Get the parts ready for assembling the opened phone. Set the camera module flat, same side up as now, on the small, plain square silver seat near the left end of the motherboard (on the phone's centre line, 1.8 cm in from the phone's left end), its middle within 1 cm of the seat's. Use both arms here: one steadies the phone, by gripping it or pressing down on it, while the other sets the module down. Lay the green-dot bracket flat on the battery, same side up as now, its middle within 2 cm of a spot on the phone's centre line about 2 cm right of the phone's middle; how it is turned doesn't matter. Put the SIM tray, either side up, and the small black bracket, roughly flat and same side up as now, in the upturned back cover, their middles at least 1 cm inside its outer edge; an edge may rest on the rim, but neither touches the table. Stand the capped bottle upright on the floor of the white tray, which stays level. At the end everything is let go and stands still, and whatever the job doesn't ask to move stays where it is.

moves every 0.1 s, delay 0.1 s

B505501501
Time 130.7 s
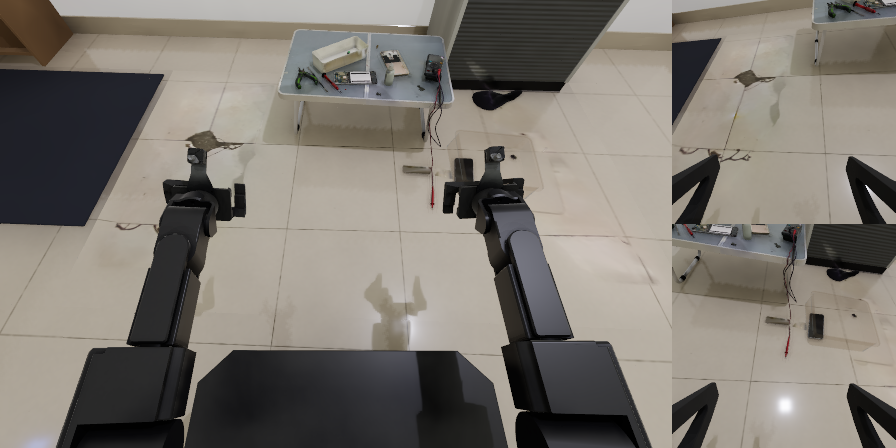C559 R577630352509554584599487498099e583606235 L438630349489553584599514504099e435606232

R501498502 B510502499
R501497502 B515503497
R501497502 B518504497
R500499502 B520504497
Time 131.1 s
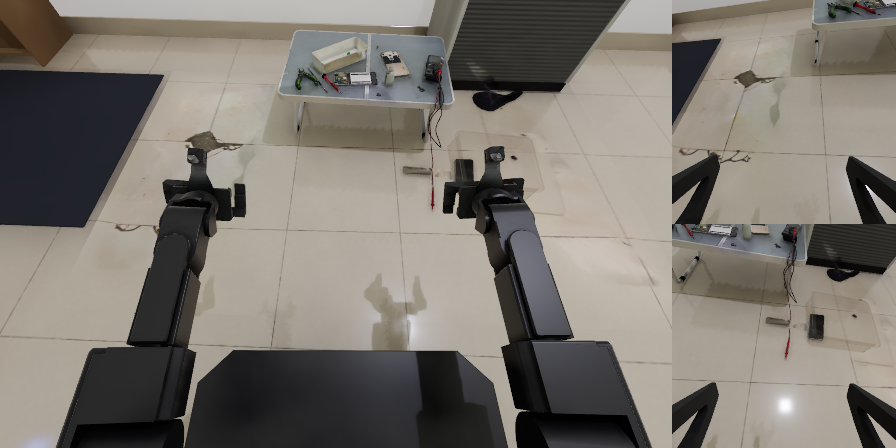C559 R577630353509554584599487498099e583606236 L438630351489553584599514504099e435606233

R500499501 B520504496
B520504496
B520505496
B520505497
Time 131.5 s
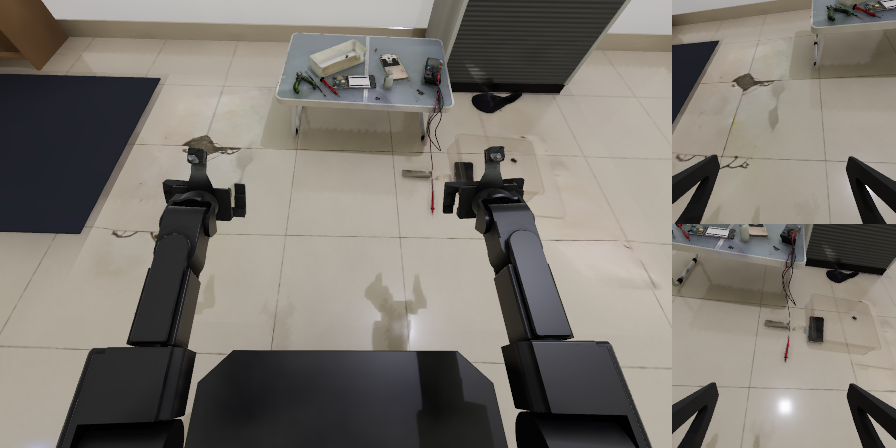C560 R576629352510554584599487497099e580605234 L437629351490553584599514503099e433605233

B520505497
B521505497
B521505496
B521505496
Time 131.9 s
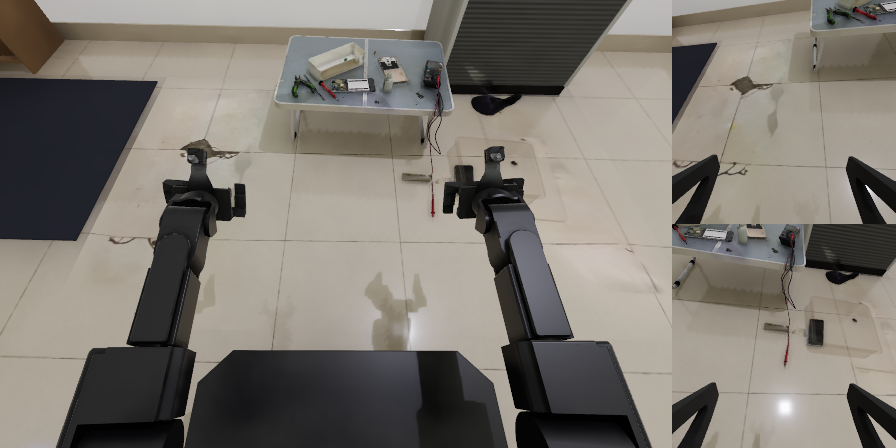C560 R572631350510554584599487497099e576607232 L433631349490553584599514503099e429607231

B520505496
B520504496
B520504497
B520504497
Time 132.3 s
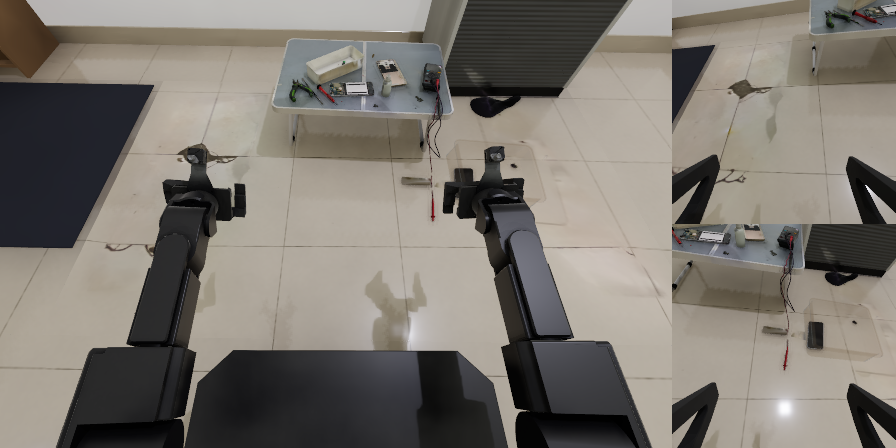C560 R575628352509554584599487497099e580604235 L436628351490553584599514503099e432604233

B520505496
B520505496
B520505496
B520505496
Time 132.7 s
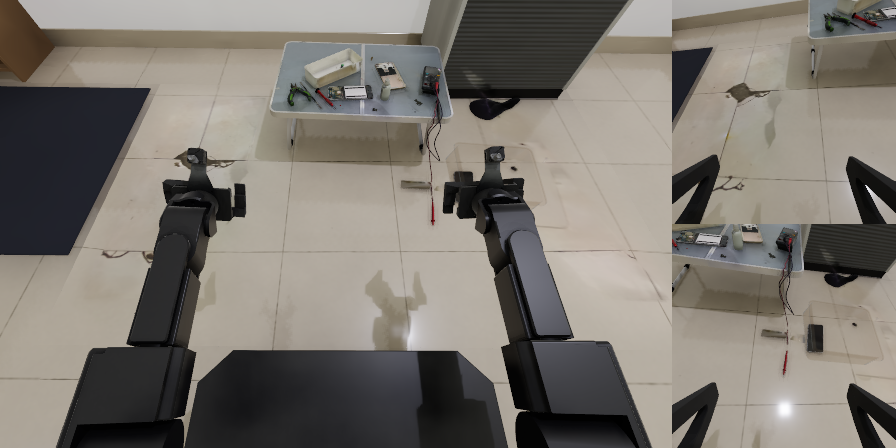C560 R576630352509554584599487498099e581606234 L437630350489553584599514504099e433606232

B520505497
B520505497
B520505496
B521504496
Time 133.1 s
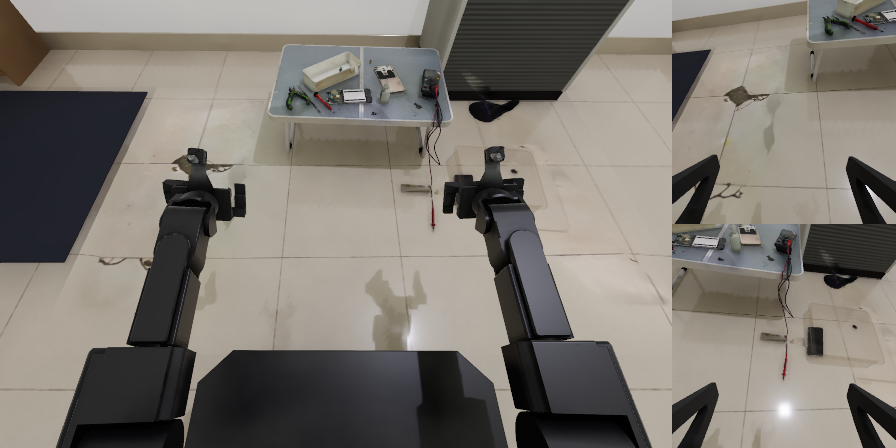C560 R573627349509554584599487498099e578604232 L434627347489553584599514504099e431604229

B521504496
B521504496
B520505497
B520505497
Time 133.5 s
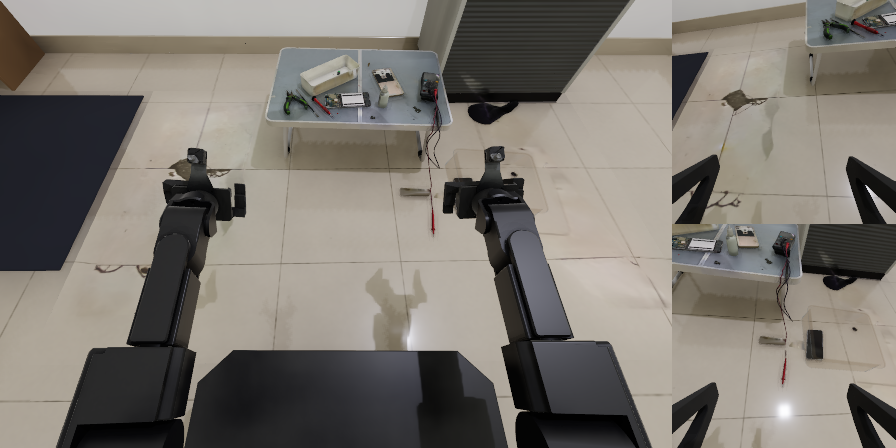C561 R574631351510554584599487497099e578607233 L436630351490553584599514503099e431607233

B520505496
B520505496
B520505496
B520505496
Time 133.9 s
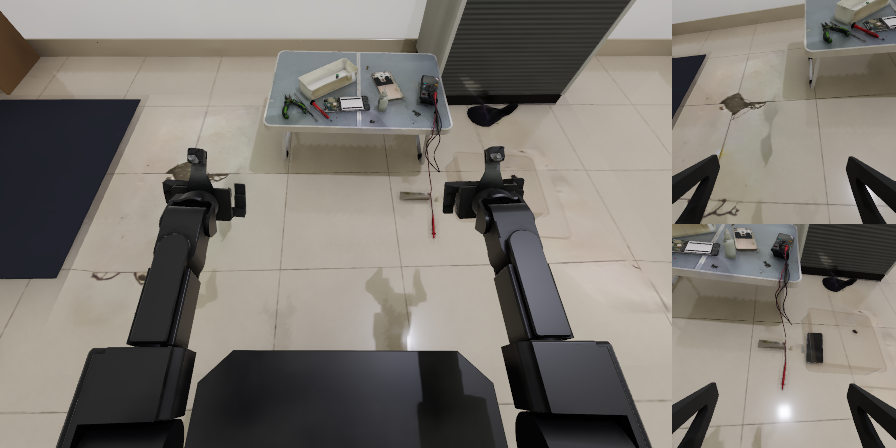C560 R575632352509554584599487497099e580608235 L436632351490553584599514503099e432608233

B520505497
B520504497
B520504496
B520504496
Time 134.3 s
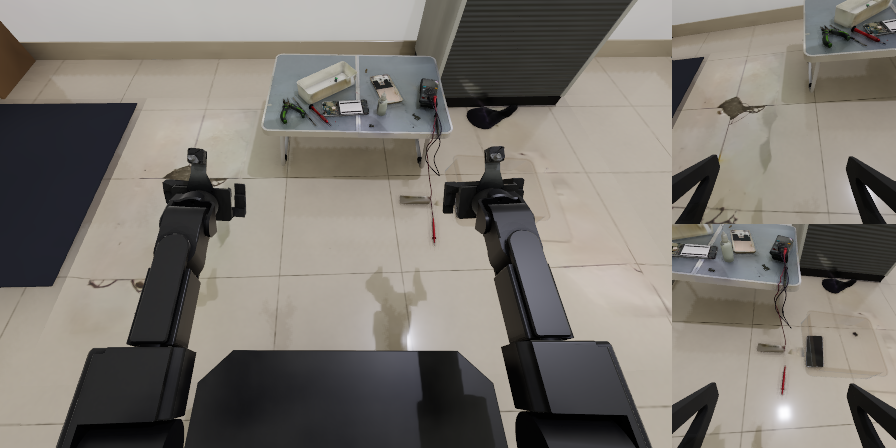C560 R575629353509554584599487498099e580606236 L436629351489553584599514504099e432606233

B520505496
B520505496
B520505496
B521505497
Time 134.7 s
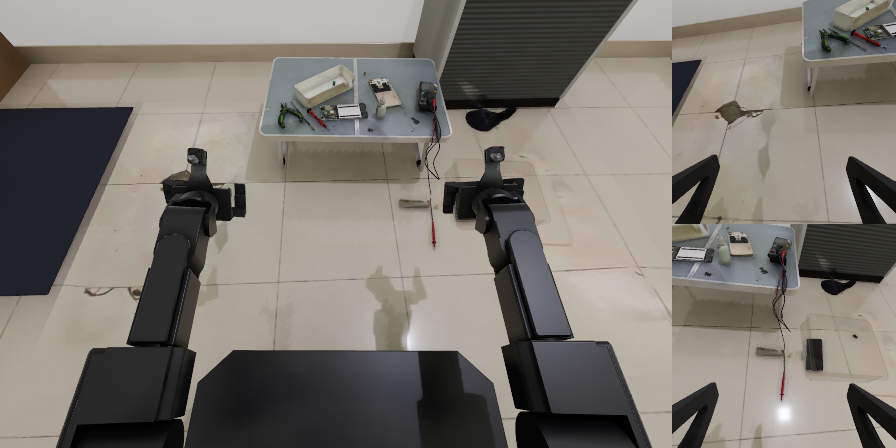C561 R576632351509554584599487498099e581608233 L437632349490553584599514504099e433608231

B521505497
B521505497
B520505496
B520505496
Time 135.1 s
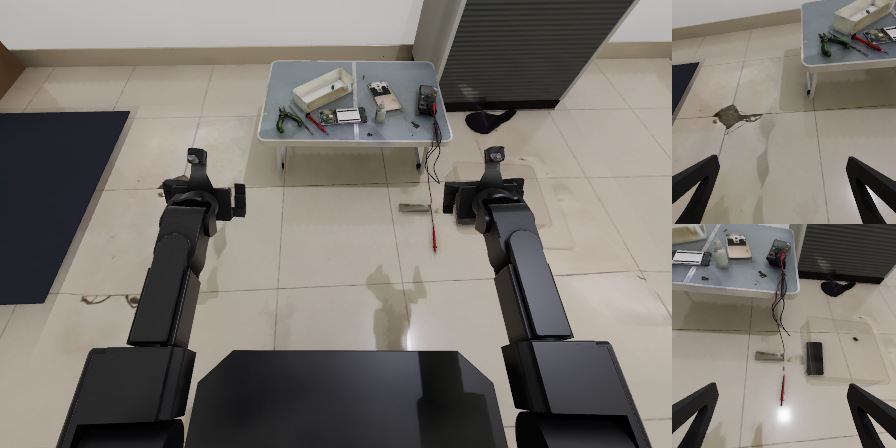C560 R574629351510554584599487497099e579605234 L436629350490553584599514503099e432605232

B520504496
B520504496
B520504496
B520505497
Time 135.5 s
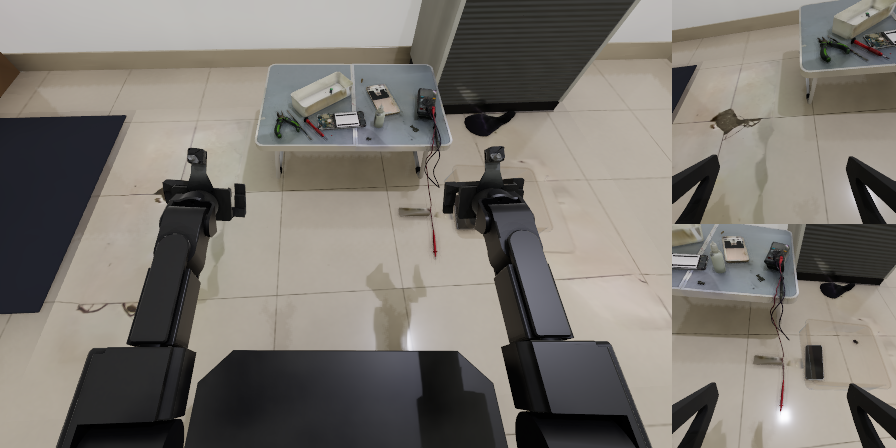C560 R576630351510554584599487497099e580606233 L437630350490553584599514503099e433606232

B520505497
B520505497
B520505496
B520505496
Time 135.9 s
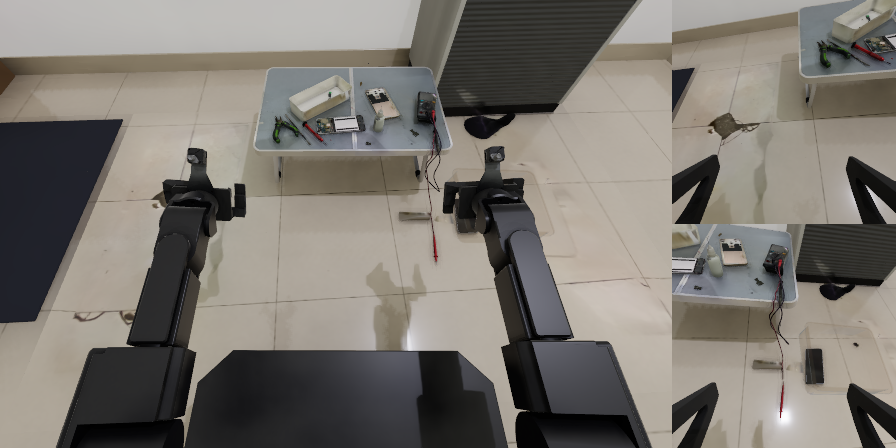C561 R571626350509554584599487498099e577602233 L432625348489553584599514504099e429602230

B520505496
B520505496
B520505496
B520505496
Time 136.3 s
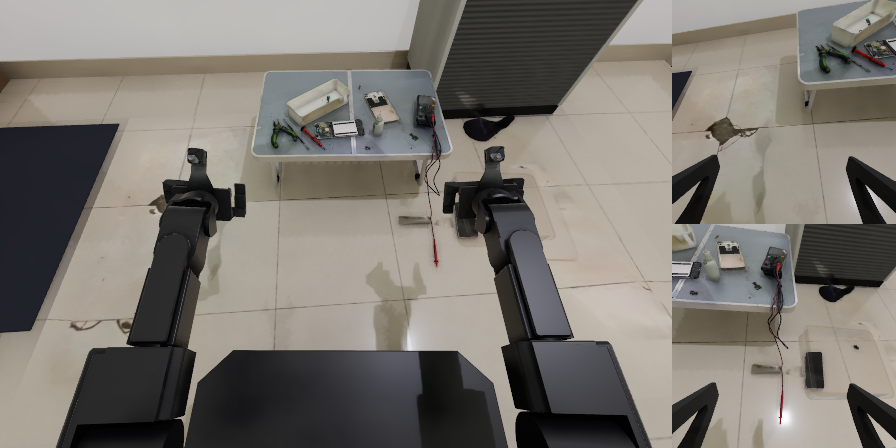C560 R574630352509554584599487498099e579606234 L435630350490553584599514504099e431606232

B520505497
B520504497
B521504496
B521504496
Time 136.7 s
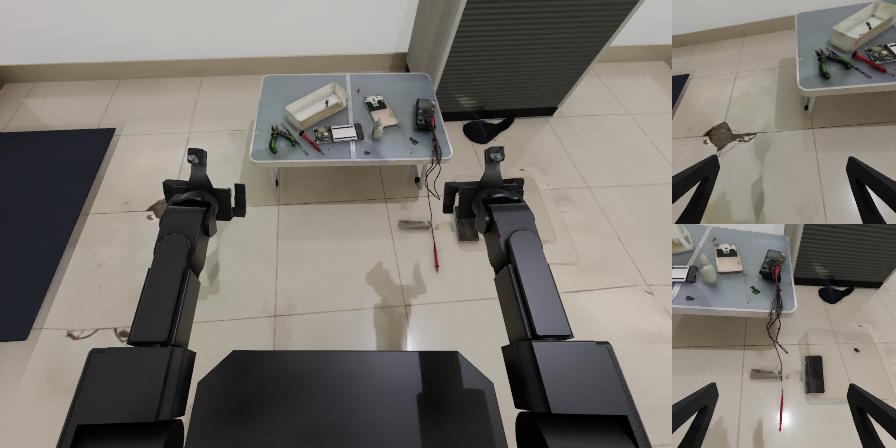C561 R574631348510554584599487497099e578607231 L435631348490553584599514503099e430607230

B521505496
B520505496
B520505497
B520505497
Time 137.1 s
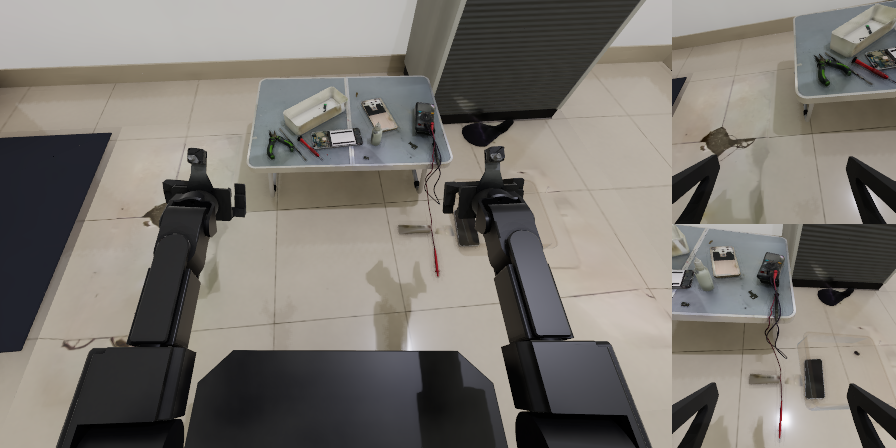C560 R574631348510554584599487497099e578607231 L435631348490553584599514503099e430607230

B520505497
B520505496
B520505496
B520505496
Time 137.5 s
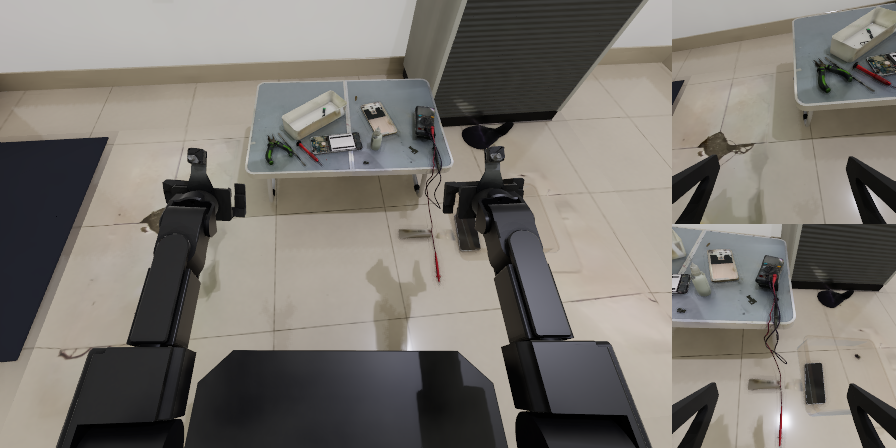C560 R580629352510554584599487497099e584605234 L441629351490553584599514503099e436605233

B520505496
B520505497
B520505497
B520505496
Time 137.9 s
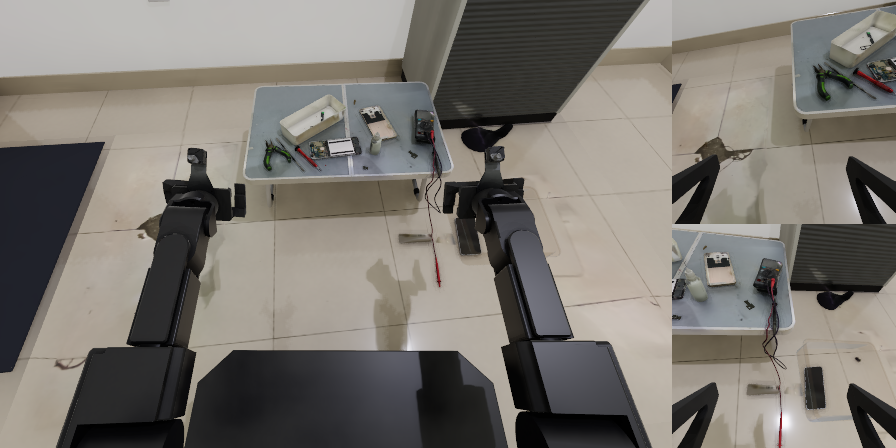C560 R574632350509554584599487498099e580609233 L436632348490553584599514504099e432609231

B520505496
B520504496
B520504496
B520504497
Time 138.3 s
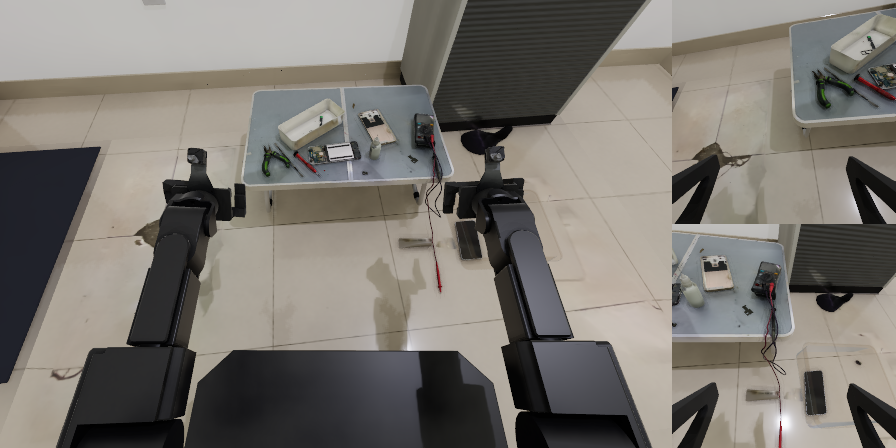C560 R576629353509554584599487498099e581605235 L437629351490553584599514504099e434605233

B520505497
B520505496
B520505496
B520505496
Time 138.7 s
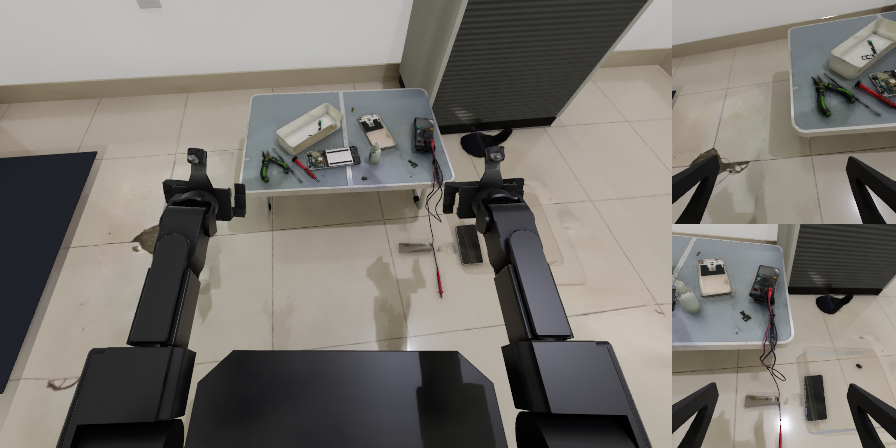C560 R571630356510554584599487497099e576607238 L432630354490553584599514503099e428607236

B520505496
B520505497
B520505497
B520505496
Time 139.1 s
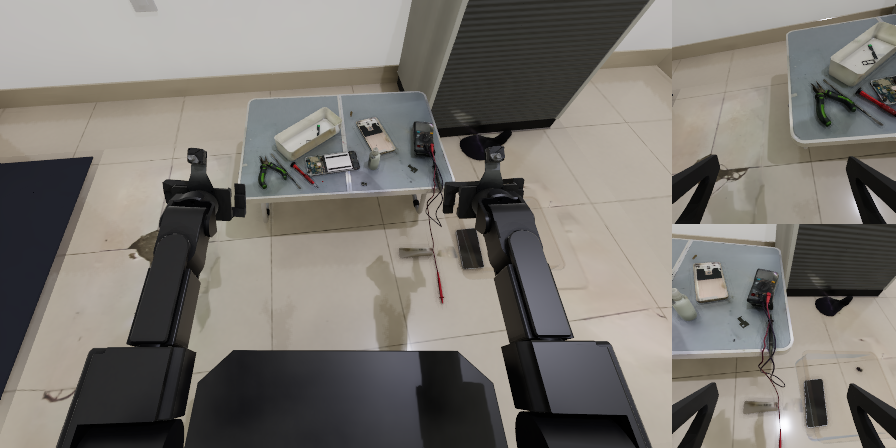C560 R577630349510554584599487497099e582606232 L439630349490553584599514503099e434606231

B520505496
B520505496
B520505496
B520505497
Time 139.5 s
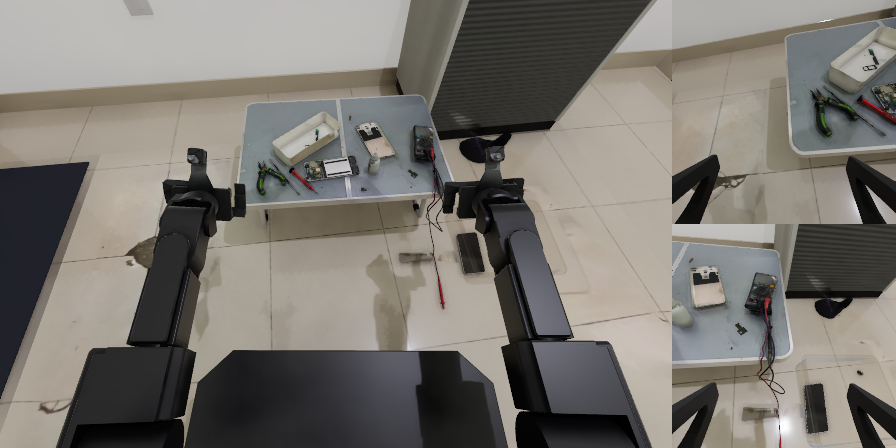C560 R575631352509554584599487498099e580607235 L436631350489553584599514504099e433607232

B520504497
B520504496
B520504496
B520505496
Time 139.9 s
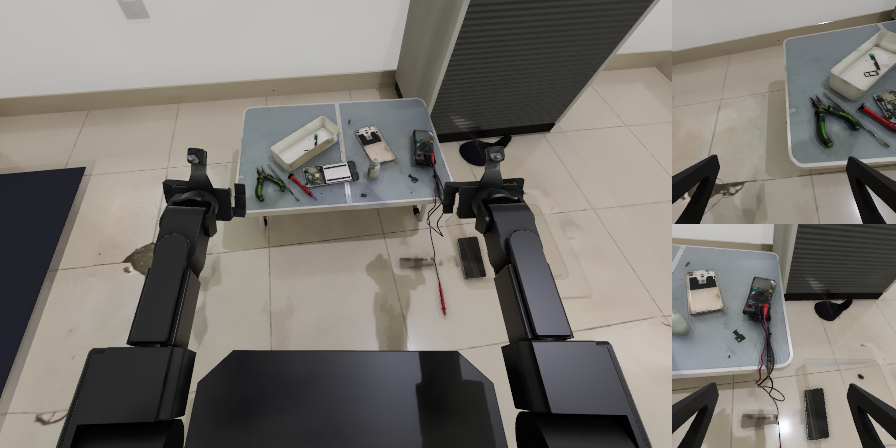C560 R574631349510554584599487496099e577607231 L435631349491553584599514503099e430607231

B520505496
B521505497
B521505497
B520505497
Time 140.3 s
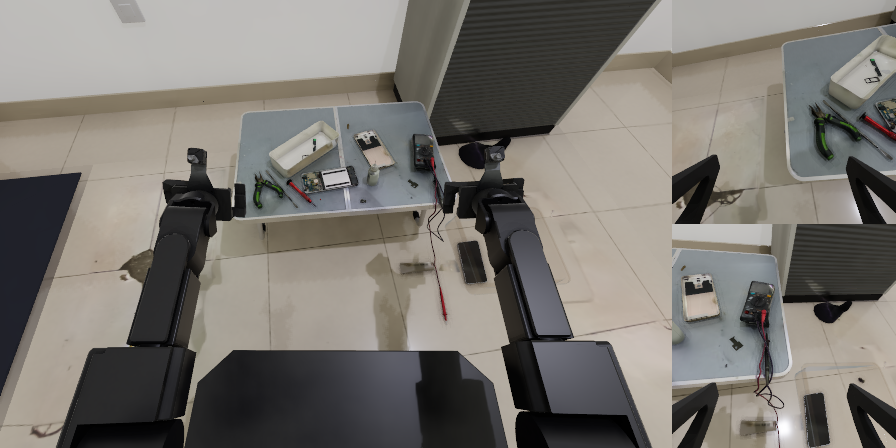C560 R575630352510554584599487496099e579607235 L437630352491553584599514502099e432607234

B520505496
B520505496
B520505496
B520504496
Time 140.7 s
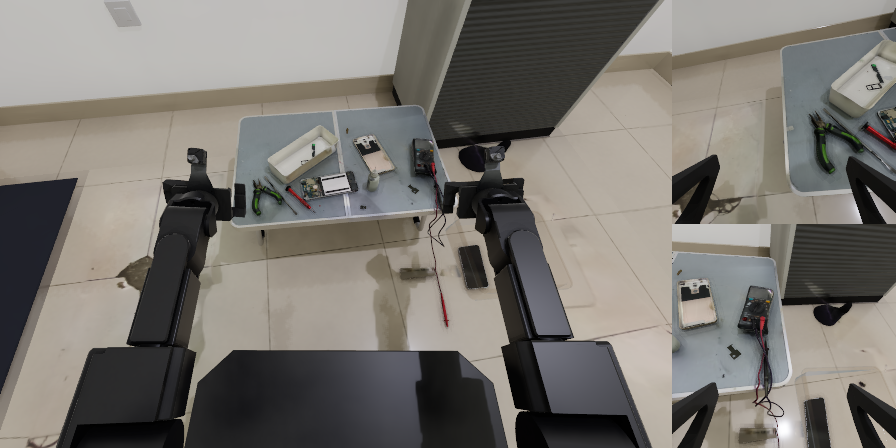C560 R580629352509554584599487498099e586606235 L441629349489553584599514504099e438606231

B520504497
B520504497
B520504496
B520505496
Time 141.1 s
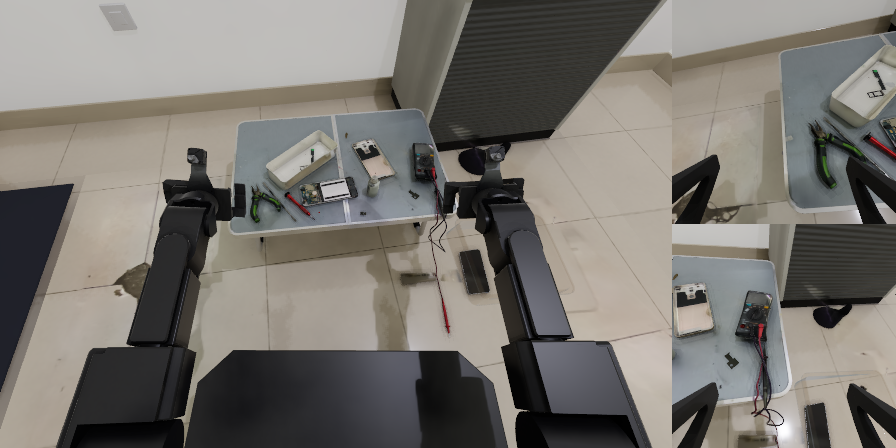C560 R569631353510554584599487496099e573607236 L430631353490553584599514503099e425607235

B520504496
B520504496
B520504497
B520504497
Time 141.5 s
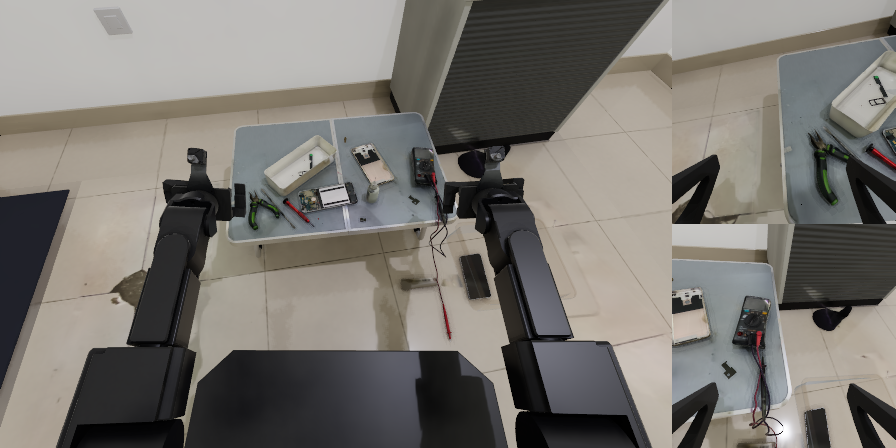C560 R576630353509554584599487498099e581607235 L437630351489553584599514504099e434607233

B520504496
B520504496
B520504496
B521504496
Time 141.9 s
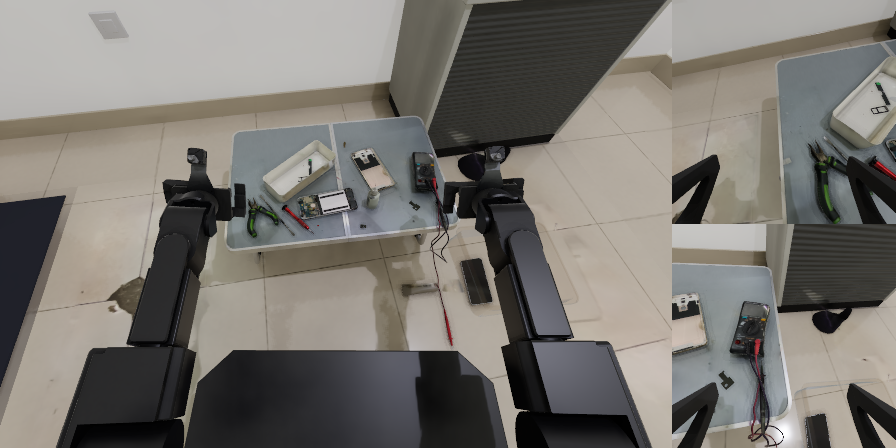C560 R573630354510554584599487497099e577606237 L434630353490553584599514503099e430606235

B521504497
B521504497
B520504496
B520504496
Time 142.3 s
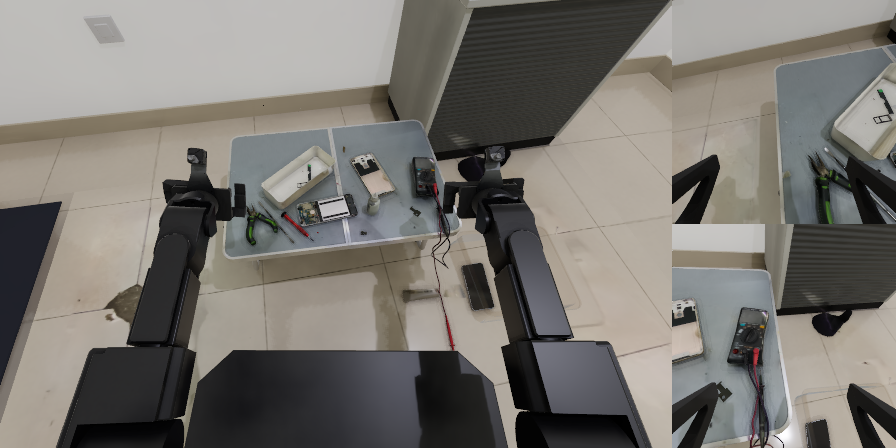C560 R573630352509554584599487498099e579606234 L434630349489553584599514504099e431606232

B520504496
B520504496
B520503497
B520503497
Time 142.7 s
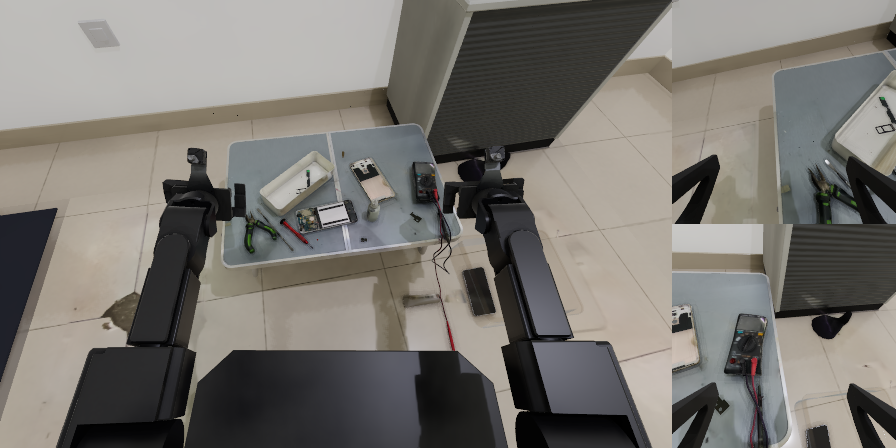C560 R580627352509554584599487498099e585603235 L441627350490553584599514504099e437603232

B520503496
B521503496
B521503496
B521503496
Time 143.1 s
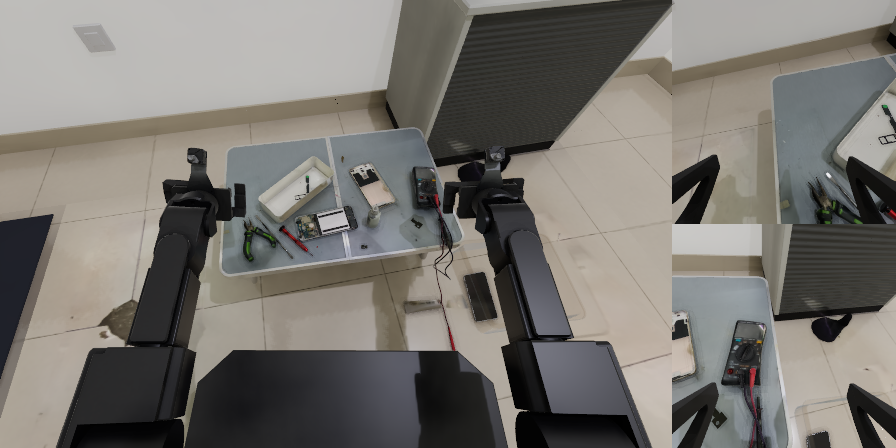C560 R575632351509554584599487498099e580608233 L436632348489553584599514504099e432608231

B521503497
B520503497
B520503496
B520503496
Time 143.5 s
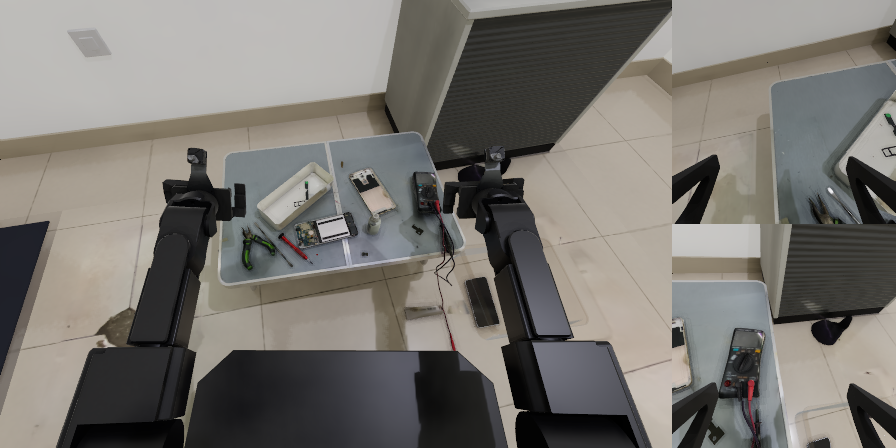C560 R570633350510554584599487497099e574609233 L431633350490553584599514503099e426609232

B520502496
B521502496
B521502497
B521503497
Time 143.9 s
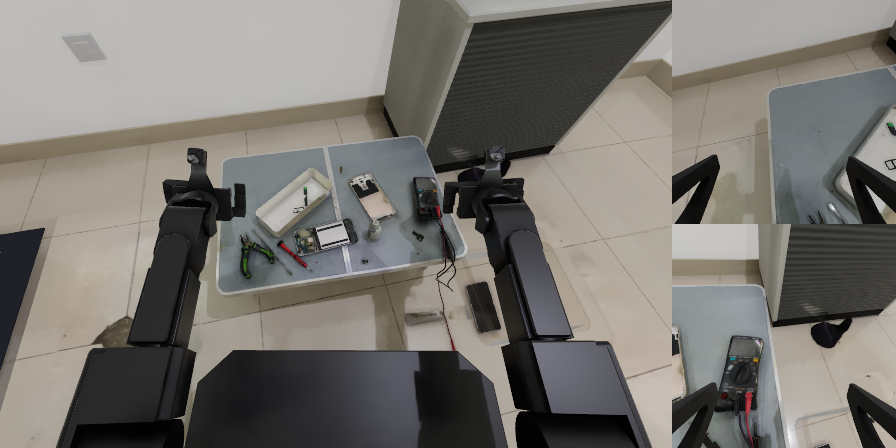C560 R574632351509554584599487498099e579608233 L436632349490553584599514504099e432608231

B521503496
B520503496
B520503496
B520503496
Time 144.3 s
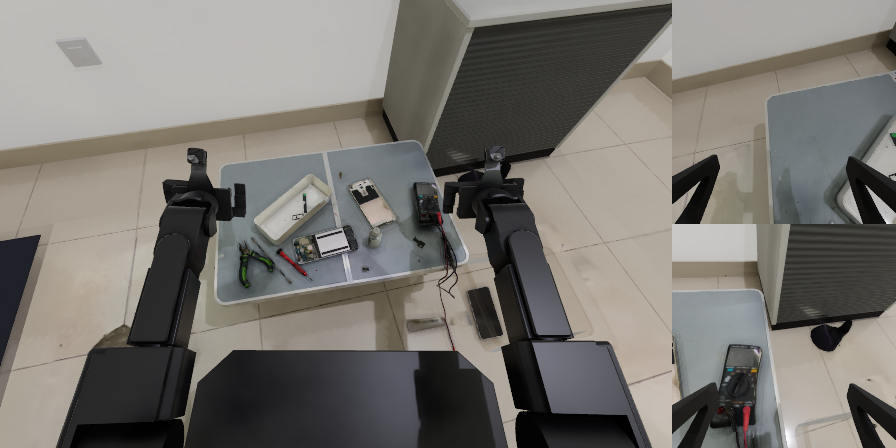C560 R578632351509554584599487498099e583608233 L439632349489553584599514504099e436608231

B520503497
B521503497
B521502497
B521502496
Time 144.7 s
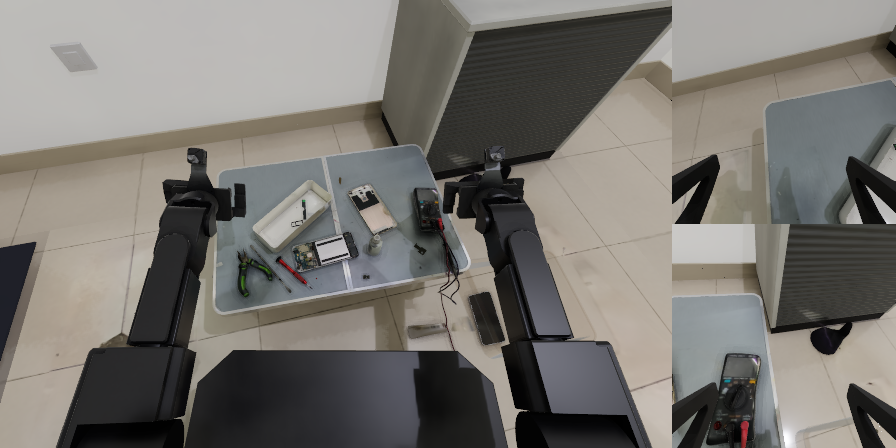C560 R574631349509554584599487497099e579607232 L436631348490553584599514504099e432607230

B516501497
B511501498
B506500499
hold
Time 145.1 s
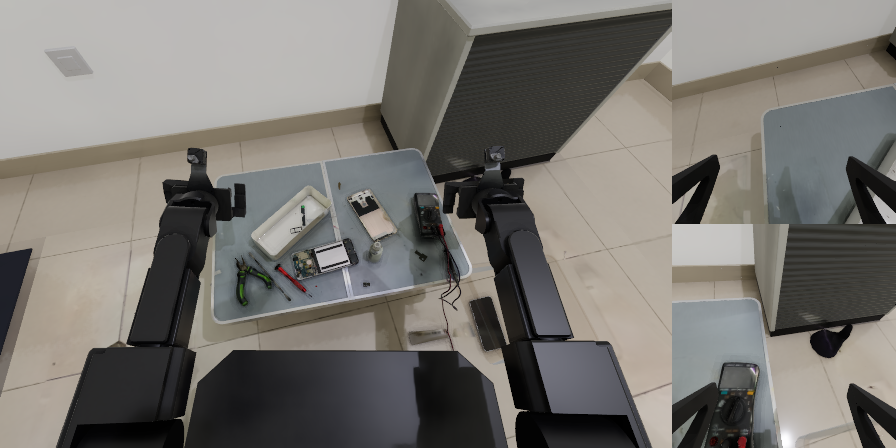C560 R576630349509554584599487498099e581607231 L437630347489553584599514504099e434607229

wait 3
B505499500
B509499500
B513499500
B516499500
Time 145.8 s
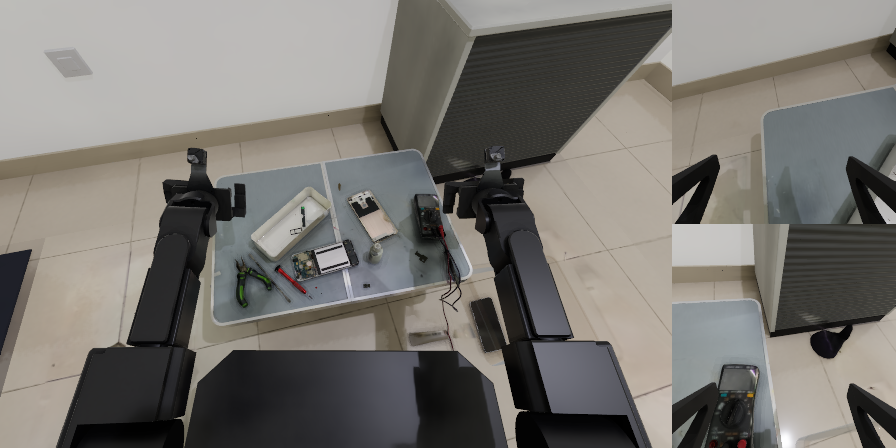C560 R576630349509554584599487498099e581607232 L437630347489553584599514504099e434607229

B517500500
B514500500
B509500500
B505499500
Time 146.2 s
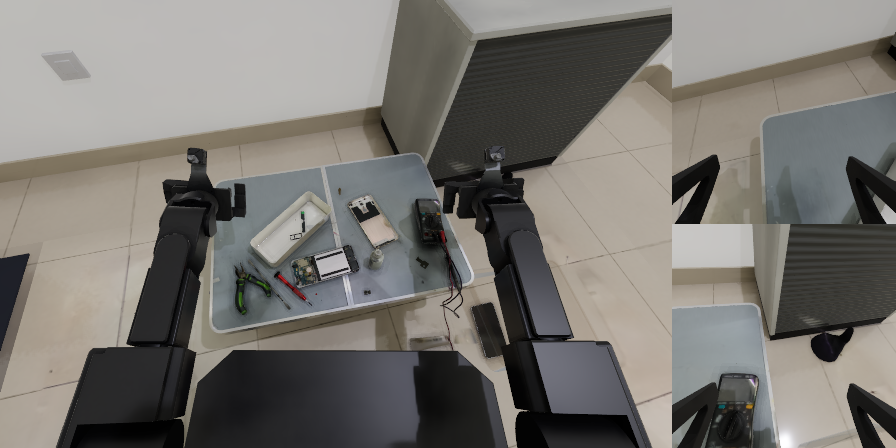C560 R578632352509554584599487497099e583608234 L439631351490553584599514504099e435608232

hold
hold
hold
R495507493494495498460 L511505500493499499460
R490513486487490496460 L522511499486498497460
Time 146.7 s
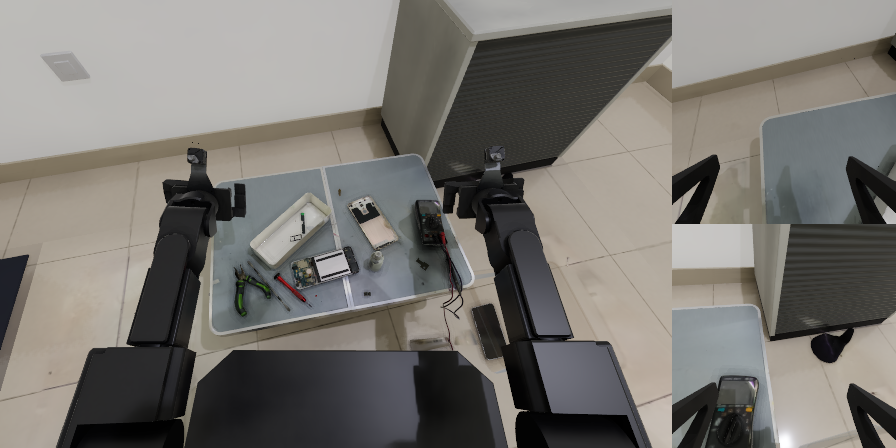C560 R577633351508557582599486500086e584607234 L438633349488557581599514504085e437608234

R490514482486488495460 L534509503485499496460
R492511482487489495469 L538508505485500496460
R490514481486488495485 L534512503484499496476
R488515481485488495500 L532515501483498496492
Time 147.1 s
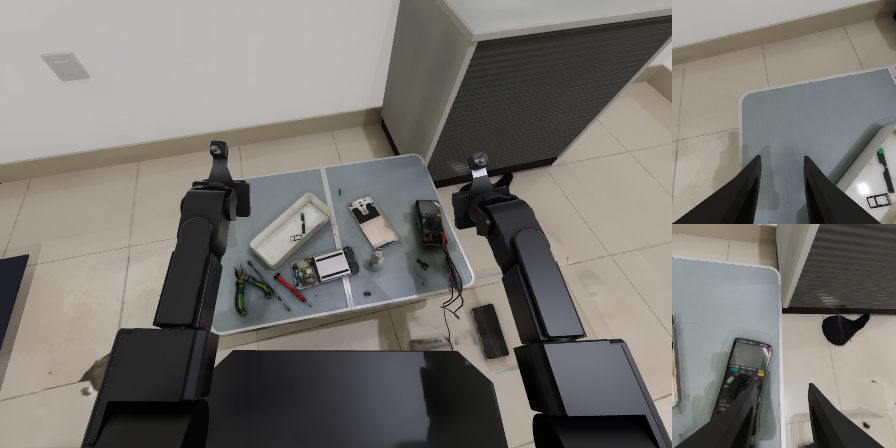C560 R572638344500573569596482520033e589606235 L450637349490575566599510505022e443608240

R490515481485488495500 L534516501483499496500
R489514482486488495500 L534516502483499496500
R490514483486488495500 L533516501483499497500
R489513485486488495500 L533516500482499497500
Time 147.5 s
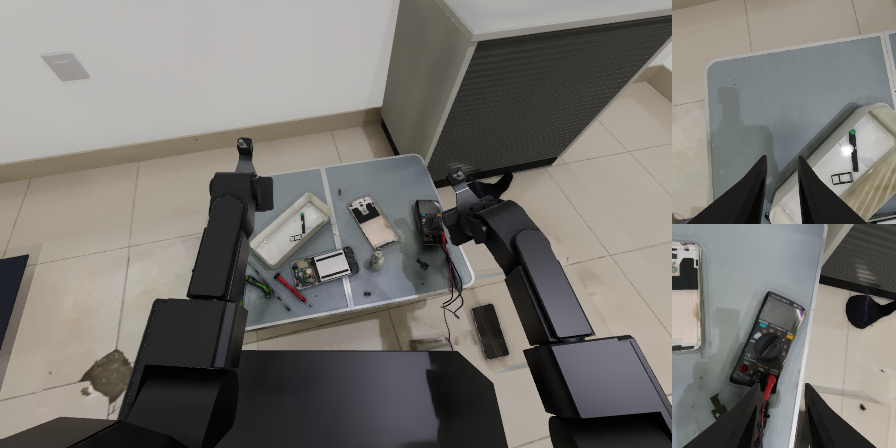C560 R567645335495586550590482540033e593604236 L461642349492589546600506506024e450607250

R491515484485488495500 L534516499482499496500e512491530
R491516483485489495500 L534516501482499496500e510489532
R493517483485489494500 L532516500482500497500
R491516483485489496500 L531517499482500497500
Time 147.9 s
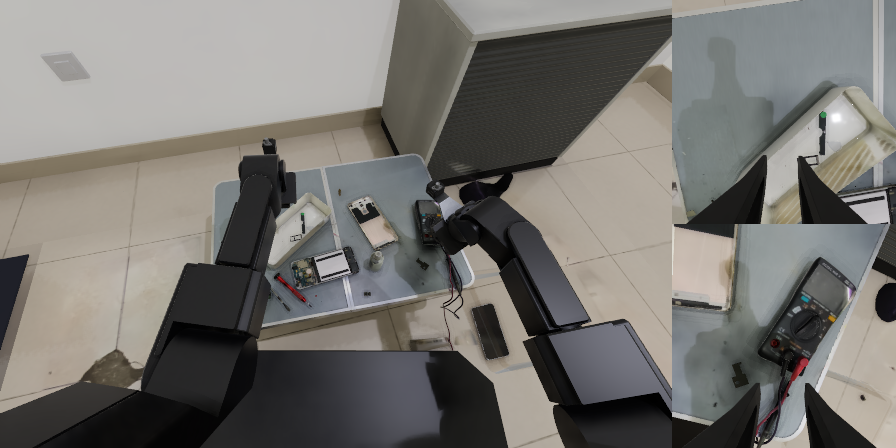C560 R562651328495595530580486558033e594603241 L472647349496597523600502509024e456604260

R496511491491493497500 L523513498489500498500
R498510492492494497500 L514515498490500499500
R497511489490493496500 L510517497488499498500e498489521
R496510490491494497500 L511518497487499498500e498486524
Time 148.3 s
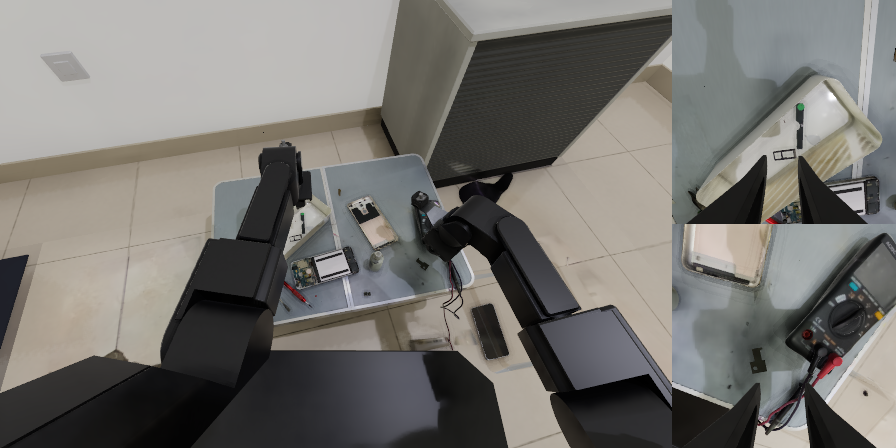C560 R559655324497599516573491568033e594602245 L480653348502600507599498511024e459601268

R497507494494496499500 L504511500493501501500
R496506494494496499500 L499507499496500501500
R496506493494496499500e504495509 L499505497
R495506494495497499500e505495510 L499504497
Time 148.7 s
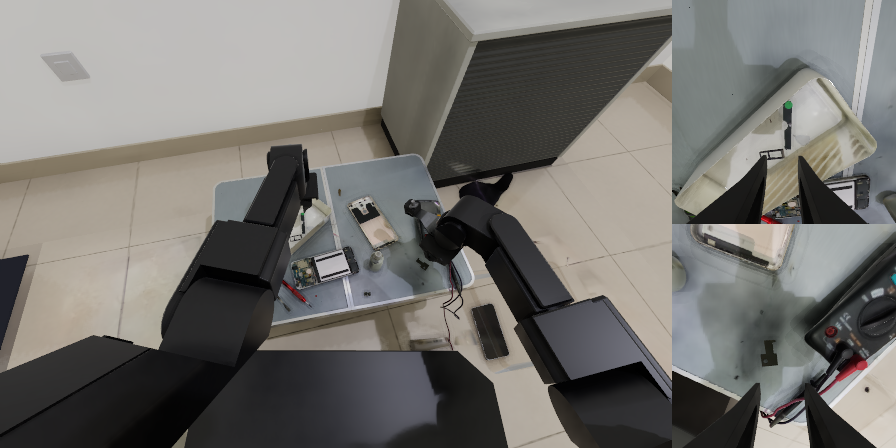C560 R557657321497600508569497573033e594601248 L482655348501600501600499510024e459598273

R499506494495496497500 L499502499e492497504
R503506494495497498500 L500502499e490497505
R501505495495497498500 L494501501500501503500
R500505495496498498500 L496500501
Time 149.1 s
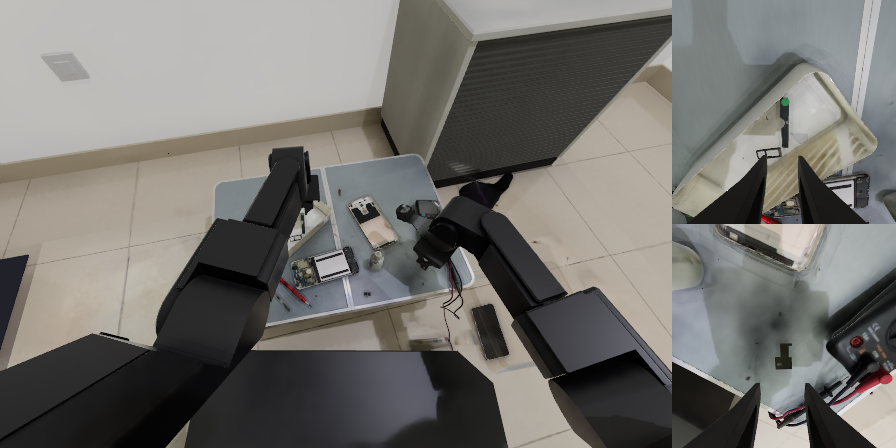C560 R557659319500600501565499576033e595600250 L482655348500600500600500509024e458597274

R499503498
Re505496504
Re506496504
R503500500
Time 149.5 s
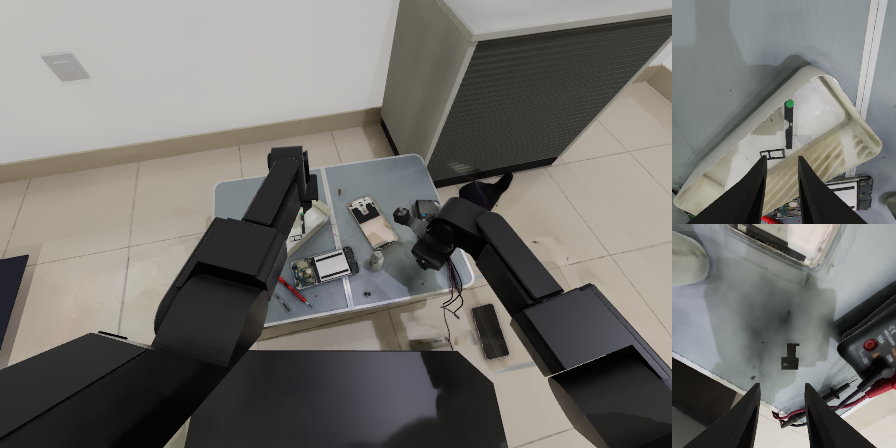C560 R555660318500600500564500577033e595600251 L481655348500600500600500510024e457597274

R505500500
R503500500
R502500500
hold
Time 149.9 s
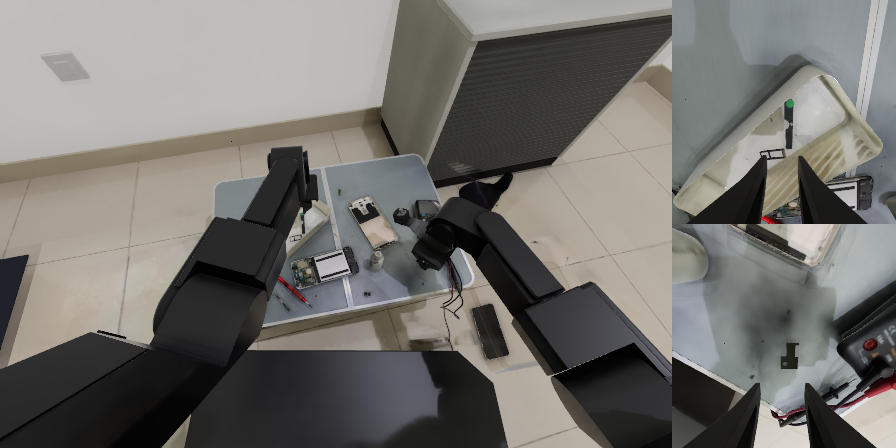C560 R556660318501600500564500577033e595599252 L481655348500600500600500510024e457597274

hold
hold
hold
L502509498502500500500
L504517496504500500500
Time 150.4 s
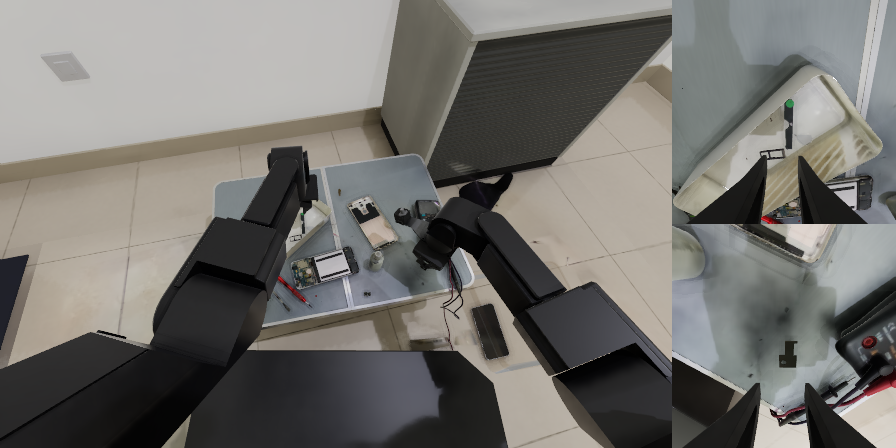C560 R556660318501600499564500577033e596599252 L481656349500600503600500510024e457597274

L505516491
R501507501 L506517487499500500500
R501512502e505494508 L507516490500500500500
R503514501e505494509 L508514491500500499500e499501497
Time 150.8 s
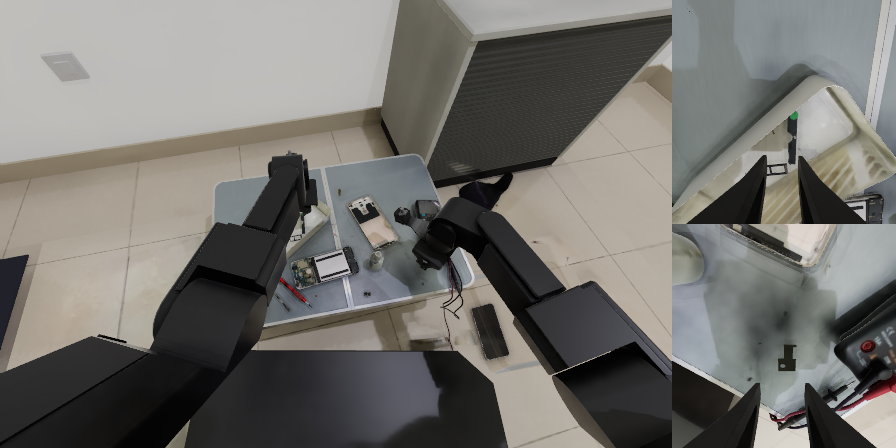C560 R556662319500600500565500576033e596599253 L480660349498600507599501510024e457598273

R504511500 L510513490500500499500e498501498
R502510500 L504511492
R500506499 L498509493
R499505499 L499509495
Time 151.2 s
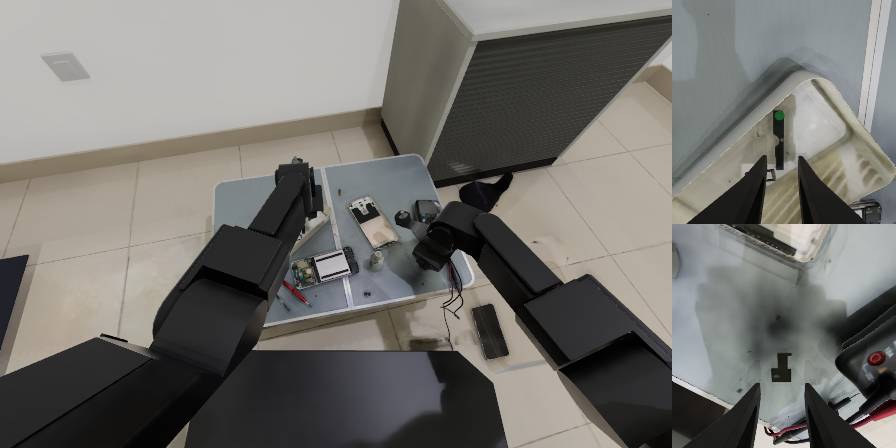C560 R558665319500600499565500576033e597597255 L483663347500600508599500510024e457598273

R497506500 L500510497
R498508499 L500511497
R497507498e501497505 L501508498
R497504499e501497505 L503502500
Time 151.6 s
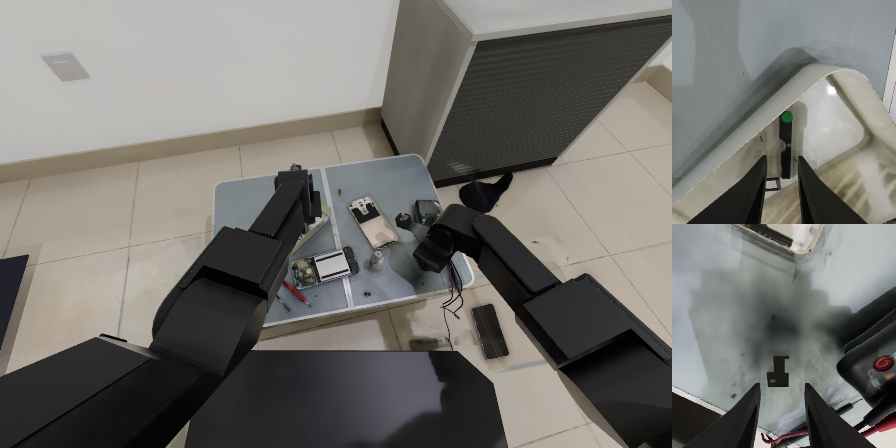C560 R558668319501600500565500576033e597597256 L482667346498600507599501511024e457598273

R498501500 L504499501e497498503
L504500500e497499502
hold
L497500500
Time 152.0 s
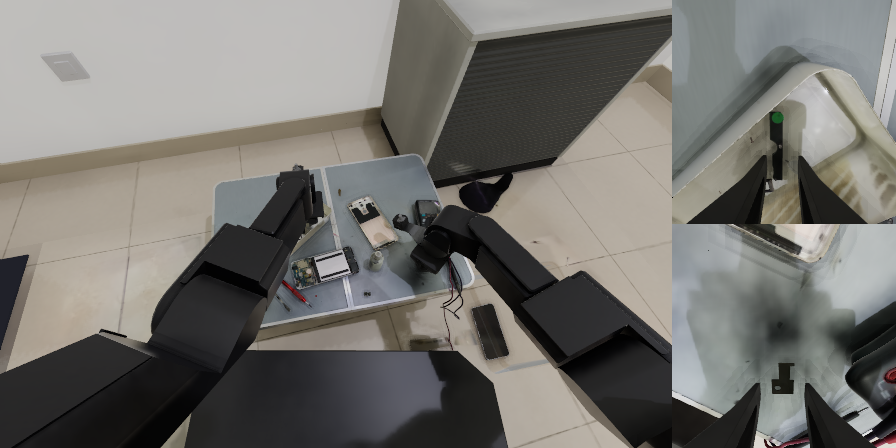C560 R557668320500600499564500576033e597597256 L483667346499600507599500510024e457597274

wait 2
R500501499 L500501499
R500502499 L499503498
R500505499 L500506498
R500508498 L499508498
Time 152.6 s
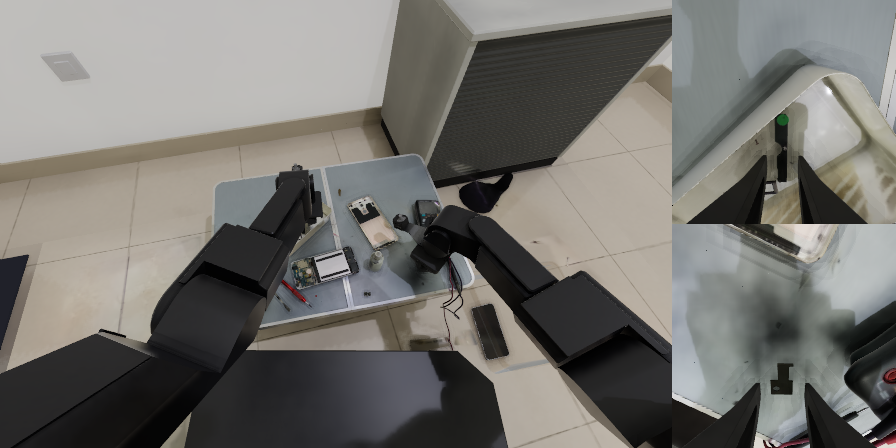C560 R557668320501600500564500577033e597597256 L483668347499600508599500510024e456597274

R500506498 L500507497
R498502499 L501504498
R498502499 L501504496
R498502499 L502504496
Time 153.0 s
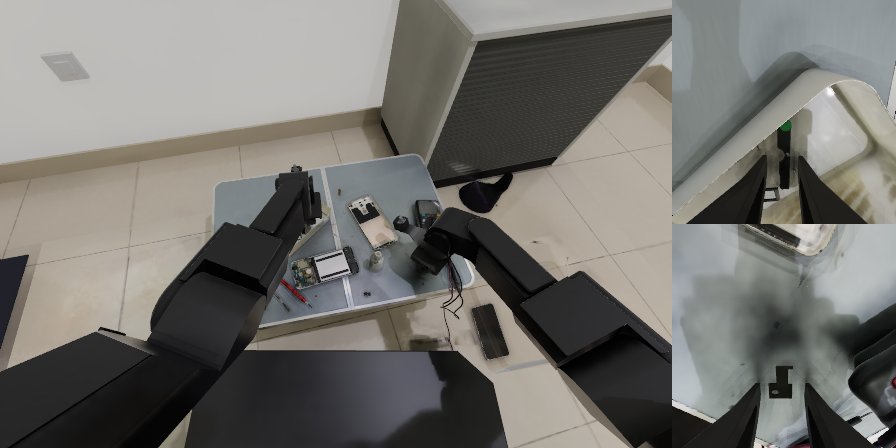C560 R558669319501600500564500577033e597597257 L483669347499600508599500510024e456597275

R498502499 L502503497
R498502499 L502503497
R499502499 L502503497
R499502499499500500495 L501502498500500500495
R499502499499500500495 L500501498500500500495
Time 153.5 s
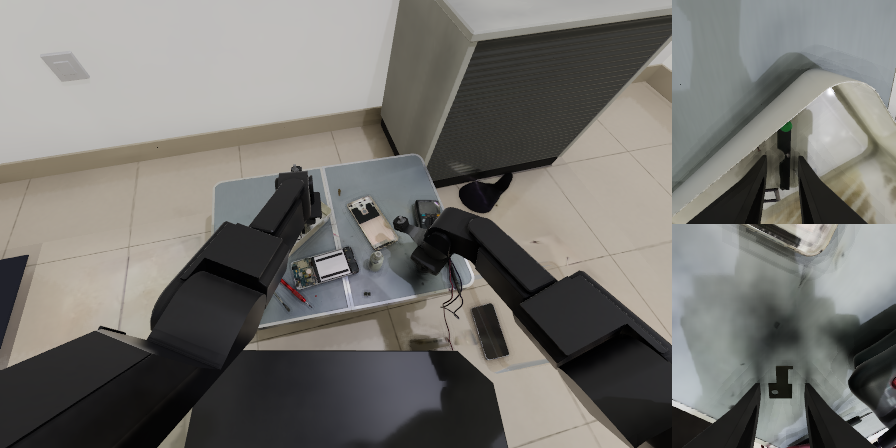C560 R558669320501600500564500577032e597597257 L482669347499600508599500510022e456596275

R498502499500500500492 L500501498500500500492
R499502498500500500492 L500501498500500499492
R499501498500500500492 L501501498500500500493
R500501499499500500492 L501501498500500500495
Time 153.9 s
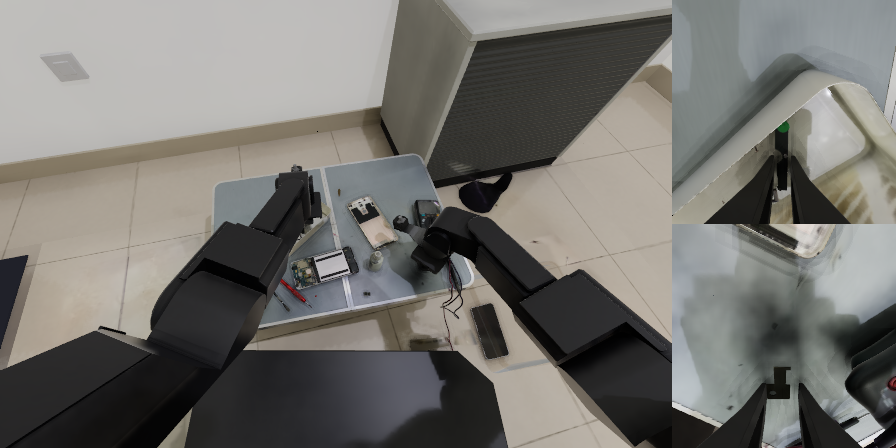C560 R557669320501600500563500577020e597597257 L483669347499600508599500510010e456596275

R499500500500501500492 L500501498500500500495
R500500498500501500492 L500501498500500500495
R500500498500500500493 L500501498500500500495
R499499499500500501495 L501501498500500500495
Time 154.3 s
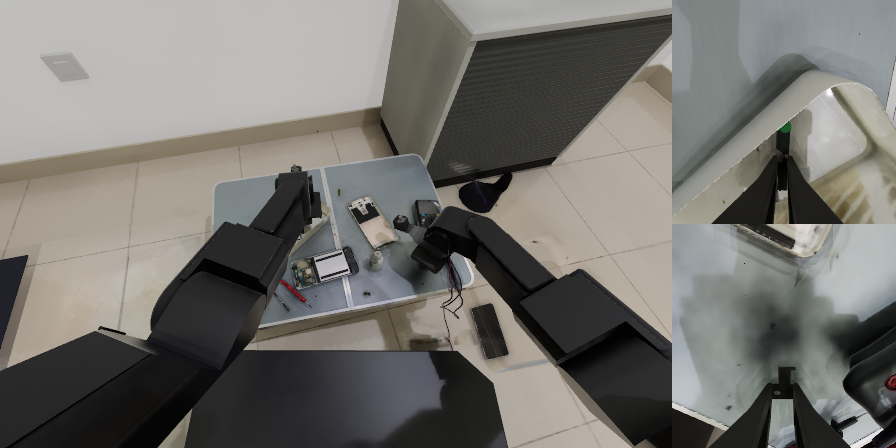C560 R558669320501600500564499577016e597597257 L483669347499600508599500511007e456597275

R498500499500500501495 L501501498500500500506
R498500499500500501506
R498500499 Le497498502
Le497498502
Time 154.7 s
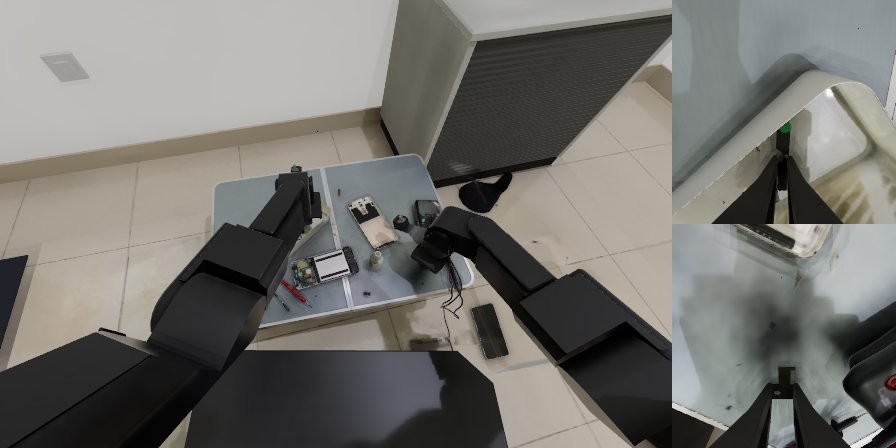C560 R558669320501600500564499577016e597597257 L483669347500600508599499512007e456597275

hold
L498501500
L498501500
hold
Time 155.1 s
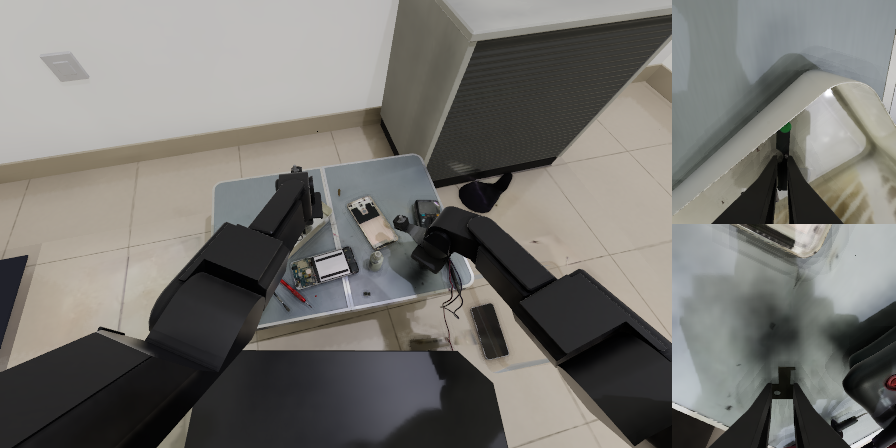C560 R558669320501600500564499577016e597597257 L483669347500600509599499511007e456597275

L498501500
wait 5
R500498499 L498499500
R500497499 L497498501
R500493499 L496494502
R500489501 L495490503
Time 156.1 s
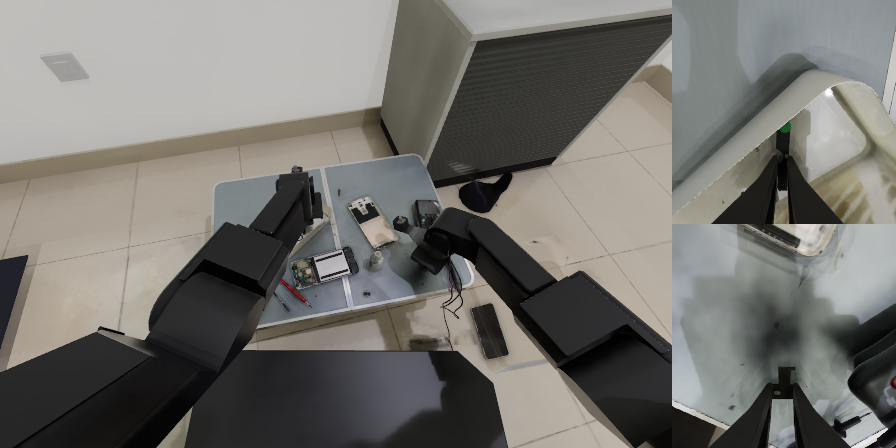C560 R557669319501600499564500577016e597597256 L483669346500600507599499511007e456597274

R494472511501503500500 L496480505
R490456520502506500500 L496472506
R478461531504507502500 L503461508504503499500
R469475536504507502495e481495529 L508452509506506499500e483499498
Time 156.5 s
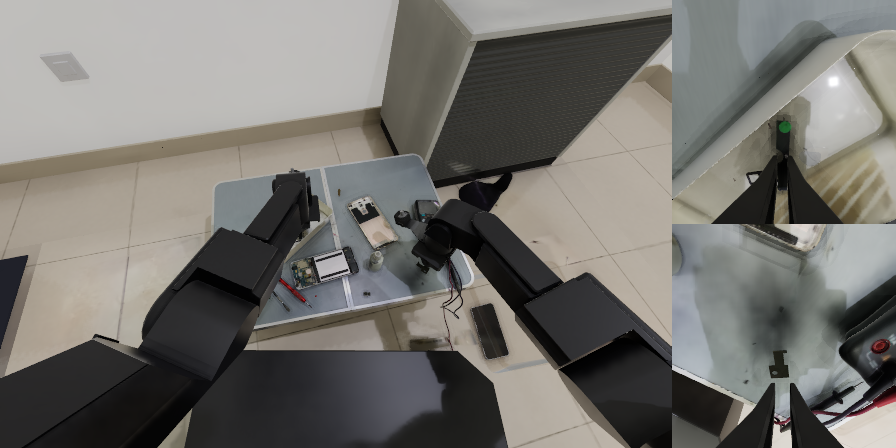C560 R556660320502600497569500572011e596597257 L482665342499600501600501510007e453598272

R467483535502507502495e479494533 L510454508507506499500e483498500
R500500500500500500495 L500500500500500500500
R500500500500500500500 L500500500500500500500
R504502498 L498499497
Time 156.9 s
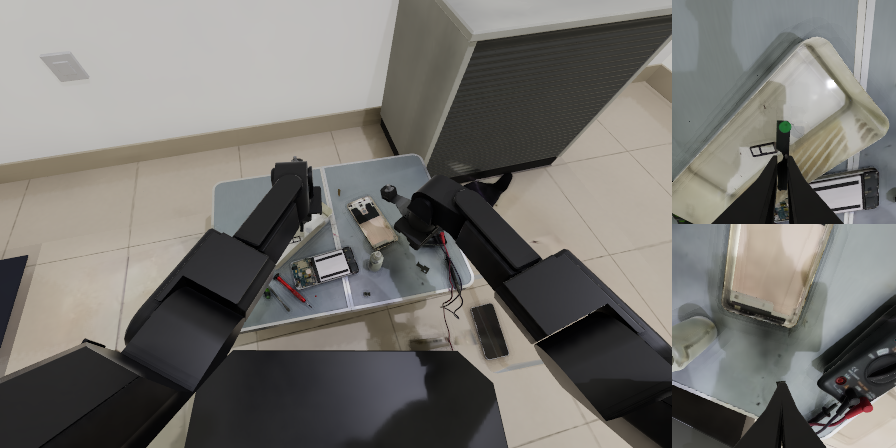C560 R549658325499600499573501569000e592596263 L482661339499600500600501507007e449599271

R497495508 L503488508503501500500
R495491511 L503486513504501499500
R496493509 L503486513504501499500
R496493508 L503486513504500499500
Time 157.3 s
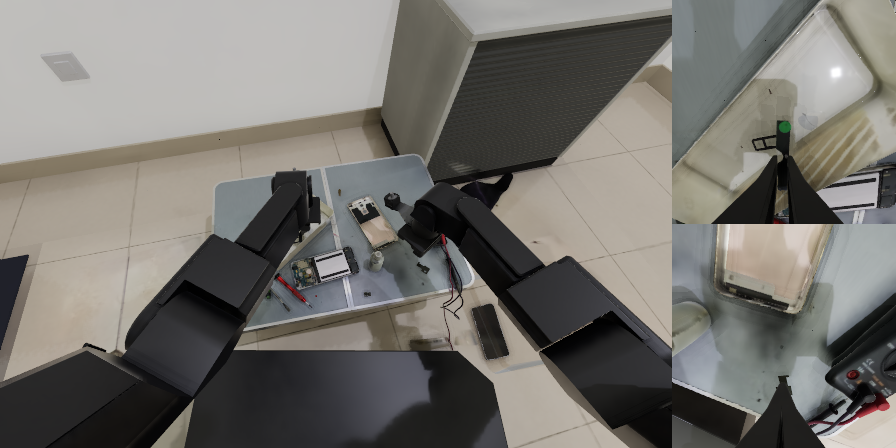C560 R550659325500600498573501568000e593597261 L483662337499600498600501507007e450599270

R496493508 L502486513504500500500
R497495506 L502488511504500500500
R499498503 L501492508
L500497503
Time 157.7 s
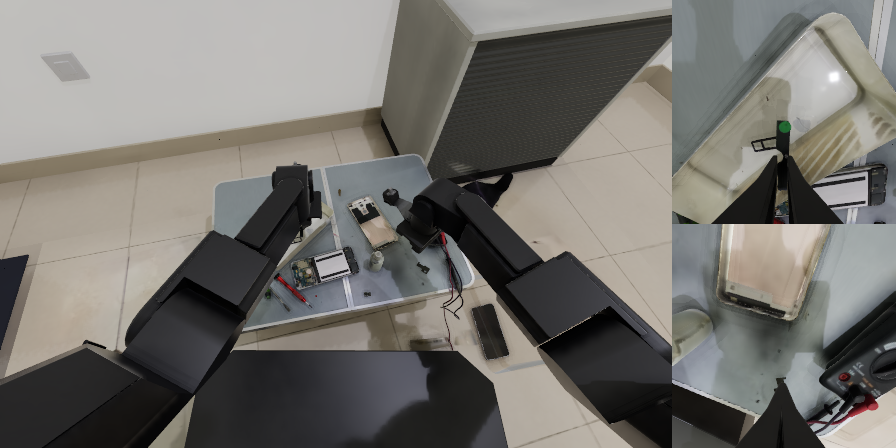C560 R549657327500600499573501568000e592596262 L484658340500600501600500506007e450599271

hold
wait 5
R510503490501495500534 L497497502
R520505481501490500534 L495494504
R528510478501488498526 L492485506
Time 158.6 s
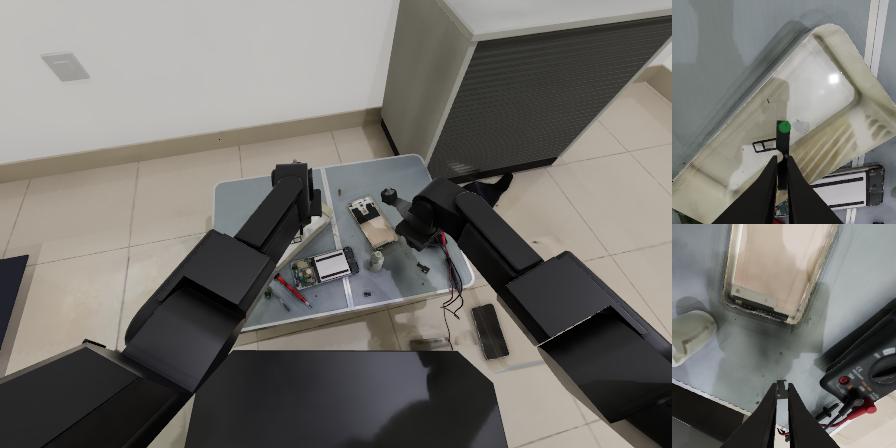C560 R549656326498600502568500574027e594596262 L482658341499600502600501507007e449598271

R530517477500489497507 L492478507
R516522485499494498500e515493497 L503476499502508499500
R507525493e504496503 L513477489503515499500e482499497
R508519494 L522486479503518499500e483501493
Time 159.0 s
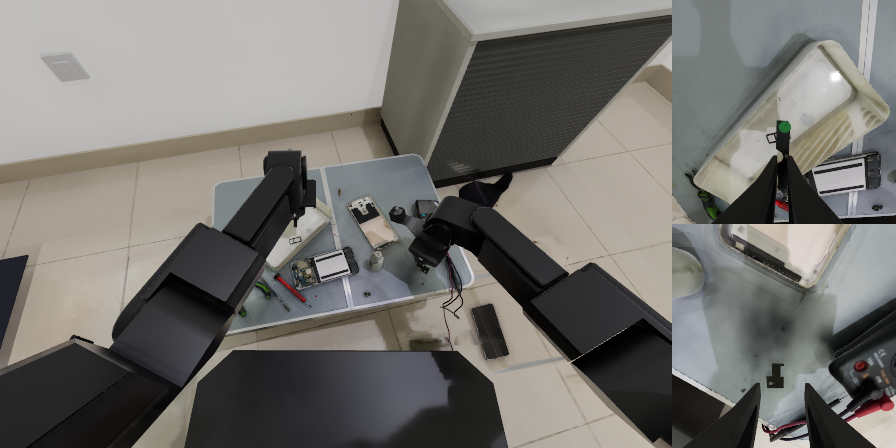C560 R554664320499600502559499580033e600594259 L482648342499600504600501498007e445597271

R509507499 L523496472502519499500
R505500501 L525503468501519499500
R504499501 L526502469501519499500
R504499501 L524504471501518499500
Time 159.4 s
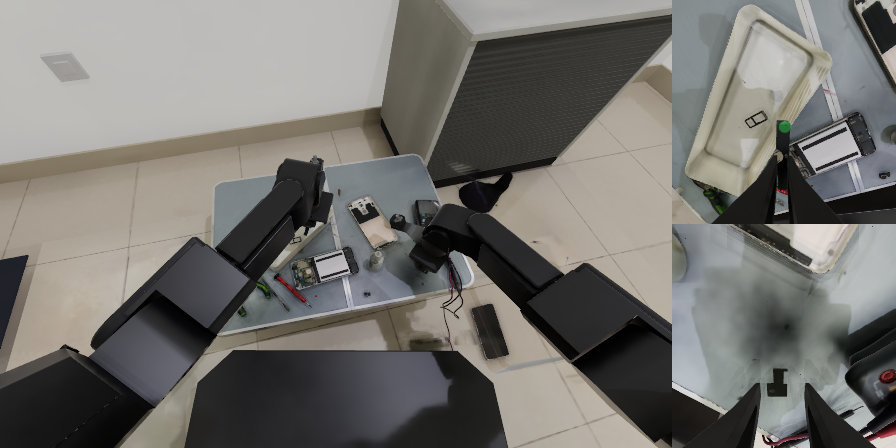C560 R556666320500600500560499580033e600594260 L491647332500600507596502471007e441598269

R504499500 L523506472501518498500e492500496
R503500500 L520516475501518499500e491498499
L514523479501518501500
R502500500e505495503 L510529485500517500500
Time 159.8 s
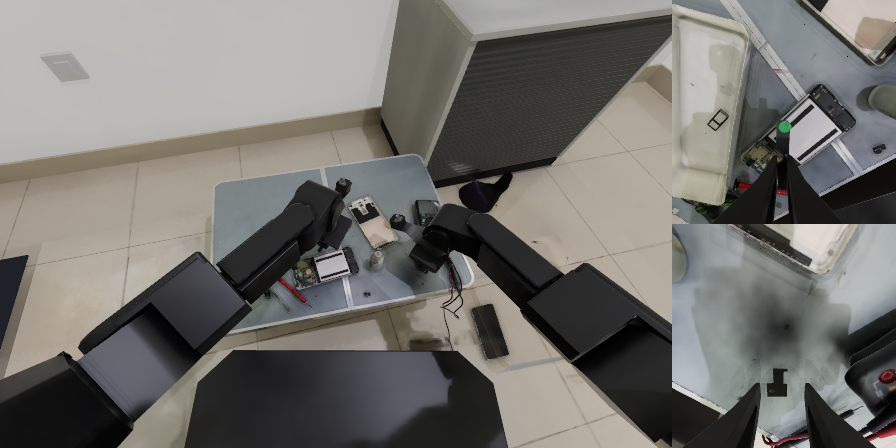C560 R556666320500600501560499580033e600594260 L500651324504599511585503447007e438598268

Re505495504 L506536487499517500500
R503499500 L495536490497508502500
L490529494496501503500
L494519496497499502500
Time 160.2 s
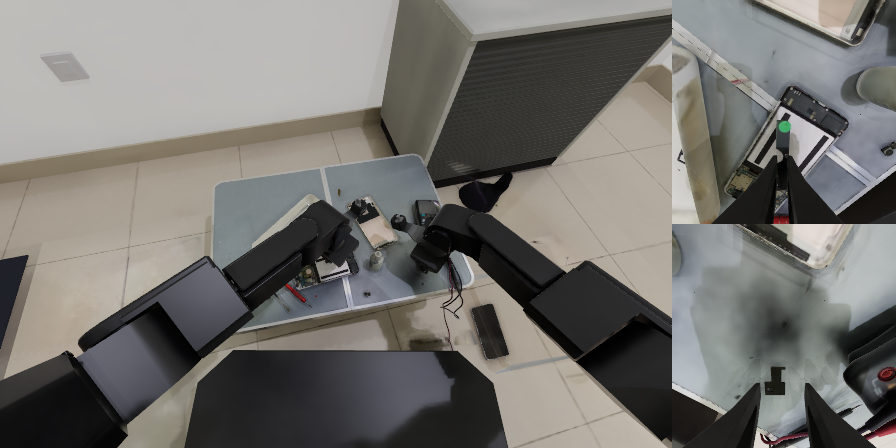C560 R556666320501600500560499580033e601593260 L502661322506599512576503435007e438598268

L498514495
L500509496
L501506496
L502504496
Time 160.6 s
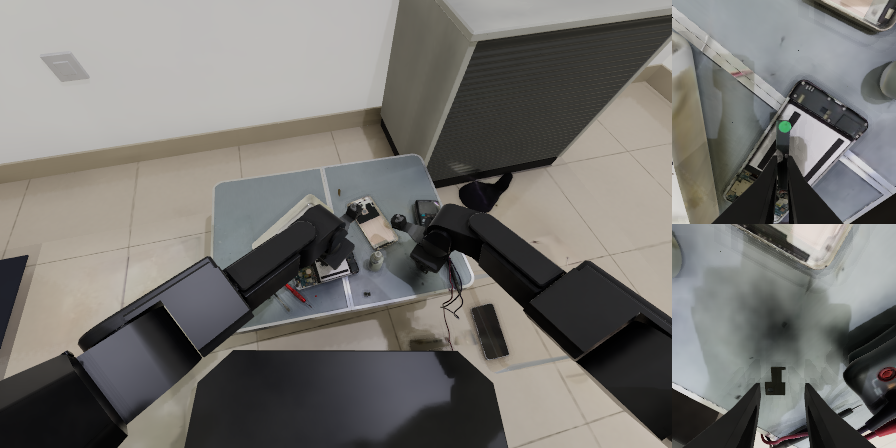C560 R556666320501600500560499580033e601593260 L500663322505599511576503435007e439598268

L503504496
L503504496
L503504496
L502503496499500499514
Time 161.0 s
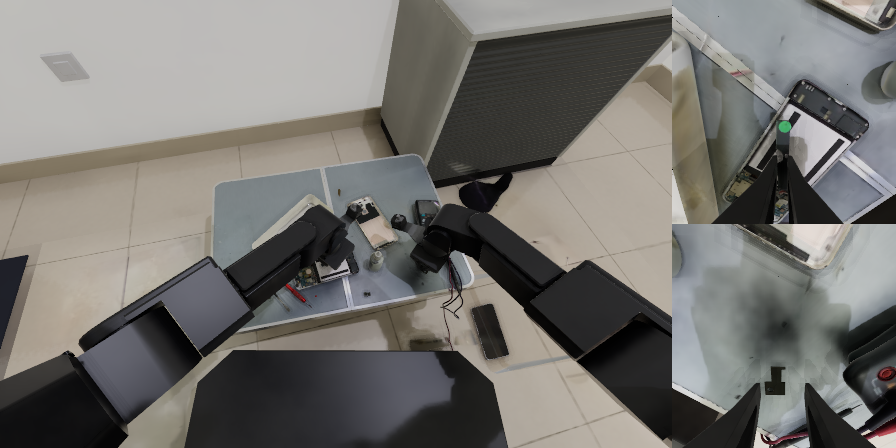C560 R556666320501600500560499580033e601593261 L501664322505599510576503435007e439598268

L502502497499500499514
L500501498499500500509e498498503
hold
L498501500
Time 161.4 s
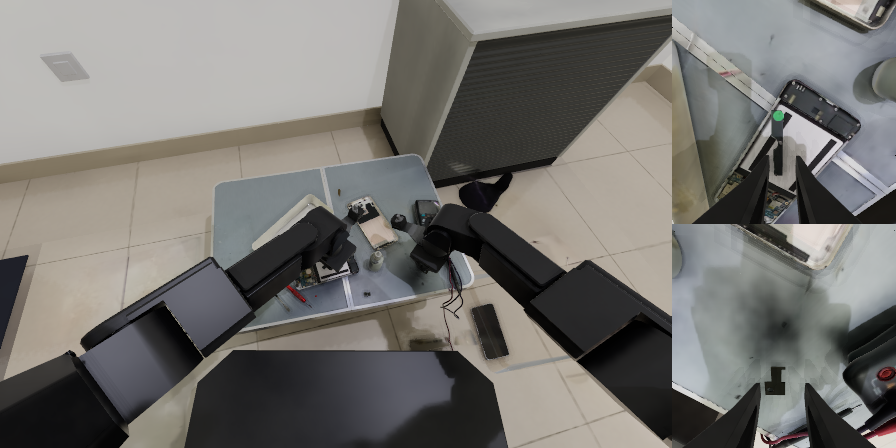C560 R556666320501600500560499580033e601593261 L502664320506599508575501434020e439598268

L498499503
L498494503
L498490502
L499476501501502500509
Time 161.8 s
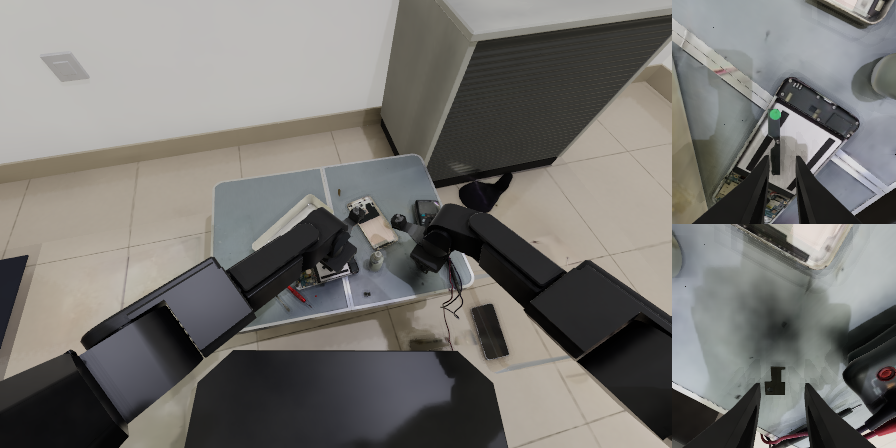C560 R556666320501600500560499580033e601593261 L501664320504600507576501435020e438597269

L499463501501505500509
L503457504503507498506
L495464513503511498500
Re504496504 L483473517501514499500e473474524
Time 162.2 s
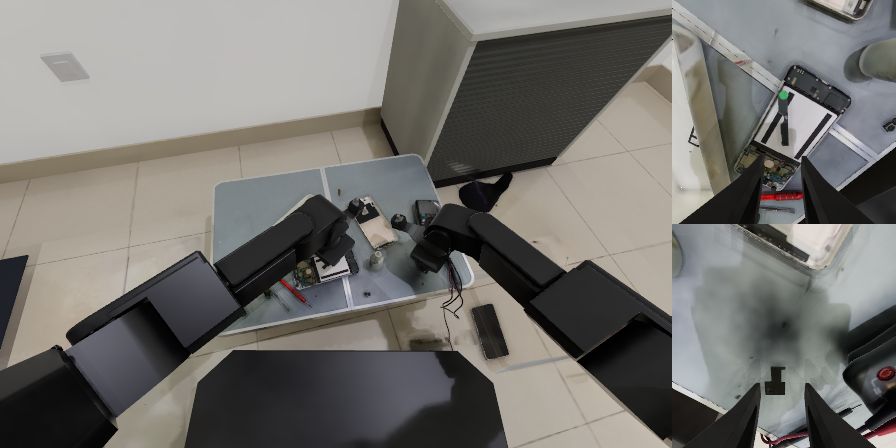C560 R556666320501600500560499580033e602592261 L500653320505600506569501428029e433594272

Re504495504 L476481518501510502500e474473524
R502500500 L471488521503511503500
L476495517500514501500
L474500515499512502500
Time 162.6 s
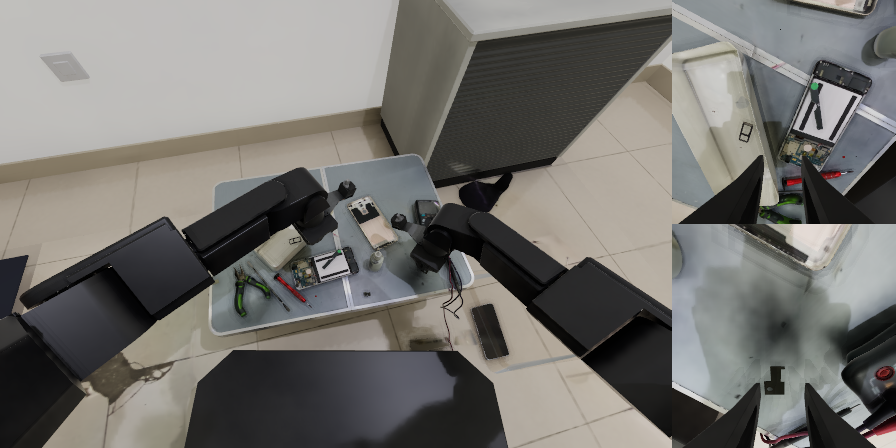C560 R556666320501600501560499580033e602592262 L492647328506600506554502416029e426585279

L465505522500509504500
L464508522499511504500e487473520
L469510517498509504500e491476518
L476518512499508505500
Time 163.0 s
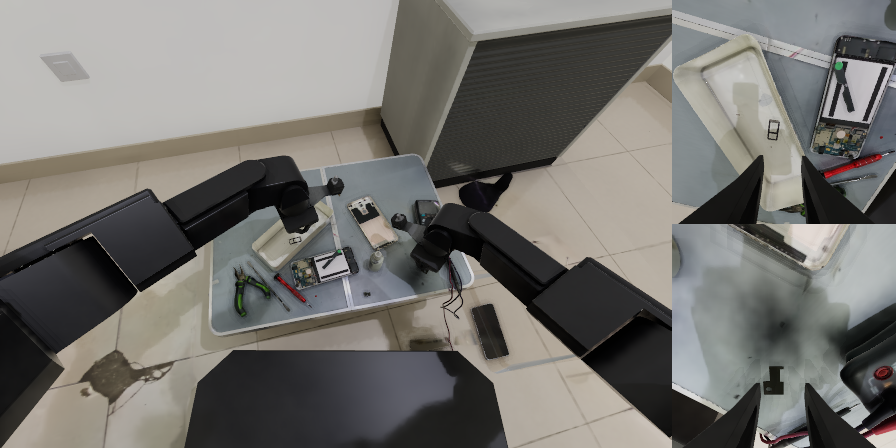C560 R556666320501600501560499580033e602592262 L482648336504600506540504408029e422578285

L488526503499508503500
L493528498498507503500
Re503496504 L499522498498506502500
Re504496504 L500516499499505502500
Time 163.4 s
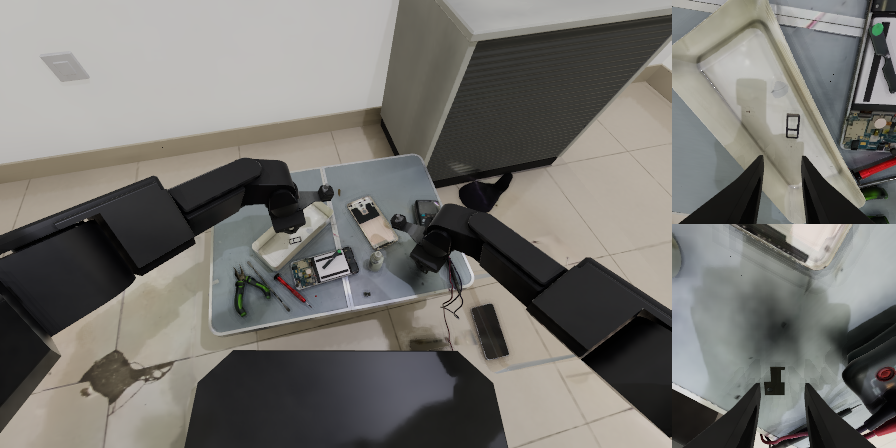C560 R555667319500600500561500579033e602591262 L478657337502600504530504405029e424575288

R503498502 L499512502
R503497504 L500510502
R501498503 L501509501
R501499502 L501508501
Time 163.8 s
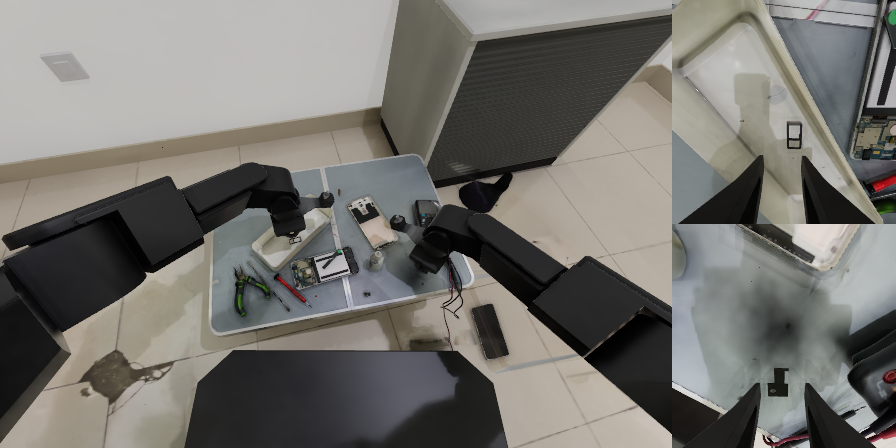C560 R556666319500600500560499580033e603591263 L478661338501600504528504404029e427576290

L501507502
L501508502
L501506501
L501503500
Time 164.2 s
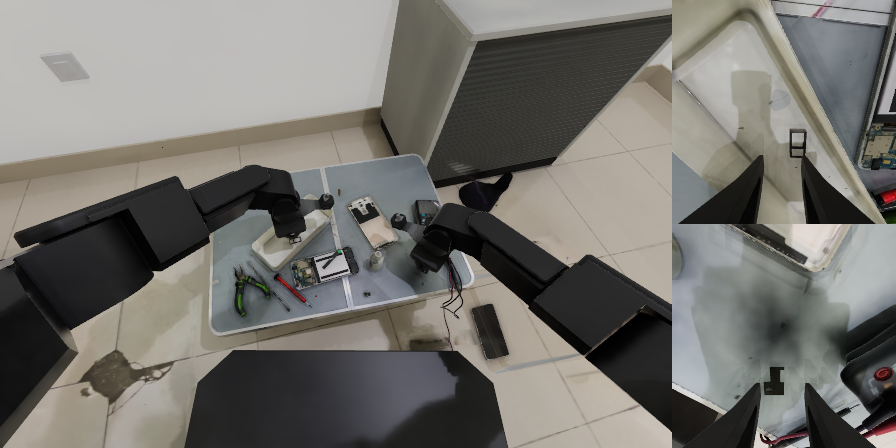C560 R556666320501600501560499580033e603591263 L477664339501600504528504404029e429576291

hold
L502500500
L502500500
L503500500
hold
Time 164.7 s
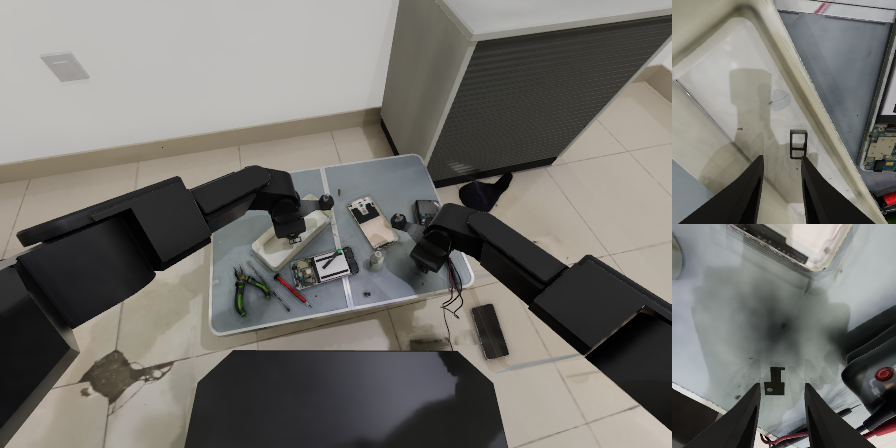C560 R556666320501600501560499580033e603591263 L477664339501600504528504404029e429576291

hold
hold
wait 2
R502499496 L498501494498499500500
R503499492 L497502490497499500500
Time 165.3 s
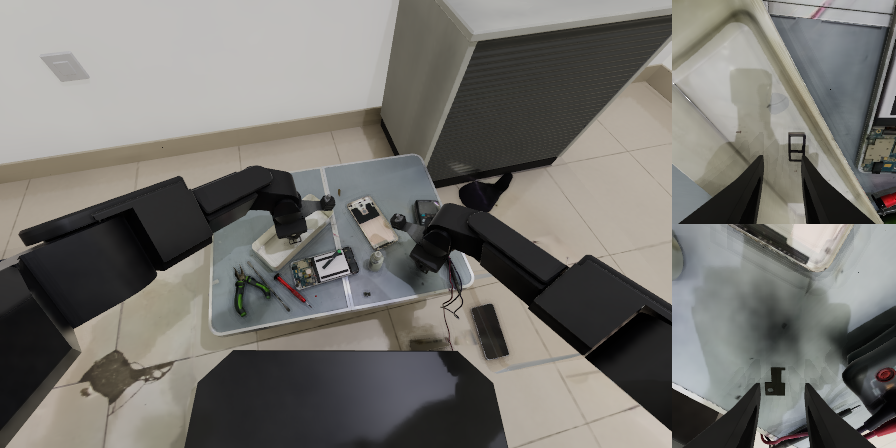C560 R556666320501600501560499580033e603590263 L478664338500600504528504404029e430576291

R504499490 L497502488497499500500
R502500489498500501500 L497501488497499499500
R500502490 L496503488497499499500
R500504495 L498504493
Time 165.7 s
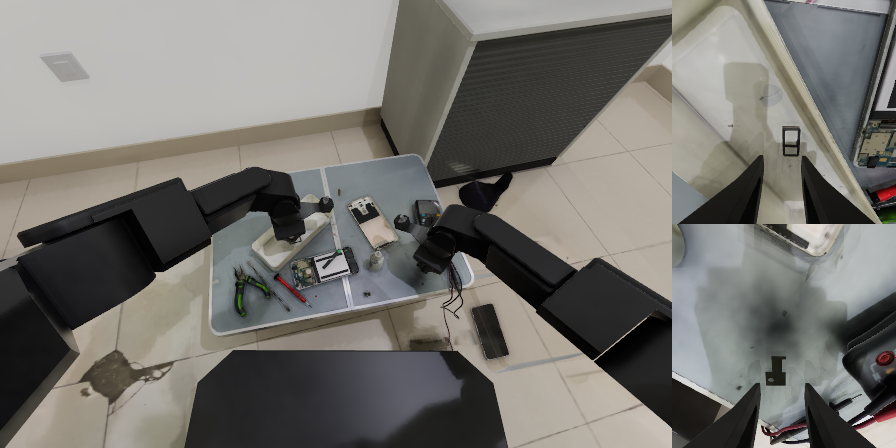C560 R558665318500600500560500580033e605590262 L476665336499600501529501404029e429576290

R500506497 L501505497
R500509496 L500507499
R500509496 L499507499
R500507495 L499505498
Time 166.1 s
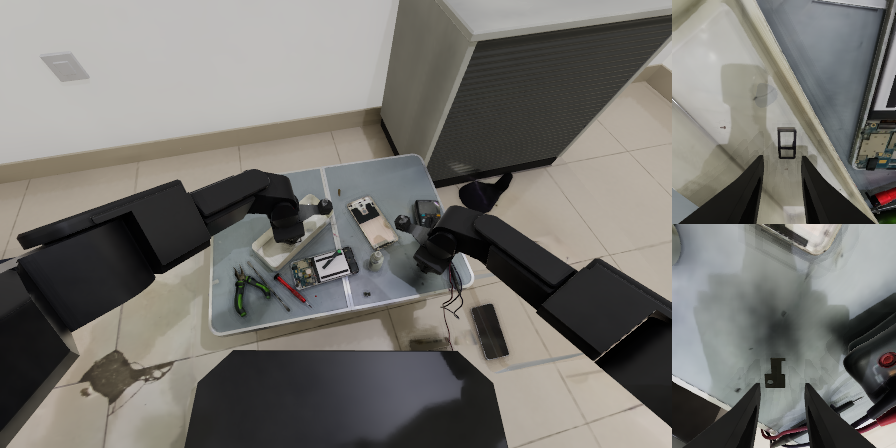C560 R558666319500600501561499579033e605590262 L476667336501600500529500404029e429577290

R499505496 L499503497
R498504496 L500502497
R498504496 L501502497
R498503496 L501502497
R498503496 L501501498
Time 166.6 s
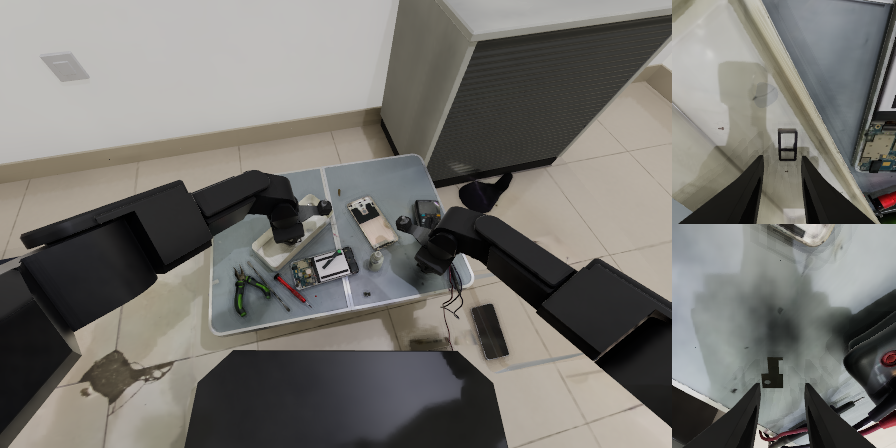C560 R559667319500600501561499579033e605590261 L476667336500600500529500404029e430577290

R497503496
R497503496
R497501498
Re501498503
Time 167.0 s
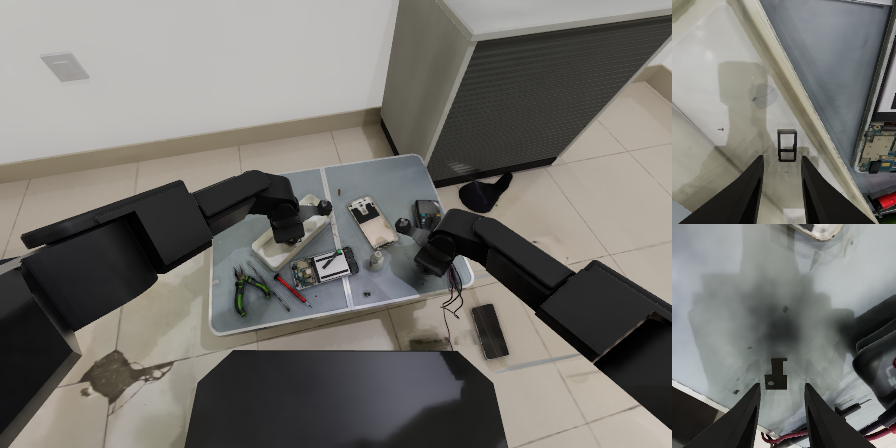C560 R558668317500600500561500579033e605590261 L476667336501600500529500404029e430577290

hold
hold
R502498503
R501498503
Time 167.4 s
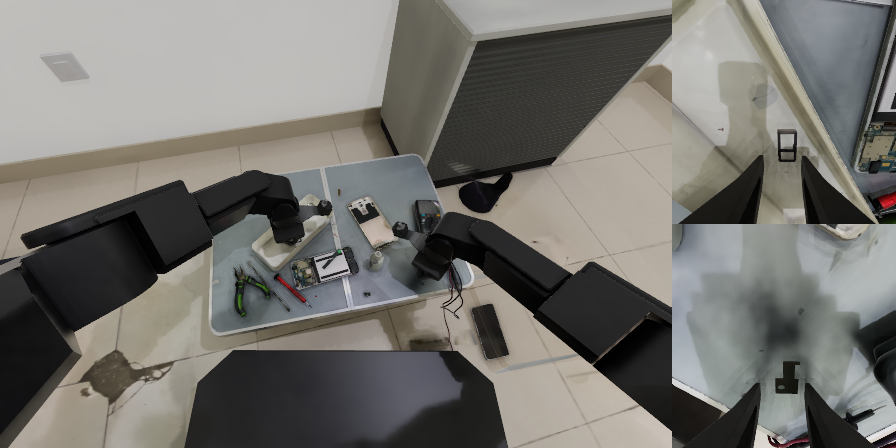C560 R557669316500600499560501580033e604590261 L476667336501600500529500404029e430577290

R501498502
R501498502
R502498502
R502499502
R502499501
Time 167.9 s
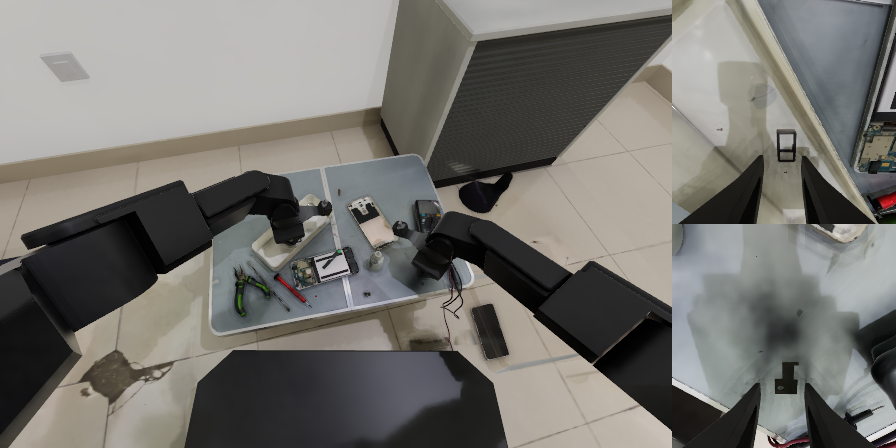C560 R557668317500600499560501580033e605590261 L476667336501600500529500404029e430577290

hold
hold
hold
hold
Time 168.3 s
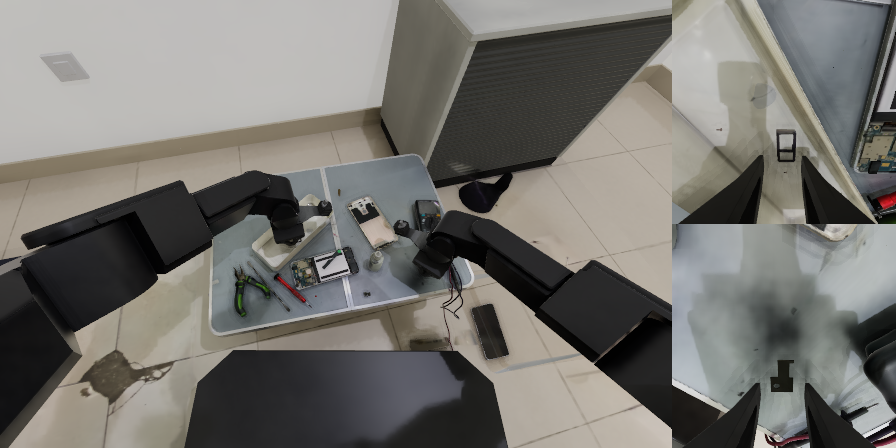C560 R558668317500600499560500580033e605590262 L476667336501600500529500404029e430577290

hold
R499502499 L501502499
R499503499 L502504497
R499506499 L501506497
R499508500 L501508498
R500508499 L499506501
R500504500 L498503500
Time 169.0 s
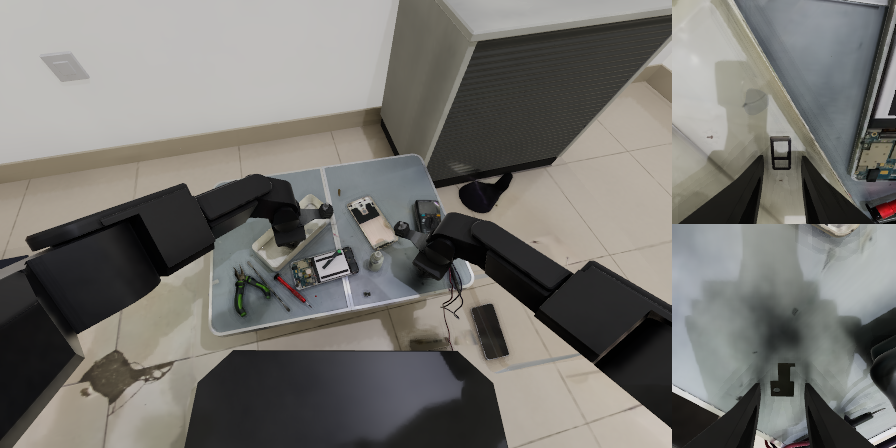C560 R558669317499600499560501580033e605590262 L477669335502600500528499404029e431577290

R499504500 L498503500
R499504500 L498503499
R500504500 L498503499
R500504500 L498503500
R500504500 L498503500
R500504500500500499495 L498503499500500501495
R499504500500500499495 L497503499500500501495
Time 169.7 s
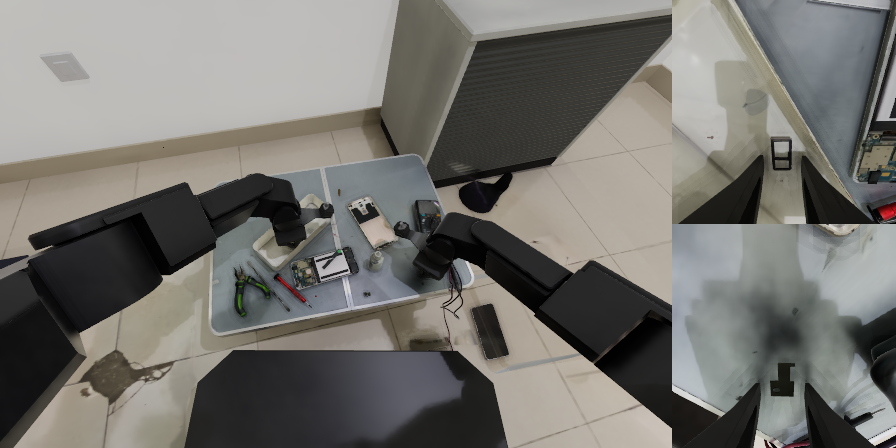C560 R558669317500600500560500580032e605590262 L477669335501600500528500404027e431577290

R499504500500500499492 L497503498500500501492
R498504498499500499492 L498503498500500501492
R498504497499500499492 L498503497499500501492
R498504497499500500492 L498503496499500501493
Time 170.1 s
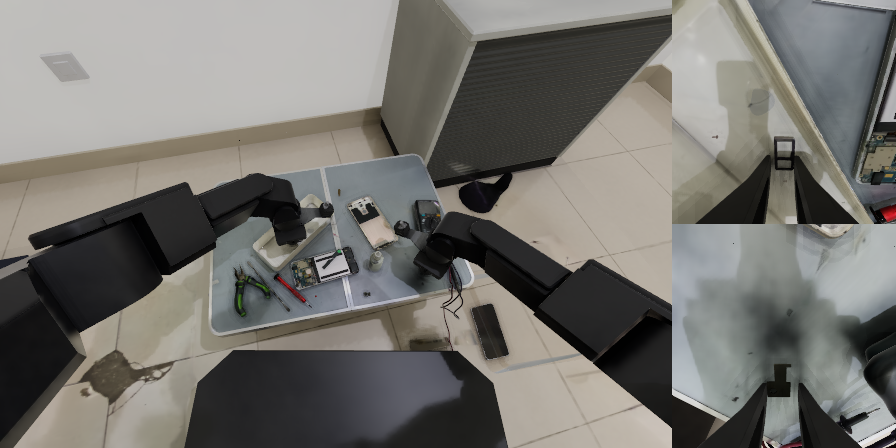C560 R558669318501600500560500580020e604590262 L477669336501600501529500404015e431577290

R498502499500500500492 L498503497499500501494
R499502499500500500492 L498503497499500500495
R499502499500500500493 L498503497499500501495
R499502499500500500495 L498503497499500501495
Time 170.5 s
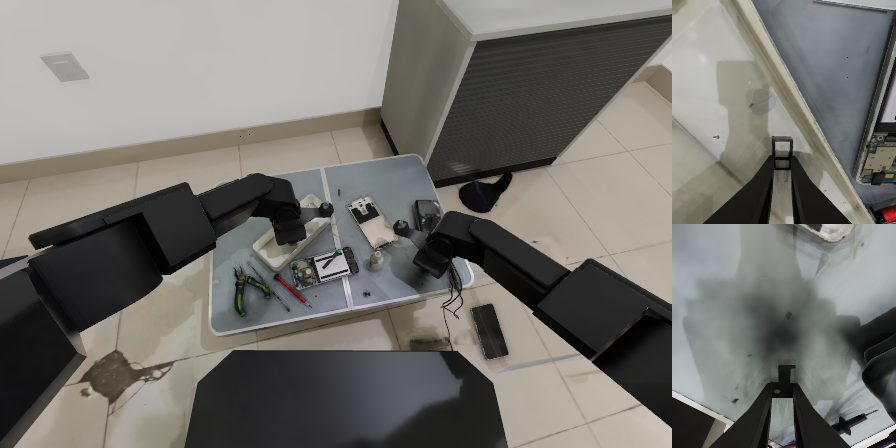C560 R558669318500600500560500580016e604590262 L477669336501600501529500404013e431577290

R500502499500500500495 L498503497499500501506
R500502499500500500506 L498502498
R500502499 L499502497
R500502499 L499502497
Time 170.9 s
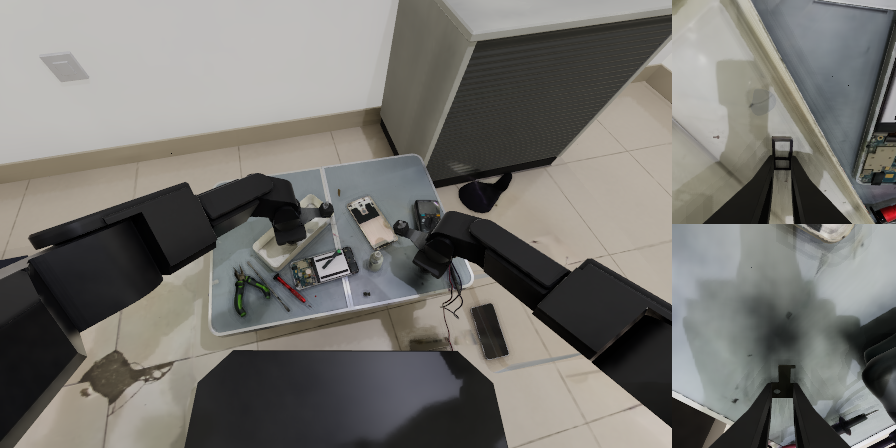C560 R558669318500600500560500580016e604590262 L477669336501600501529500404013e431577290

R500502498 L499503497
R500502499 L499503498
R500502498 L499502497
R500502498 L499502497
R500502499 L499502497
R500502499 L499503497
R500502498 L499502497
R500502499 L499502497
R500502498 L499502497
R500502498 L499502497
R500500499 L498501498
R500499499 L498499498
R500495498 L496496500
R500491499 L495492501
R496478502500503500500 L497486503
R492466506500507501500 L494481505
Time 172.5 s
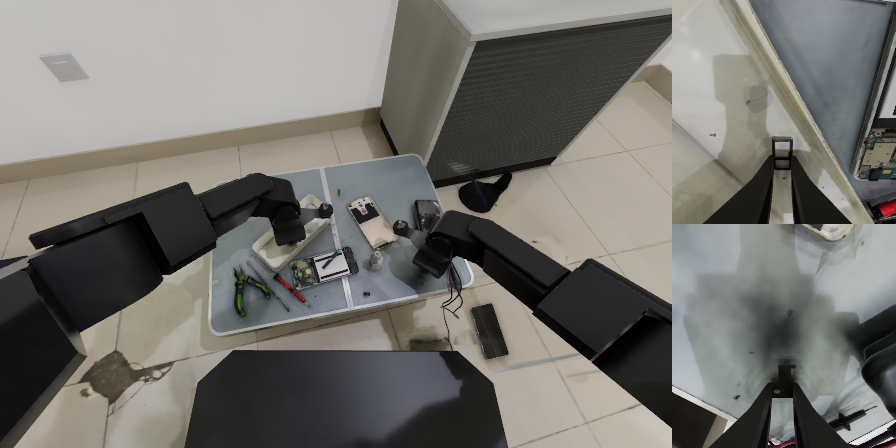C560 R558667317503600498562500579016e604590262 L475669335498600498529499404013e430577290

R490463509502507502500 L497479508502500498500
R484470516503510502500 L502474508503500497500
R477477522502514502500e486501514 L504470508502500497500
R475483520501511503500e486499517 L504473509503501497500
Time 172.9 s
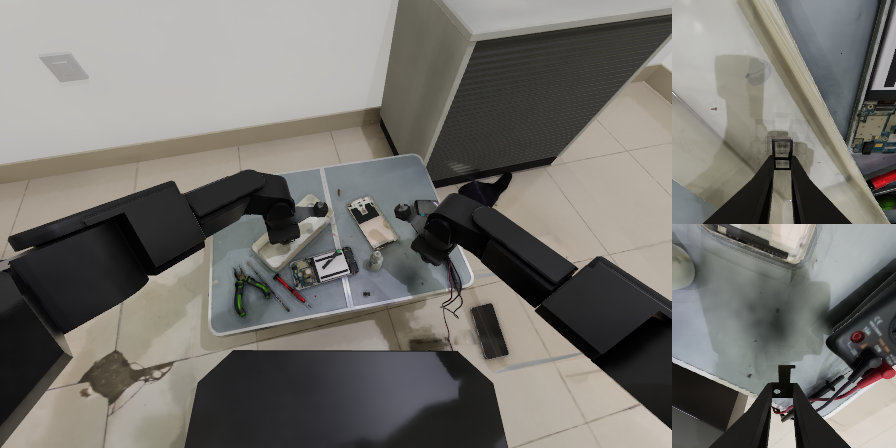C560 R554658321503600498575499567016e602591263 L473663333498600497529498404013e427576289

R471487524502509502500 L504481509503501497500
R474494525501513501500 L503486509503500498500
R475498520500511501500 L502488509
R475499522500512502500 L502488509
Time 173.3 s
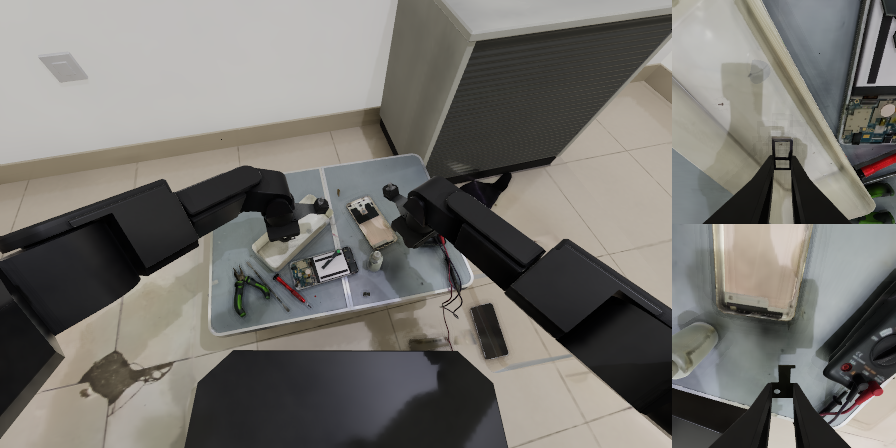C560 R543656329501600499583500556016e594591270 L474662333498600498529498404013e425576289

R478500527501515501500e473495524 L502489509
R481500524500513500500e477493524 L502489509
R482510518500507500500 L501491507
R485525514500508501500 L501494504
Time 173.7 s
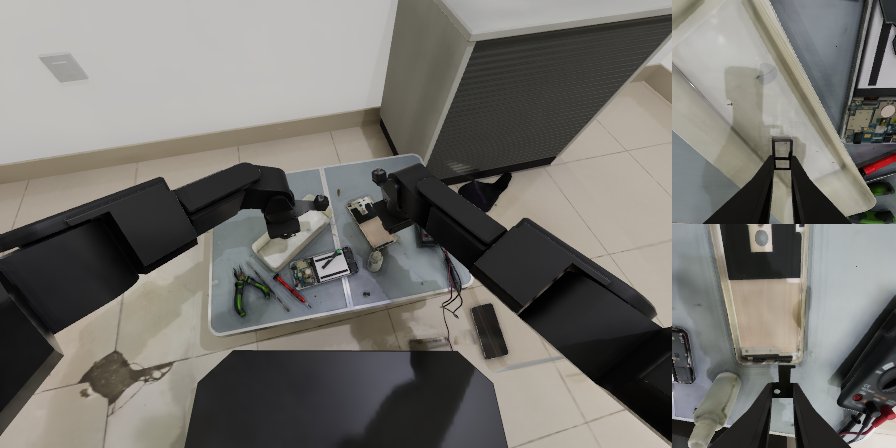C560 R535657339500600502591499541016e583591277 L474659335499600499529500404013e424575289

R490528507498508500500 L500498502
R496522502497504499500
R500514503
R503507505
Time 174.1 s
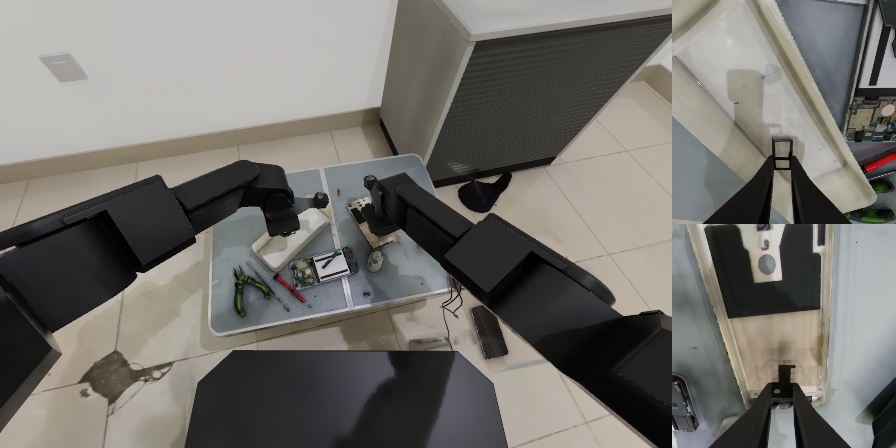C560 R533667339501600499594499535016e576591280 L474659336499600500529500404013e424575289

R500503503
R496500502
R496497503
R496497502
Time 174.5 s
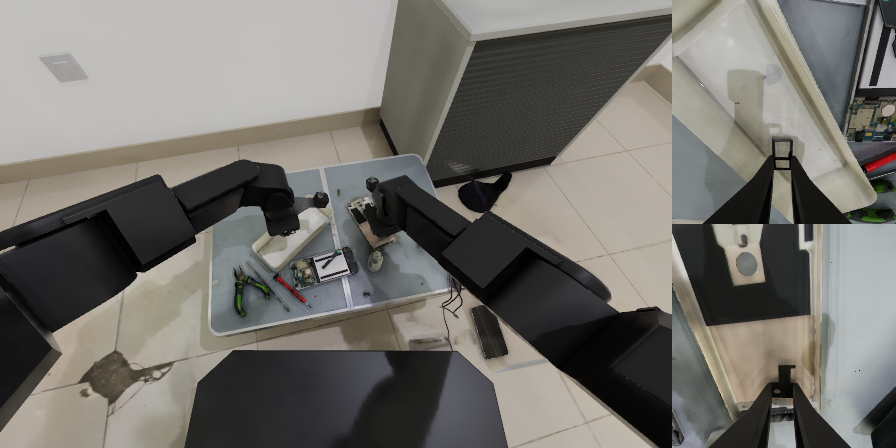C560 R534669340502600499594499534016e575591281 L474659336499600500529500404013e424575289

R497497502
R497497502501501501514
R497497502501500501512
R496497502500500501508
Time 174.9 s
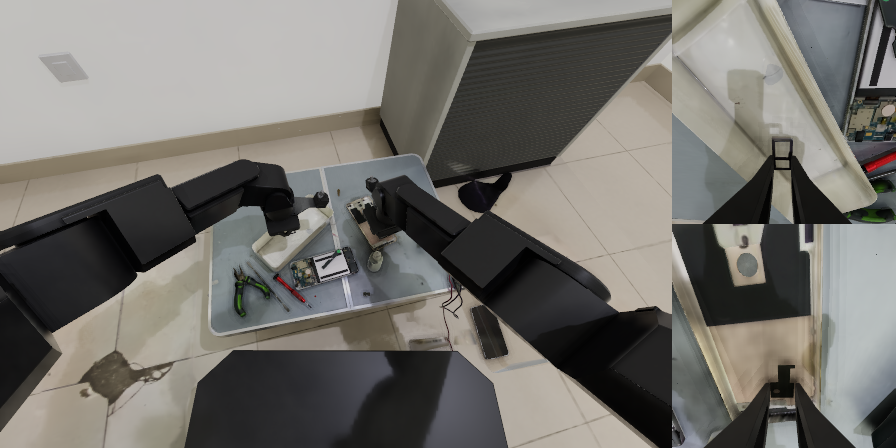C560 R534669340502600499594499534026e575591281 L474659336499600500529500404013e424575289

R497497501
R498497502
R499498502
R501494502
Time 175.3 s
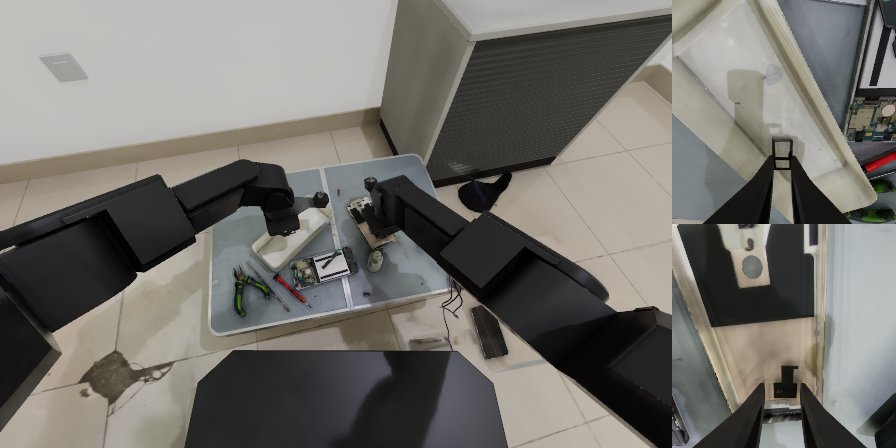C560 R533669340501600499594499535027e574591281 L474659336499600500529500404013e424575289

R500490501
R501482504
R503478505
R507471504505494503500
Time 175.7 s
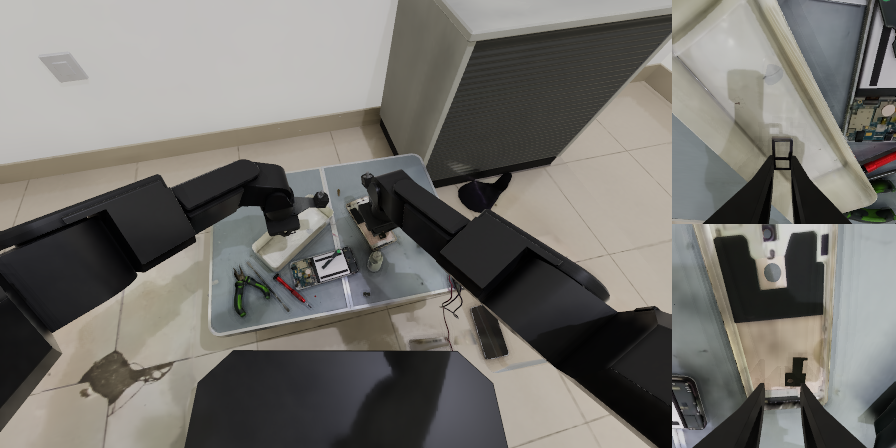C560 R530663340500600498594501535027e577590280 L474659336499600500529500404013e424575289

R509466503508488506500e538494494
R509464498509485507525e542492492 L513486503503500498500
R508467494509484505525 L526472507507499496500
R501470490508486506516 L541474509509501493500
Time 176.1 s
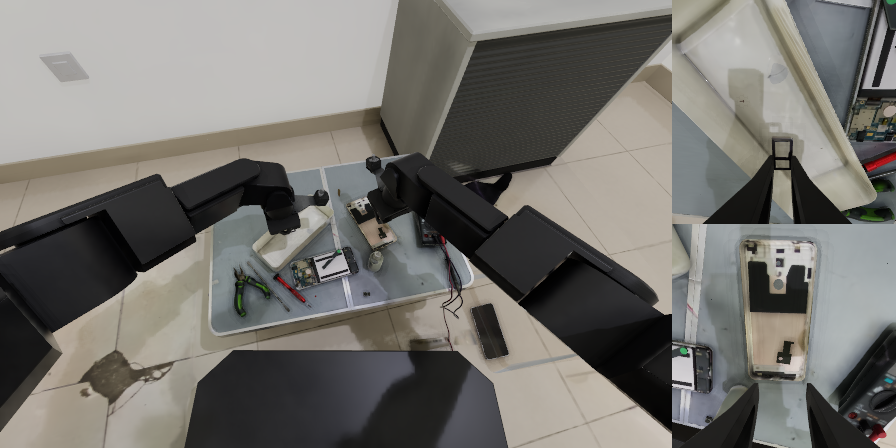C560 R533648342490599509586504551049e588588279 L477655338500600504531503405013e425575289

R500477485506487505500 L543487508508502494500
R503484484505489505500 L539497507506501496500
R507489481505490504500 L542499506505501496500
R508493475504490504500e530493485 L538501507505500497500
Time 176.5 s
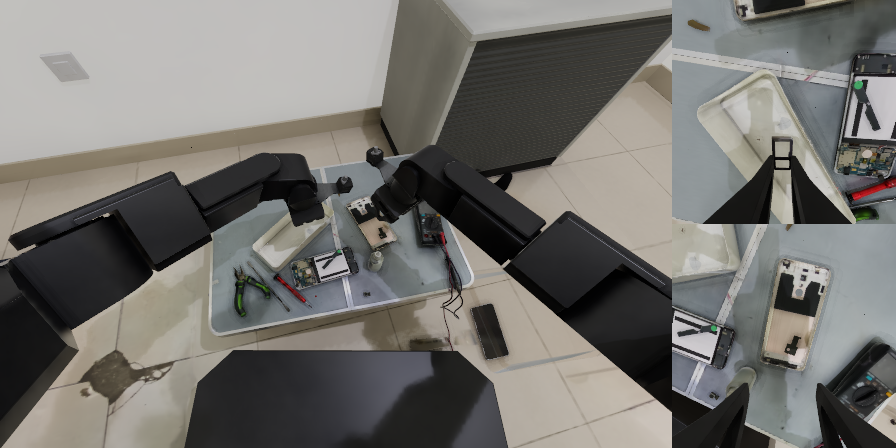C560 R532639338481597516576504565051e598586275 L493650342508599514531511406013e430576291

R507495473504490504500e529492485 L535502507505500497500
R509499472505489502500 L533504508505500498500e526509501
R506503469504489504500 L532504509505499498500e527509501
R506507467503489504500 L534504506504498496500
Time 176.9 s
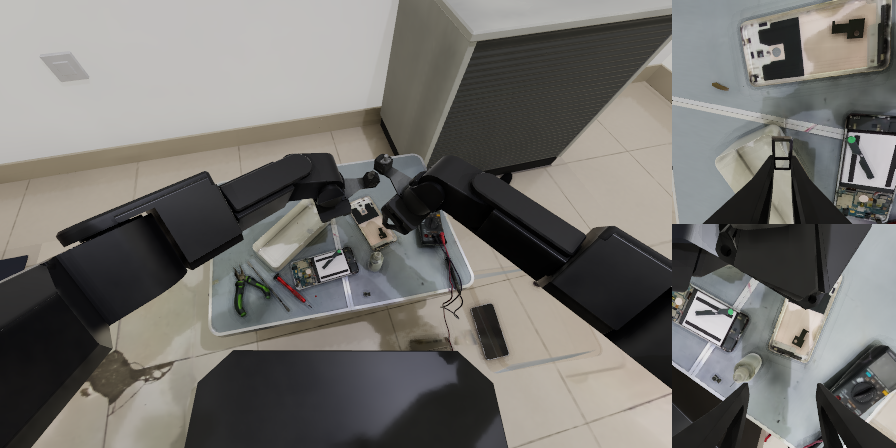C560 R533636330471593520565504575051e607584269 L507649347513596523533518407013e440578292

R509508468503489503500 L532511504505499497500
R509508469504489503500 L531516504505499498500
R508509471504490502500 L528519501503499499500
R508515475503491502500 L520526497502500499500
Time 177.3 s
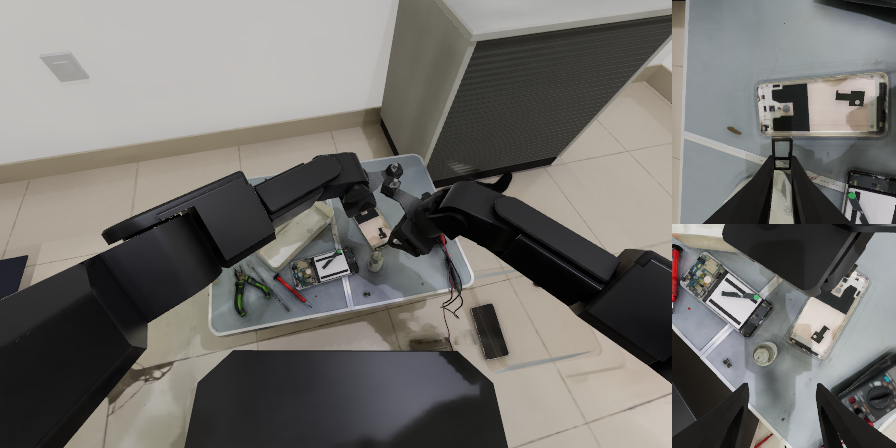C560 R535638321462590522554502584051e614582263 L521650351519593532536524410013e450580293

R506517481502491502500 L508531497502500500500
R507518484501493500500 L499534495501499502500
R509518487500496499500 L498531493501499502500
R509517487500497500500 L502524493
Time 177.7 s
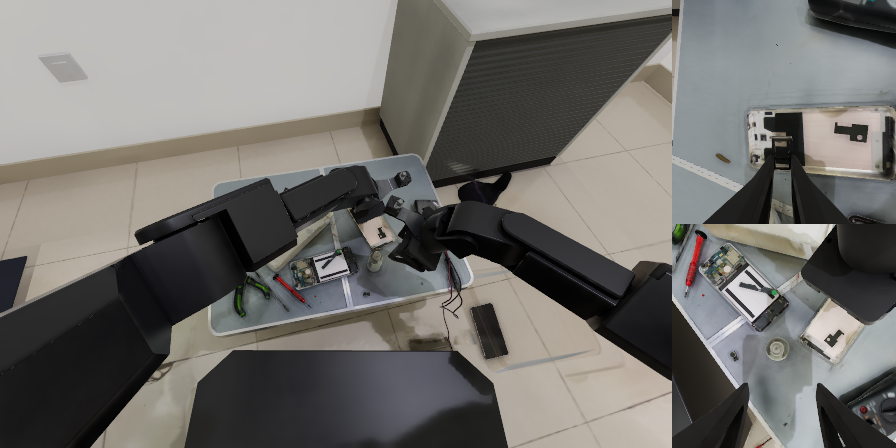C560 R534640317455586523544500590051e617582260 L524658353521590537538527412013e457581293

R509515488500497499500 L502519493500500501500
R510513490498498498500 L500516494
R508510493498500498500 L498517493
R507508494 L497518493499501503500
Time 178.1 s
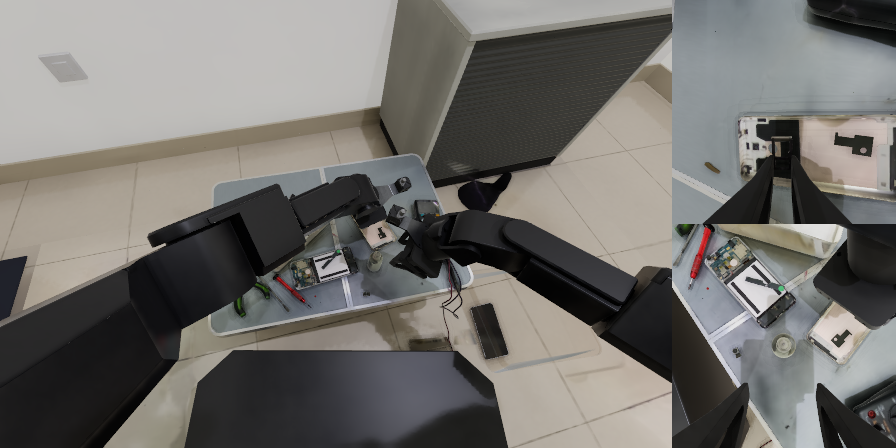C560 R535642315453586522542499591051e618581259 L525661353522590538539528412013e460581293

R506507494 L499516493499501503500
R506507493 L499514493
R506507493 L498513493
R505506494 L498511494
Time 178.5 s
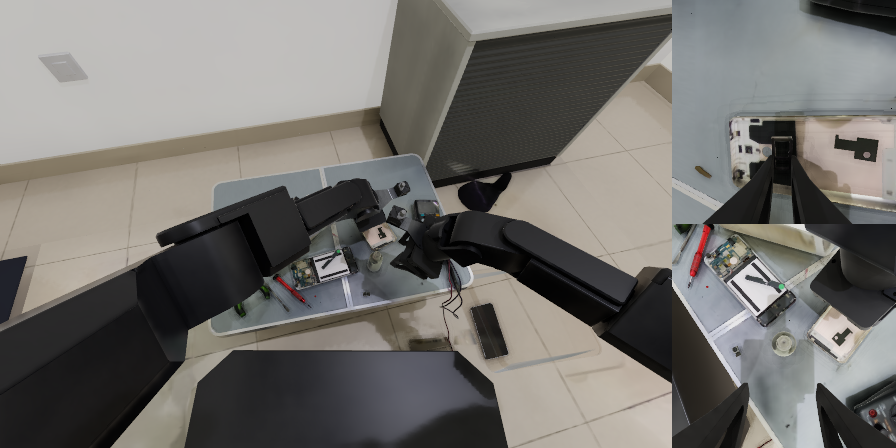C560 R536643314454586522542499591051e618581259 L525664353521590538538528412013e462581293

R503504497 L498510493
R501502500 L500508493
L500507493
L500507494
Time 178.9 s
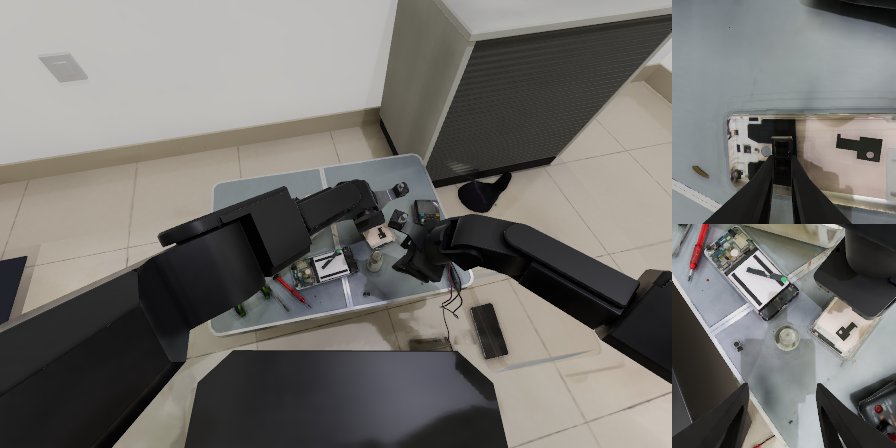C560 R536644314455587521542500591051e618581258 L525665353521590538538528412013e462582293

L500507493
L500506494
L500503497
hold
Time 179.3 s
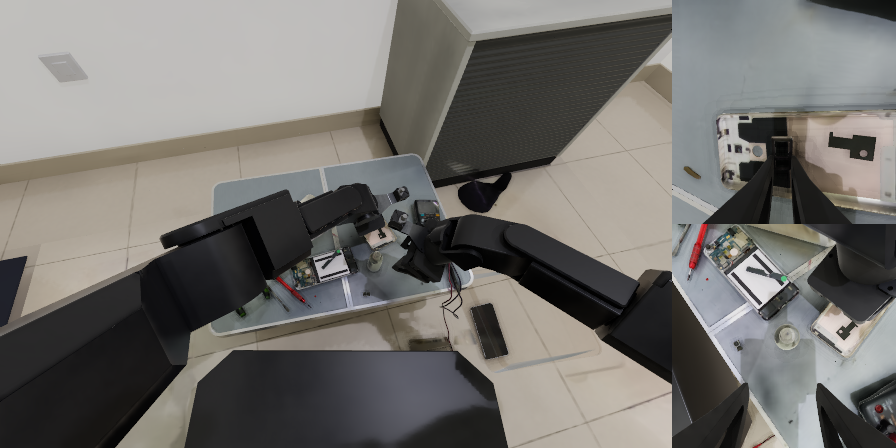C560 R537644314455587521542500591051e618581258 L525667351520591537537528411013e463582292

hold
hold
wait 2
L500500501500500500514
L500500500500500500513
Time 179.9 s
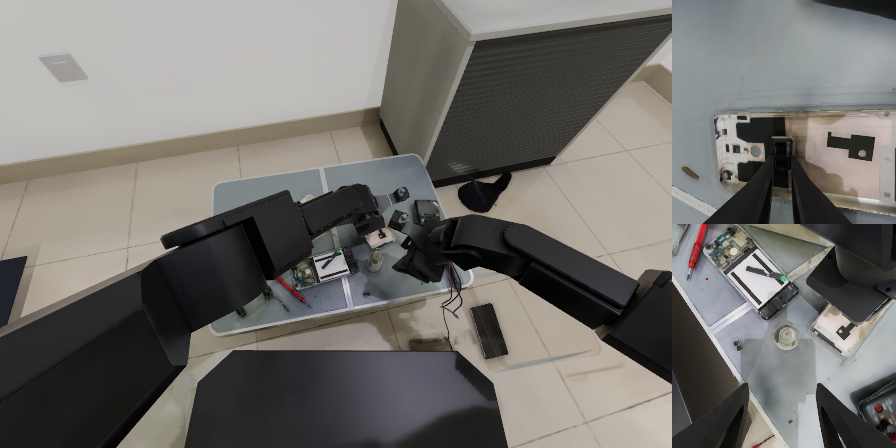C560 R537644314455587521542500591051e618581258 L525667351520591537537528411017e463582292

L500500500500500500509
hold
hold
hold
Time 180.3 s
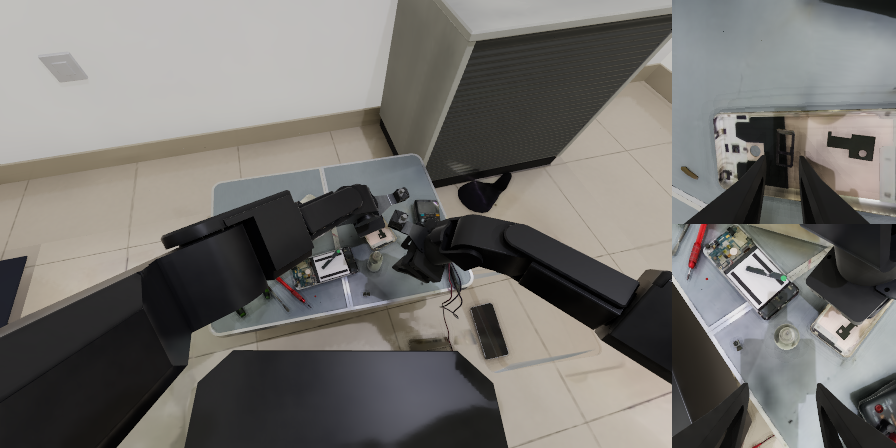C560 R537644314455587521542500591051e618581258 L525667351520591537537528411025e463582292

L500495500
L500490500
L498482503
L496473506
L487469502499501499500
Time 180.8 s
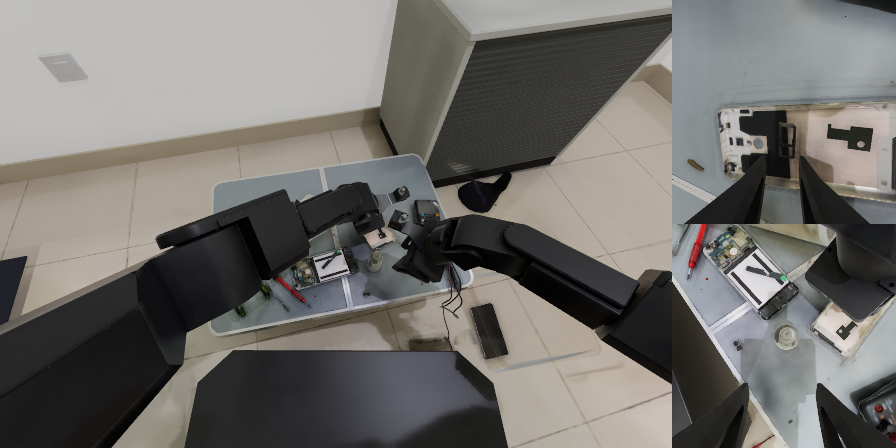C560 R537644314455587521542500591051e618581258 L523664350517592536536528411025e458582292

L482465498498502499500
L480461498498503499500
L479470491498504500500
L479479485498505500500
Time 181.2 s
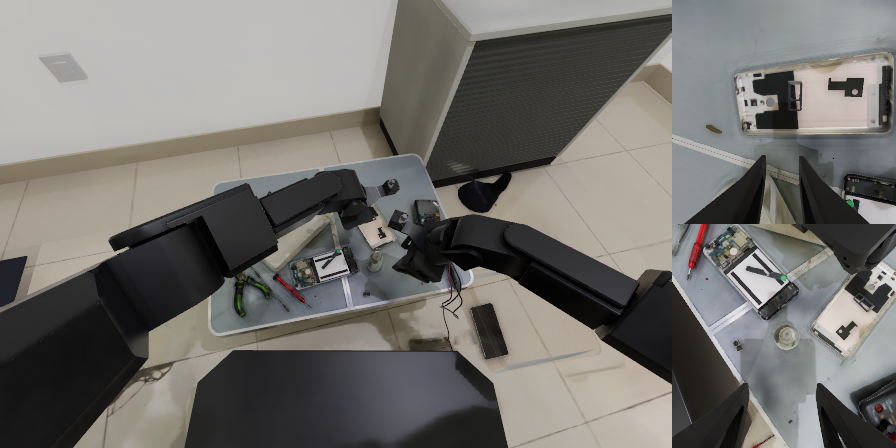C560 R537644314455587521542500591051e618581258 L513654347514594530532524408025e446581291

L477487477496505500500
L484492485497502500500
L485496481497502500500
L483495476495504501500
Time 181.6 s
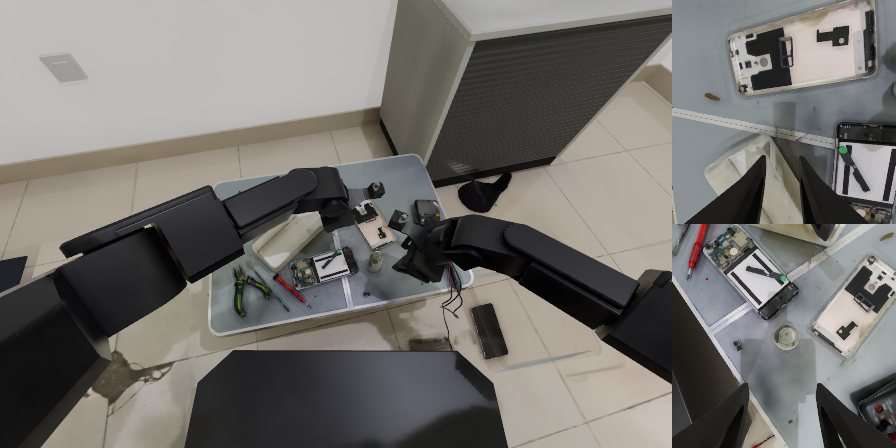C560 R536644314455587521542500591051e618581258 L505652341512596525527521406025e435581289

L476495471495505502500
L481497483497502501500
L489497477497503500500
L493497468495504501500
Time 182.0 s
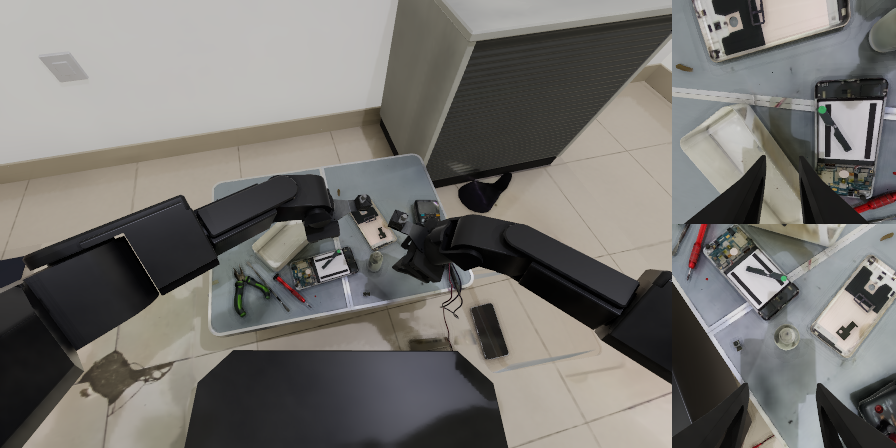C560 R536644314455587521542500591051e618581258 L497651333509598519522516404025e428581285

L490498461494505502500
L491500475496503501500
L495499473497504501500
L497498467496505502500
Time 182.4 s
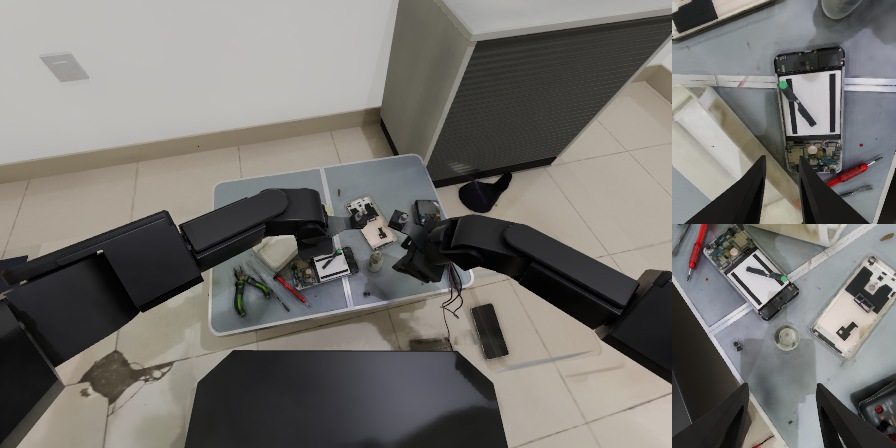C560 R537644314455587521542500591051e618581258 L494652322506599513518511402025e424583281

L497501457494506502500
L497501470496504501500
R493510505 L497499471496503501500
R486519509 L495498468495504502500
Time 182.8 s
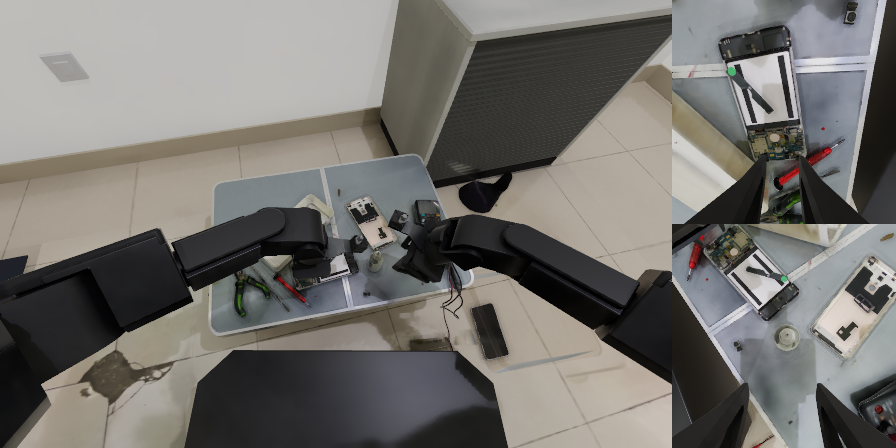C560 R537646314455587522542499591051e617582259 L492653310502600506512506401025e421584277

R482524509 L496500462494505502500
R483516509 L497501469495504501500
R490514509 L500498484
R493514507 L499497494e495493506
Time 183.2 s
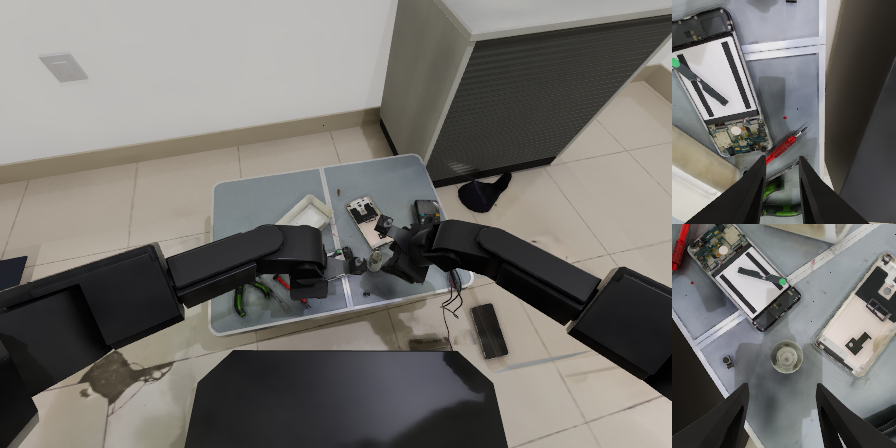C560 R532654317455587522543500590051e611585262 L491654300500600500508500400025e419585275

R492513505 L499497497e496491509
R491509504 L497496500
R493506504 L499494503
R495503503 L500495500
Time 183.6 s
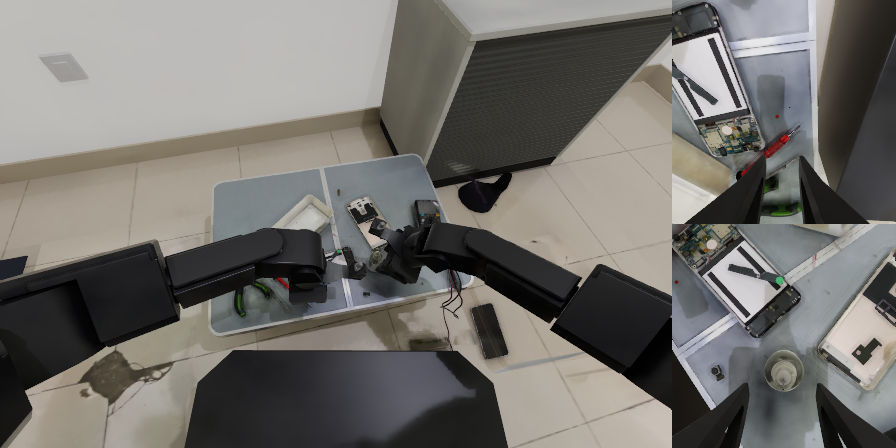C560 R530658318455587521543500590051e608587263 L491654299499600499507499400025e419584277

R495503503 L500497500
R494504504 L499498501e499491509
R493505504 Le499490511
R493505503 L498499502
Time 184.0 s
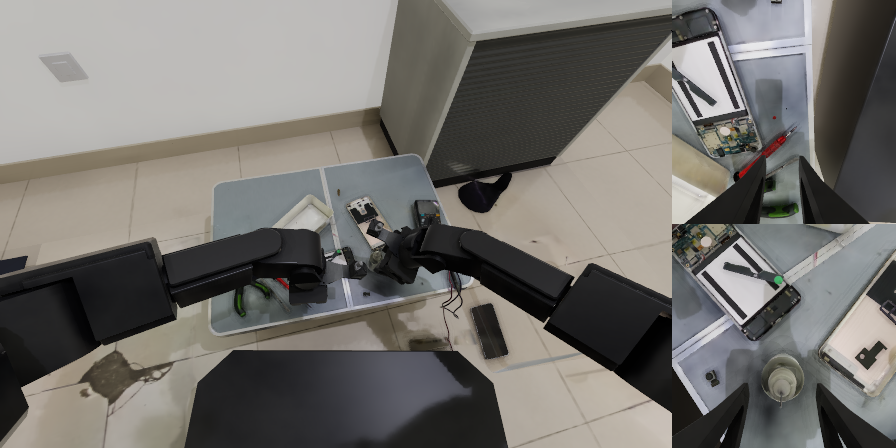C560 R529660318455587521543500590051e606588264 L491653299500600499507499400025e418582278

R495502503
R496499503
R496498503
R496498502
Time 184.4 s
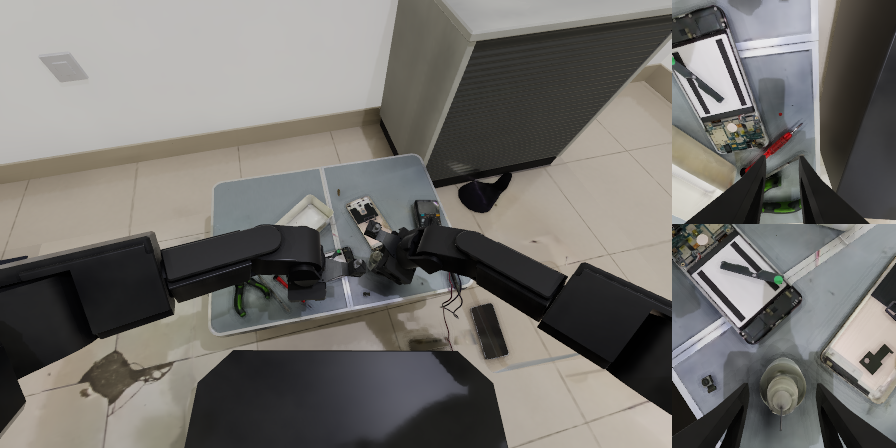C560 R528662319456587521543500590051e605588264 L491653299500600500507500400025e418581279

R496498502
R497498501
R498499501500499500495
R499499500500499500495
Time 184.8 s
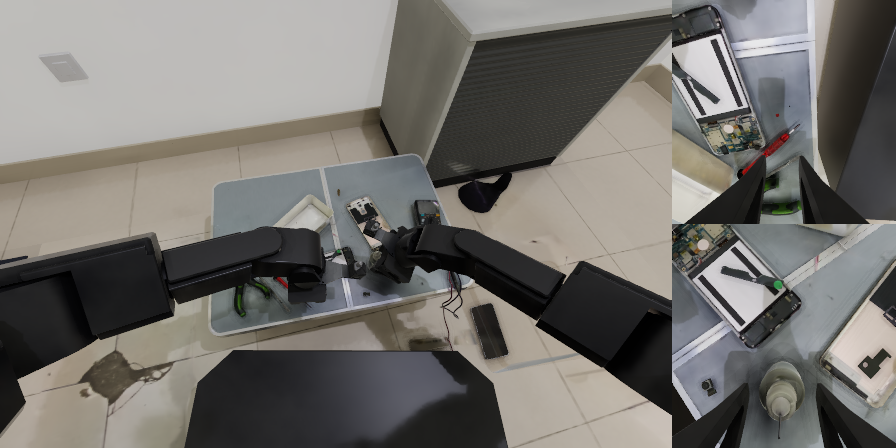C560 R527661319455587521542500591050e605588265 L491653299500600499507500400025e418581279

R500499501500500500492
R500500500500500500492
R500500500500500500492
R500500500500500500492
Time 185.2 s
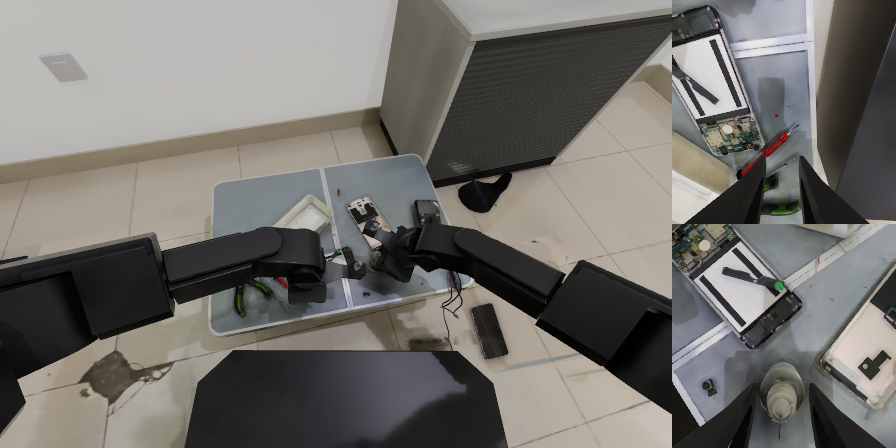C560 R527661319455587521542500591037e605588265 L491653298500600499507499400025e418581279

R500500500500500500492
R500500500500500500492
R500500500500500500492
R500500500500500500495
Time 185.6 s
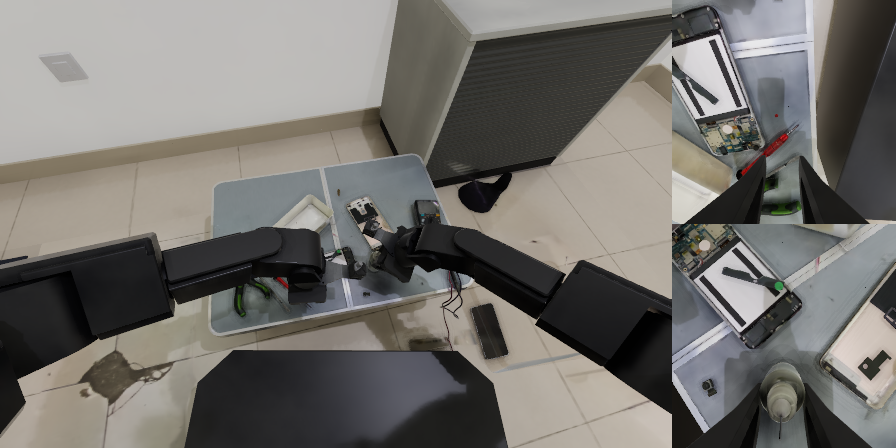C560 R527661319455587521542500591030e605588265 L491653298500600499507499400025e418581279

R500500500500500500495
R500500500500500500506
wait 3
R500496500
R500493500
R500479500
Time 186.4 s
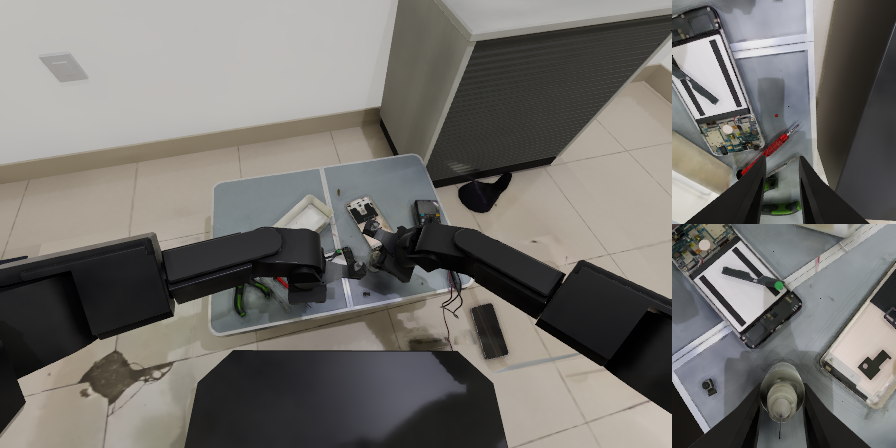C560 R527661319456587520542500591029e605588265 L491653298500600499507499400025e418581279

R500465500
R500454504 Le501494507
R504467506 Le501492509
R495471512502502501500 L498499502
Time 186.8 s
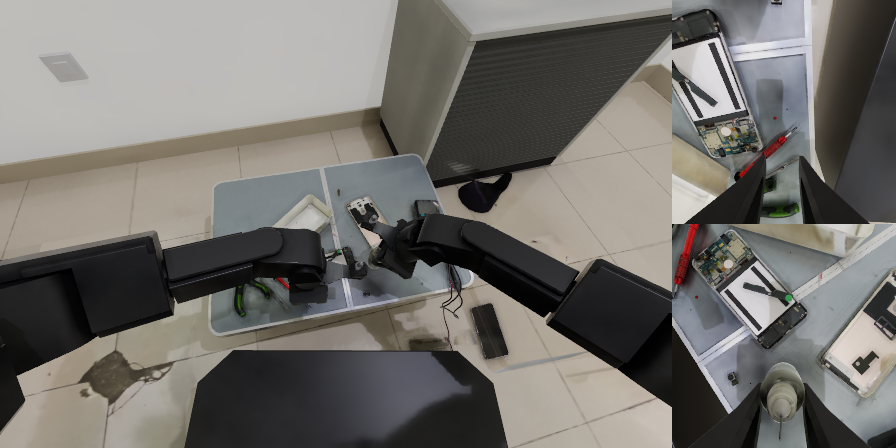C560 R526649318455587520541500591029e607586265 L491653299500600499506499400025e418580280

R488471514 L498500500
R483468516502501502500
R472476522503500504500 L513504501
R469489523501500503500 L527507503
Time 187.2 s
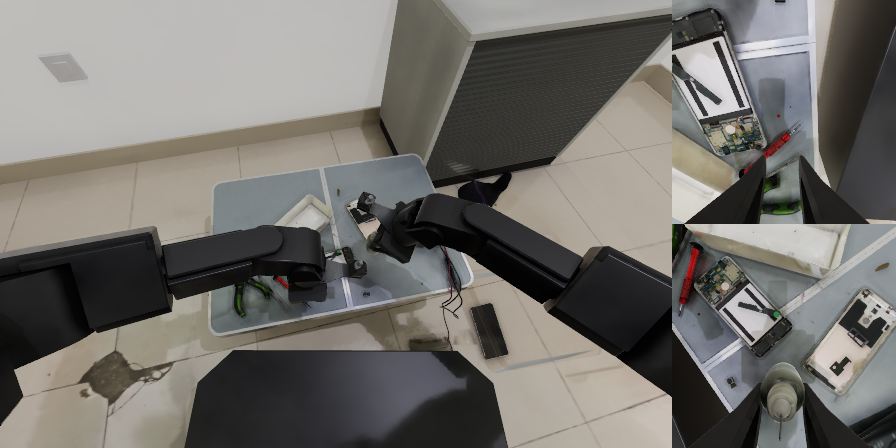C560 R521641324456587521543499590029e604586269 L491653299500600500507500400025e421580282

R469497525 L539510502e538507516
R482499517 L527510502e529502515
R484502516 L520510505
R480504518 L523512508500498503500
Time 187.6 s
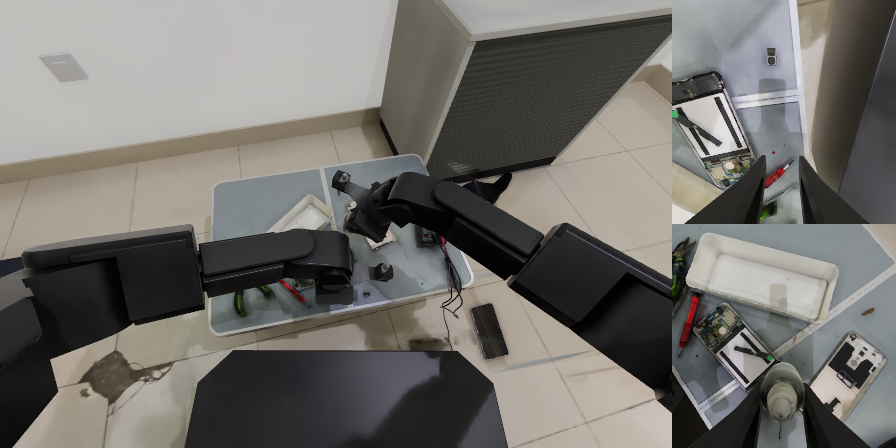C560 R512640331455587522543500590029e594586277 L503655299502600500506500400025e431582285

R472501524e467501519 L535513506
R477497517500501500500e475501512 L527508503
R479499517 L519512505
R482502522 L518517507
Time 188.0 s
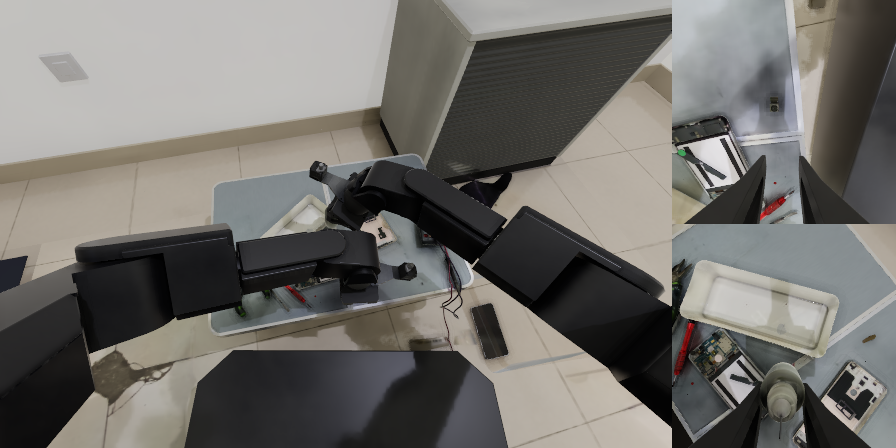C560 R501640337455587521543501590029e584586283 L515657299502600499506499400025e442584288

R478501528 L528519507
R479497517 L523511503e529499507
R481508513 L506516503
R483517516 L495520505
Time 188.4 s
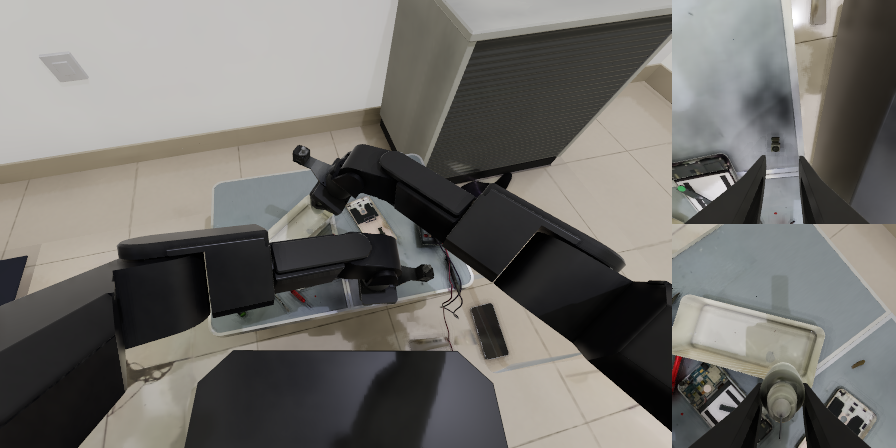C560 R492640346454586523544500590029e574583289 L524662300503600499506498400025e450585289

R487520517499502498500 L493521506501499503500
R490517510 L498513502
R499521503 L501506501
R507525499498501498500 L501503500
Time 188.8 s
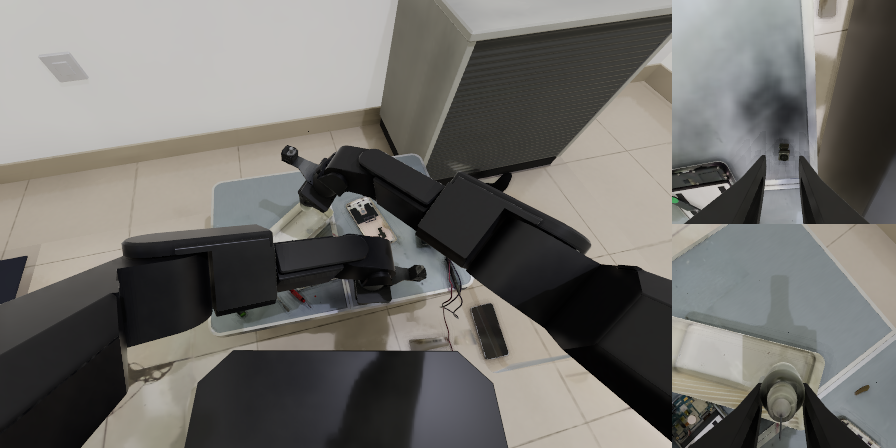C560 R487647350454586523545500589029e566582292 L522666302501600500507500400025e451585289

R506520499 L501503500
R501514499 L500503500
R498510499 L500503500
R500509499 L500503501
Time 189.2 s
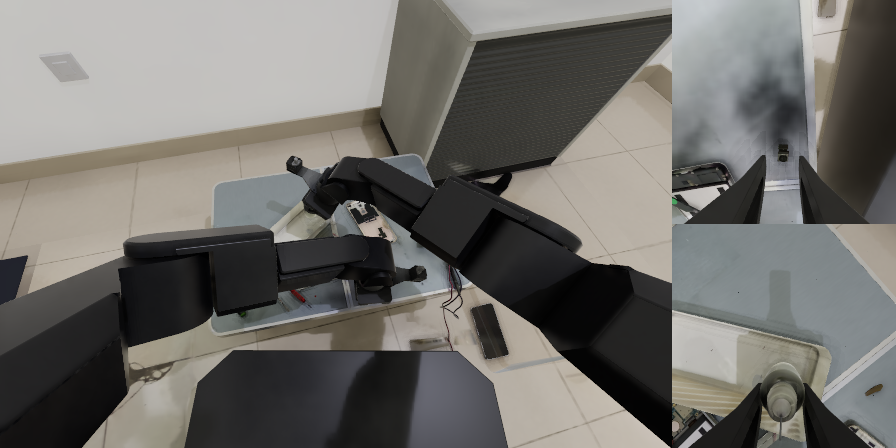C560 R488653350456587522546501589029e564582292 L522667302501600500507500400025e451585289

R502508501
R501508501
R500507501
R499504500
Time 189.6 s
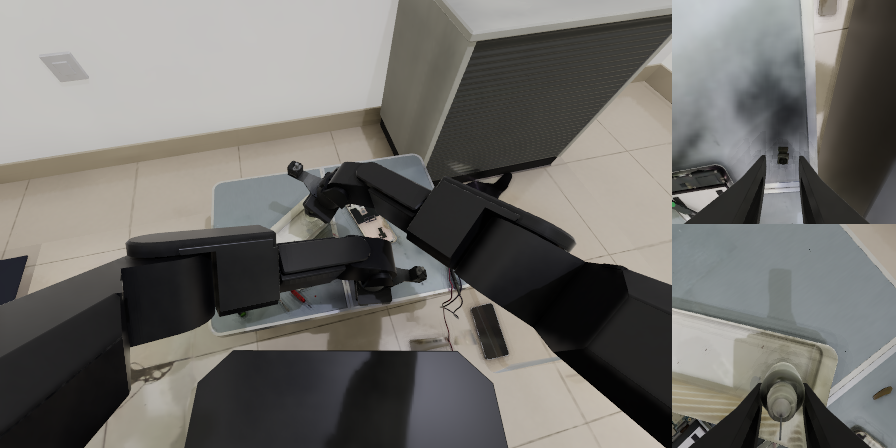C560 R489656350456587522546501589029e562581292 L522667302500600500507500400025e452585289

hold
hold
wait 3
R499503501 L500501499
R497506501 L500502499
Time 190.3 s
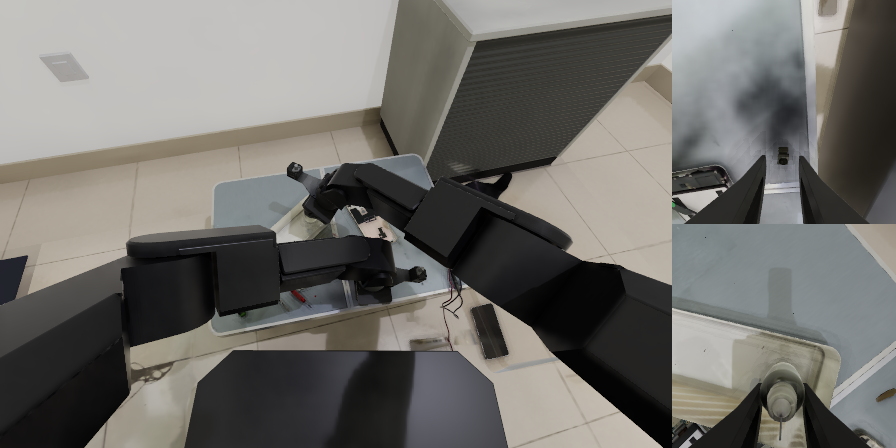C560 R488657350456587523545500589029e561581293 L522667302500600500507500400025e452585289

R496508500 L499503499
R496508500 L499503499
R499507500 L499505499
R502506500 L500507499
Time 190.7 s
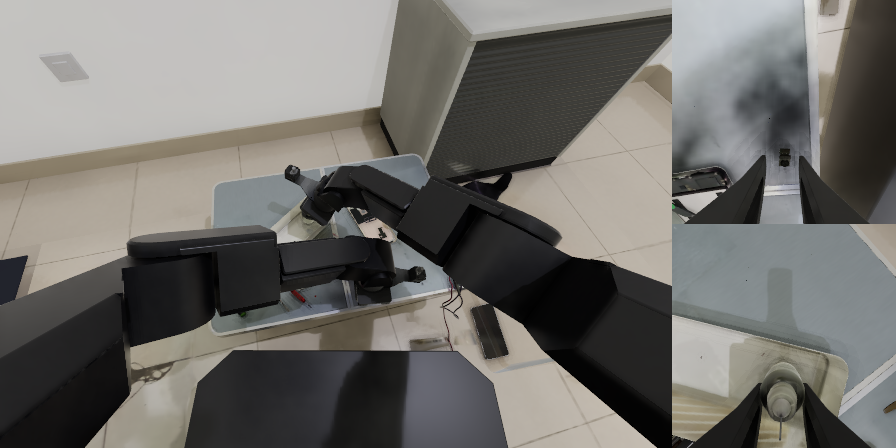C560 R487659351455587522545500589029e558580294 L522668302501600500507500400025e452585289

R502504500 L499508498
R500502500 L499505497
L499503496
L500502497
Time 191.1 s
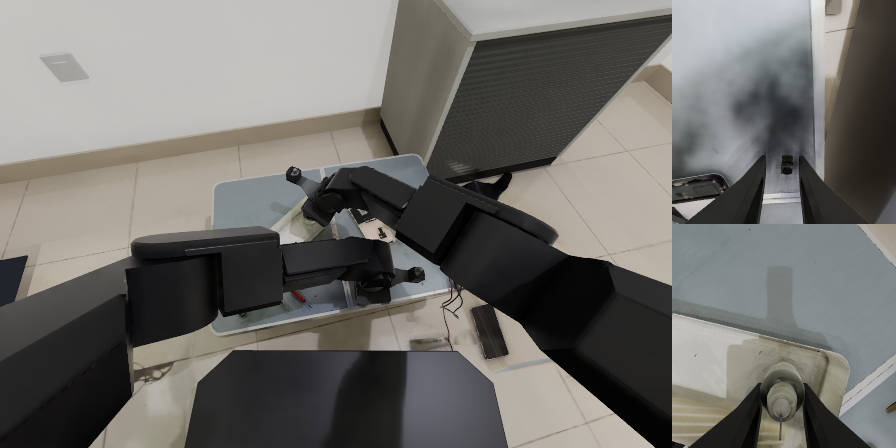C560 R487660351456587522546500589029e557580294 L522670303500600501507500400025e453585289

L500502497
L500502497
L500502497
L500502497
L500502497
R500500500500501500520 L500501497499500500495
R500500500500501500520 L499502497499500500495
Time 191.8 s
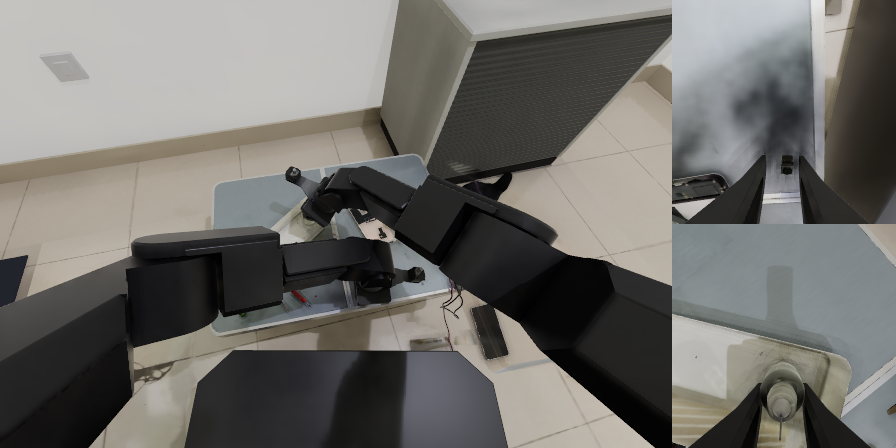C560 R487660351456587522546500589035e557580294 L522670302500600500507500400023e453585289

R499500499500500500514 L499502498500499500492
L498501498500499500492
L498501497499500500492
L498501498499500500494
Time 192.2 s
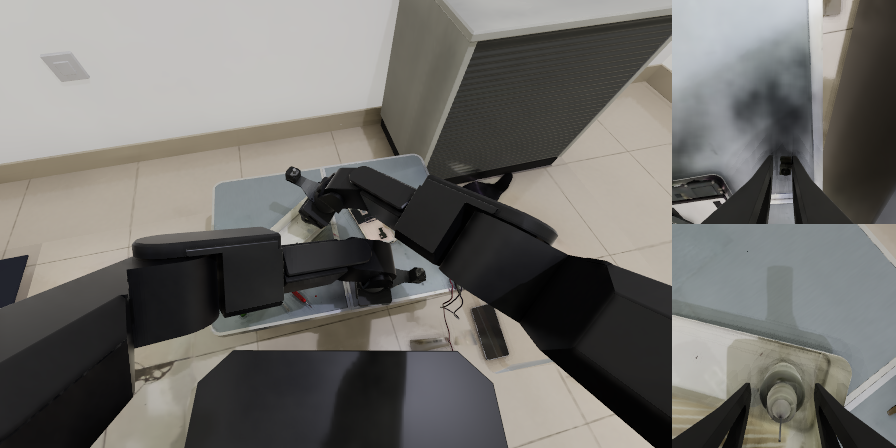C560 R487660351456587522546500589048e557580294 L522670302500600501507501400012e453585289

L499501498499500500495
L498501498499500500495
L498501498500500500495
L498501498500500500495
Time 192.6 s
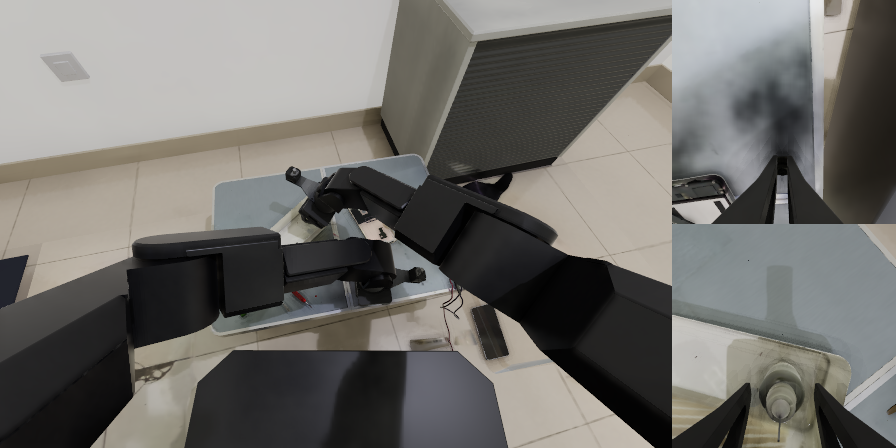C560 R487660351456587522546500589048e557580294 L522670302501600501507501400007e453585289

L499501498499500500495
L499501498499500500506
L499501498
L499501498
L499501498
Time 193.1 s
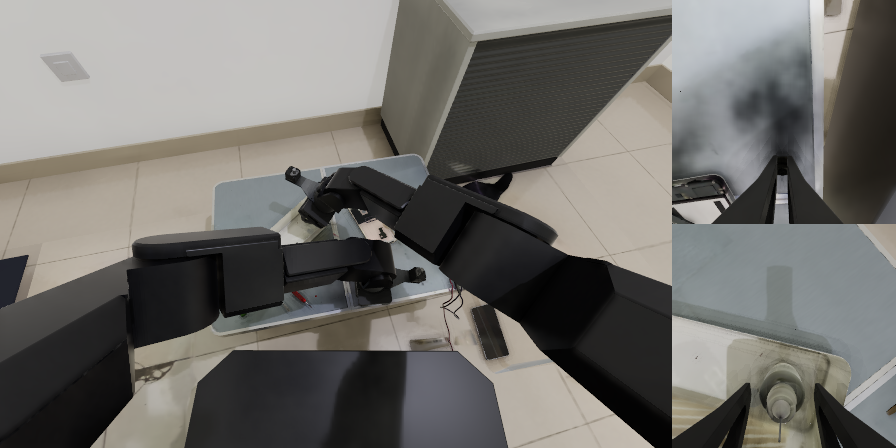C560 R487660351456587522546500589048e557580294 L522670302501600501507501400007e453586288

L499501498
L499501498
L499501498
L499501498
L499501498
L499501498
L499501498
L499501498
L499501498
L499497498
L499494498
L495483496500494499500
L488473496502488498500
L487470497503484495500
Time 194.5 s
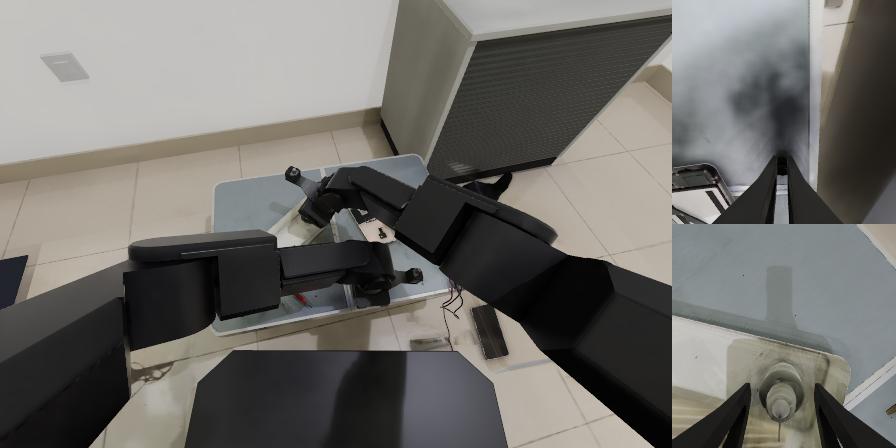C560 R487660351456587522546500589048e557580294 L518668300497600500516500401007e449587286

L489471502504483494500
L488478502504483494500
L483482504505482495500
R500496500 L479486505505481496500
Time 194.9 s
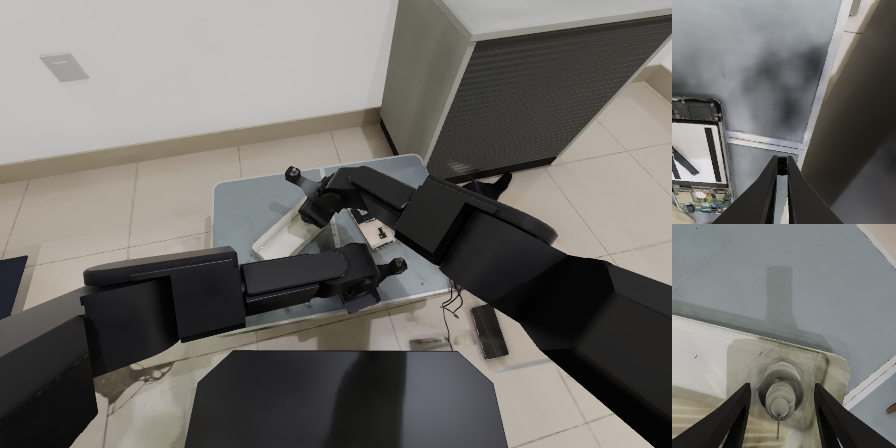C560 R487660351456587522546500589048e557580294 L511663299501600504542503409007e438590280

R500491500 L479487507505482496500
R507479499 L481488509504482496500
R517470498 L481489512505482496500
R520479500 L489489512504489496500e487496498
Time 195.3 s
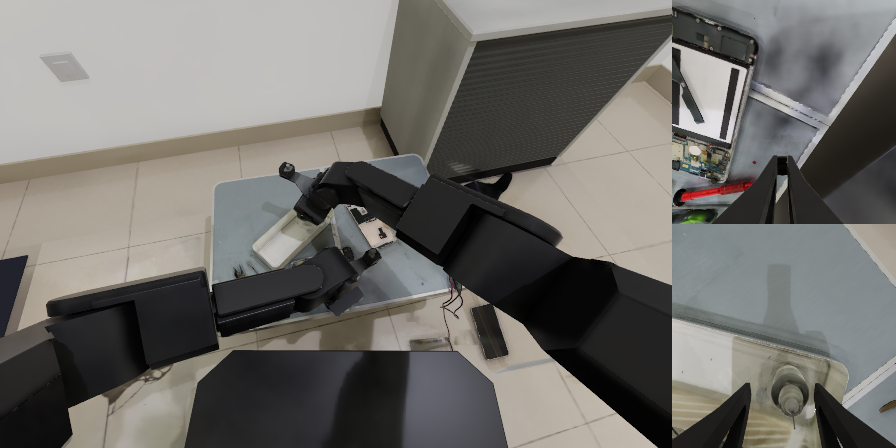C560 R487653350457588522544499590048e562581293 L501662299501600508564506424007e430592273

R525488495 L491490511503491497500e489495501
R529493488 L491489513504490497500
R535493484 L489489515505489497500
R530497491 L491490512504492498500
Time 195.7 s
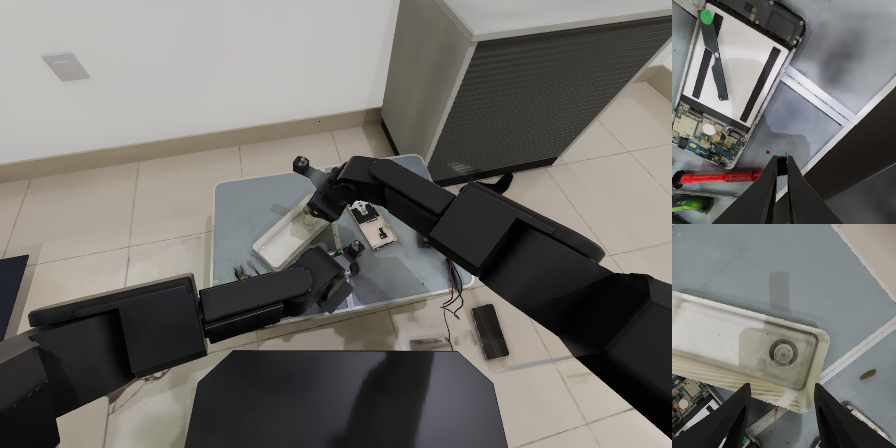C560 R497649346456587522544499590048e574584288 L497662301502599511575506434007e427592271

R528497490501501502495 L492491512504492498500
R526496485501500503495 L492490516504489497500
R534499479500500502492 L488490518504487497500
R531503488499501500492 L491490514504492498500
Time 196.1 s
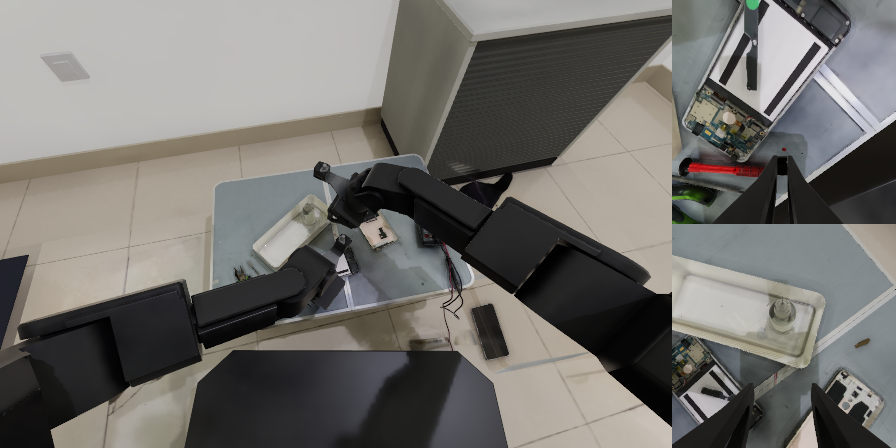C560 R507648341455586523544499590041e585586283 L493662303501599513583507445007e425593268

R528503487499501500492 L491491514504492498500
R524502483500501502492 L491491516504489497500
R530505475500500502492 L488491518504487497500
R529509482499501500492 L491492514503492498500
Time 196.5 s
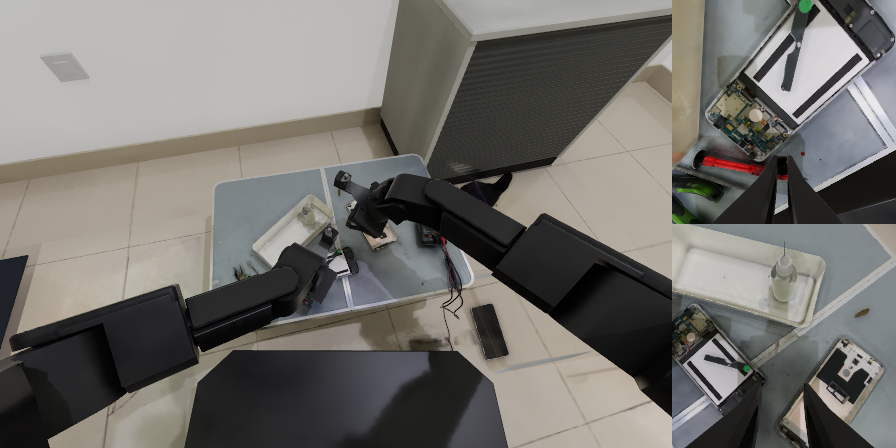C560 R516649335454586524544499590028e594587276 L489662306501599517590507456007e424594265

R513509481499501500492 L490493514503491498500
R495508474500500501492 L488493517503487497500
R488510466501499502492 L486494518503486497500
R488521469499500501492 L491499517503492498500
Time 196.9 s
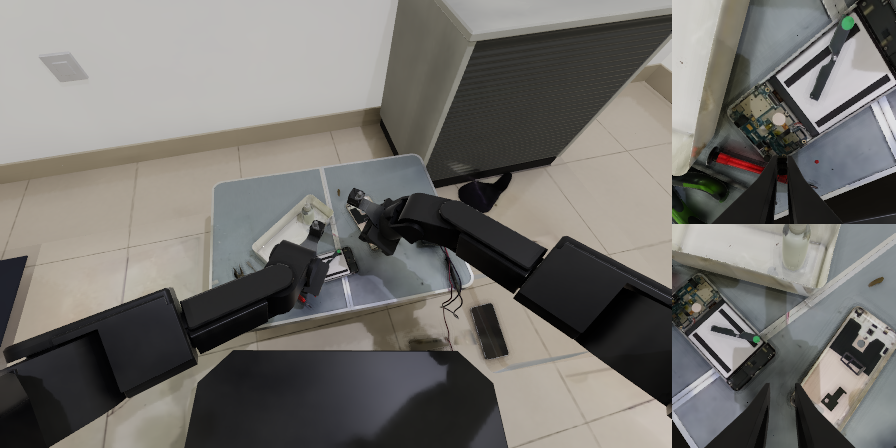C560 R518652327454585525546499589016e598589270 L486662309501598519595505469007e423595263

R487525479499499501493 L495504515502497499500
R486523487499499501495 L494506514
R489522489498500499495 L497504514
R495519490498500499495 L500500513
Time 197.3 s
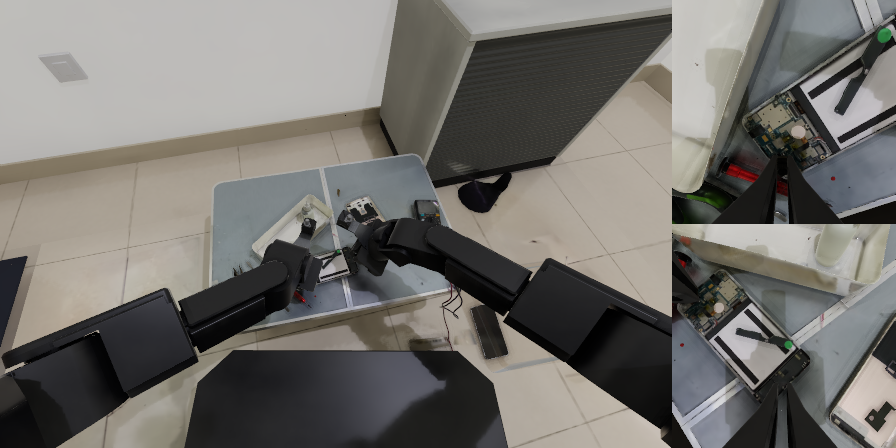C560 R512659322453584525545499589002e596592267 L483666311501598520596505471007e423595262

R499518492 L501496512
R503517495 L500493511
R503517496 L501492511
R502513496 L501492511
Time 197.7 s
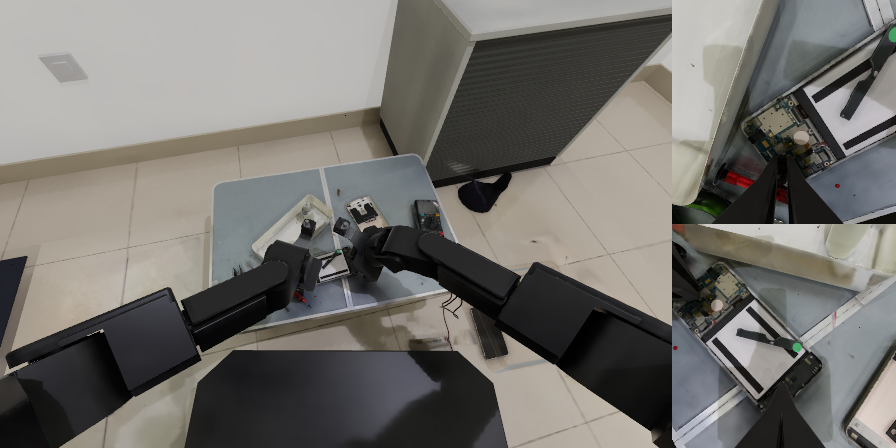C560 R512663321452584525545499589000e593594267 L483667311500598519596505471007e424595262

R501510496 L501492511
R501508496 L502494508
R503509495 L502495507
R505511495 L502496505
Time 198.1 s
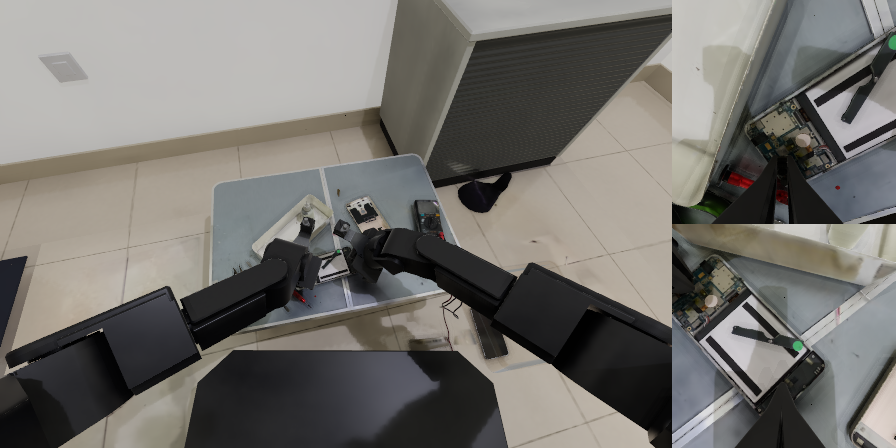C560 R512665321453584525545499589000e593594267 L483666313501598520596505472007e424595263

R506512494 L501498502
R506512494
R505509494
R504507494
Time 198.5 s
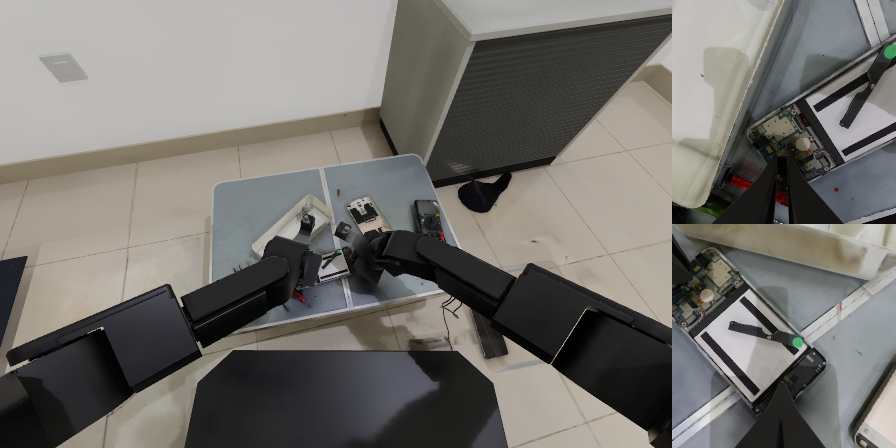C560 R513666321453584525545499589000e593594267 L483665313501598520596505472007e424595263

R503506495
R503506495
R503506495
R503505496
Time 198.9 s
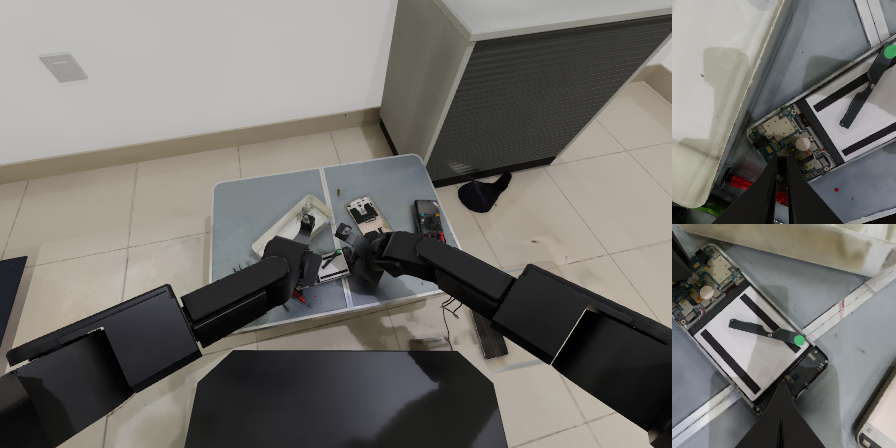C560 R513667320453585525545499589000e593594267 L483665313501598520596505472007e424595263

R503504497
R503504497
R502503497
R502504497
R501503497
R501503498
R501503498
R502503498
R502503498
R501503498
R501503497
R501503497
R502504497 L499503501
R502504497 L499506501
R502504497 L498507501
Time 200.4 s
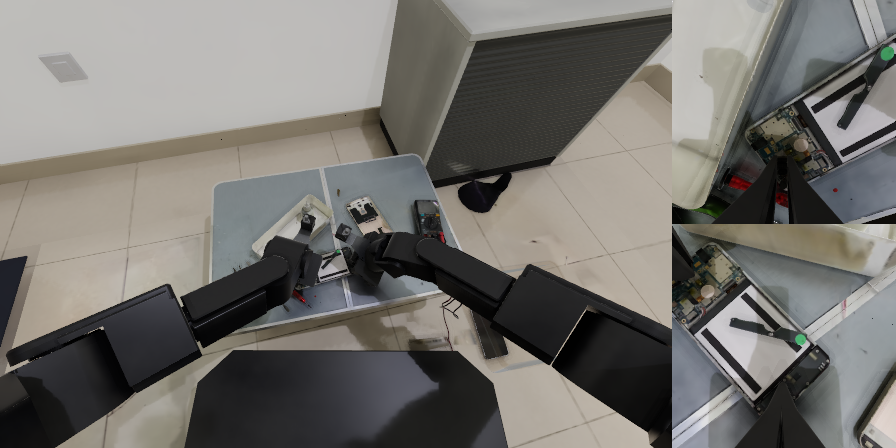C560 R512667320452584525545499589000e593594267 L484665314502598521596504472007e424595263

R502504497 L496508499
R502504497 L495506499
R502504497 L497505498
R502504497 L498504498
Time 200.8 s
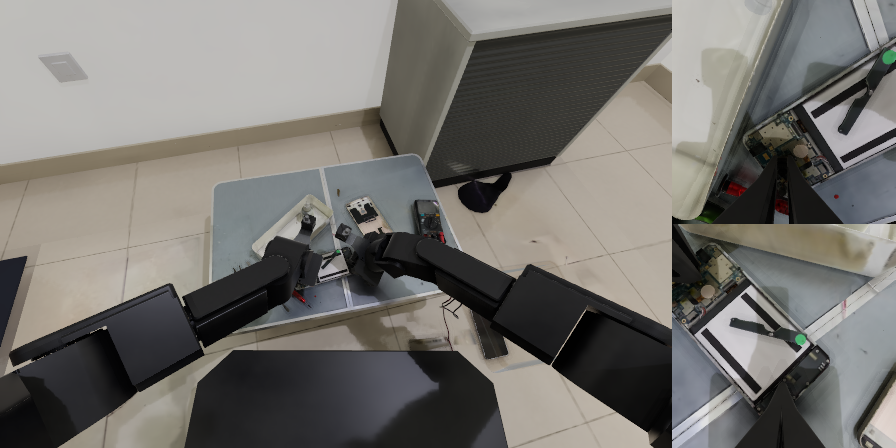C560 R512667320452584525545500589000e593594267 L484666314502598521596504472007e424595263

R502504497 L497504498
R502504497 L497504498
R502504497 L497504498
R502504497 L497503498499500501514
R502504497 L499502499500500501514
R502504497 L499501499500500500510
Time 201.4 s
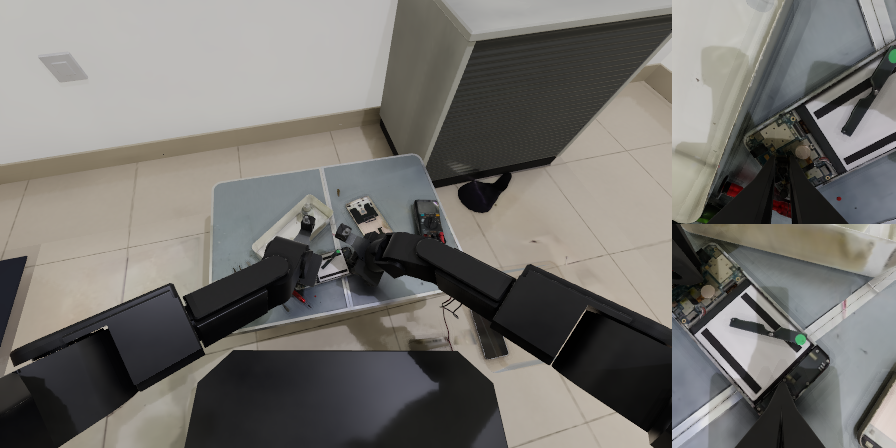C560 R512667320452584525545500589000e593594267 L483667314501598521596505472019e424595263

R502504497
R502504497
R502504497
R502504497
R502504497 L500496500
R502504497 L500492500
R500501501 L500478500
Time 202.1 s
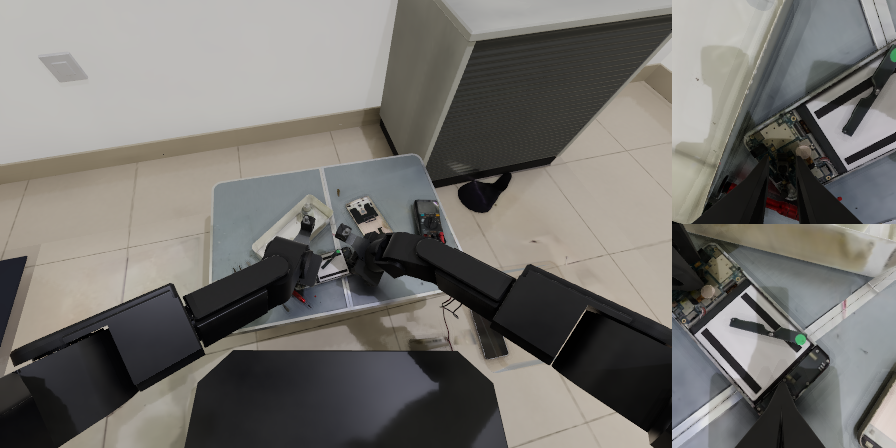C560 R512667320452584525545500589000e592594267 L483667314501598519596505473020e423595263

R498498505 L500466499
R499493506 L496458498503502499540
R501488507 L493458494503502499540
R509478500501501500540 L490468487502502499536
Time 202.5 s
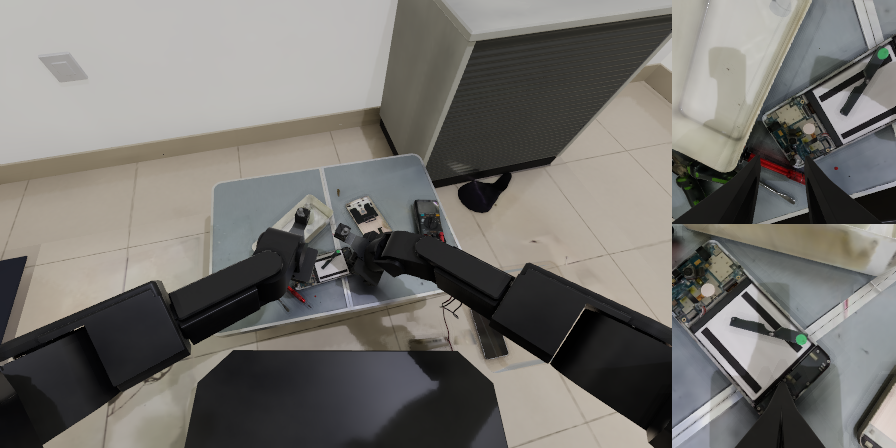C560 R513667320454586523544500590000e594594266 L479655312499598518597506475054e419592263

R514468496502501502540 L491476485502503498516
R517465494503501503540 L492481485501502499506
R509470504504501503540 L494488487
R502470507504501504528 L501494492
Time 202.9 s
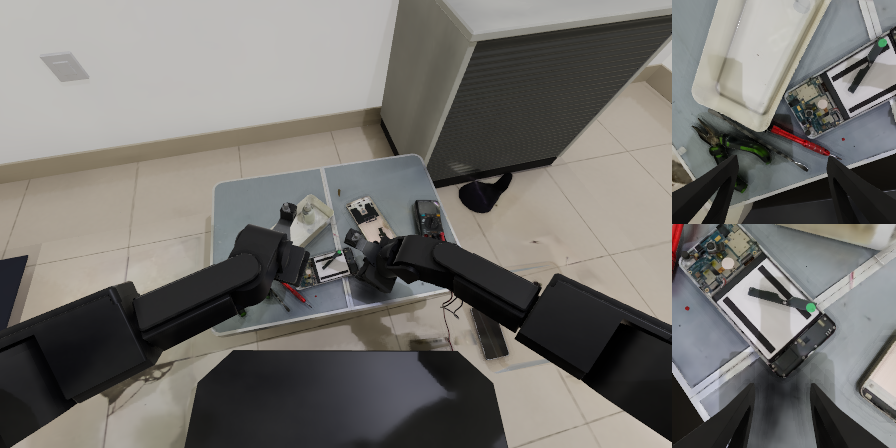C560 R520662314456587521544500590055e600592262 L475648309500598520596506474069e413590262

R502471507503501504514 L503497495
R504471506503501504500 L502498495
R508475508503501502500 L502498495e496494505
R505477509503501503500 L502498495e496494507
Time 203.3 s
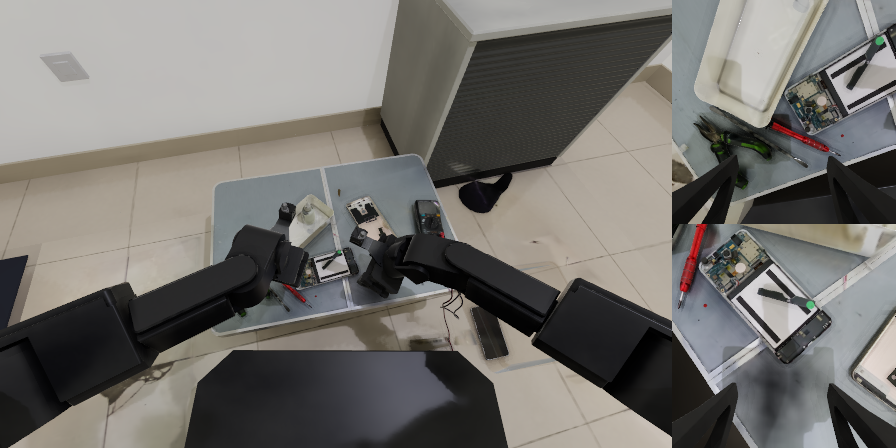C560 R522657312455587521544501590069e604591260 L476648307500598520597505475069e412589261

R502478509503501503500 L500498498
R502479508503501503500 L500496505
R502479508503501503500 L500498502
R503479508503501503500
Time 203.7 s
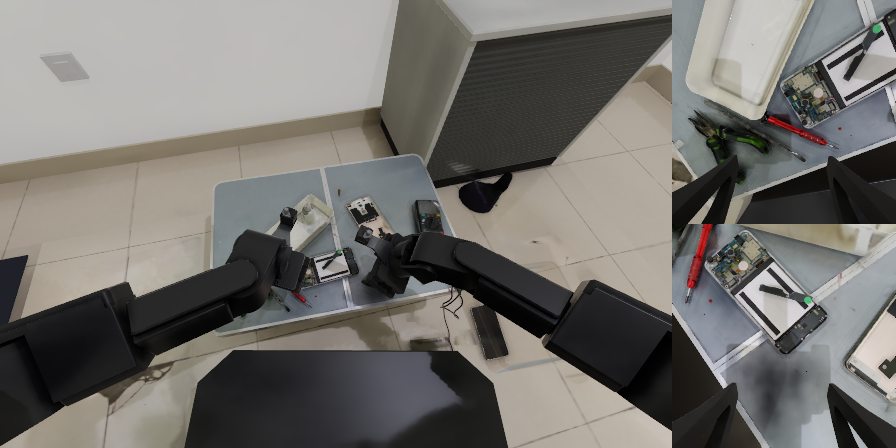C560 R523654311455587521544501590069e607590259 L476648307500598519596505473069e411588262

R502480509503502503500
R501483510503502502500 Le498495506
R499485510503501502500 Le498495505
R498485510503501503500
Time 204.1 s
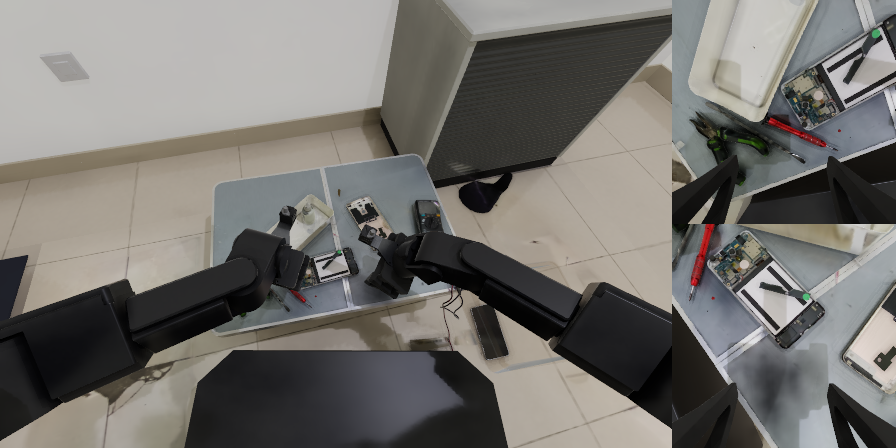C560 R524653311455587522544501590069e608589259 L476648307500598520596505473069e411588263

R498486511503501503500
R498486510502501502500
R499489509
R499493506
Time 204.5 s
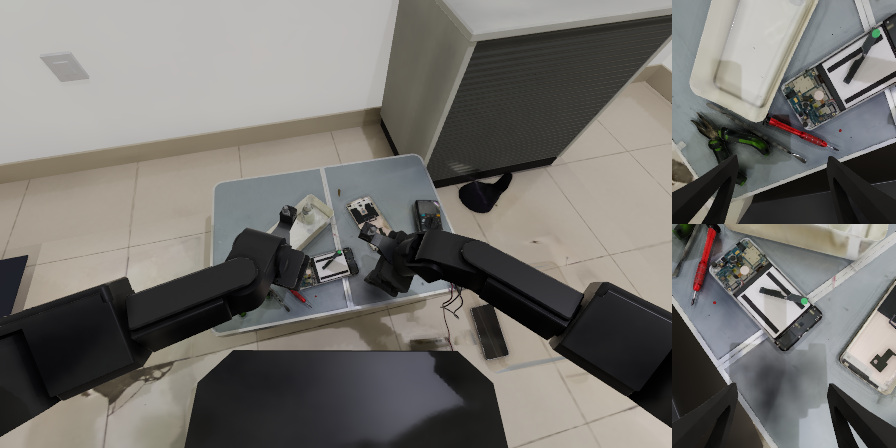C560 R524651311454586522545501590069e608589259 L476648307500598520596505473069e411587264

R500495505
R501496504
R500497503
R500499502
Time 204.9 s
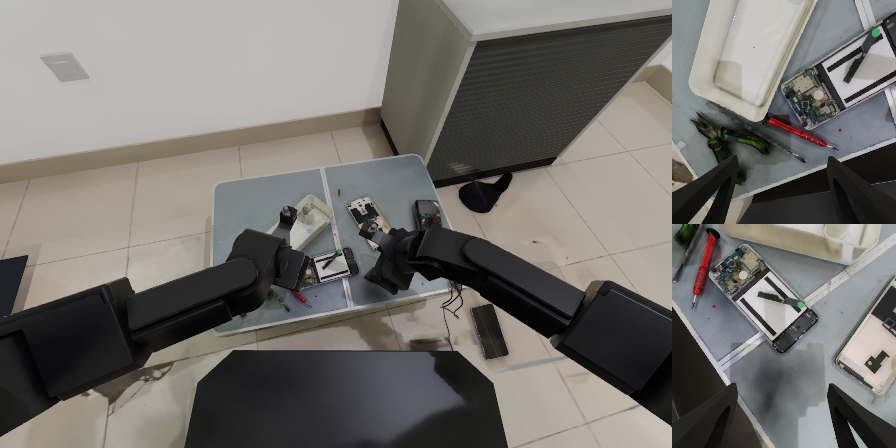C560 R524650313453585523545500589069e608589259 L476648307500598520596505473069e411587264

hold
hold
hold
hold
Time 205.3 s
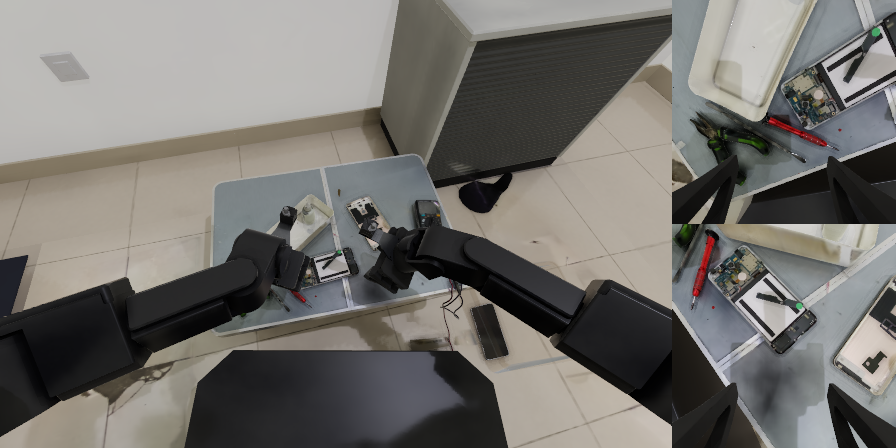C560 R524650313453585523545500589069e608589259 L476648307500598520596505473069e411587264

hold
hold
hold
hold
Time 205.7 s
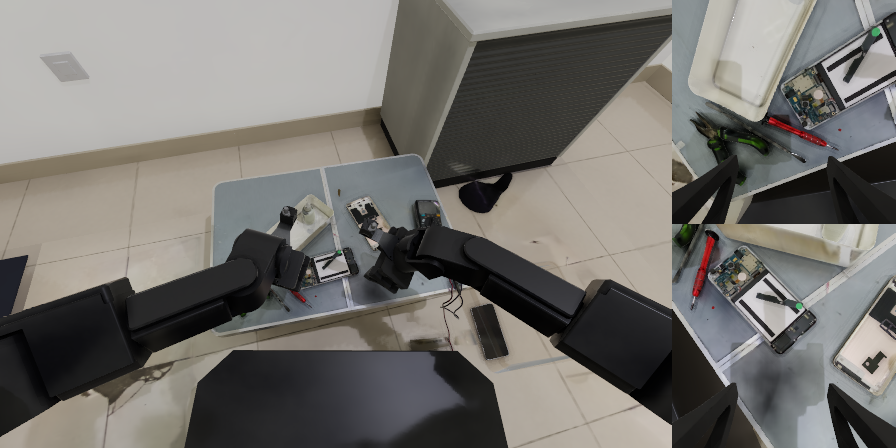C560 R524650313453585523545500589069e608589259 L476648307500598520596505473069e411587264

hold
hold
hold
hold
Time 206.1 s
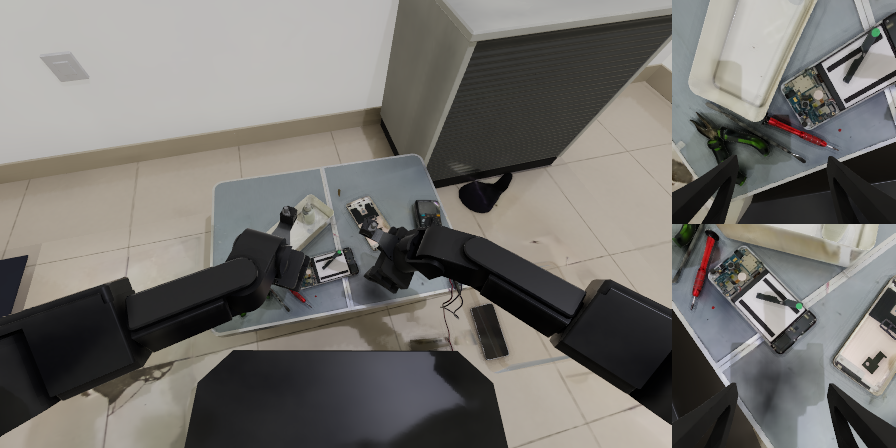C560 R524650313453585523545500589069e608589259 L476648307500598520596505473069e411587264

done
